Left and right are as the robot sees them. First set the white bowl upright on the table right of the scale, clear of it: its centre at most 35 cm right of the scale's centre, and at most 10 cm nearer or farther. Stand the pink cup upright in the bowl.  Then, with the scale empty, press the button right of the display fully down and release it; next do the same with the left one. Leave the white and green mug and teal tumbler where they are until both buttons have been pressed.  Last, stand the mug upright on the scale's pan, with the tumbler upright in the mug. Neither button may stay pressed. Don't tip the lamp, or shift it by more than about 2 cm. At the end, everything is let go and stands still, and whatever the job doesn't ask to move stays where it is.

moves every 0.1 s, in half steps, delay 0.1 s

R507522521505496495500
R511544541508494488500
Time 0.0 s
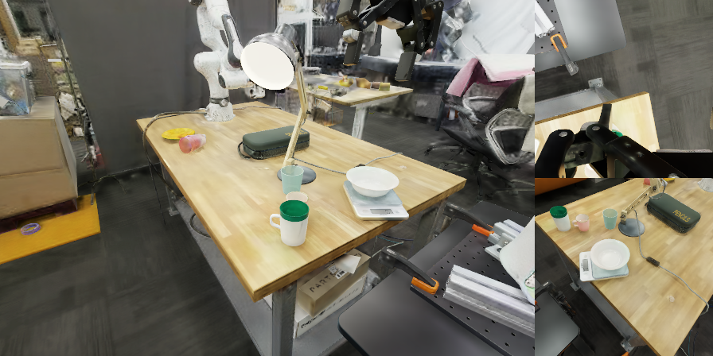C529 R534516346482594472409473468088e642437294

R513548546509494488500
R515560558511492483492
R517566566514490482492
R519572574516488480493
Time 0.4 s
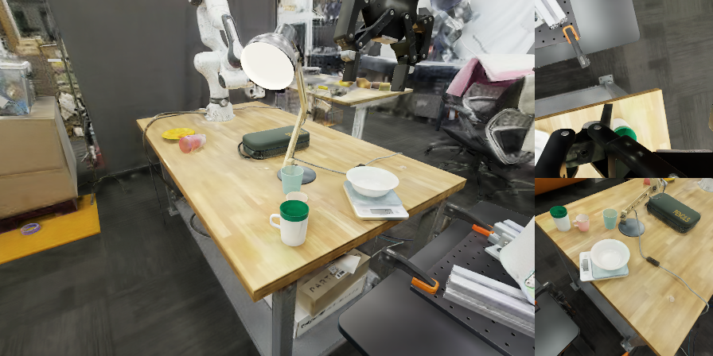C529 R536523353489597476408481465079e637434297

R516556560513490485500
R516558560512490483495
R517560566514488482495
R519566574516488480500
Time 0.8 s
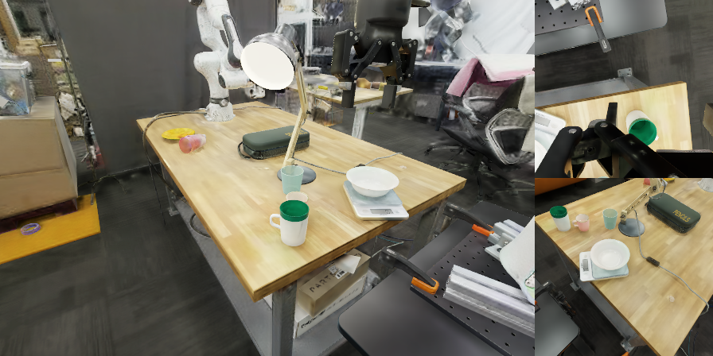C529 R539532361498598482409491460074e630431301

R515552558513490485500
R514556560511490483495
R515558564512488483495
R516564572516488480500
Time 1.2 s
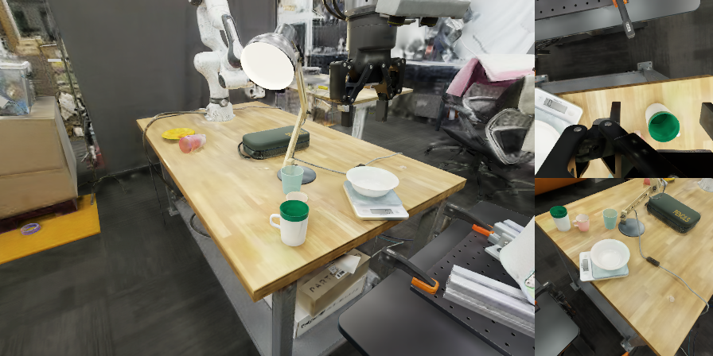C529 R542541369507599488410501457069e622428306

R511550559511490485500
R509552559511490485495
R511554565512492483495
R513562573516492482500
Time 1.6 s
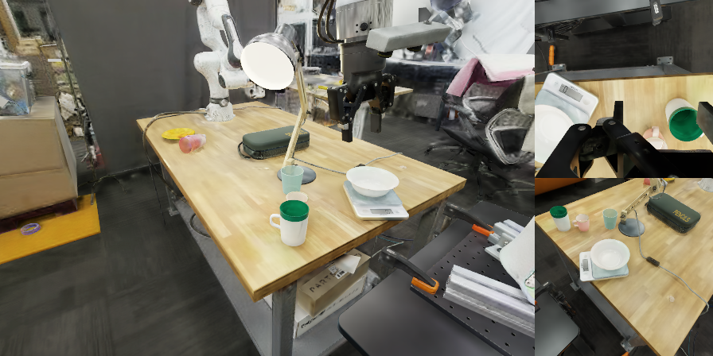C529 R544550378515599495413511452064e615426313

R507550558513494485500
R505554558513494485495
R506556564515494484495
R509562574516494482500
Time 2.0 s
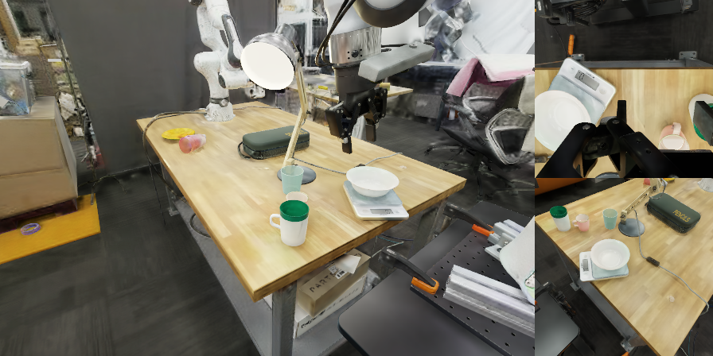C529 R547558386523597503416521450059e607425321

R505550558511496487500
R503556559511496487482
R504558563513496485482
R508564572517496484485
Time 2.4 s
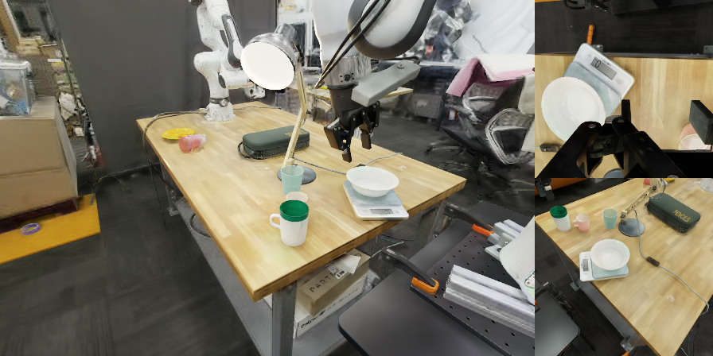C529 R549566394530595510420531449047e601426332

R503554557511498487495
R501558557512496489500
R502560563513496487500
R506566572517494486500
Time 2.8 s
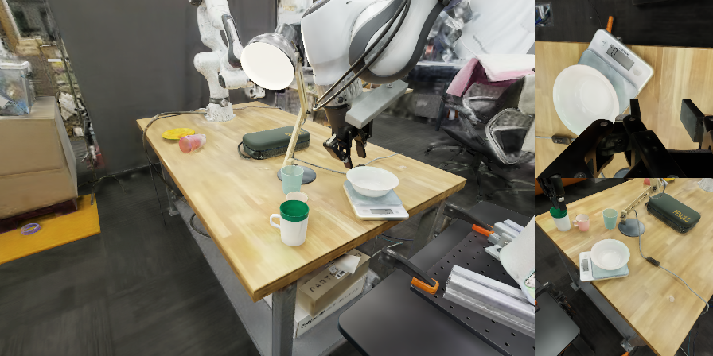C529 R551574402537591517424541449042e595429344

R506554560514498489500
R508560562513498487500
R508558564513498487500
R509556568515496486500
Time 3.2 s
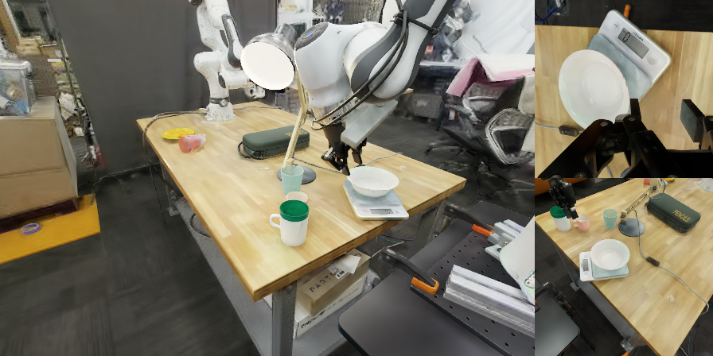C529 R553583410542588524428548450042e590433355

R510552561515498484500
R506544554513498487500
R504534544513498487500
R503526538512498489500
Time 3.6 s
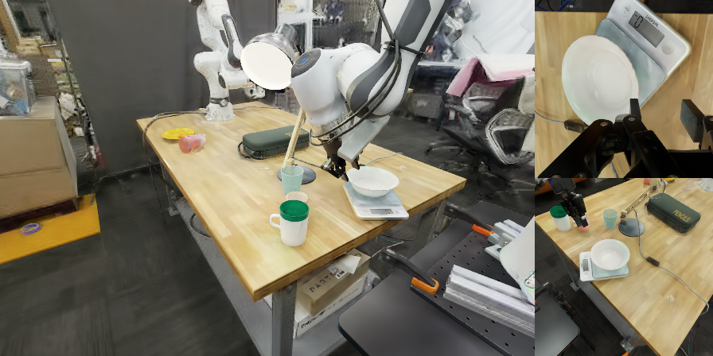C529 R555590417546584529431554451042e586439363

R504518534512498491500
R503512532510498491500
R505510530510498491500
R504508528510500491500
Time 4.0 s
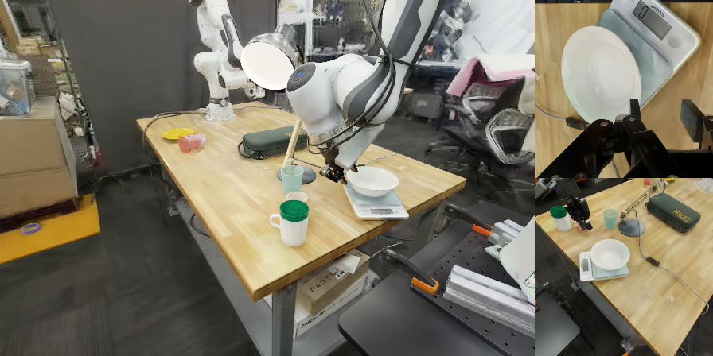C529 R555594420548582532433557452042e583442367

R504508526509500494500
R503506524509498494500
R502502520507498494500
R504498516507500494500
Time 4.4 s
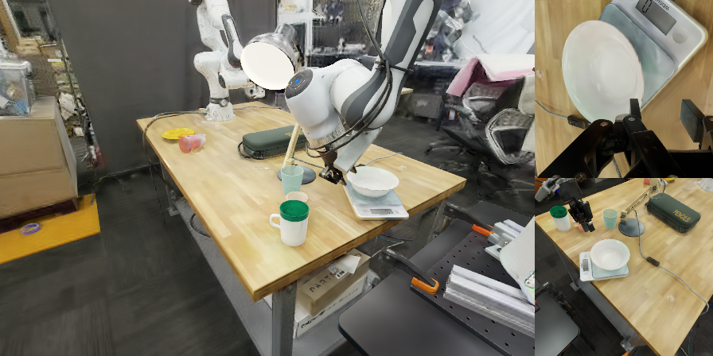C529 R556596422549581533434559453042e582444369

R503496514507500496500
R503494512507500496500
R503494512507500496500
R502494510505500497500
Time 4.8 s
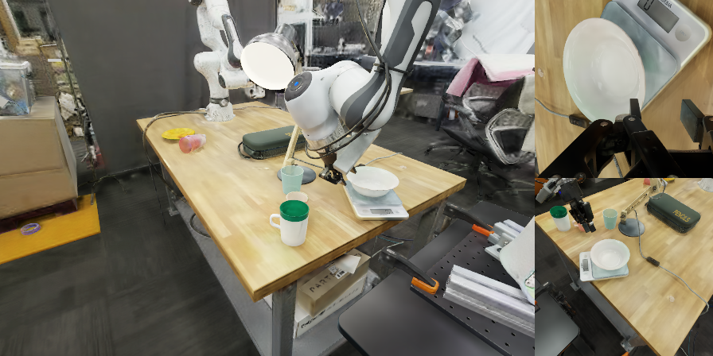C529 R556596423550580534435560454042e581444369

R499496506
hold
hold
hold
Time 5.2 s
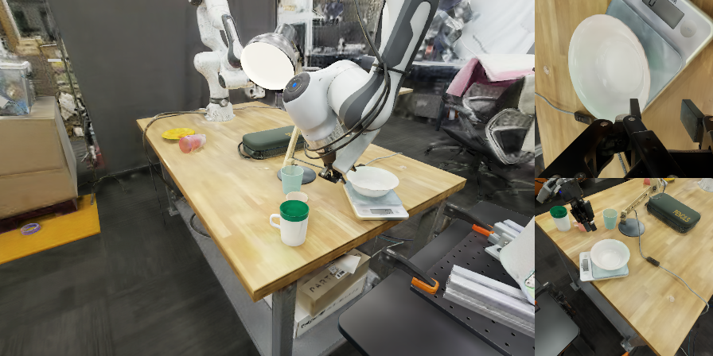C529 R556595423550579536436562455042e581444369

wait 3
R518520506
R538540514
R548558520
R548570520
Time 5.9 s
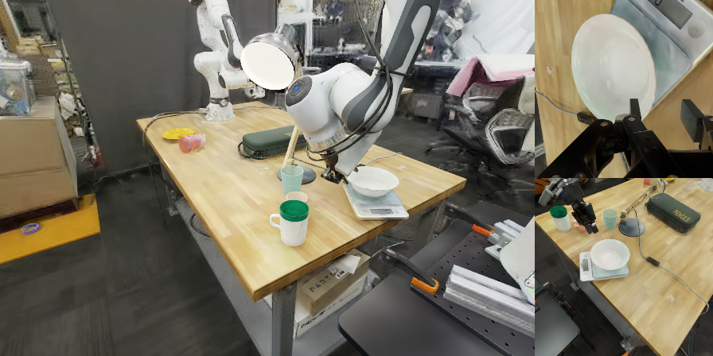C529 R560598426552577537437564456042e580446371

R542574521495500505500
R536574523495500505500
R525564521495500505500
R520556518495500505500
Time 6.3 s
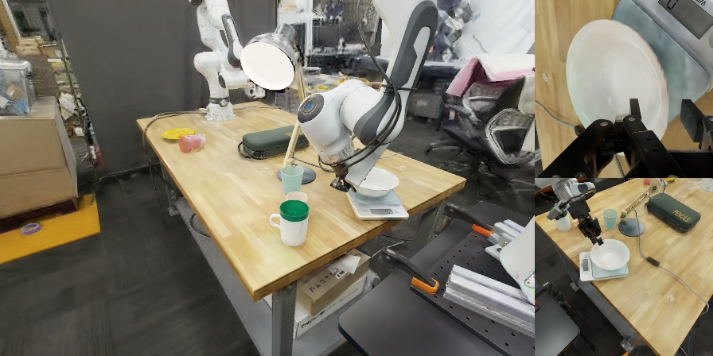C529 R567607429552577537438564455042e579451376

R507538511497500507500
R499524504497502507500
R494512499497502507460
R493506497495500507460
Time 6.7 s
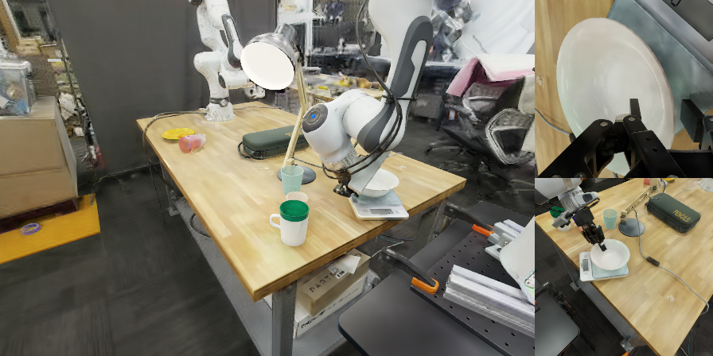C529 R569611431552577537438564455039e578455379

R495504495495500507461
R495504495495500507470
R499502496497500505479
R501500496497500503489
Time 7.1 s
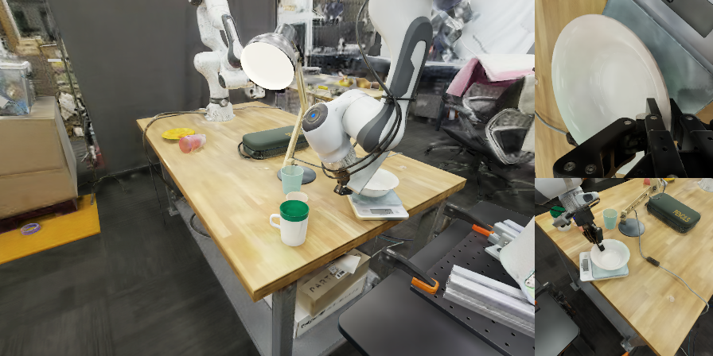C529 R568612431551578536436562455007e578455379

R503498495498500500493
R501498496498500500493
R503478497498500500493
R506456499
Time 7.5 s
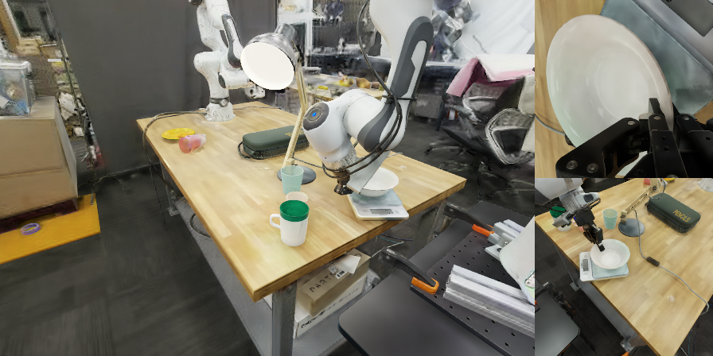C529 R568612431550579536435562455007e579454379

R513436505
R519416510
R516424509
R513440501
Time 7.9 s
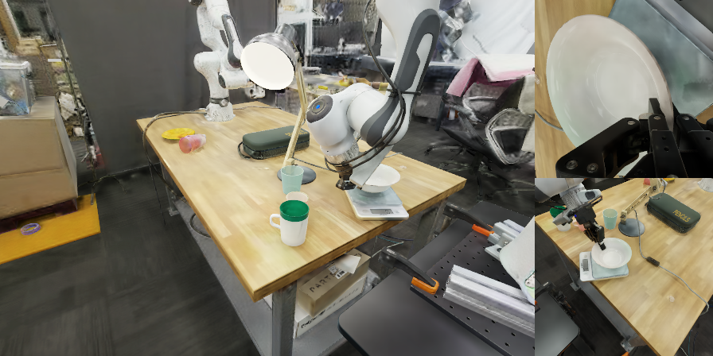C529 R570607433549579536435561454007e582451378

R506458492
R504472489
R502478489
R501478494
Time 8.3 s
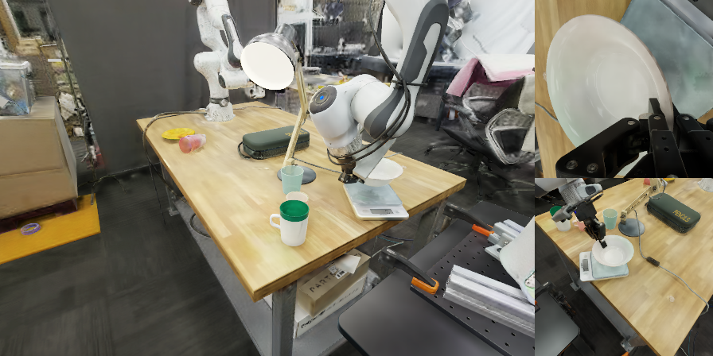C529 R570604433549580535435561454007e583448376

R499478496
R500480500
R502486500
R504492501
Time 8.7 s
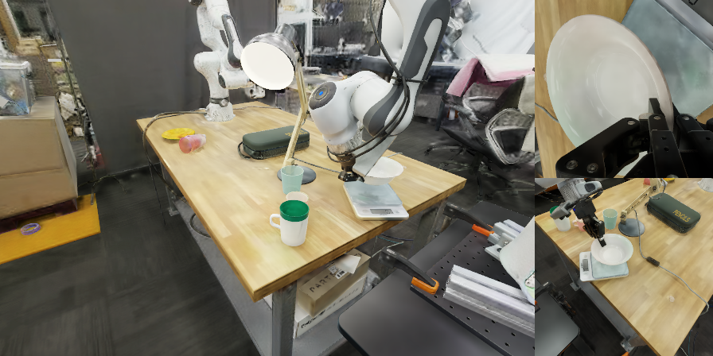C529 R570602432549580535435560454007e584447375

hold
hold
hold
R498504500
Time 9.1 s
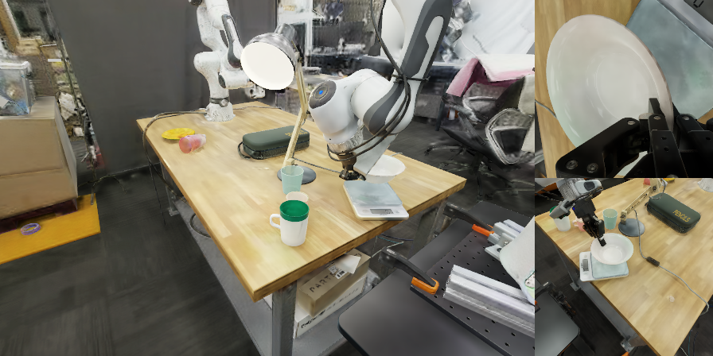C529 R571601432550579535436561454007e584447374

R498504500
R498504502
R500504502
R500504502
R500504502
R500504502
R522510524500506500493
R545514543500512502493
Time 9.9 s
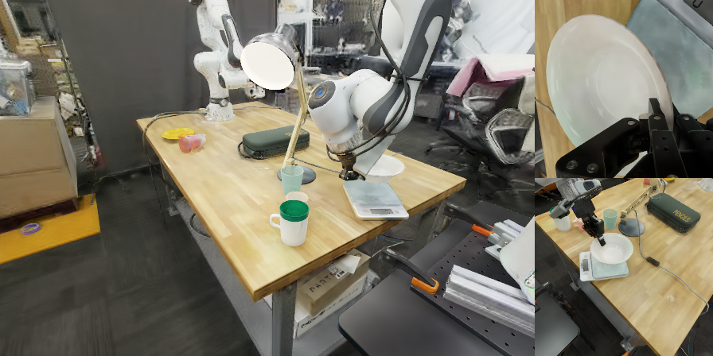C529 R571601432551579535436562454007e584447374

R540514540500512502493
R546520551498514502493
R549526554497516505493
R553530562495518505493
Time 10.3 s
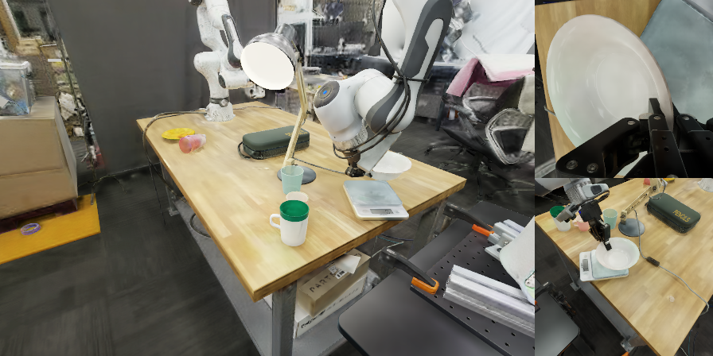C529 R579601438554577533433563461007e586448377

R561532568495518507493
R562534574495518507493
R562536572495518507493
R562536572495518507493
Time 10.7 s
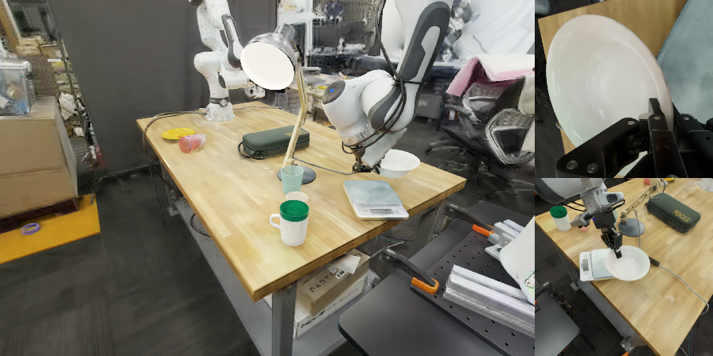C529 R590603448557578526429563468007e588451381

R560538573495516507493
R560536573496516509493
R555542570498514509493
R549544563497514507493
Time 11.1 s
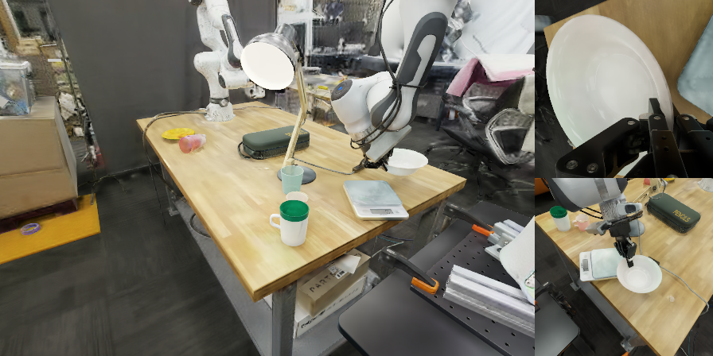C529 R600605457558579520425562475007e592456387

R539544555497510507493
R529542545497508507493
R515546531497504507493
R507546521497500507493
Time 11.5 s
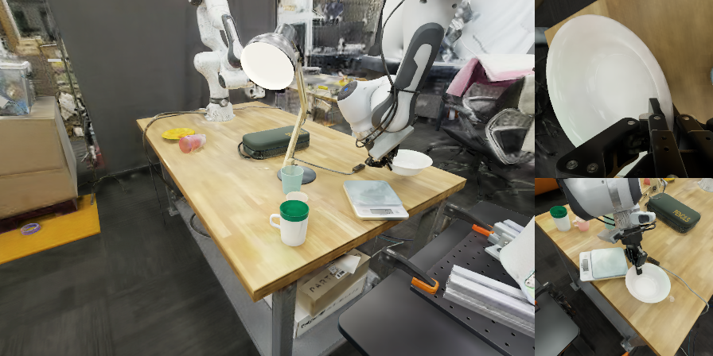C529 R606609463559579516424561480007e594460391

R499546515
R498542511
R499538513
R501532512
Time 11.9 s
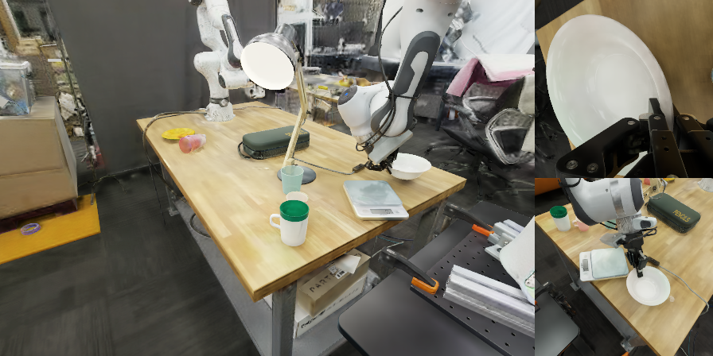C529 R606613463559580515423561479007e593463393

R501532512
R500532510
R500530510
R500526510
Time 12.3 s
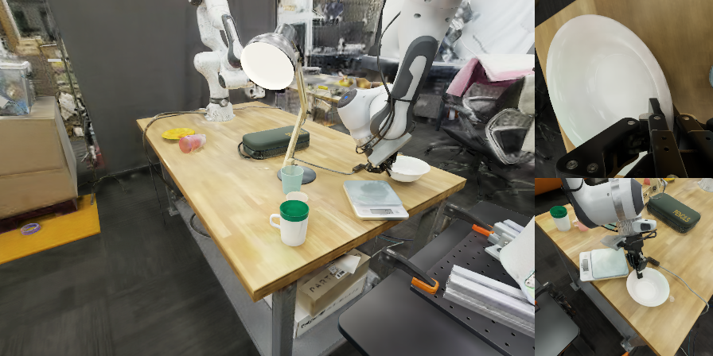C529 R606616463558580515423560479007e593465394

R500520510
R500516510
R500514508
R500514508
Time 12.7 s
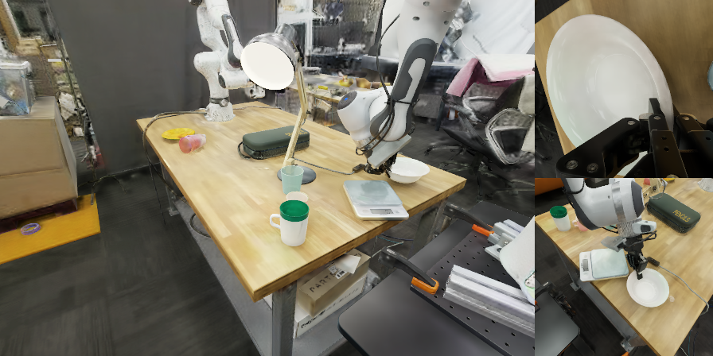C529 R606617464558580515423560479007e593466395

R501510506
R501506504
hold
hold
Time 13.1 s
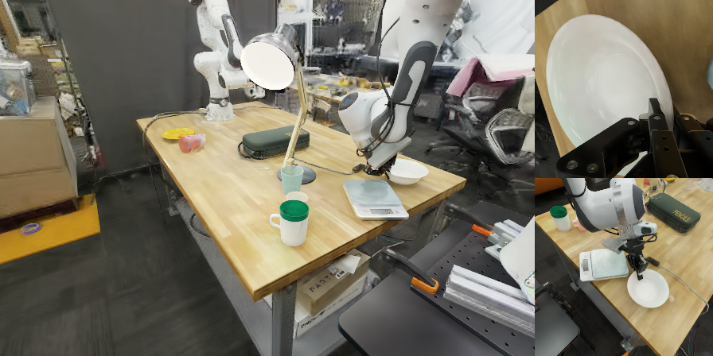C529 R606618465557581515422559479007e593467395

hold
hold
hold
hold
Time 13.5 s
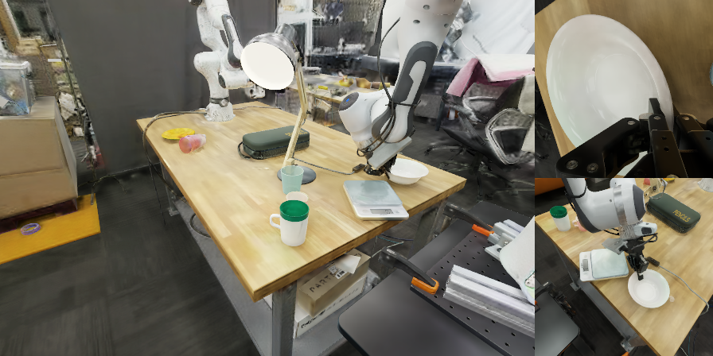C529 R606618465557581516422559478007e594467395

R498498498500502500535
R500498498500502500535
R500498498500502500534
R499500494500502500525
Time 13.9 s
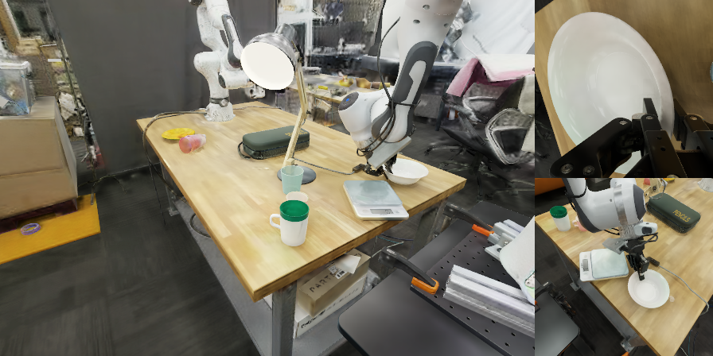C529 R606618466557581516422559478026e594467395

R501500494500502498516
R501500494500502498507
R485478489
R470456484
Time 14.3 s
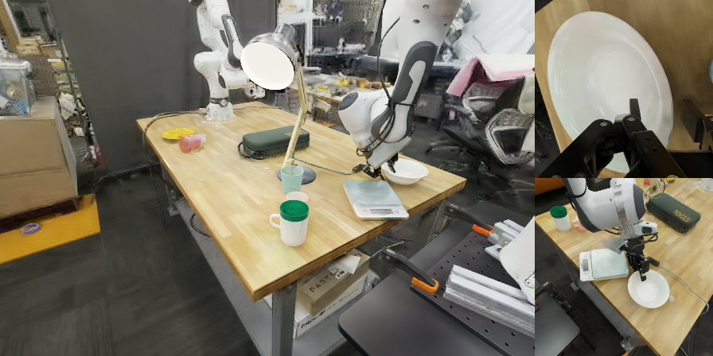C529 R606618465557581516422559478042e593466395

R451430474500502502500
R442410462499502504500
R436420443498502509500
R432438427496500509500
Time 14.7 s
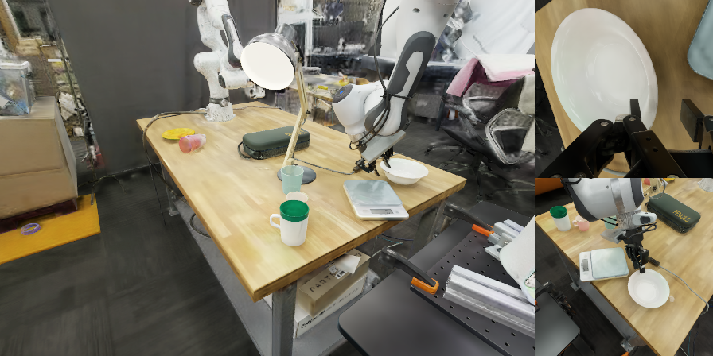C529 R597610464555582517421557480042e593461391

R429458416494500512500
R451476429496500509500
R450482432496502511500
R443486431497502513500
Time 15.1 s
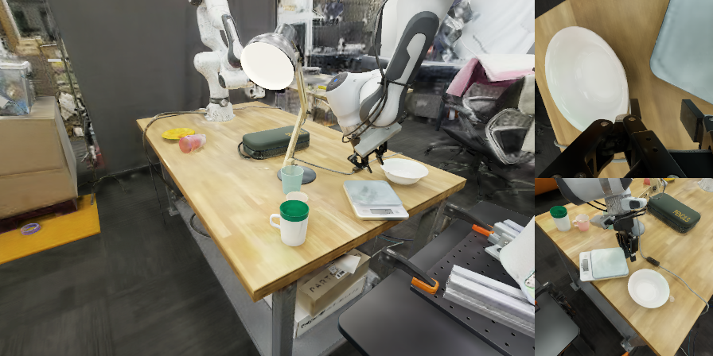C529 R588605455551584517419554478042e592455386

R432486427498502517500
R443486439499502513500
R441484438499502515500
R436482437499502515500
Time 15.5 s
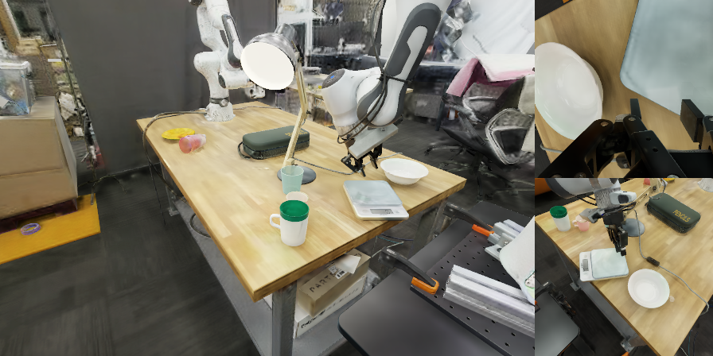C529 R579604447547587516416549477042e591452383

R429482430498502517500
R443484441499502515500
R441482440499502515500
R436482437500504516500
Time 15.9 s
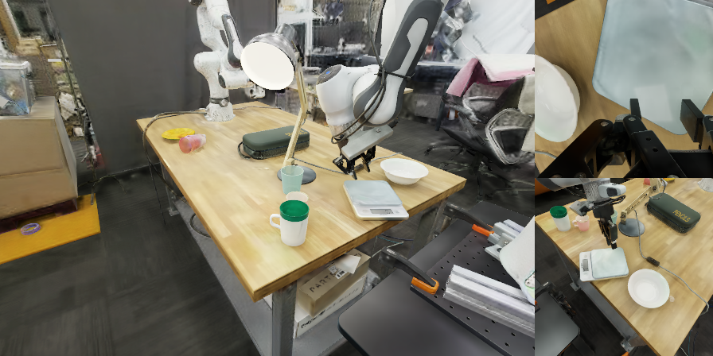C529 R570603440541590516413544477042e590449379

R429482430500504516500
R442484443499502515500
R440482442499502515500
R437482439499502515500
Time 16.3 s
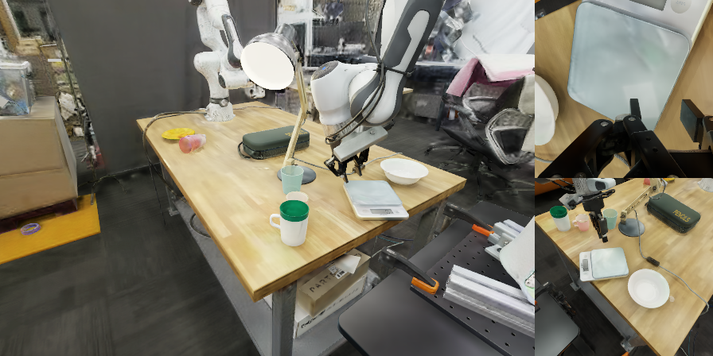C529 R561602432535592516411538476042e588446376

R430482434500502516500
R444484445499502515500
R440484444499502515500
R436484443500502516500
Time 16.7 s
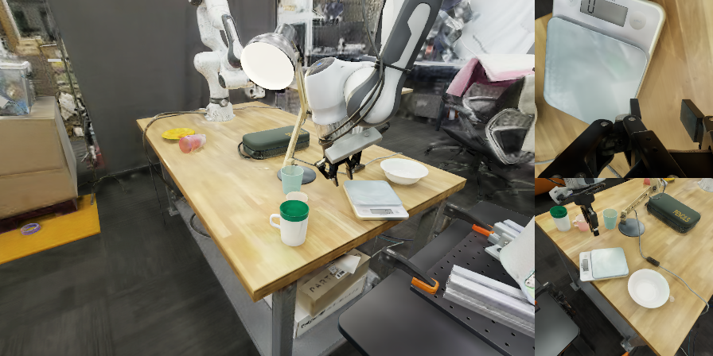C529 R551601425529594516409533476042e587445373

R425482439500502516500
R439484450499502515500
R434486454499502515500
R427488459500502516500
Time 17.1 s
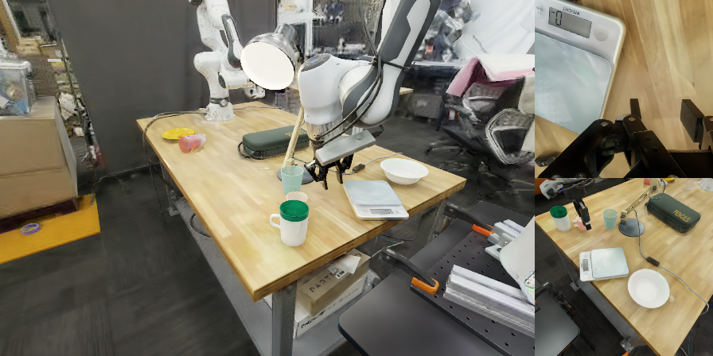C529 R542599418523596516407527475042e585444371

R416490458498502519500
R433492466499504515500
R426496474499504515500
R420498481499502515500
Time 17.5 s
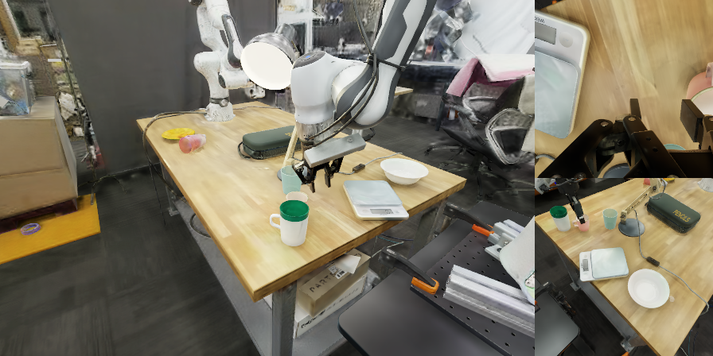C529 R532599412517597516405521475042e583443369

R413502487499502515500
R415506489499502515500
R424512491497502513500
R433516495496502511500
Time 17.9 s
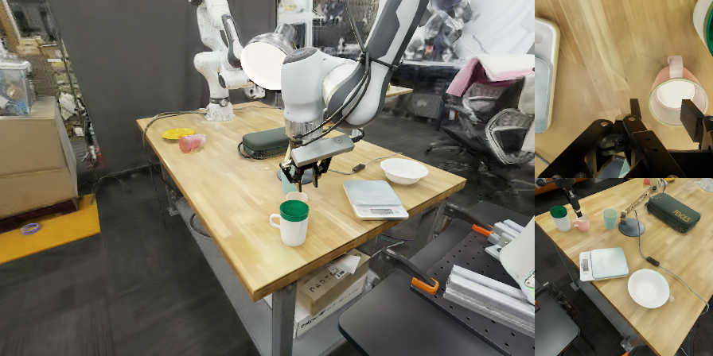C529 R522597410511598517405515474042e581444368

R444518498496504509500
R451518501498504509500
R457516500498504509500
R458516497498502509500
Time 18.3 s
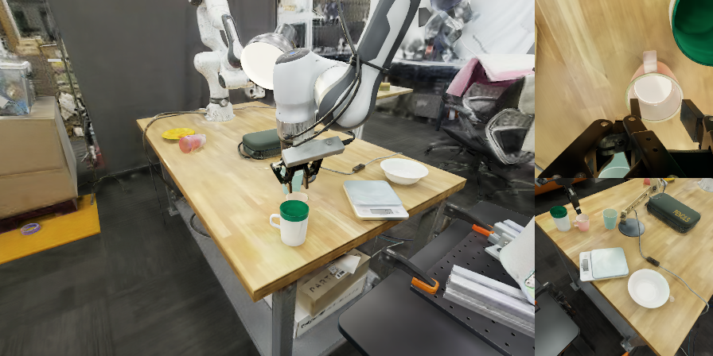C529 R516598410508598517404513474042e579446369

R463514498497502507500
R463514500497502507500
R465512500497502507500
R471512498497502505500
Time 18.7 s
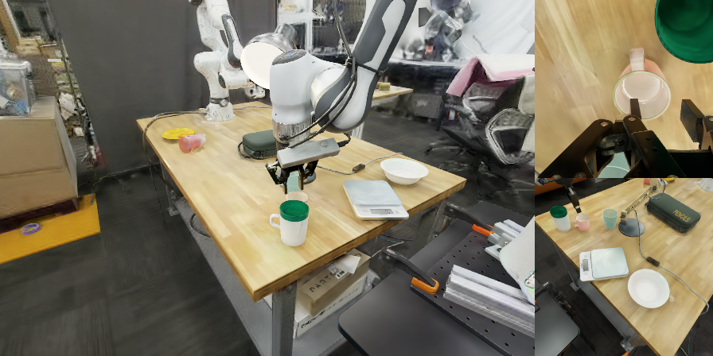C529 R513598410507598517404511474042e578447370

R477512497497504505500
R481510498
R483510498
R483510498
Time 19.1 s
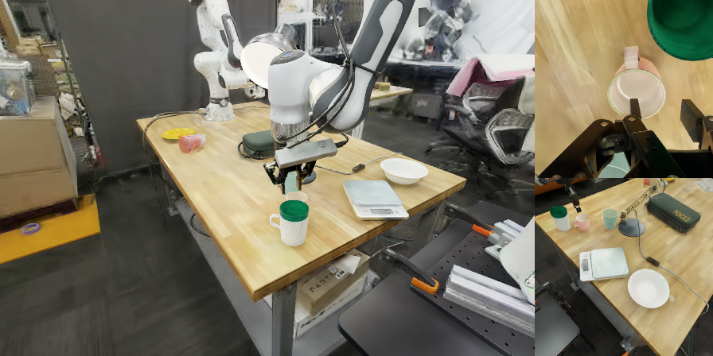C529 R513599410506598517404510474042e578447370

R483510498
R485510499
R492508502
R497506503
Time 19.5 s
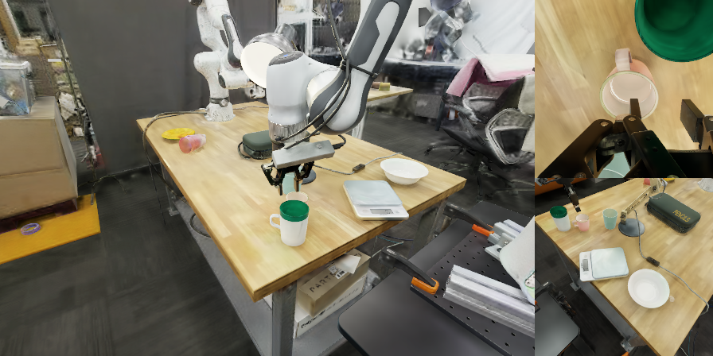C529 R510600410505599515403508475042e577448371

R501502504
R503498503
R502498502
hold
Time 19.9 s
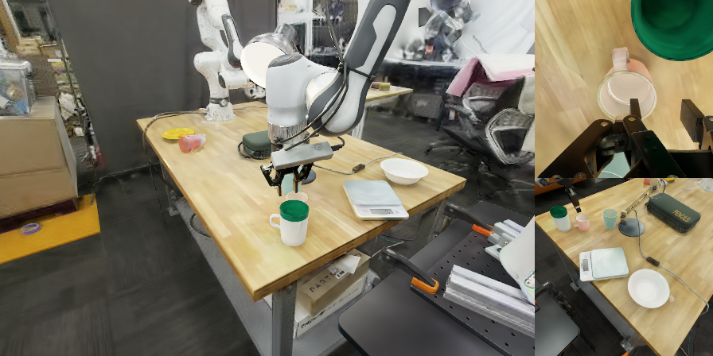C529 R510600410505599515403508476042e576449371

hold
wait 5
R503518503
R502538508
R500560510
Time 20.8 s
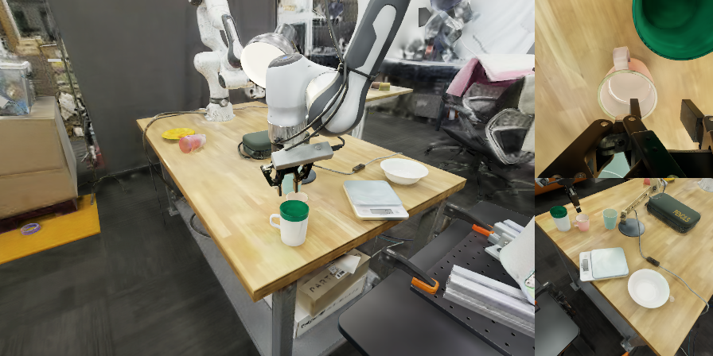C529 R511601410505599515403509475042e575450371

R496576511
R494574512
R492566512
R490546510
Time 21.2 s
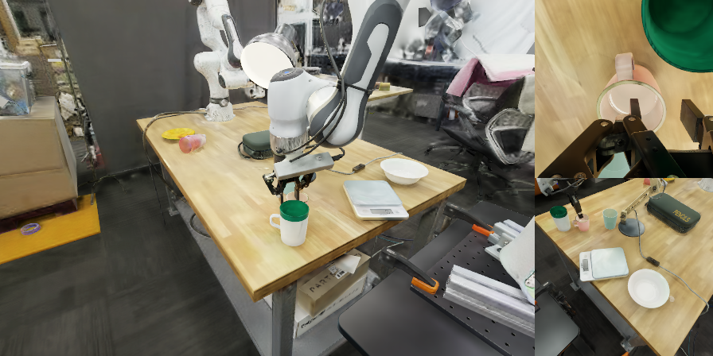C529 R512610411505599514404509474042e572454374

R490528510
R490514509504502501460
R493508506504502501460
R495506503504502501461
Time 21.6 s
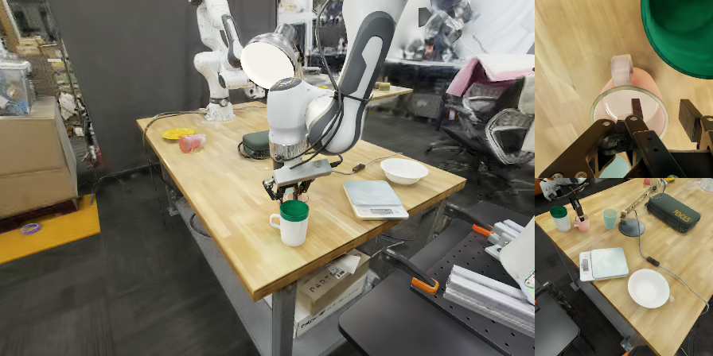C529 R511612412505599514404509474030e570457375

R497506503502502502471
R496506501502502502479
R498506502500502500489
R498506500500500500494
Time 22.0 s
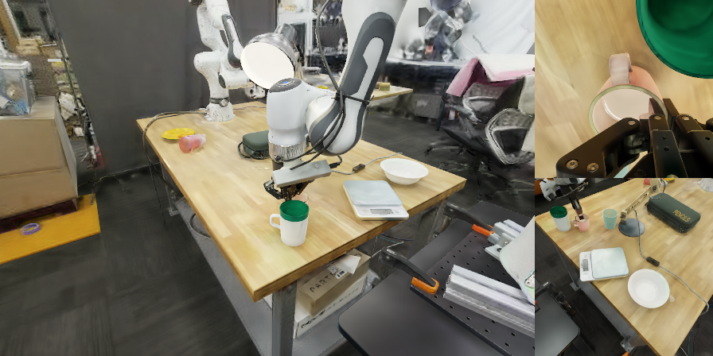C529 R511613412505599516404509475006e570457375

R498506500500500500494
R500478502500500500494
R505450503
R512424508
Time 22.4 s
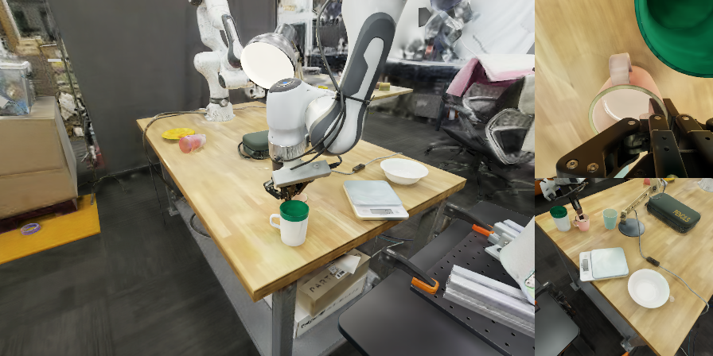C529 R510612413504599516404508475006e571456375

R525398509
R530408504
R536428494
R533452484497498495494
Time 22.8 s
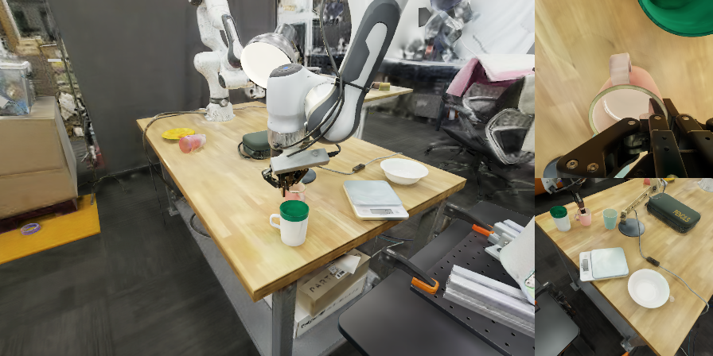C529 R509603416502598518403506476006e574453374

R530470479494498493494
R526476480494498493494
R525476482497498495494
R520476487
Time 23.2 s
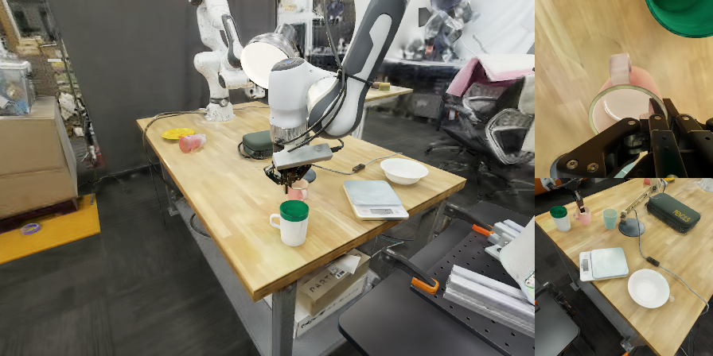C529 R511602415504599516403508476006e576450372

R515480493
R509486496
R504494499
hold
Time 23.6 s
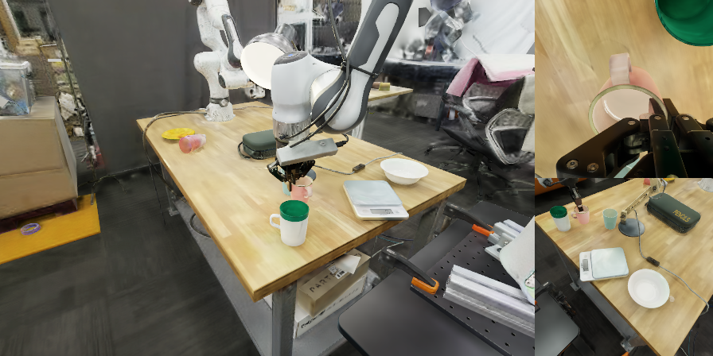C529 R513599414505599516404509475006e577448371

R496506501
R495506503
R495506503
R495506503
R495506503
R495506503
R495506503
R495506503
R523498511
R550488519
R554486521
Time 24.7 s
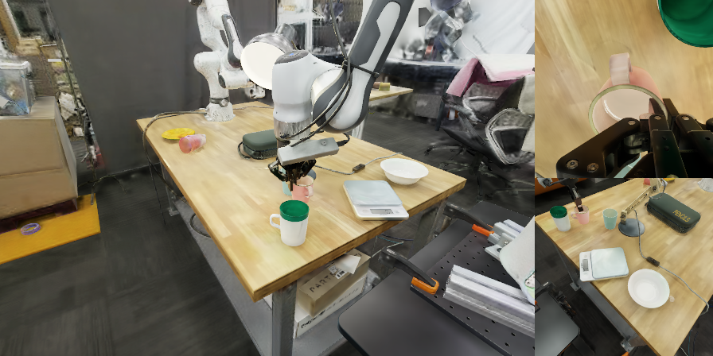C529 R515599414505599516404509475006e578447371

R572476520
R584466518
R594458517
R576460511
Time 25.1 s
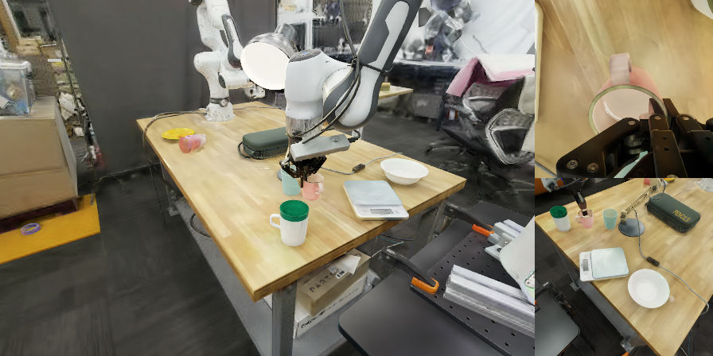C529 R525598419506599515403509476006e583445371

R579460513
R581460514
R588460519
R573464512
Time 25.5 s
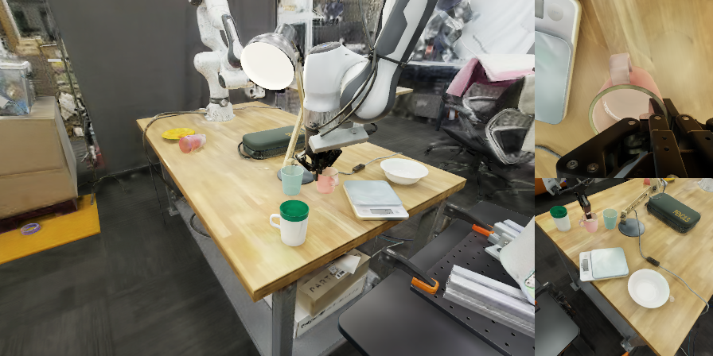C529 R536595423506599515404510476006e588442370

R574466518
R575468522
R583470530
R567474524
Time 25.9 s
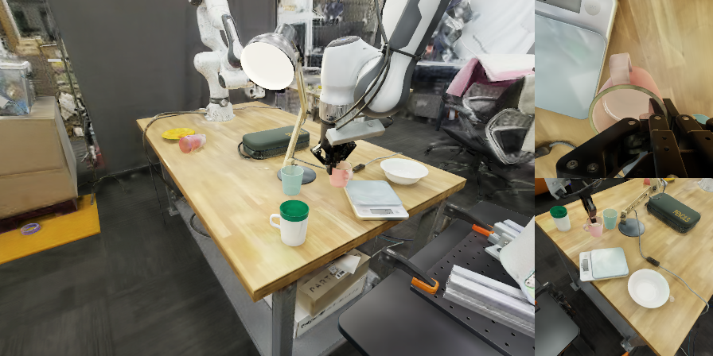C529 R546593428506599515404509476006e593440369

R568476530
R569478533
R575478540
R560480531
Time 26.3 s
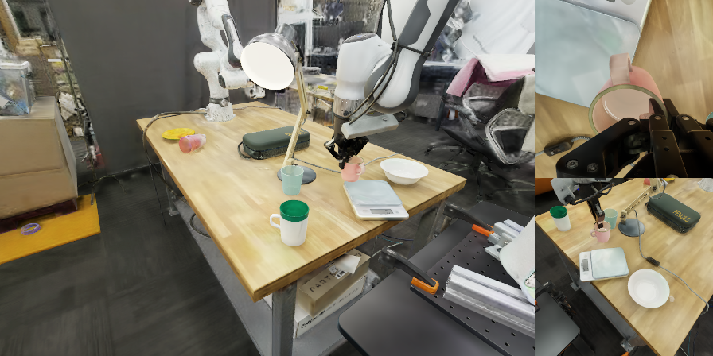C529 R556592434506599515403509476006e598439370

R561482535
R562482539
R568482548
R554482539
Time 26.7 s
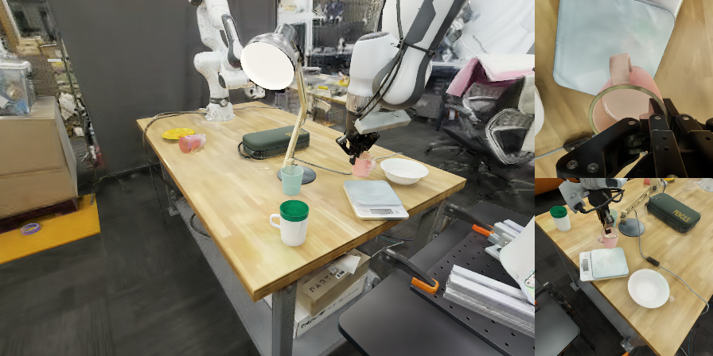C529 R566591440506599514403509476006e602439371

R557486544
R560488548
R568492554
R553494545
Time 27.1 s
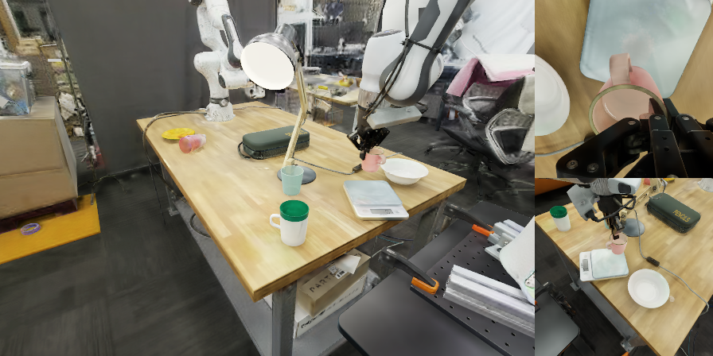C529 R575590446506599515403509476006e605439372

R557502544
R560510546
R567514552
R553514543
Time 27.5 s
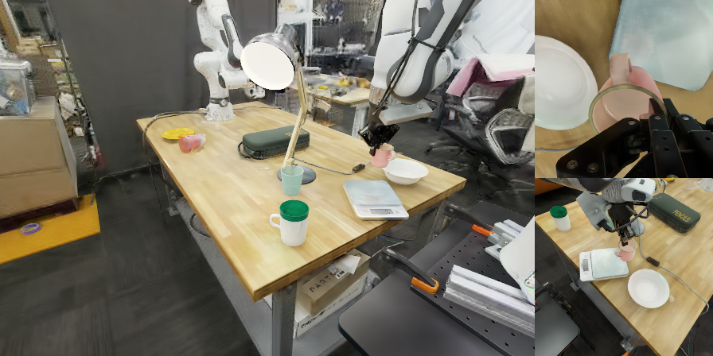C529 R585590452506599515403509476006e609440374

R557518542
R561522542
R570524546
R556520539
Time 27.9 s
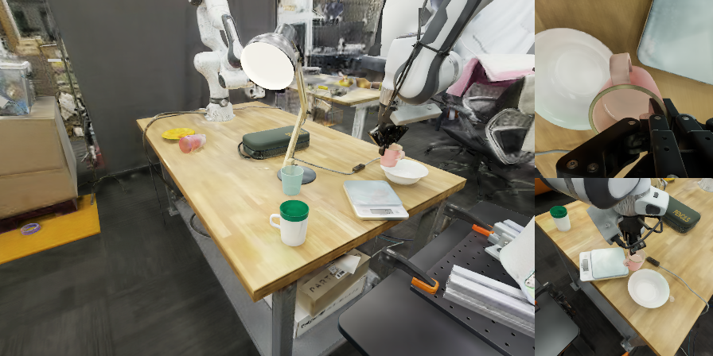C529 R595592457506599515403509476006e613442377

R558524540
R562528539
R569530544
R556524537
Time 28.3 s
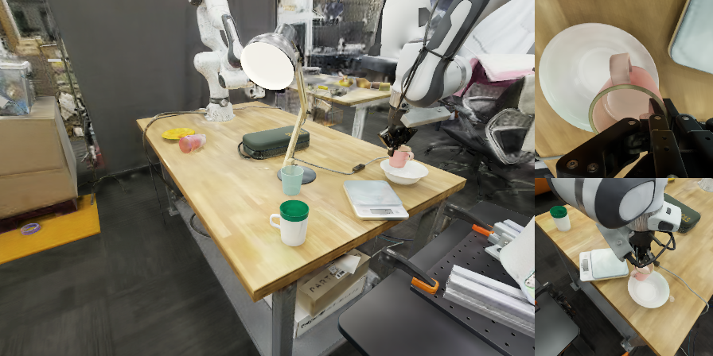C529 R605596462506599514403509476006e617445381

R544536533
R533542527
R526548523
R517538521
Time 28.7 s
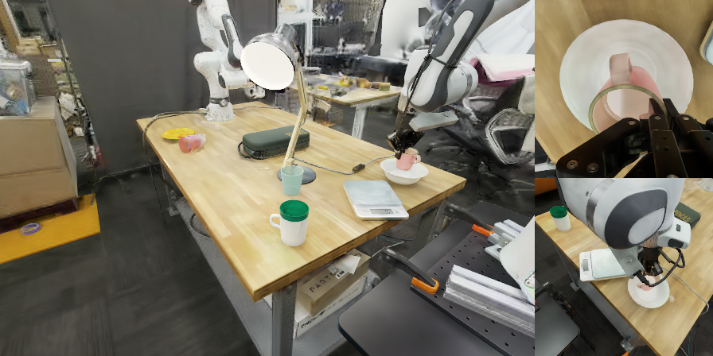C529 R612601465505599514403508476006e621449385

R510536516
R506532515
R501528512
R500526510
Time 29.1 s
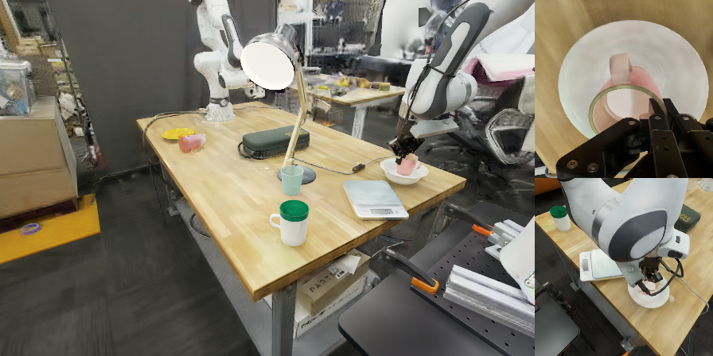C529 R613606465504599514403507476006e621453388

R498522511
R498518511
R498516511
R500518510
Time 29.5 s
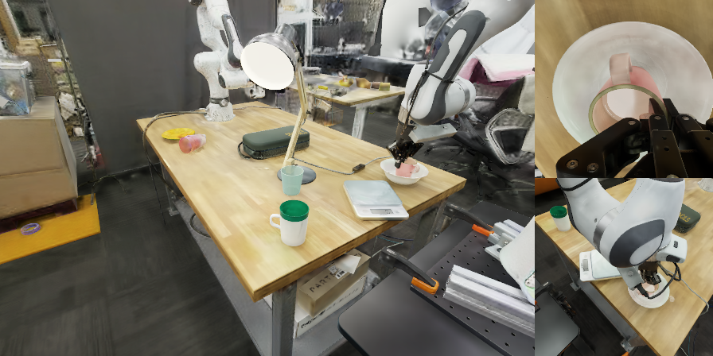C529 R613609465504599514403507476006e621456390

R500514508
R500510508
R500506508
R500502508
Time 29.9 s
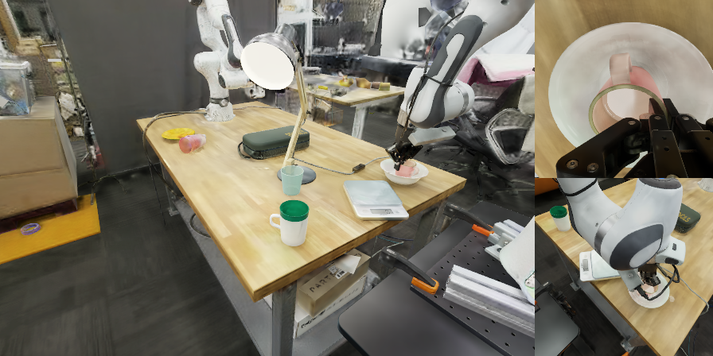C529 R613611466504599514403507476006e621457391

R500500508
R499500506
R499500506
hold
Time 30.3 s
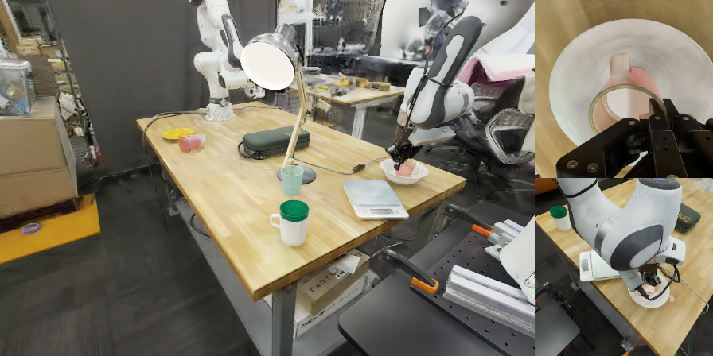C529 R613611466504599515404508475006e620457391

hold
hold
hold
hold
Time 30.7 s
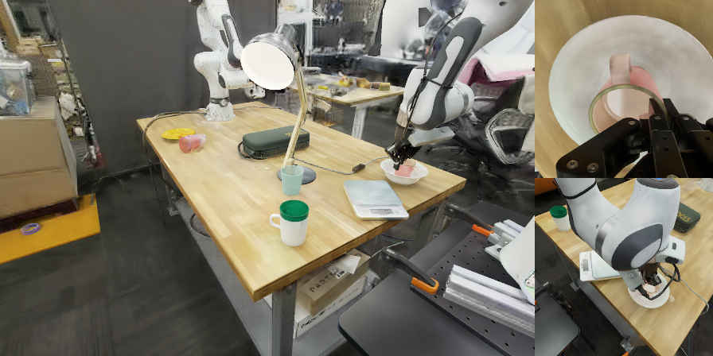C529 R613611467505599516404509475006e620457391

hold
R500500498498500500536
R500500498498500500536
R500500498498500500535
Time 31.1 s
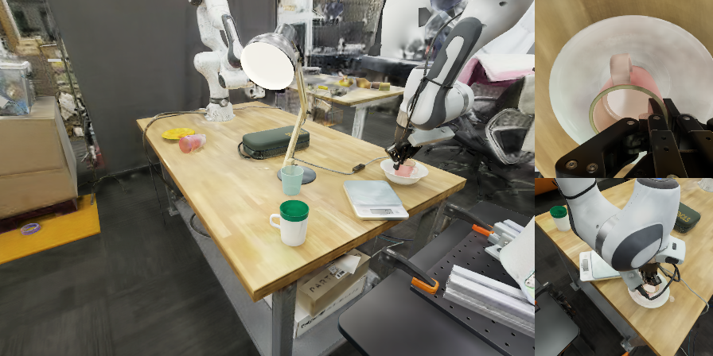C529 R613611467505599516404509475016e620457391

R500500498498500500525
R499500496498500500517
R499500496498500500508
R498474492
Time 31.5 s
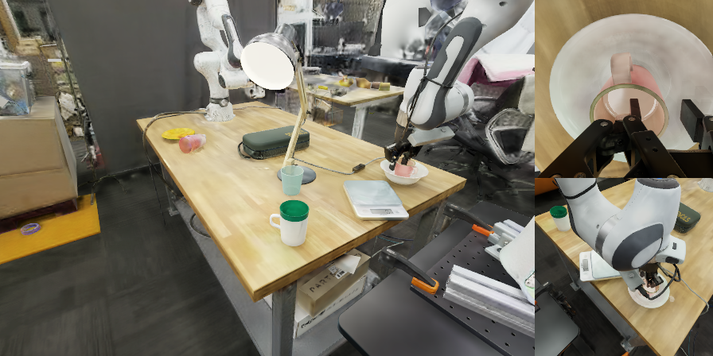C529 R613611467505599516404509475042e620457391

R497450488
R492430467496500501500
R487414443
R480432412492498502488
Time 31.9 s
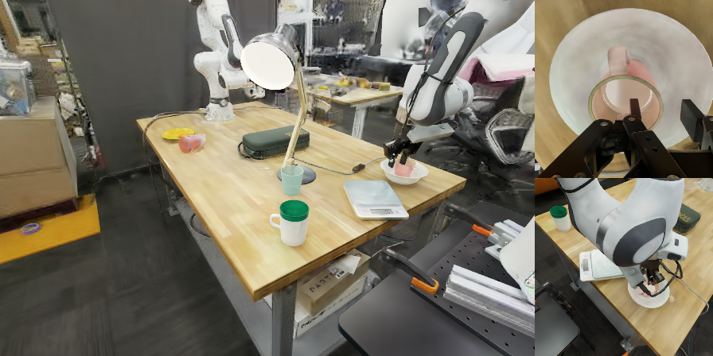C529 R611606467504599516403508475042e620454389

R473454391490498502488
R470474380488500503491
R469488380488500503492
R467492382490502502492
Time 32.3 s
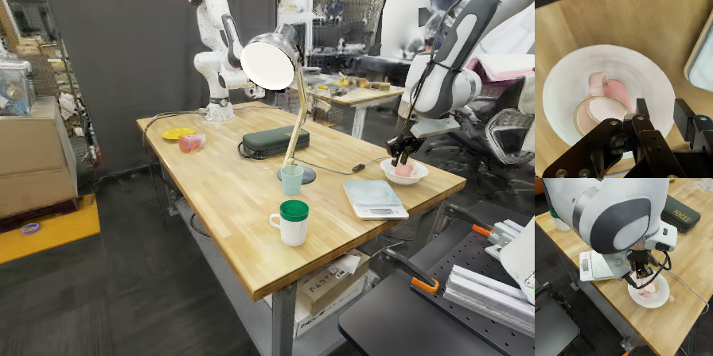C529 R607603453503599511404506473030e619447383

R464490389492502502492
R461490392494502501478
R464488395496502501478
R466488397496504501481
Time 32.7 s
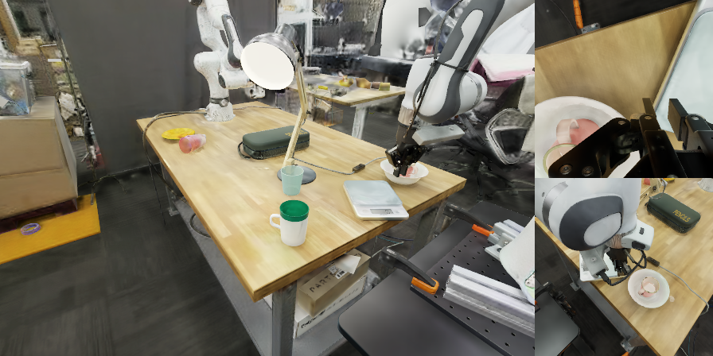C529 R601605438502600505404503472010e617445380

R469488398497504503490
R472488404
R478486415498502502500
R483486426
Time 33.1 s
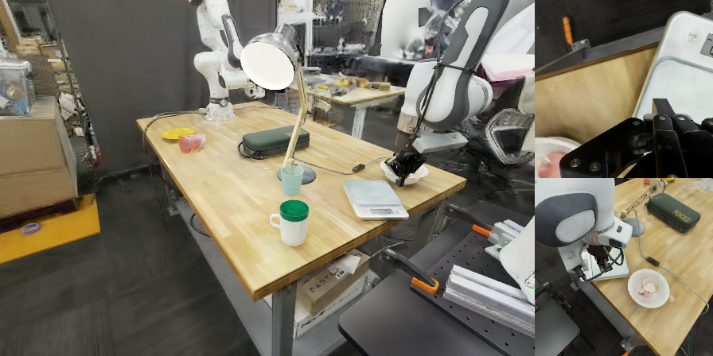C529 R596606425501600502404501473000e613443377

R484484440500502500500
R489484451
R491484461
R493484469502502502500
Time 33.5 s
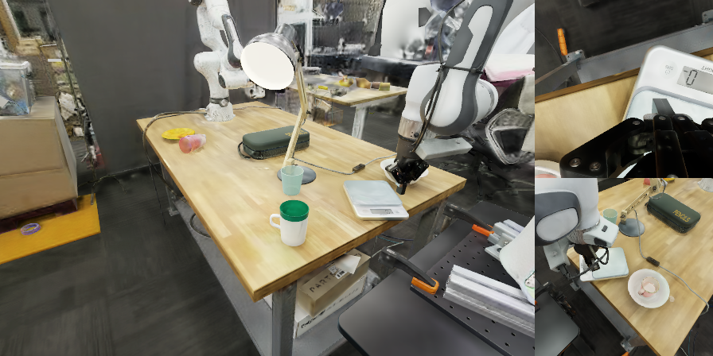C529 R594607417500600500404500473000e611441376

R494484473
R497482476
R495482477
R493484477502502500500
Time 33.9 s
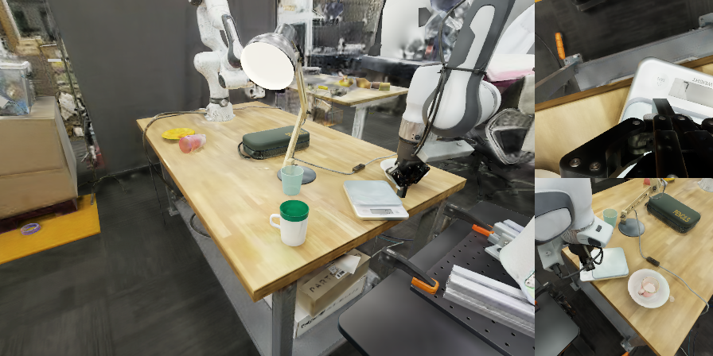C529 R593607414500600499404500473000e610441376

R494484481
R497482486
R500482492
R503482495
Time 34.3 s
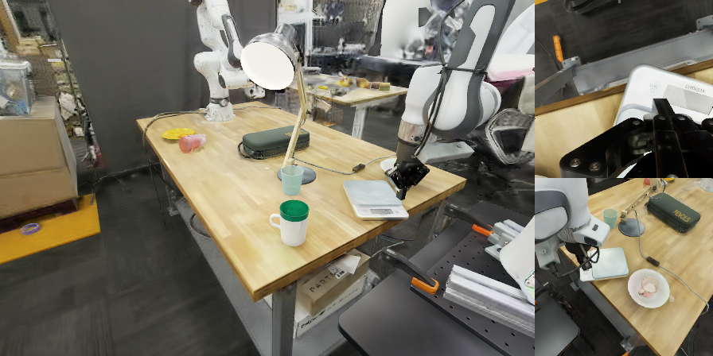C529 R591607412500600498404500473000e609441375

R505482495
R505482495
R503484495
R501488496
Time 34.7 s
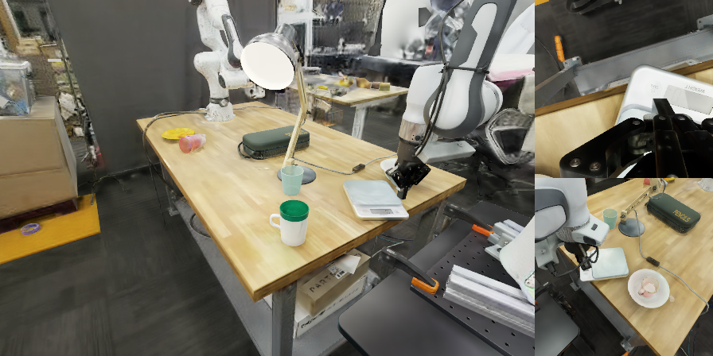C529 R592606412500600499404500474000e609440374

R500492498
hold
hold
R500504502
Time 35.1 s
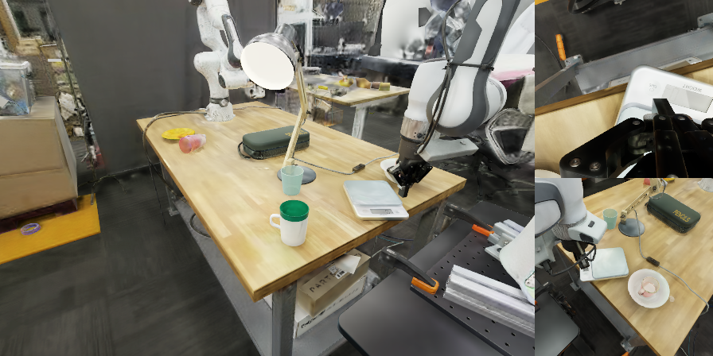C529 R592604411500600500404500474000e608439372

R500504502
R500504502
R498504502
R498504502
R498504502
R498504502
R498504502
R495518507507500505500
R493532514516500507500
R492550512520500506500
R489560505517498504500
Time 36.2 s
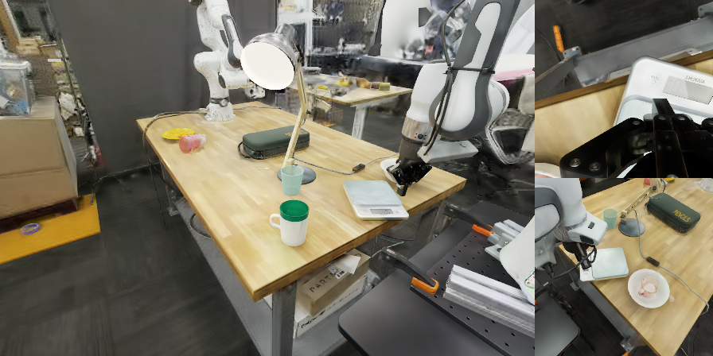C529 R592606414497600507403499475000e604442375

R490558500513498501500
R496554501508500500500
R503546505
R506538509
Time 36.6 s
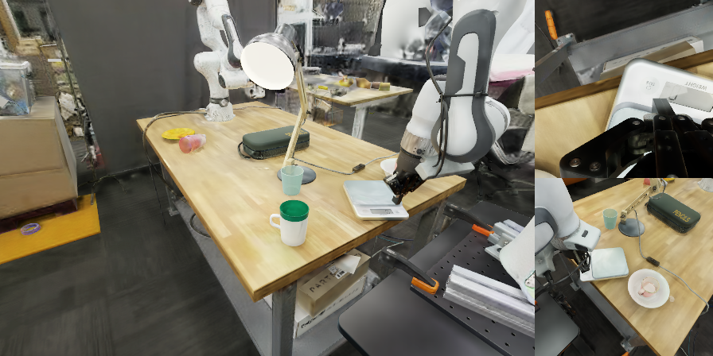C529 R589613413495599512404499474000e593449381

R509532510
R506524509
R504516507
R503510505
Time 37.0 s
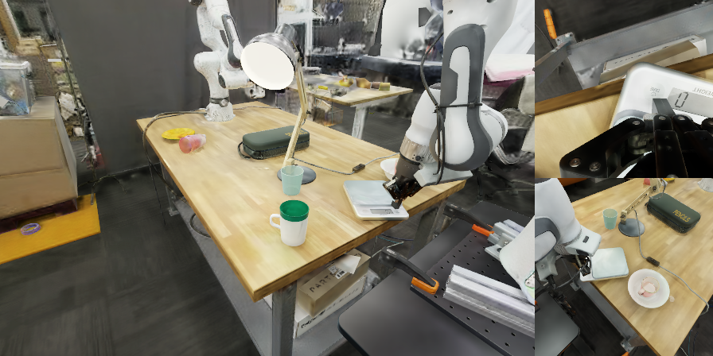C529 R590616414495599513403499474000e591453384

R503508505
R503510503
R503512503
R502516502
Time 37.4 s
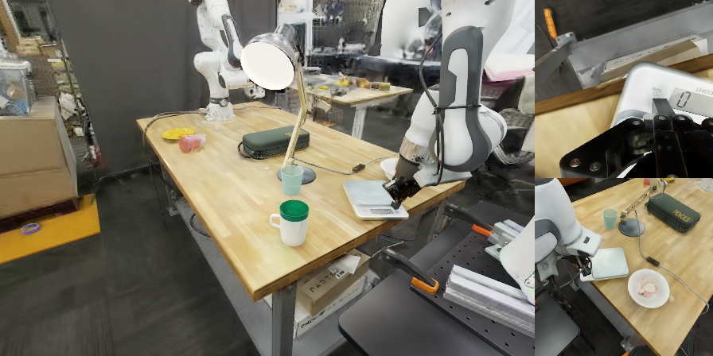C529 R590617414495599513403499474000e591454385

R502516502
R502518502
R502518502
R503514503
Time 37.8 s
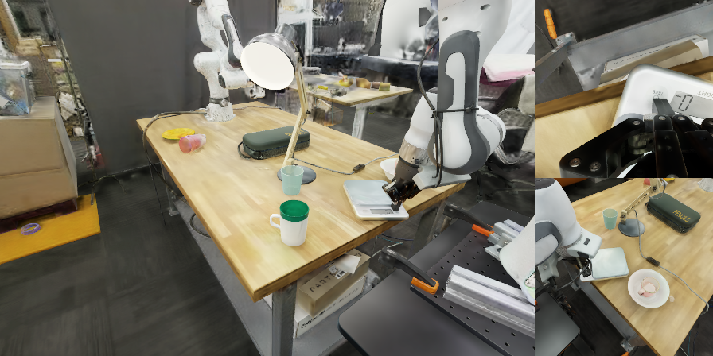C529 R590618414496599513403499474000e590455386

R502512502
R502510502
R502510502
R502510502
R502510502
R502510502
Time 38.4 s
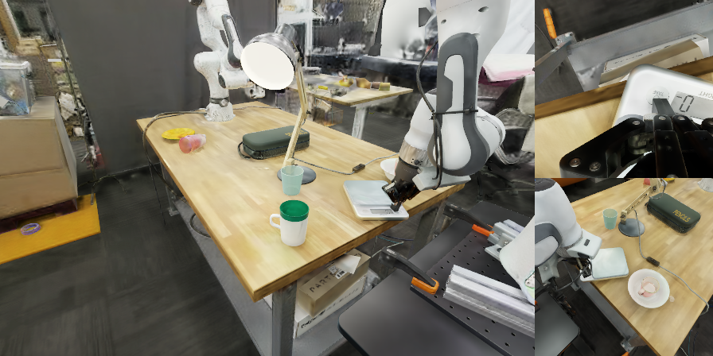C529 R590618414495599513403499474000e589456386

R502510502
R502510502
R502510502
R502510502
R502510502
R502510502
R490486500
R480464501
R451458499
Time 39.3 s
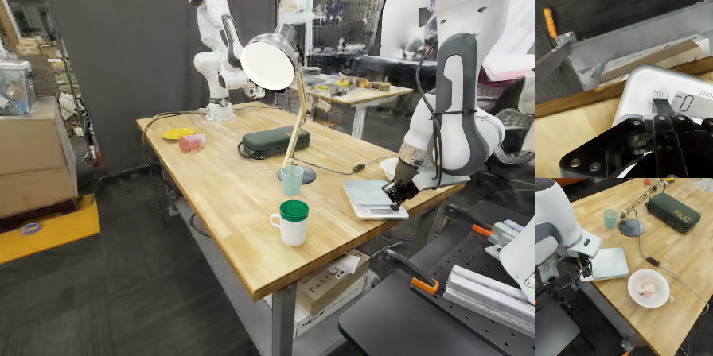C529 R590618414495599514403499474000e588455385

R426452498
R423456493
R418466490
R426478490
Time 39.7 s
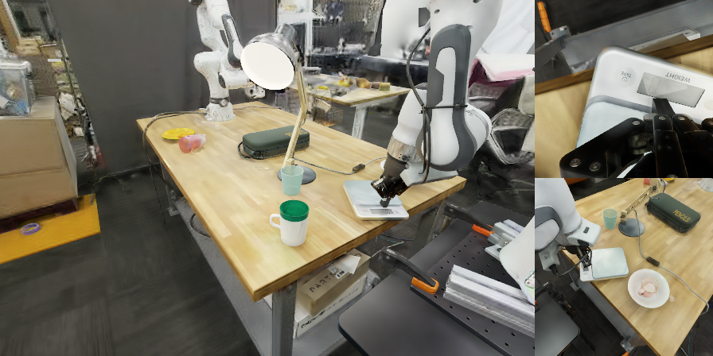C529 R579614415495599515404499473000e585452381

R437486492
R451490493
R466500493
R476506495
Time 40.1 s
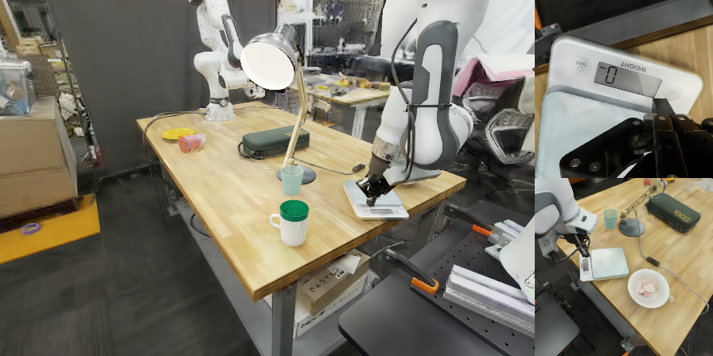C529 R570614415495599515404499473000e581451377

R485514495
R487518495
R491518496
R491512496
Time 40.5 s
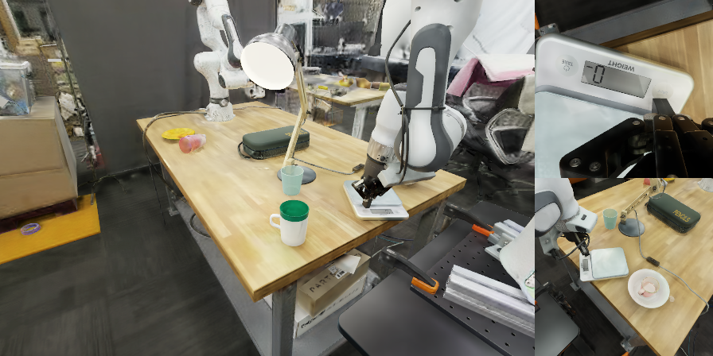C529 R569616414496599514404500473000e579453377

R493506495
R495502497
R495498495
R495500495
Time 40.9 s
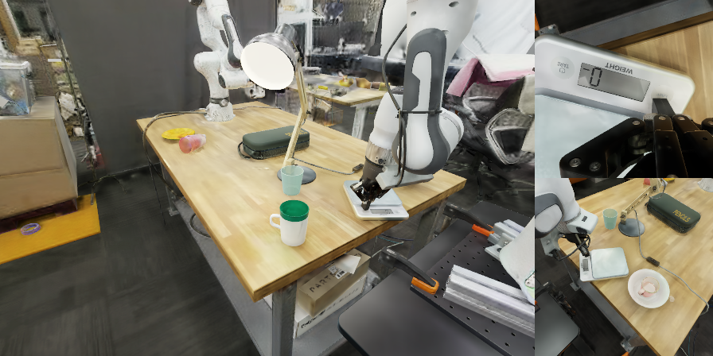C529 R568617414496599514404500473000e578454378

R497504495
R499508496
R502510498
R502514500
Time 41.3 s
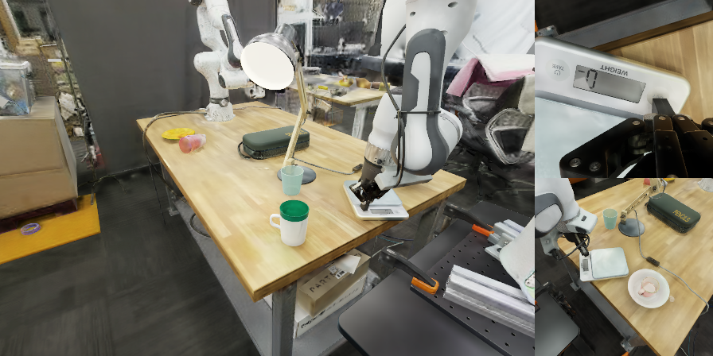C529 R568618414496599514404500474000e578454378

R502514502
R500512502
R500508502
R500508502
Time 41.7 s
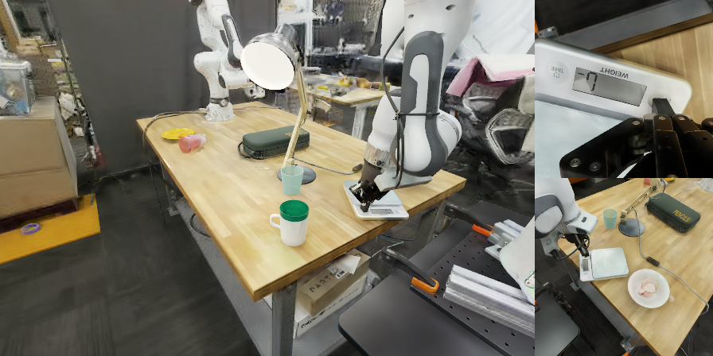C529 R568618414496599513403500474000e578454378

R502508500
R502508500
R502508500
R502508500
R502508500
R502508500
R502508500
R502508500
R502508500
R502508500
R500476500
R500446500
R495402497500496500514
R490360494500492500506
R468340475498488502512
R476366468498488502500
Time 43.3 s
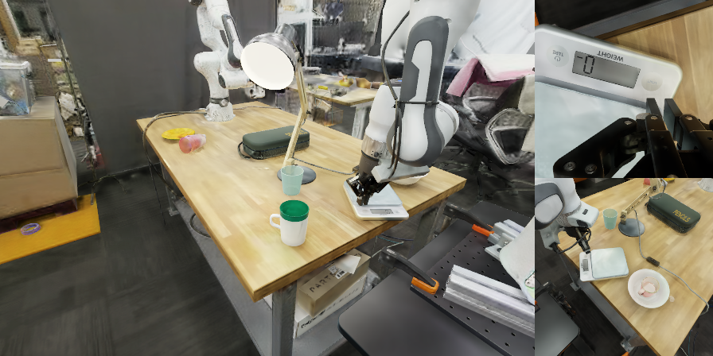C529 R564609416496599513404500474007e582447372

R467370456499486504507
R461404447500484502508
R448428442500484502508
R440448442500486500506
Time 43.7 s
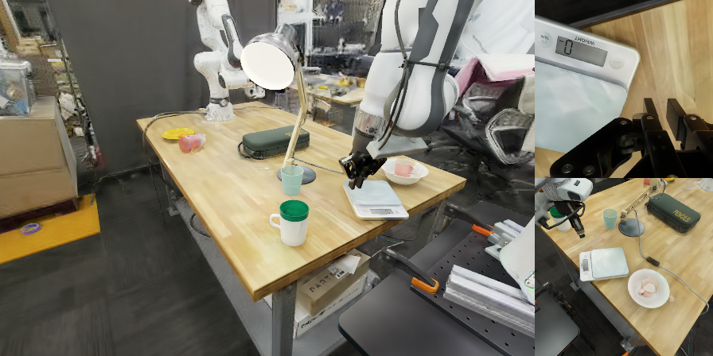C529 R555595411493599513405497468023e590436362

R456464453500490500500
R451474454500492500519
R447478457500492500519
R434480454500492500516
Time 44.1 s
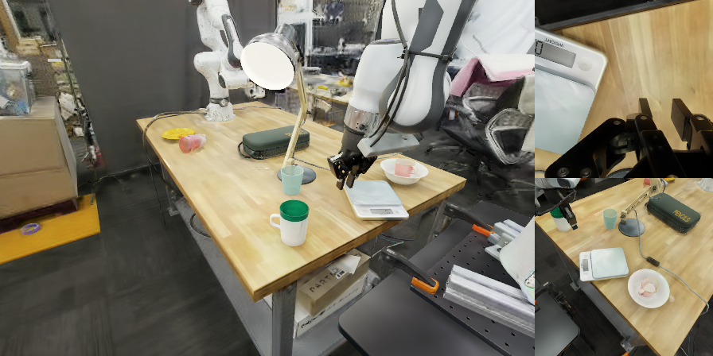C529 R546593404492599512407496464034e589435357

R449480464500494500508
R443480466
R443482468502496500500
R440484469502494498500
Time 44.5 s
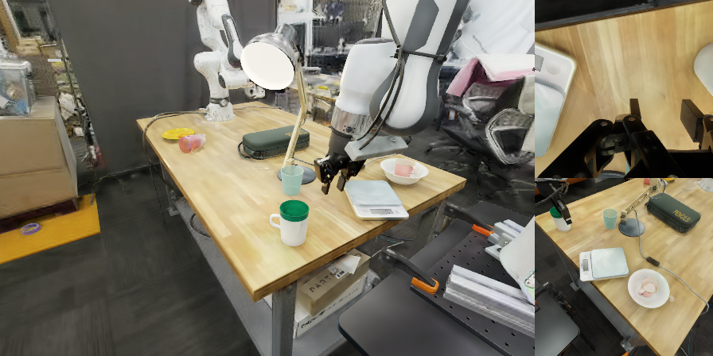C529 R536592398490599511408495461042e586435354

R444486472
R456490479502496498500
R466492485
R475494489500498500500
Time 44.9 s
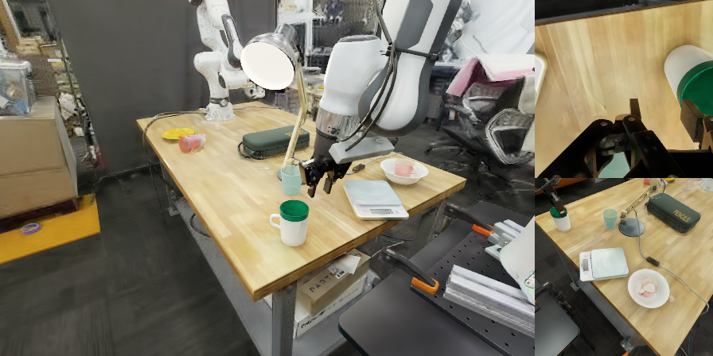C529 R527591394490599511409495458042e583435352

R482496494
R487496495
R487494495
R486494491502498498500
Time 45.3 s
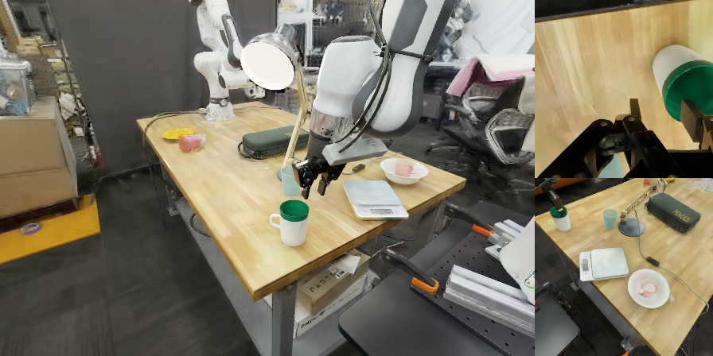C529 R524592393489599511409495458042e582435352

R484494491
R488494492500496498500
R496494499
R502494502
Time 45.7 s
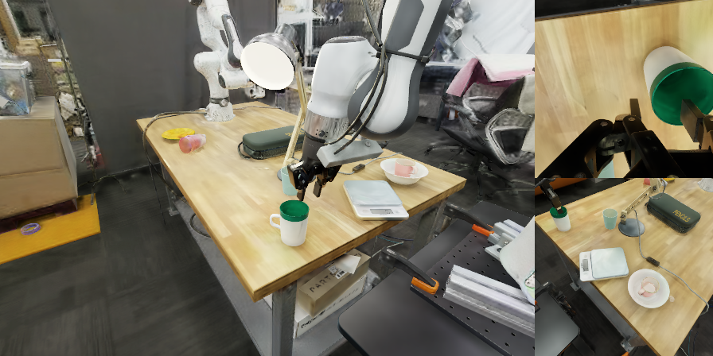C529 R521592391489599510410495457042e581436351

R505492505
R507492505
R507492505
R507492505
R507492505
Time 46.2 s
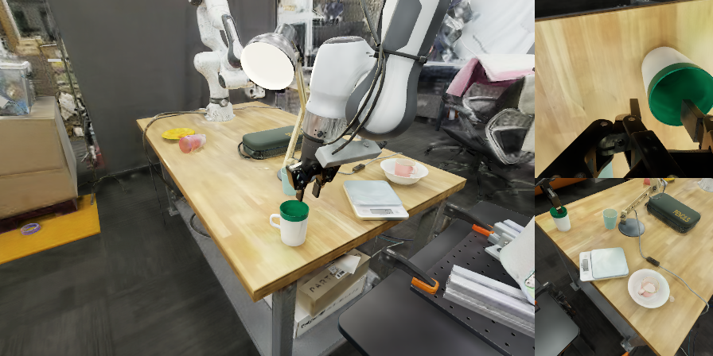C529 R521592391490599510410495457042e580436351

R507492505
R505492503
R504492501
R502492500
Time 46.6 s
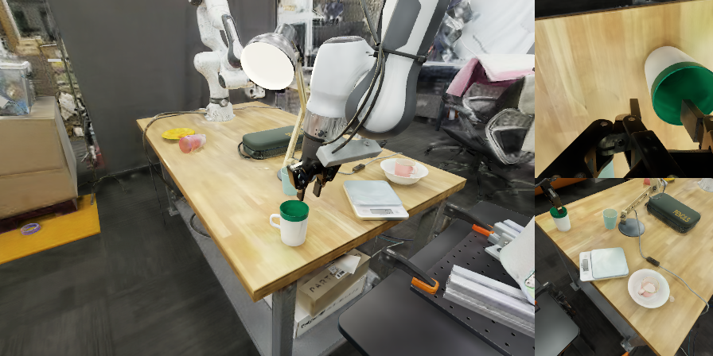C529 R522592391490599510410496457042e581436351

R502492498
R502496498
R503498497
R503500497
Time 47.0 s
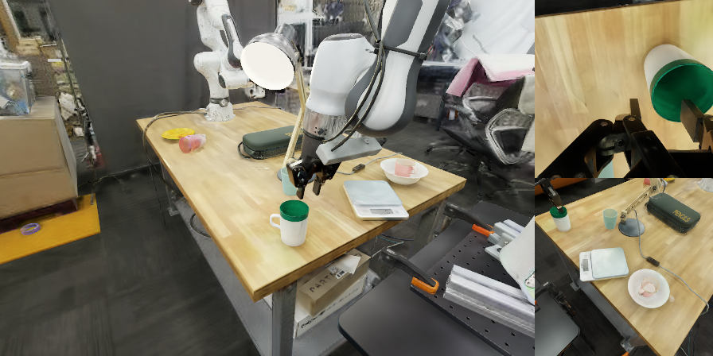C529 R521591392490599510410496456042e581435351

R505502497
R503502497
hold
hold
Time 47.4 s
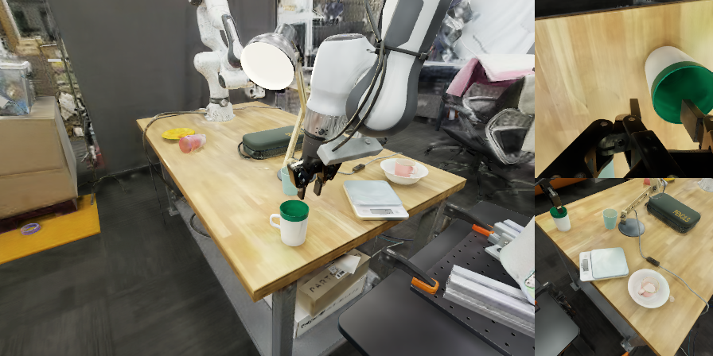C529 R522591391491599510410496456042e581435351

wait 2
R497520503
R495542505
R493562506
R490582509
R485582507
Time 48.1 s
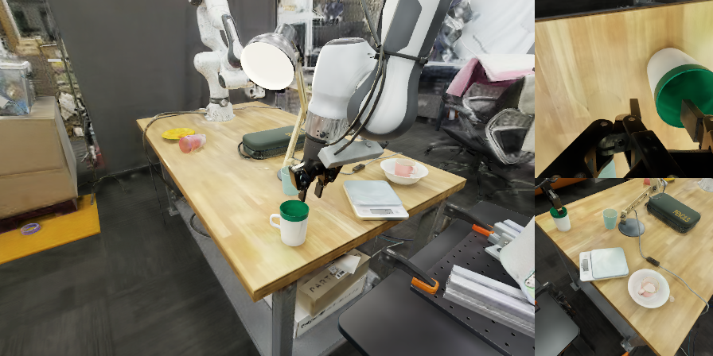C529 R523595391490599510410495457042e579437353

R480576511
R478558513
R480540513
R482526512504502501460
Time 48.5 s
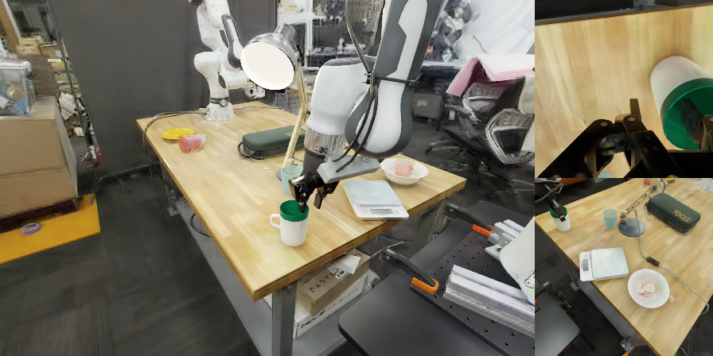C529 R523602391491599509410496456042e573441355

R484518510504502501460
R485516507502502502460
R487516505502502502470
R489516505502502502479
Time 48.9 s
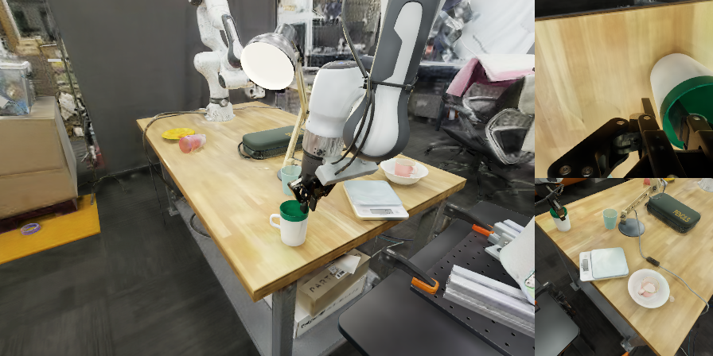C529 R521602392490599510410495457011e571443355

R495516503502500500489
R498512500500500498495
R500512500500500498495
R504486501498500498495
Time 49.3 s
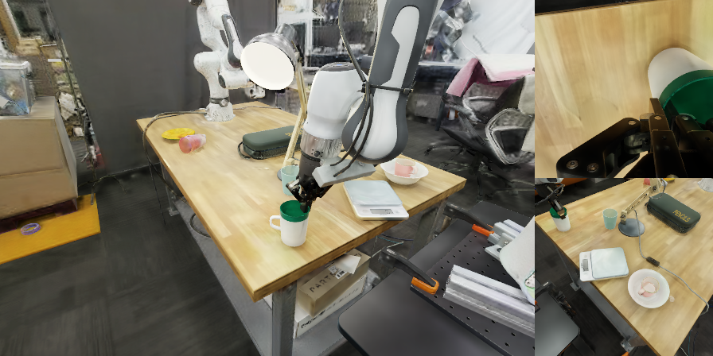C529 R520603393490599511410495457006e570443355

R509458502
R516430507
R524404513
R523408511
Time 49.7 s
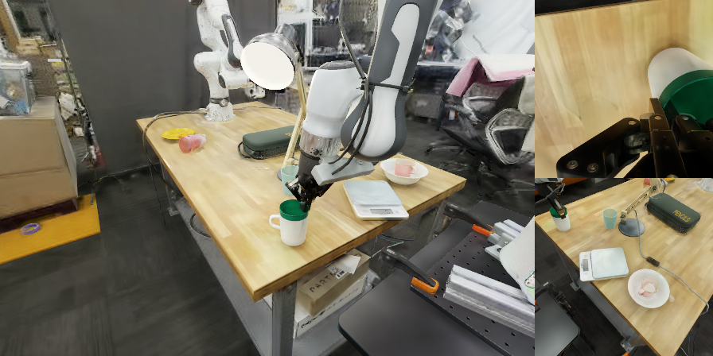C529 R520600393490599510409495458005e573442355

R524422507
R526444496
R524462488
R522470487
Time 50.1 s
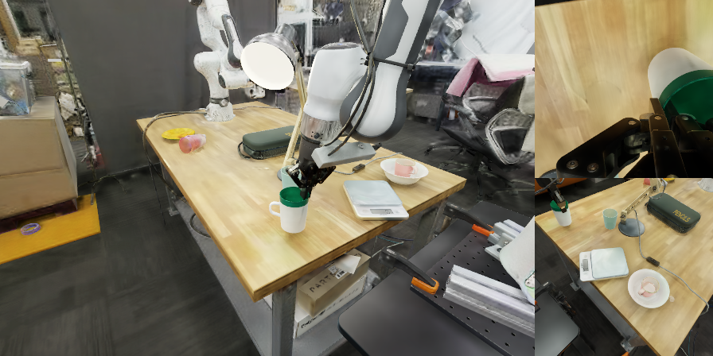C529 R521594395490599511409495458005e579438354

R515470493
R506470501
R499474504
R497484505
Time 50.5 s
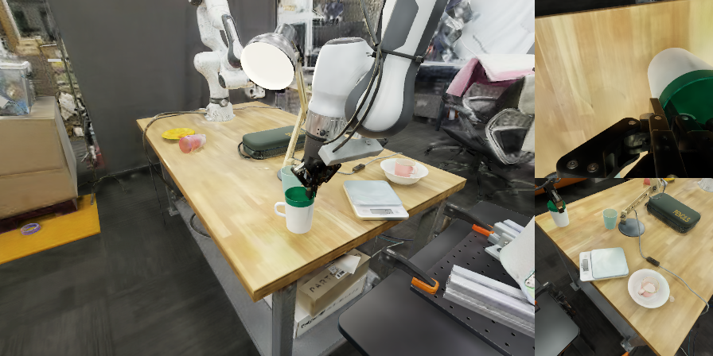C529 R524591394491599510410496457005e582436353

R497494503
R497502503
R496506501
R496508501
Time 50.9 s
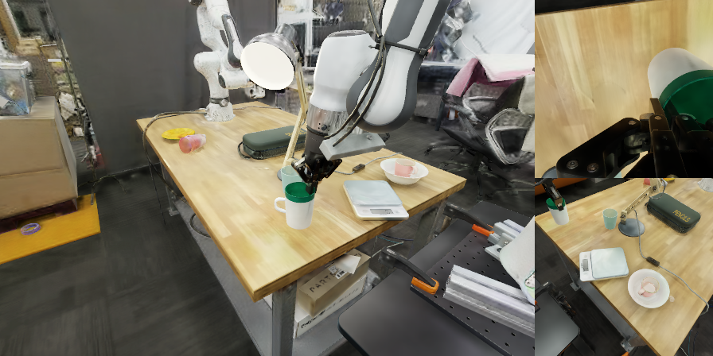C529 R524590394490599510410496457005e583435351

R496508501
R496508501
R496508501
R496508501
R497506503
R495504503
R493502504
R493500504
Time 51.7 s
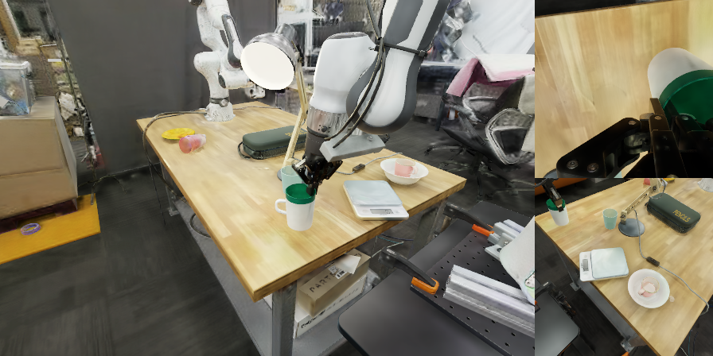C529 R524590394491599510410496457005e583435352

R495500503
hold
hold
hold
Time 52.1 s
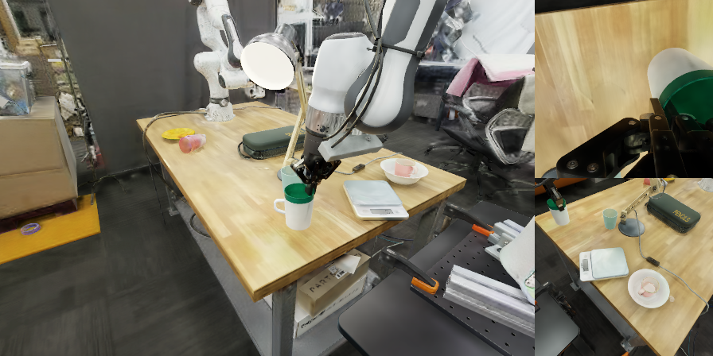C529 R523591394491599510410496457005e583435353

hold
R524498517
R549496534
R554496539
R570496546
R576494546
R582492547
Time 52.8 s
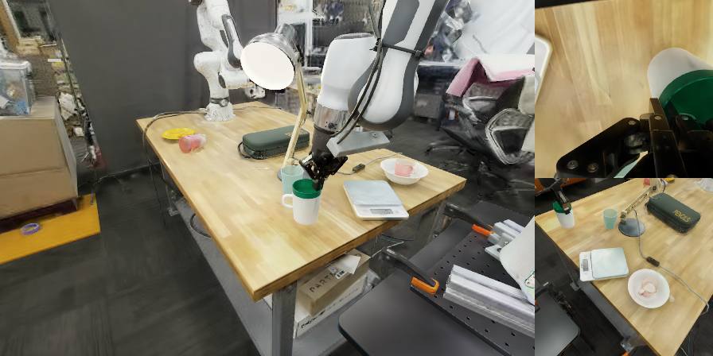C529 R531591402491599510410496458005e586435355

R567490534
R570486535
R572484535
R579482541
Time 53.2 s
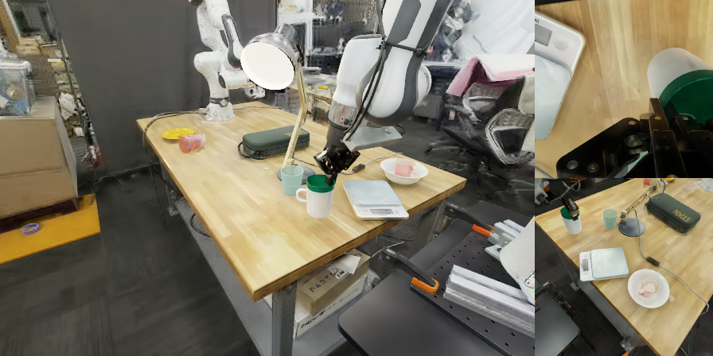C529 R541591409491599510409496458005e590435359

R567482532
R572480535
R572480535
R579480541502498502495
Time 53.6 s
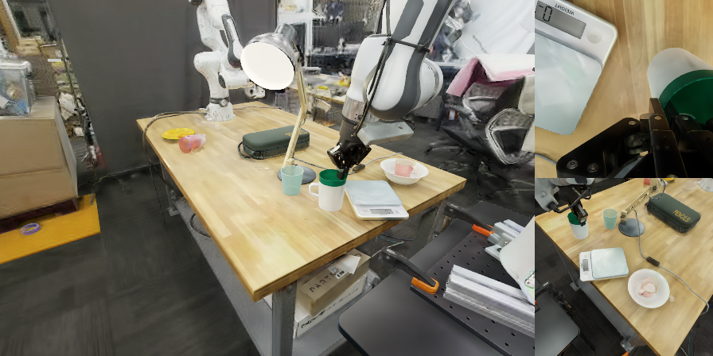C529 R550591416490599510409495458005e595435362

R569482532
R571482533
R572482535
R579482541
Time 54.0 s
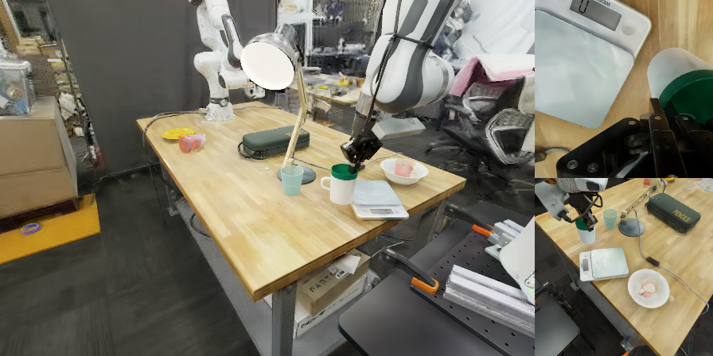C529 R560590423489599510409495458005e601435364

R565482534
R568482538
R569484540
R574484547
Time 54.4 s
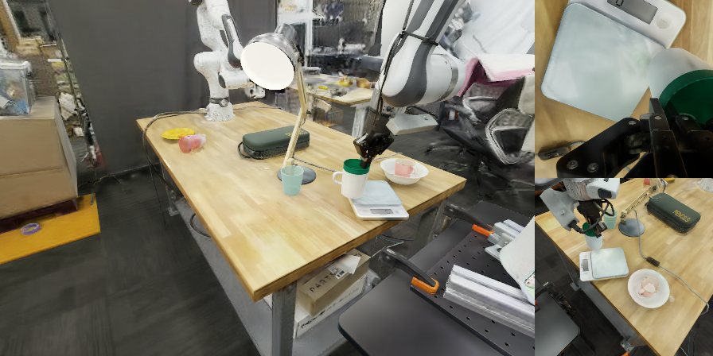C529 R570589430489599512409495458005e606435365

R562488537
R562492539
R557498536
R556502537
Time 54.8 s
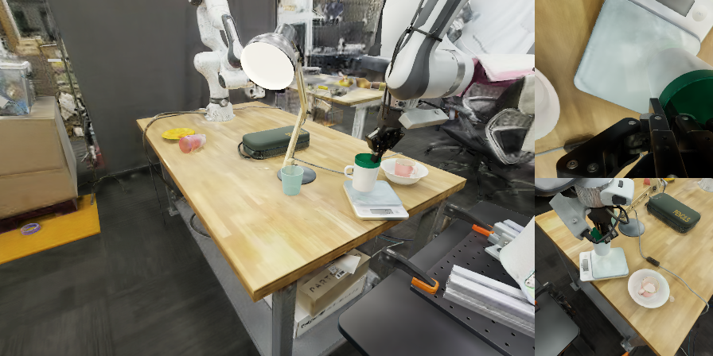C529 R580588436490599512409496458005e610435366

R551504534
R536516525
R520524514
R510528506
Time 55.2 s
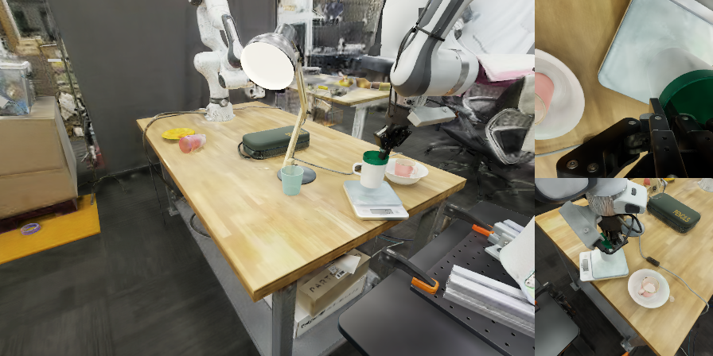C529 R586589441490599512409496458005e613436368

R507528505
R510526506
R510520506
R506520507
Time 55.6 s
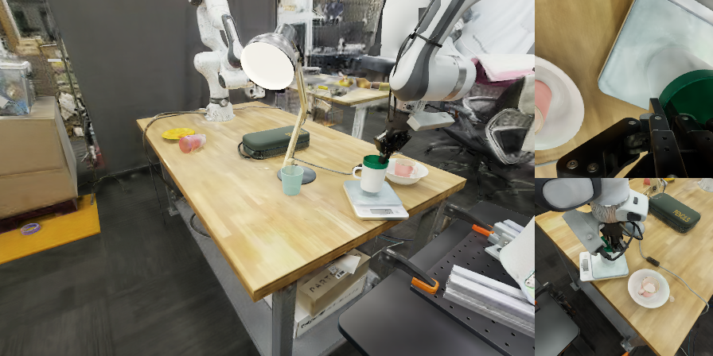C529 R587593441489599510409494459005e614438372

R503520505
R503516505
R503512505
R505506505
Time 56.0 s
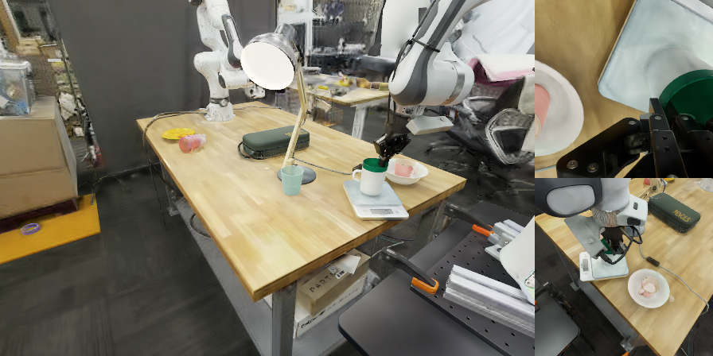C529 R587595441489599510409494459005e614440374

R505502505
R505500505
R505500503
R505500503
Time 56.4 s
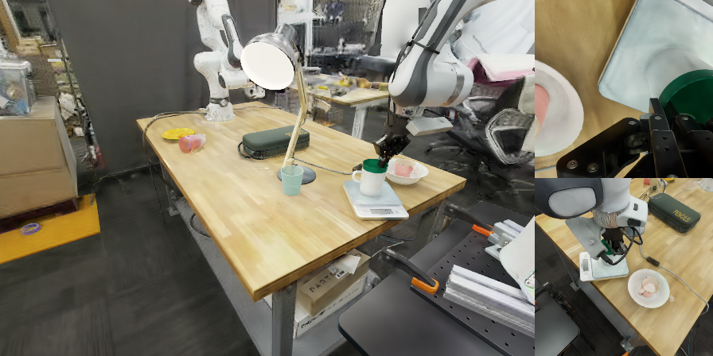C529 R587596441489599510410495457005e614440374

hold
hold
hold
hold
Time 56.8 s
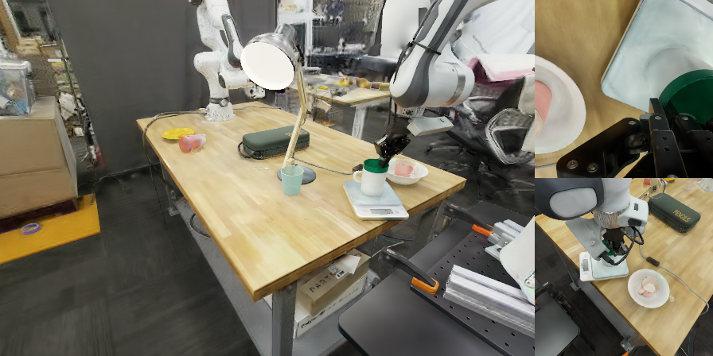C529 R588596442490599511410495456005e614440374

hold
R500500498500502502537
R500500498500502502537
R500500498500500502535
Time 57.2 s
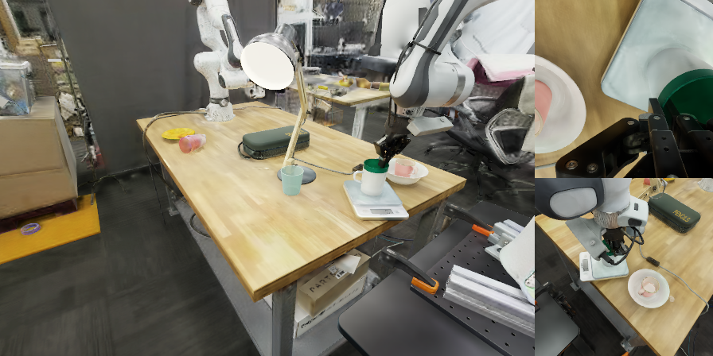C529 R587596442490599511410495457016e614440374

R499500496500500502526
R499500496500500502517
R499500496500500500508
R502476491
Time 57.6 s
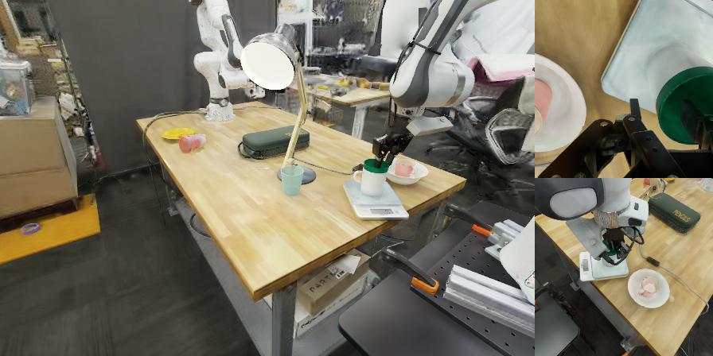C529 R587596442489599511410495457042e614440374

R506450488
R501430494
R500416498
R490434500500500498500
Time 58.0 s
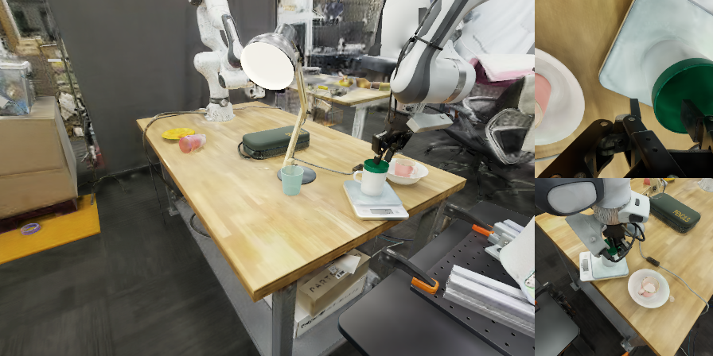C529 R586591443488598512410494457042e615438371

R478458503
R451478503498498500500
R429490504498498502500
R420492508
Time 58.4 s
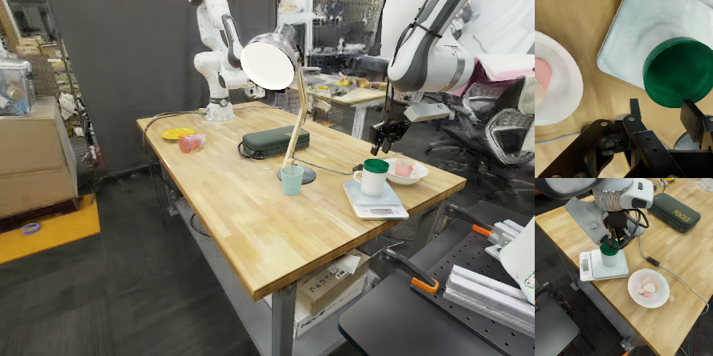C529 R582586445488598514410495456042e613436368

R407492513499500504500
R403494516
R404496518499500504500
R404498518501500504500
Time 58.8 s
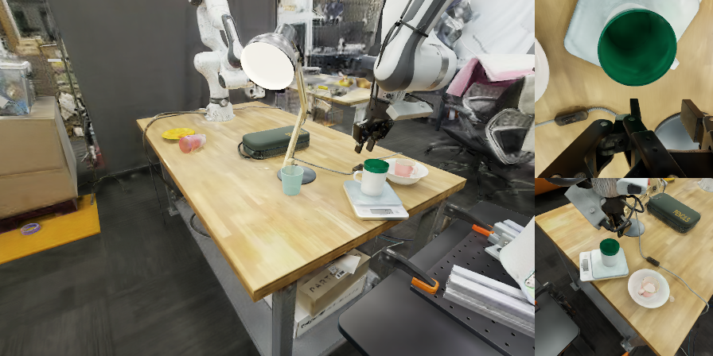C529 R567584446485598515411493456042e609437369

R404498518
R406498519501502504500
R404502520
R404506522503500503500
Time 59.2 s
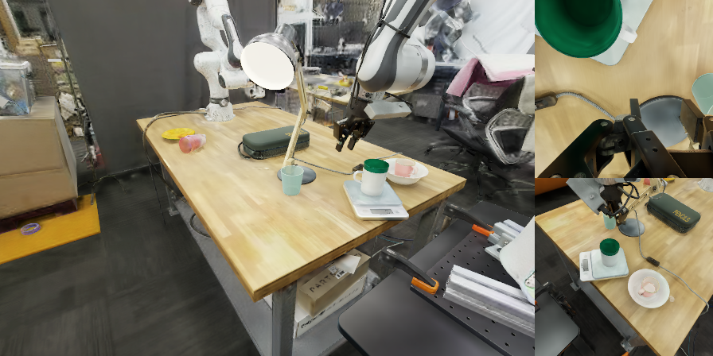C529 R553583447482597516411491456042e603439371

R406510521
R408524521503498503500
R414532520505500503500
R424538519
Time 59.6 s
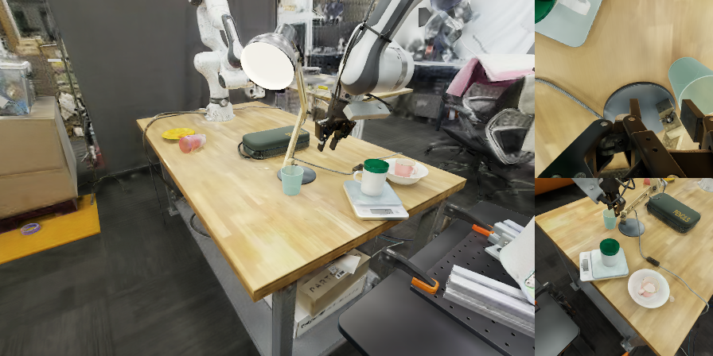C529 R539585448480596517411489455042e598442374

R438538518504500501500
R453538517
R465534516
R474532514502500500500
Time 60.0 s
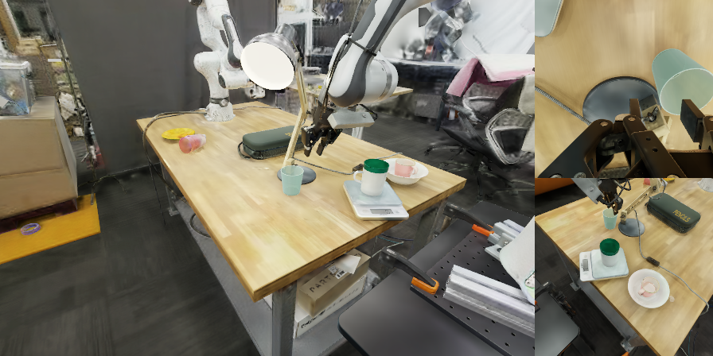C529 R531590449478596518411488455042e592446377

R480526513
R484522512
R484520512504498499500
R484518510
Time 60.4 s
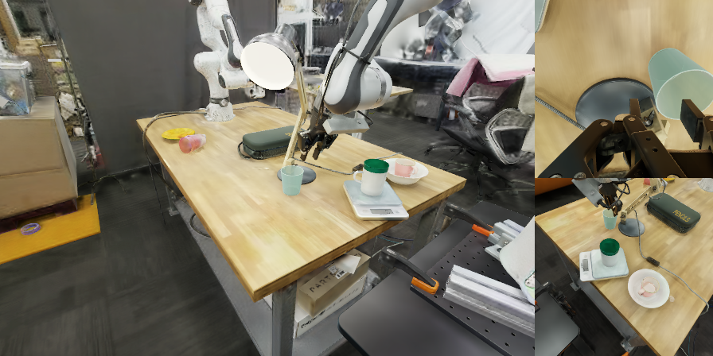C529 R529593449477596518411488455042e590449380

R483520508
R487516507
R492512508
R494506510
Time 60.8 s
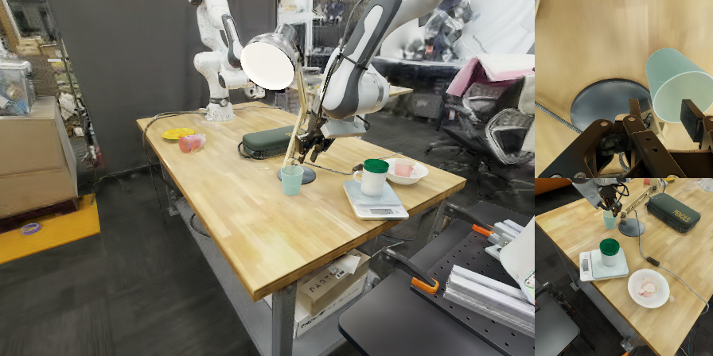C529 R528595449477595519412487455042e589450381

R496502509
R498502509
R497502507
R497502505
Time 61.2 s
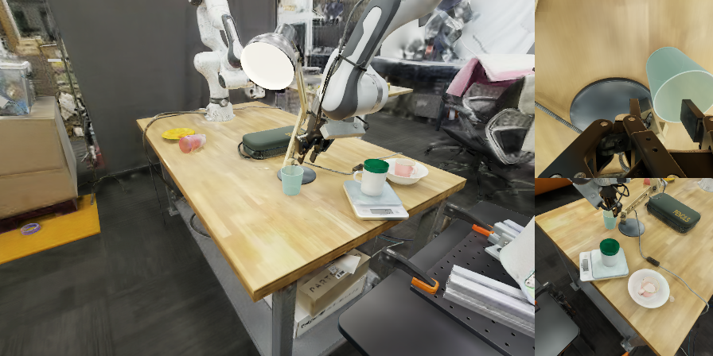C529 R527596450477595520412488455042e588451381

R497502503
hold
hold
hold
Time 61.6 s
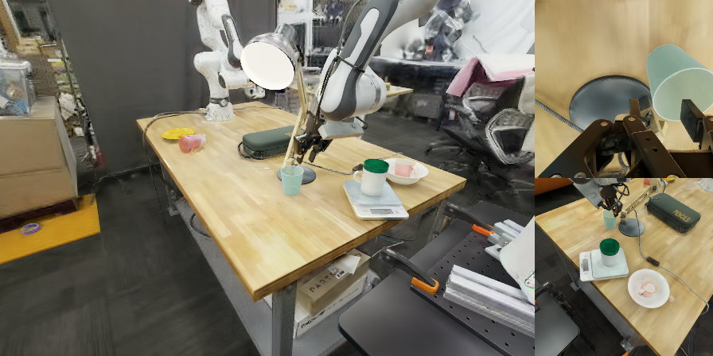C529 R527596450478595520412489454042e587452381

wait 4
R497520503
R489540507
R484560512
R479572515
R477566517
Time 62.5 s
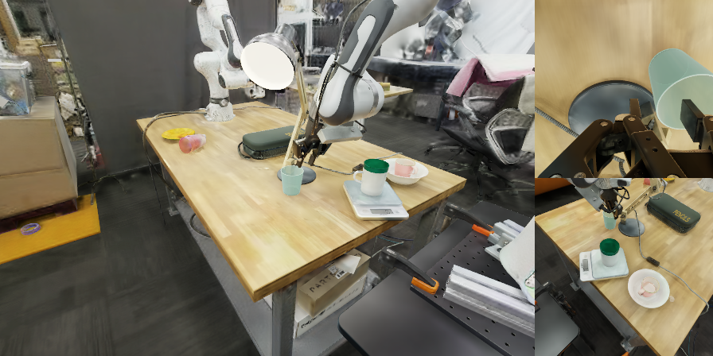C529 R526602451479596519412489454042e585455383

R479556517
R483536516
R489518513
R492504510503502503460
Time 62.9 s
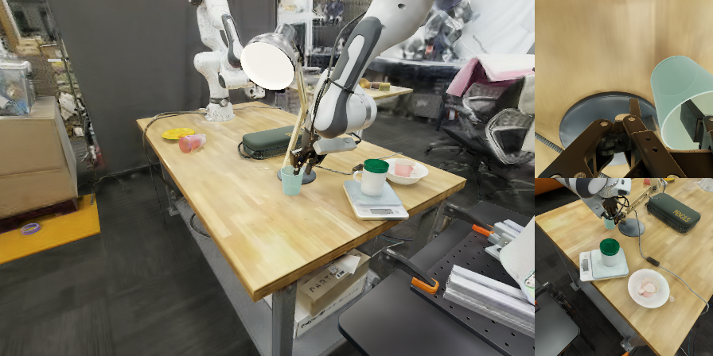C529 R524609452479596518412489454042e582461387

R494498508503502503460
R495496505503500503461
R497496505503500503470
R498498502502500502479
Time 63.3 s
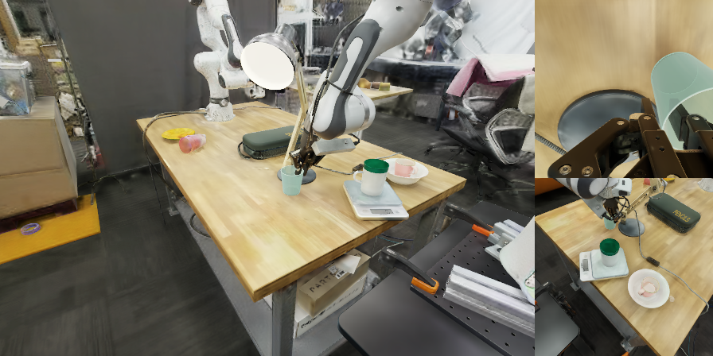C529 R524609453478596519412489455011e582462387

R500500500500500502489
R500502498500500500495
R502502498500500500495
R505474495500500500495
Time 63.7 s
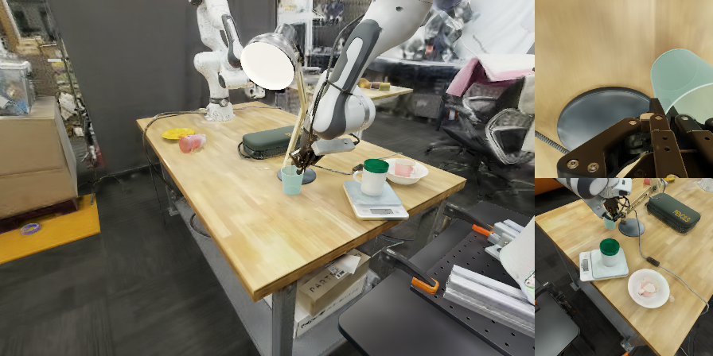C529 R523608453478596520412489455005e582461387

R508446492
R517420484
R527396473
R530412469
R529436467
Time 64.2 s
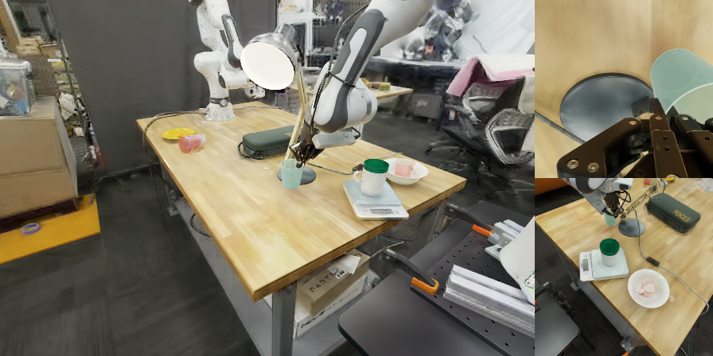C529 R524600454476595522412488455005e584457384

R524462470495500497495
R517480474495500497495
R514486478493500497495
R511488483
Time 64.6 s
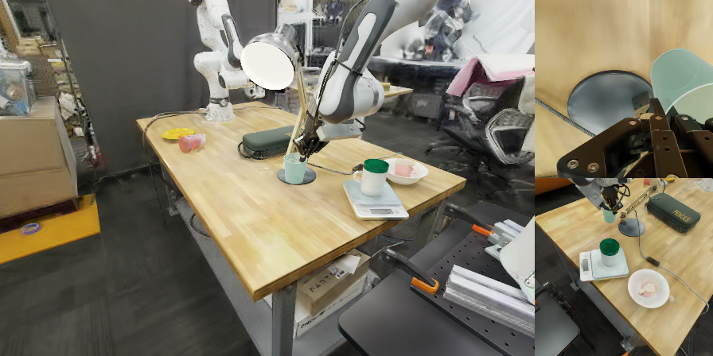C529 R526597451477595521412489455005e586452381

R506486492
R504490499
R500494500
hold
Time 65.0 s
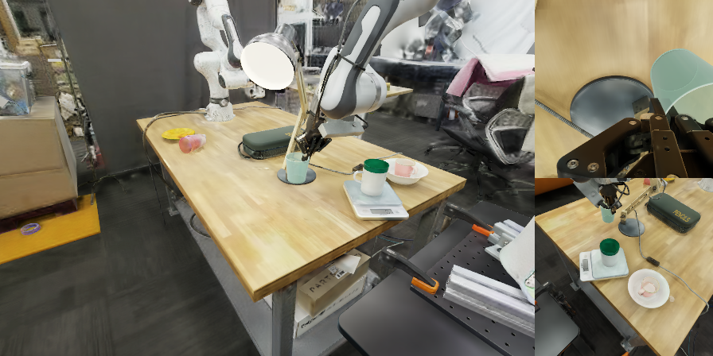C529 R527595450478596519411488456005e588450380

R498504500
R498504502
R498504502
R499504504
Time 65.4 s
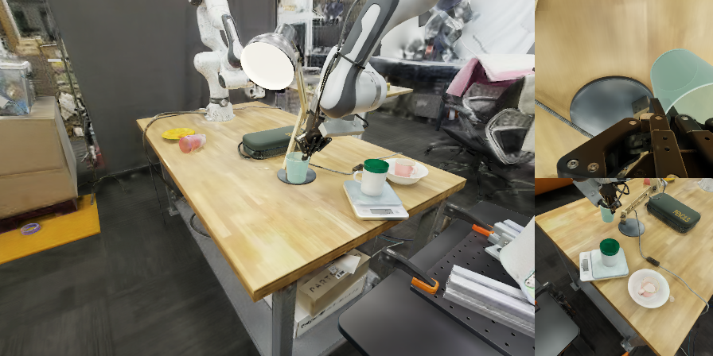C529 R527594450478596519411488455005e588450380

R499504504
R499504504
R497504505
R497504505
R515476501
R531448499
R552410496
R573378487
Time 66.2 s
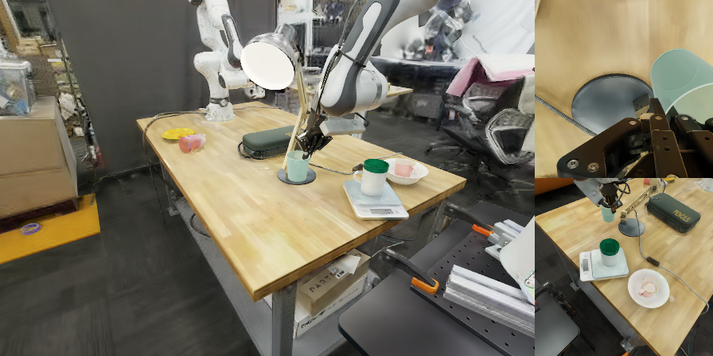C529 R529591451477595519412488455005e591447378

R596364478
R612364470
R619394465
R617422463
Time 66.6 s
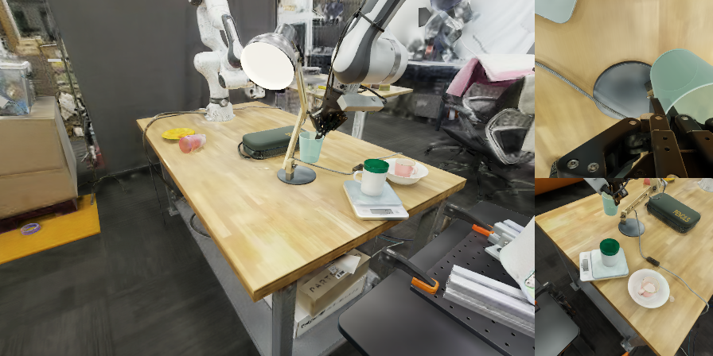C529 R541573451476595519412486455005e601438369

R605448464
R589468467
R576480474
R581488477
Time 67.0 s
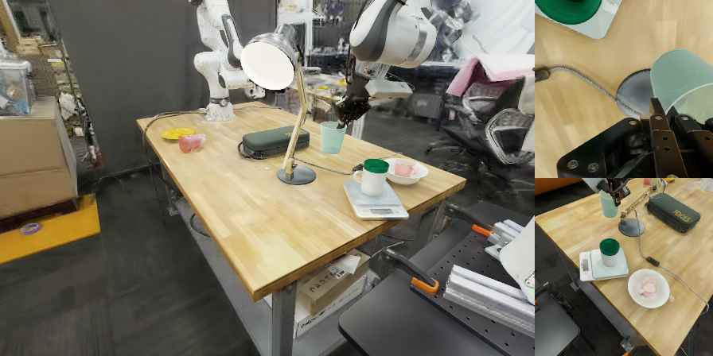C529 R555568448476595519412487455005e607432359

R590492480
R588494482
R593498483
R589500484
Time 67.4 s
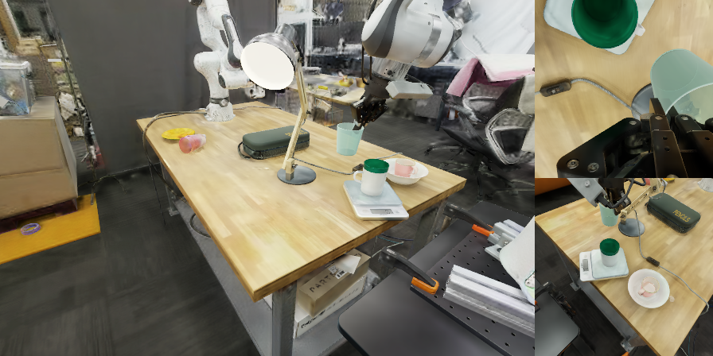C529 R567569446476595518412487455005e609430355

R582500483
R571498486
R559498489
R547496491
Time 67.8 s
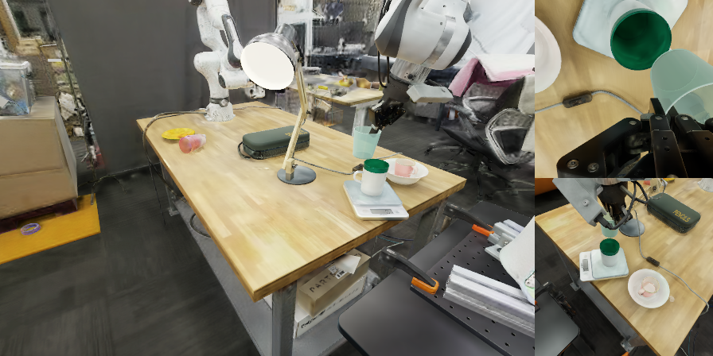C529 R579572444476595518412487455005e610430354

R537496494
R532494495
R528494496
R526494496
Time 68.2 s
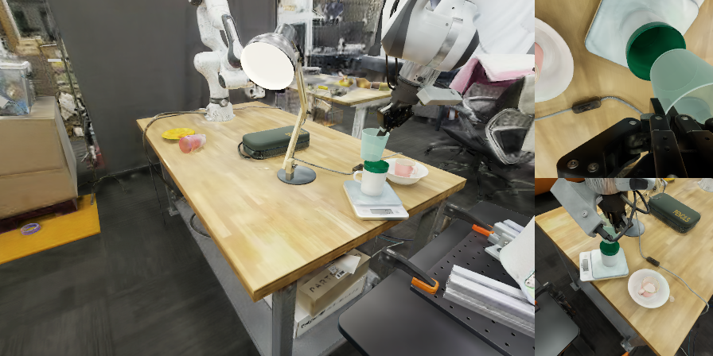C529 R583573443476595518412487455005e611429354

R526494496
R526494498
R524492499
R518490500
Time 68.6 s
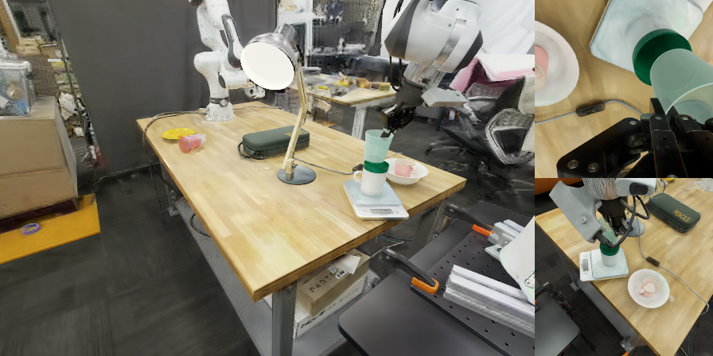C529 R586574442476595518412487455005e611429354

R515490501
R511488502
R509488502
R509488502
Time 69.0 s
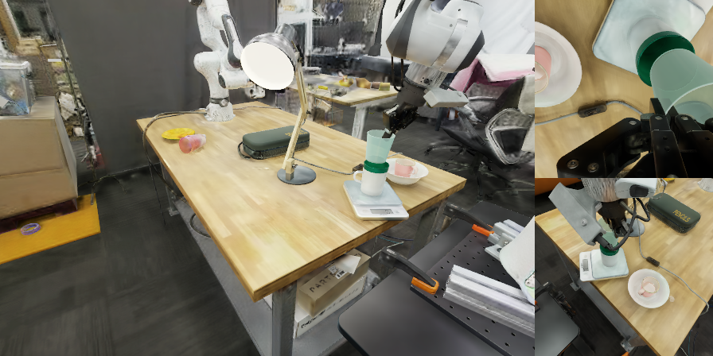C529 R586574442477595518412487455005e611429354

R509488502
R508490500
R508492498
R505496497
hold
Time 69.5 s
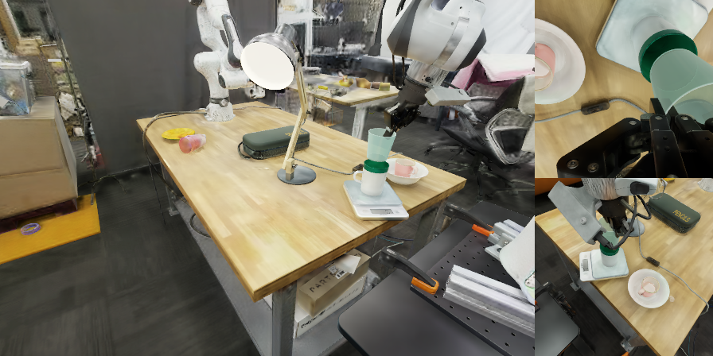C529 R587572442478595520412488455005e611429352

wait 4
R497510505
R498518509
R496526509
R496532509
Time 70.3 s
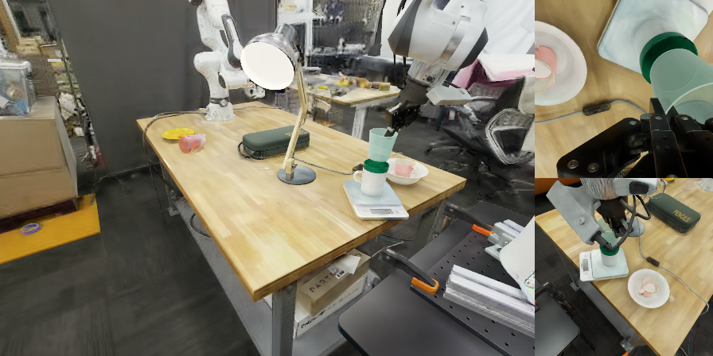C529 R588573442478596519411488455005e611429353

R494538510
R494542512
R495546513
R493550514
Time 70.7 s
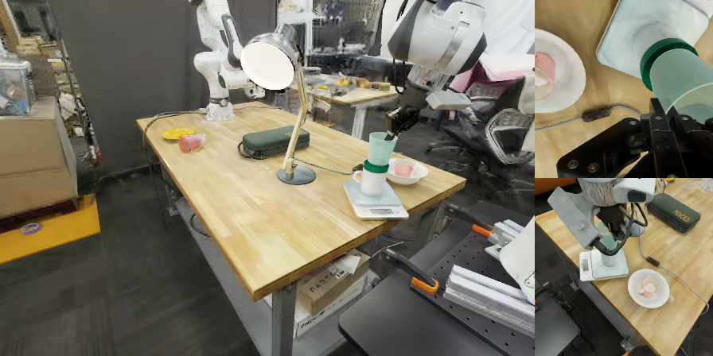C529 R588576441477596518411487456005e613430356

R493550516
R491550514
R491544516
R491540516
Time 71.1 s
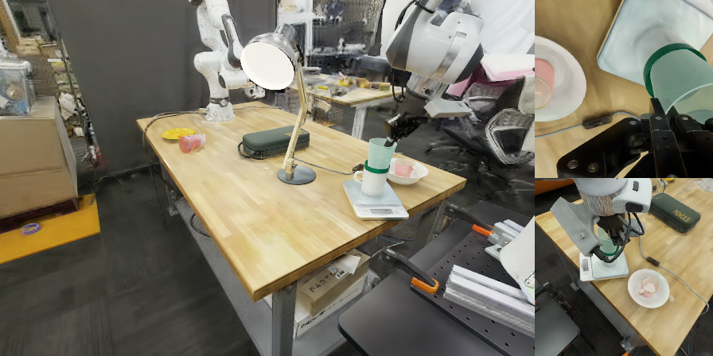C529 R588581441478596518411487457005e614432360

R491536516504496499495
R491534516504496499495
R491534514504496499495
R492532512
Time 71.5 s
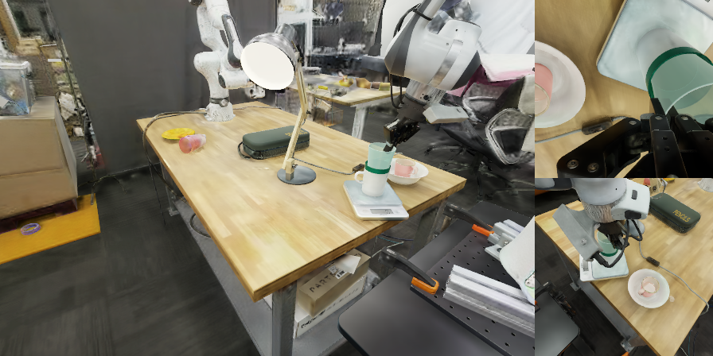C529 R588584441477596518411487456005e616434364

R492528512
R491522512
R491516514
R491514514
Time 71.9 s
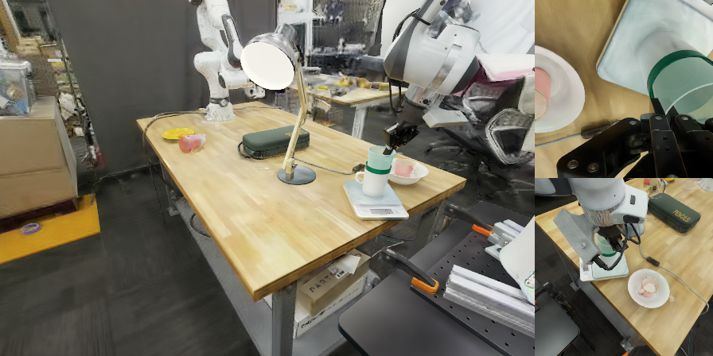C529 R588586440478596518411487456005e617435366

R491512516
R491512514
R491512512
R490510510
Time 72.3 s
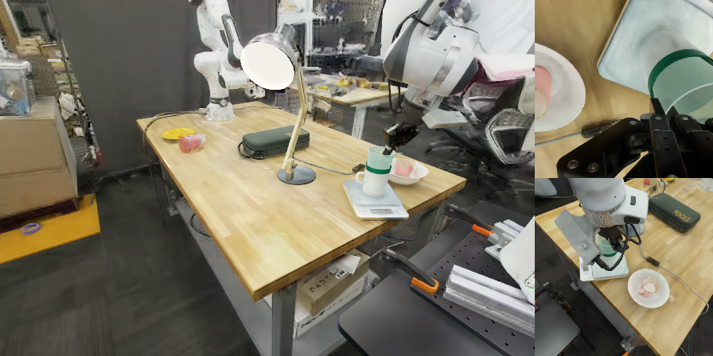C529 R588587441478596519411488455005e617435367

R492504508
R495500505
hold
hold
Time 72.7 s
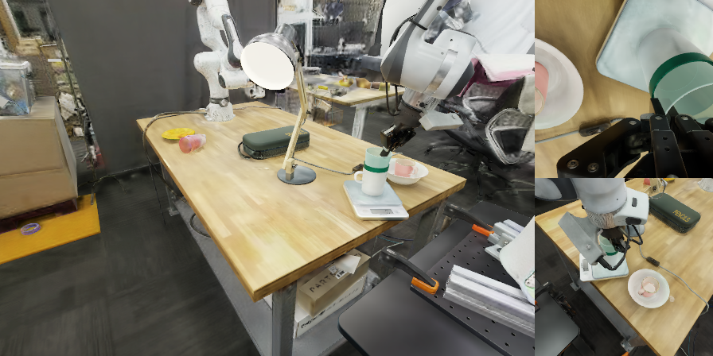C529 R587588442477595519412488454005e618437369

R502498498
R502498498
R502498498
R502498498
R502498498
R502498498
R502498498
R502498498
R502498498500500500537
R502496498500500500537
R502496498500500500536
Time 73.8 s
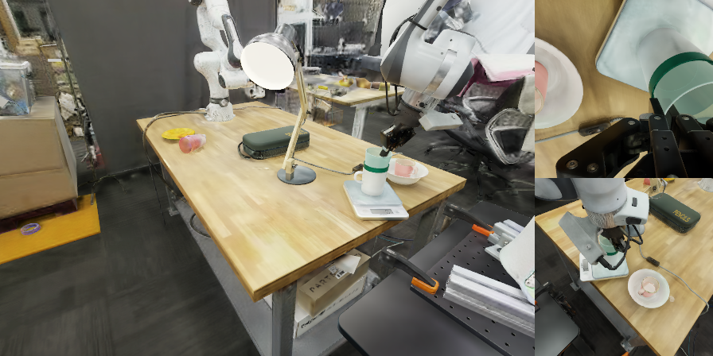C529 R587588442477595519412488454015e618437369

R502496498500500500527
R502496498500500500518
R502498498500500500509
R508470492
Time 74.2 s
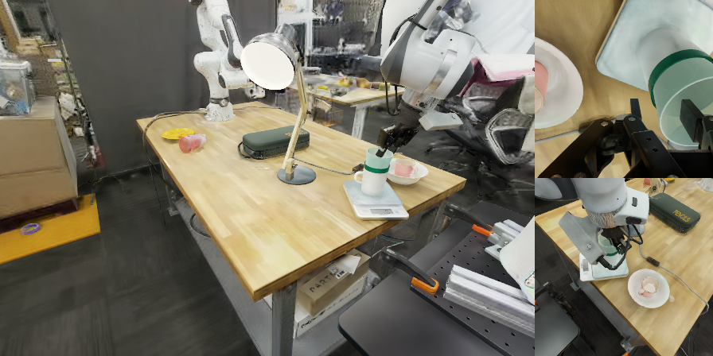C529 R587588443477595520412488454042e618436368

R513444485
R523412468500500500509
R532390452498502500509
R546380424500500498526
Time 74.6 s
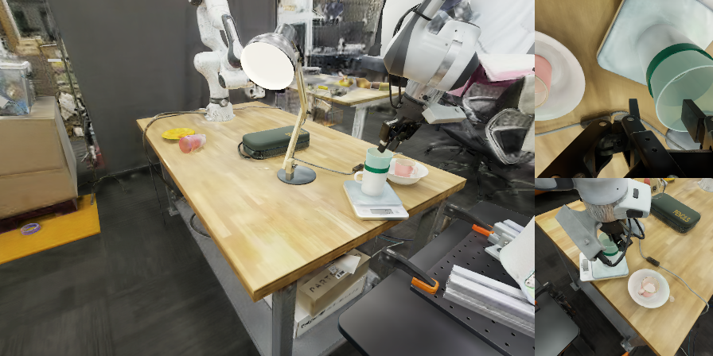C529 R589580441476595520412487455051e614432358

R556378403499498496518
R539392411501498496535
R518406428503498495526
R504436454503498497517
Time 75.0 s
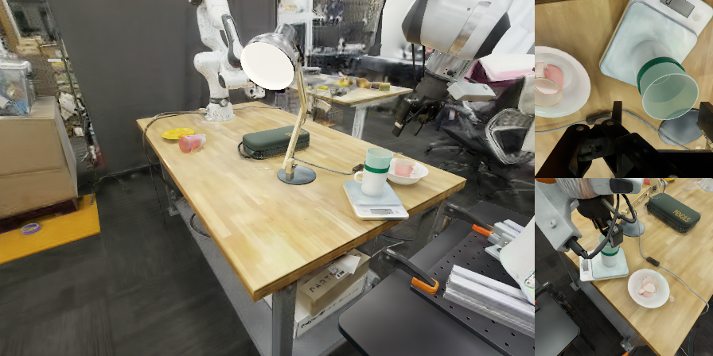C529 R594565430478596518411488456079e603426335

R496462474504498501508
R493482487
R490494494
R487498499499500506500
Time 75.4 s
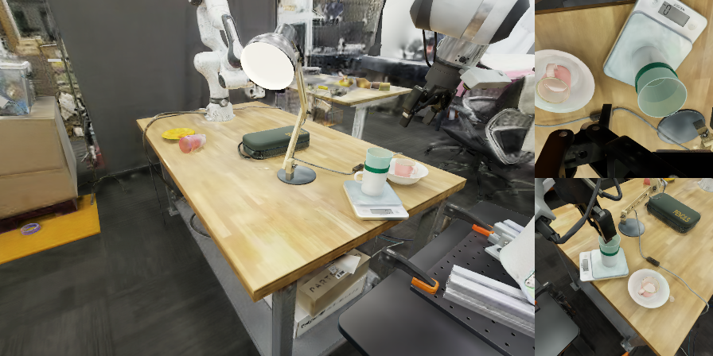C529 R596560427480596520411491455087e596427324

R486496501499498506500
R488496503
R491496504
R493496506
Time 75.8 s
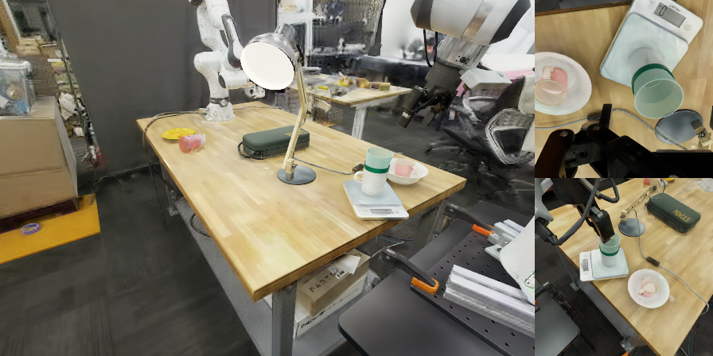C529 R594560426478596519411489455087e596427323

R495496507
R497498505
R499498504
hold
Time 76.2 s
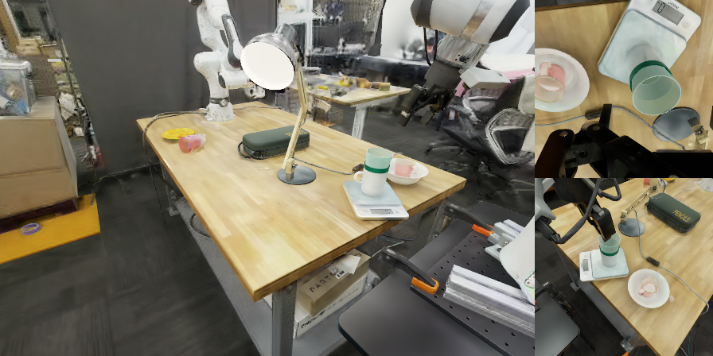C529 R594560427478595520412489454087e596427323

hold
hold
hold
hold
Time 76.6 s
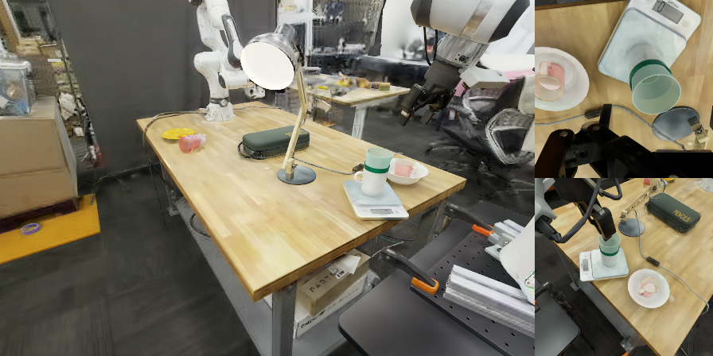C529 R594560427477595520412489454087e596427323

hold
hold
hold
hold
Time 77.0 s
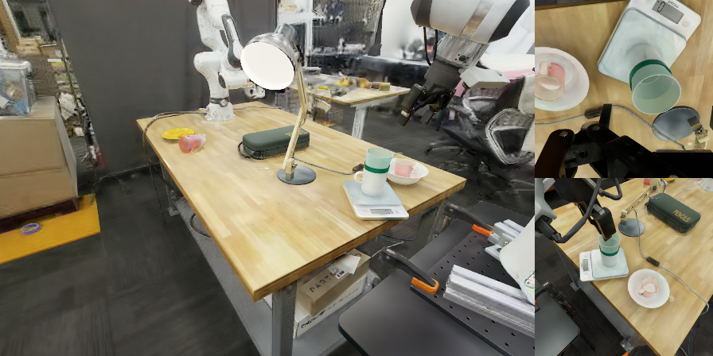C529 R594560427477595520412489454087e596427323

hold
hold
hold
hold
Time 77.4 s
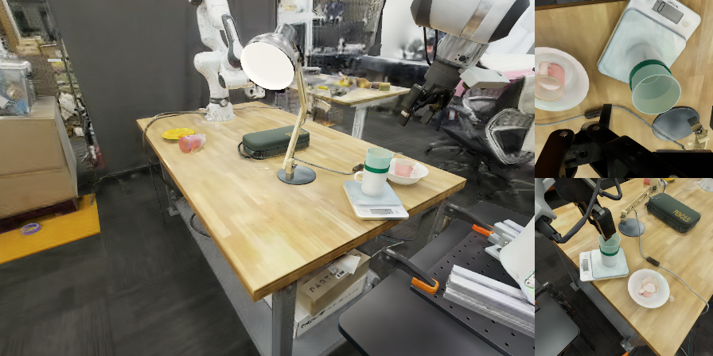C529 R594560427477595520412489454087e596427323

done
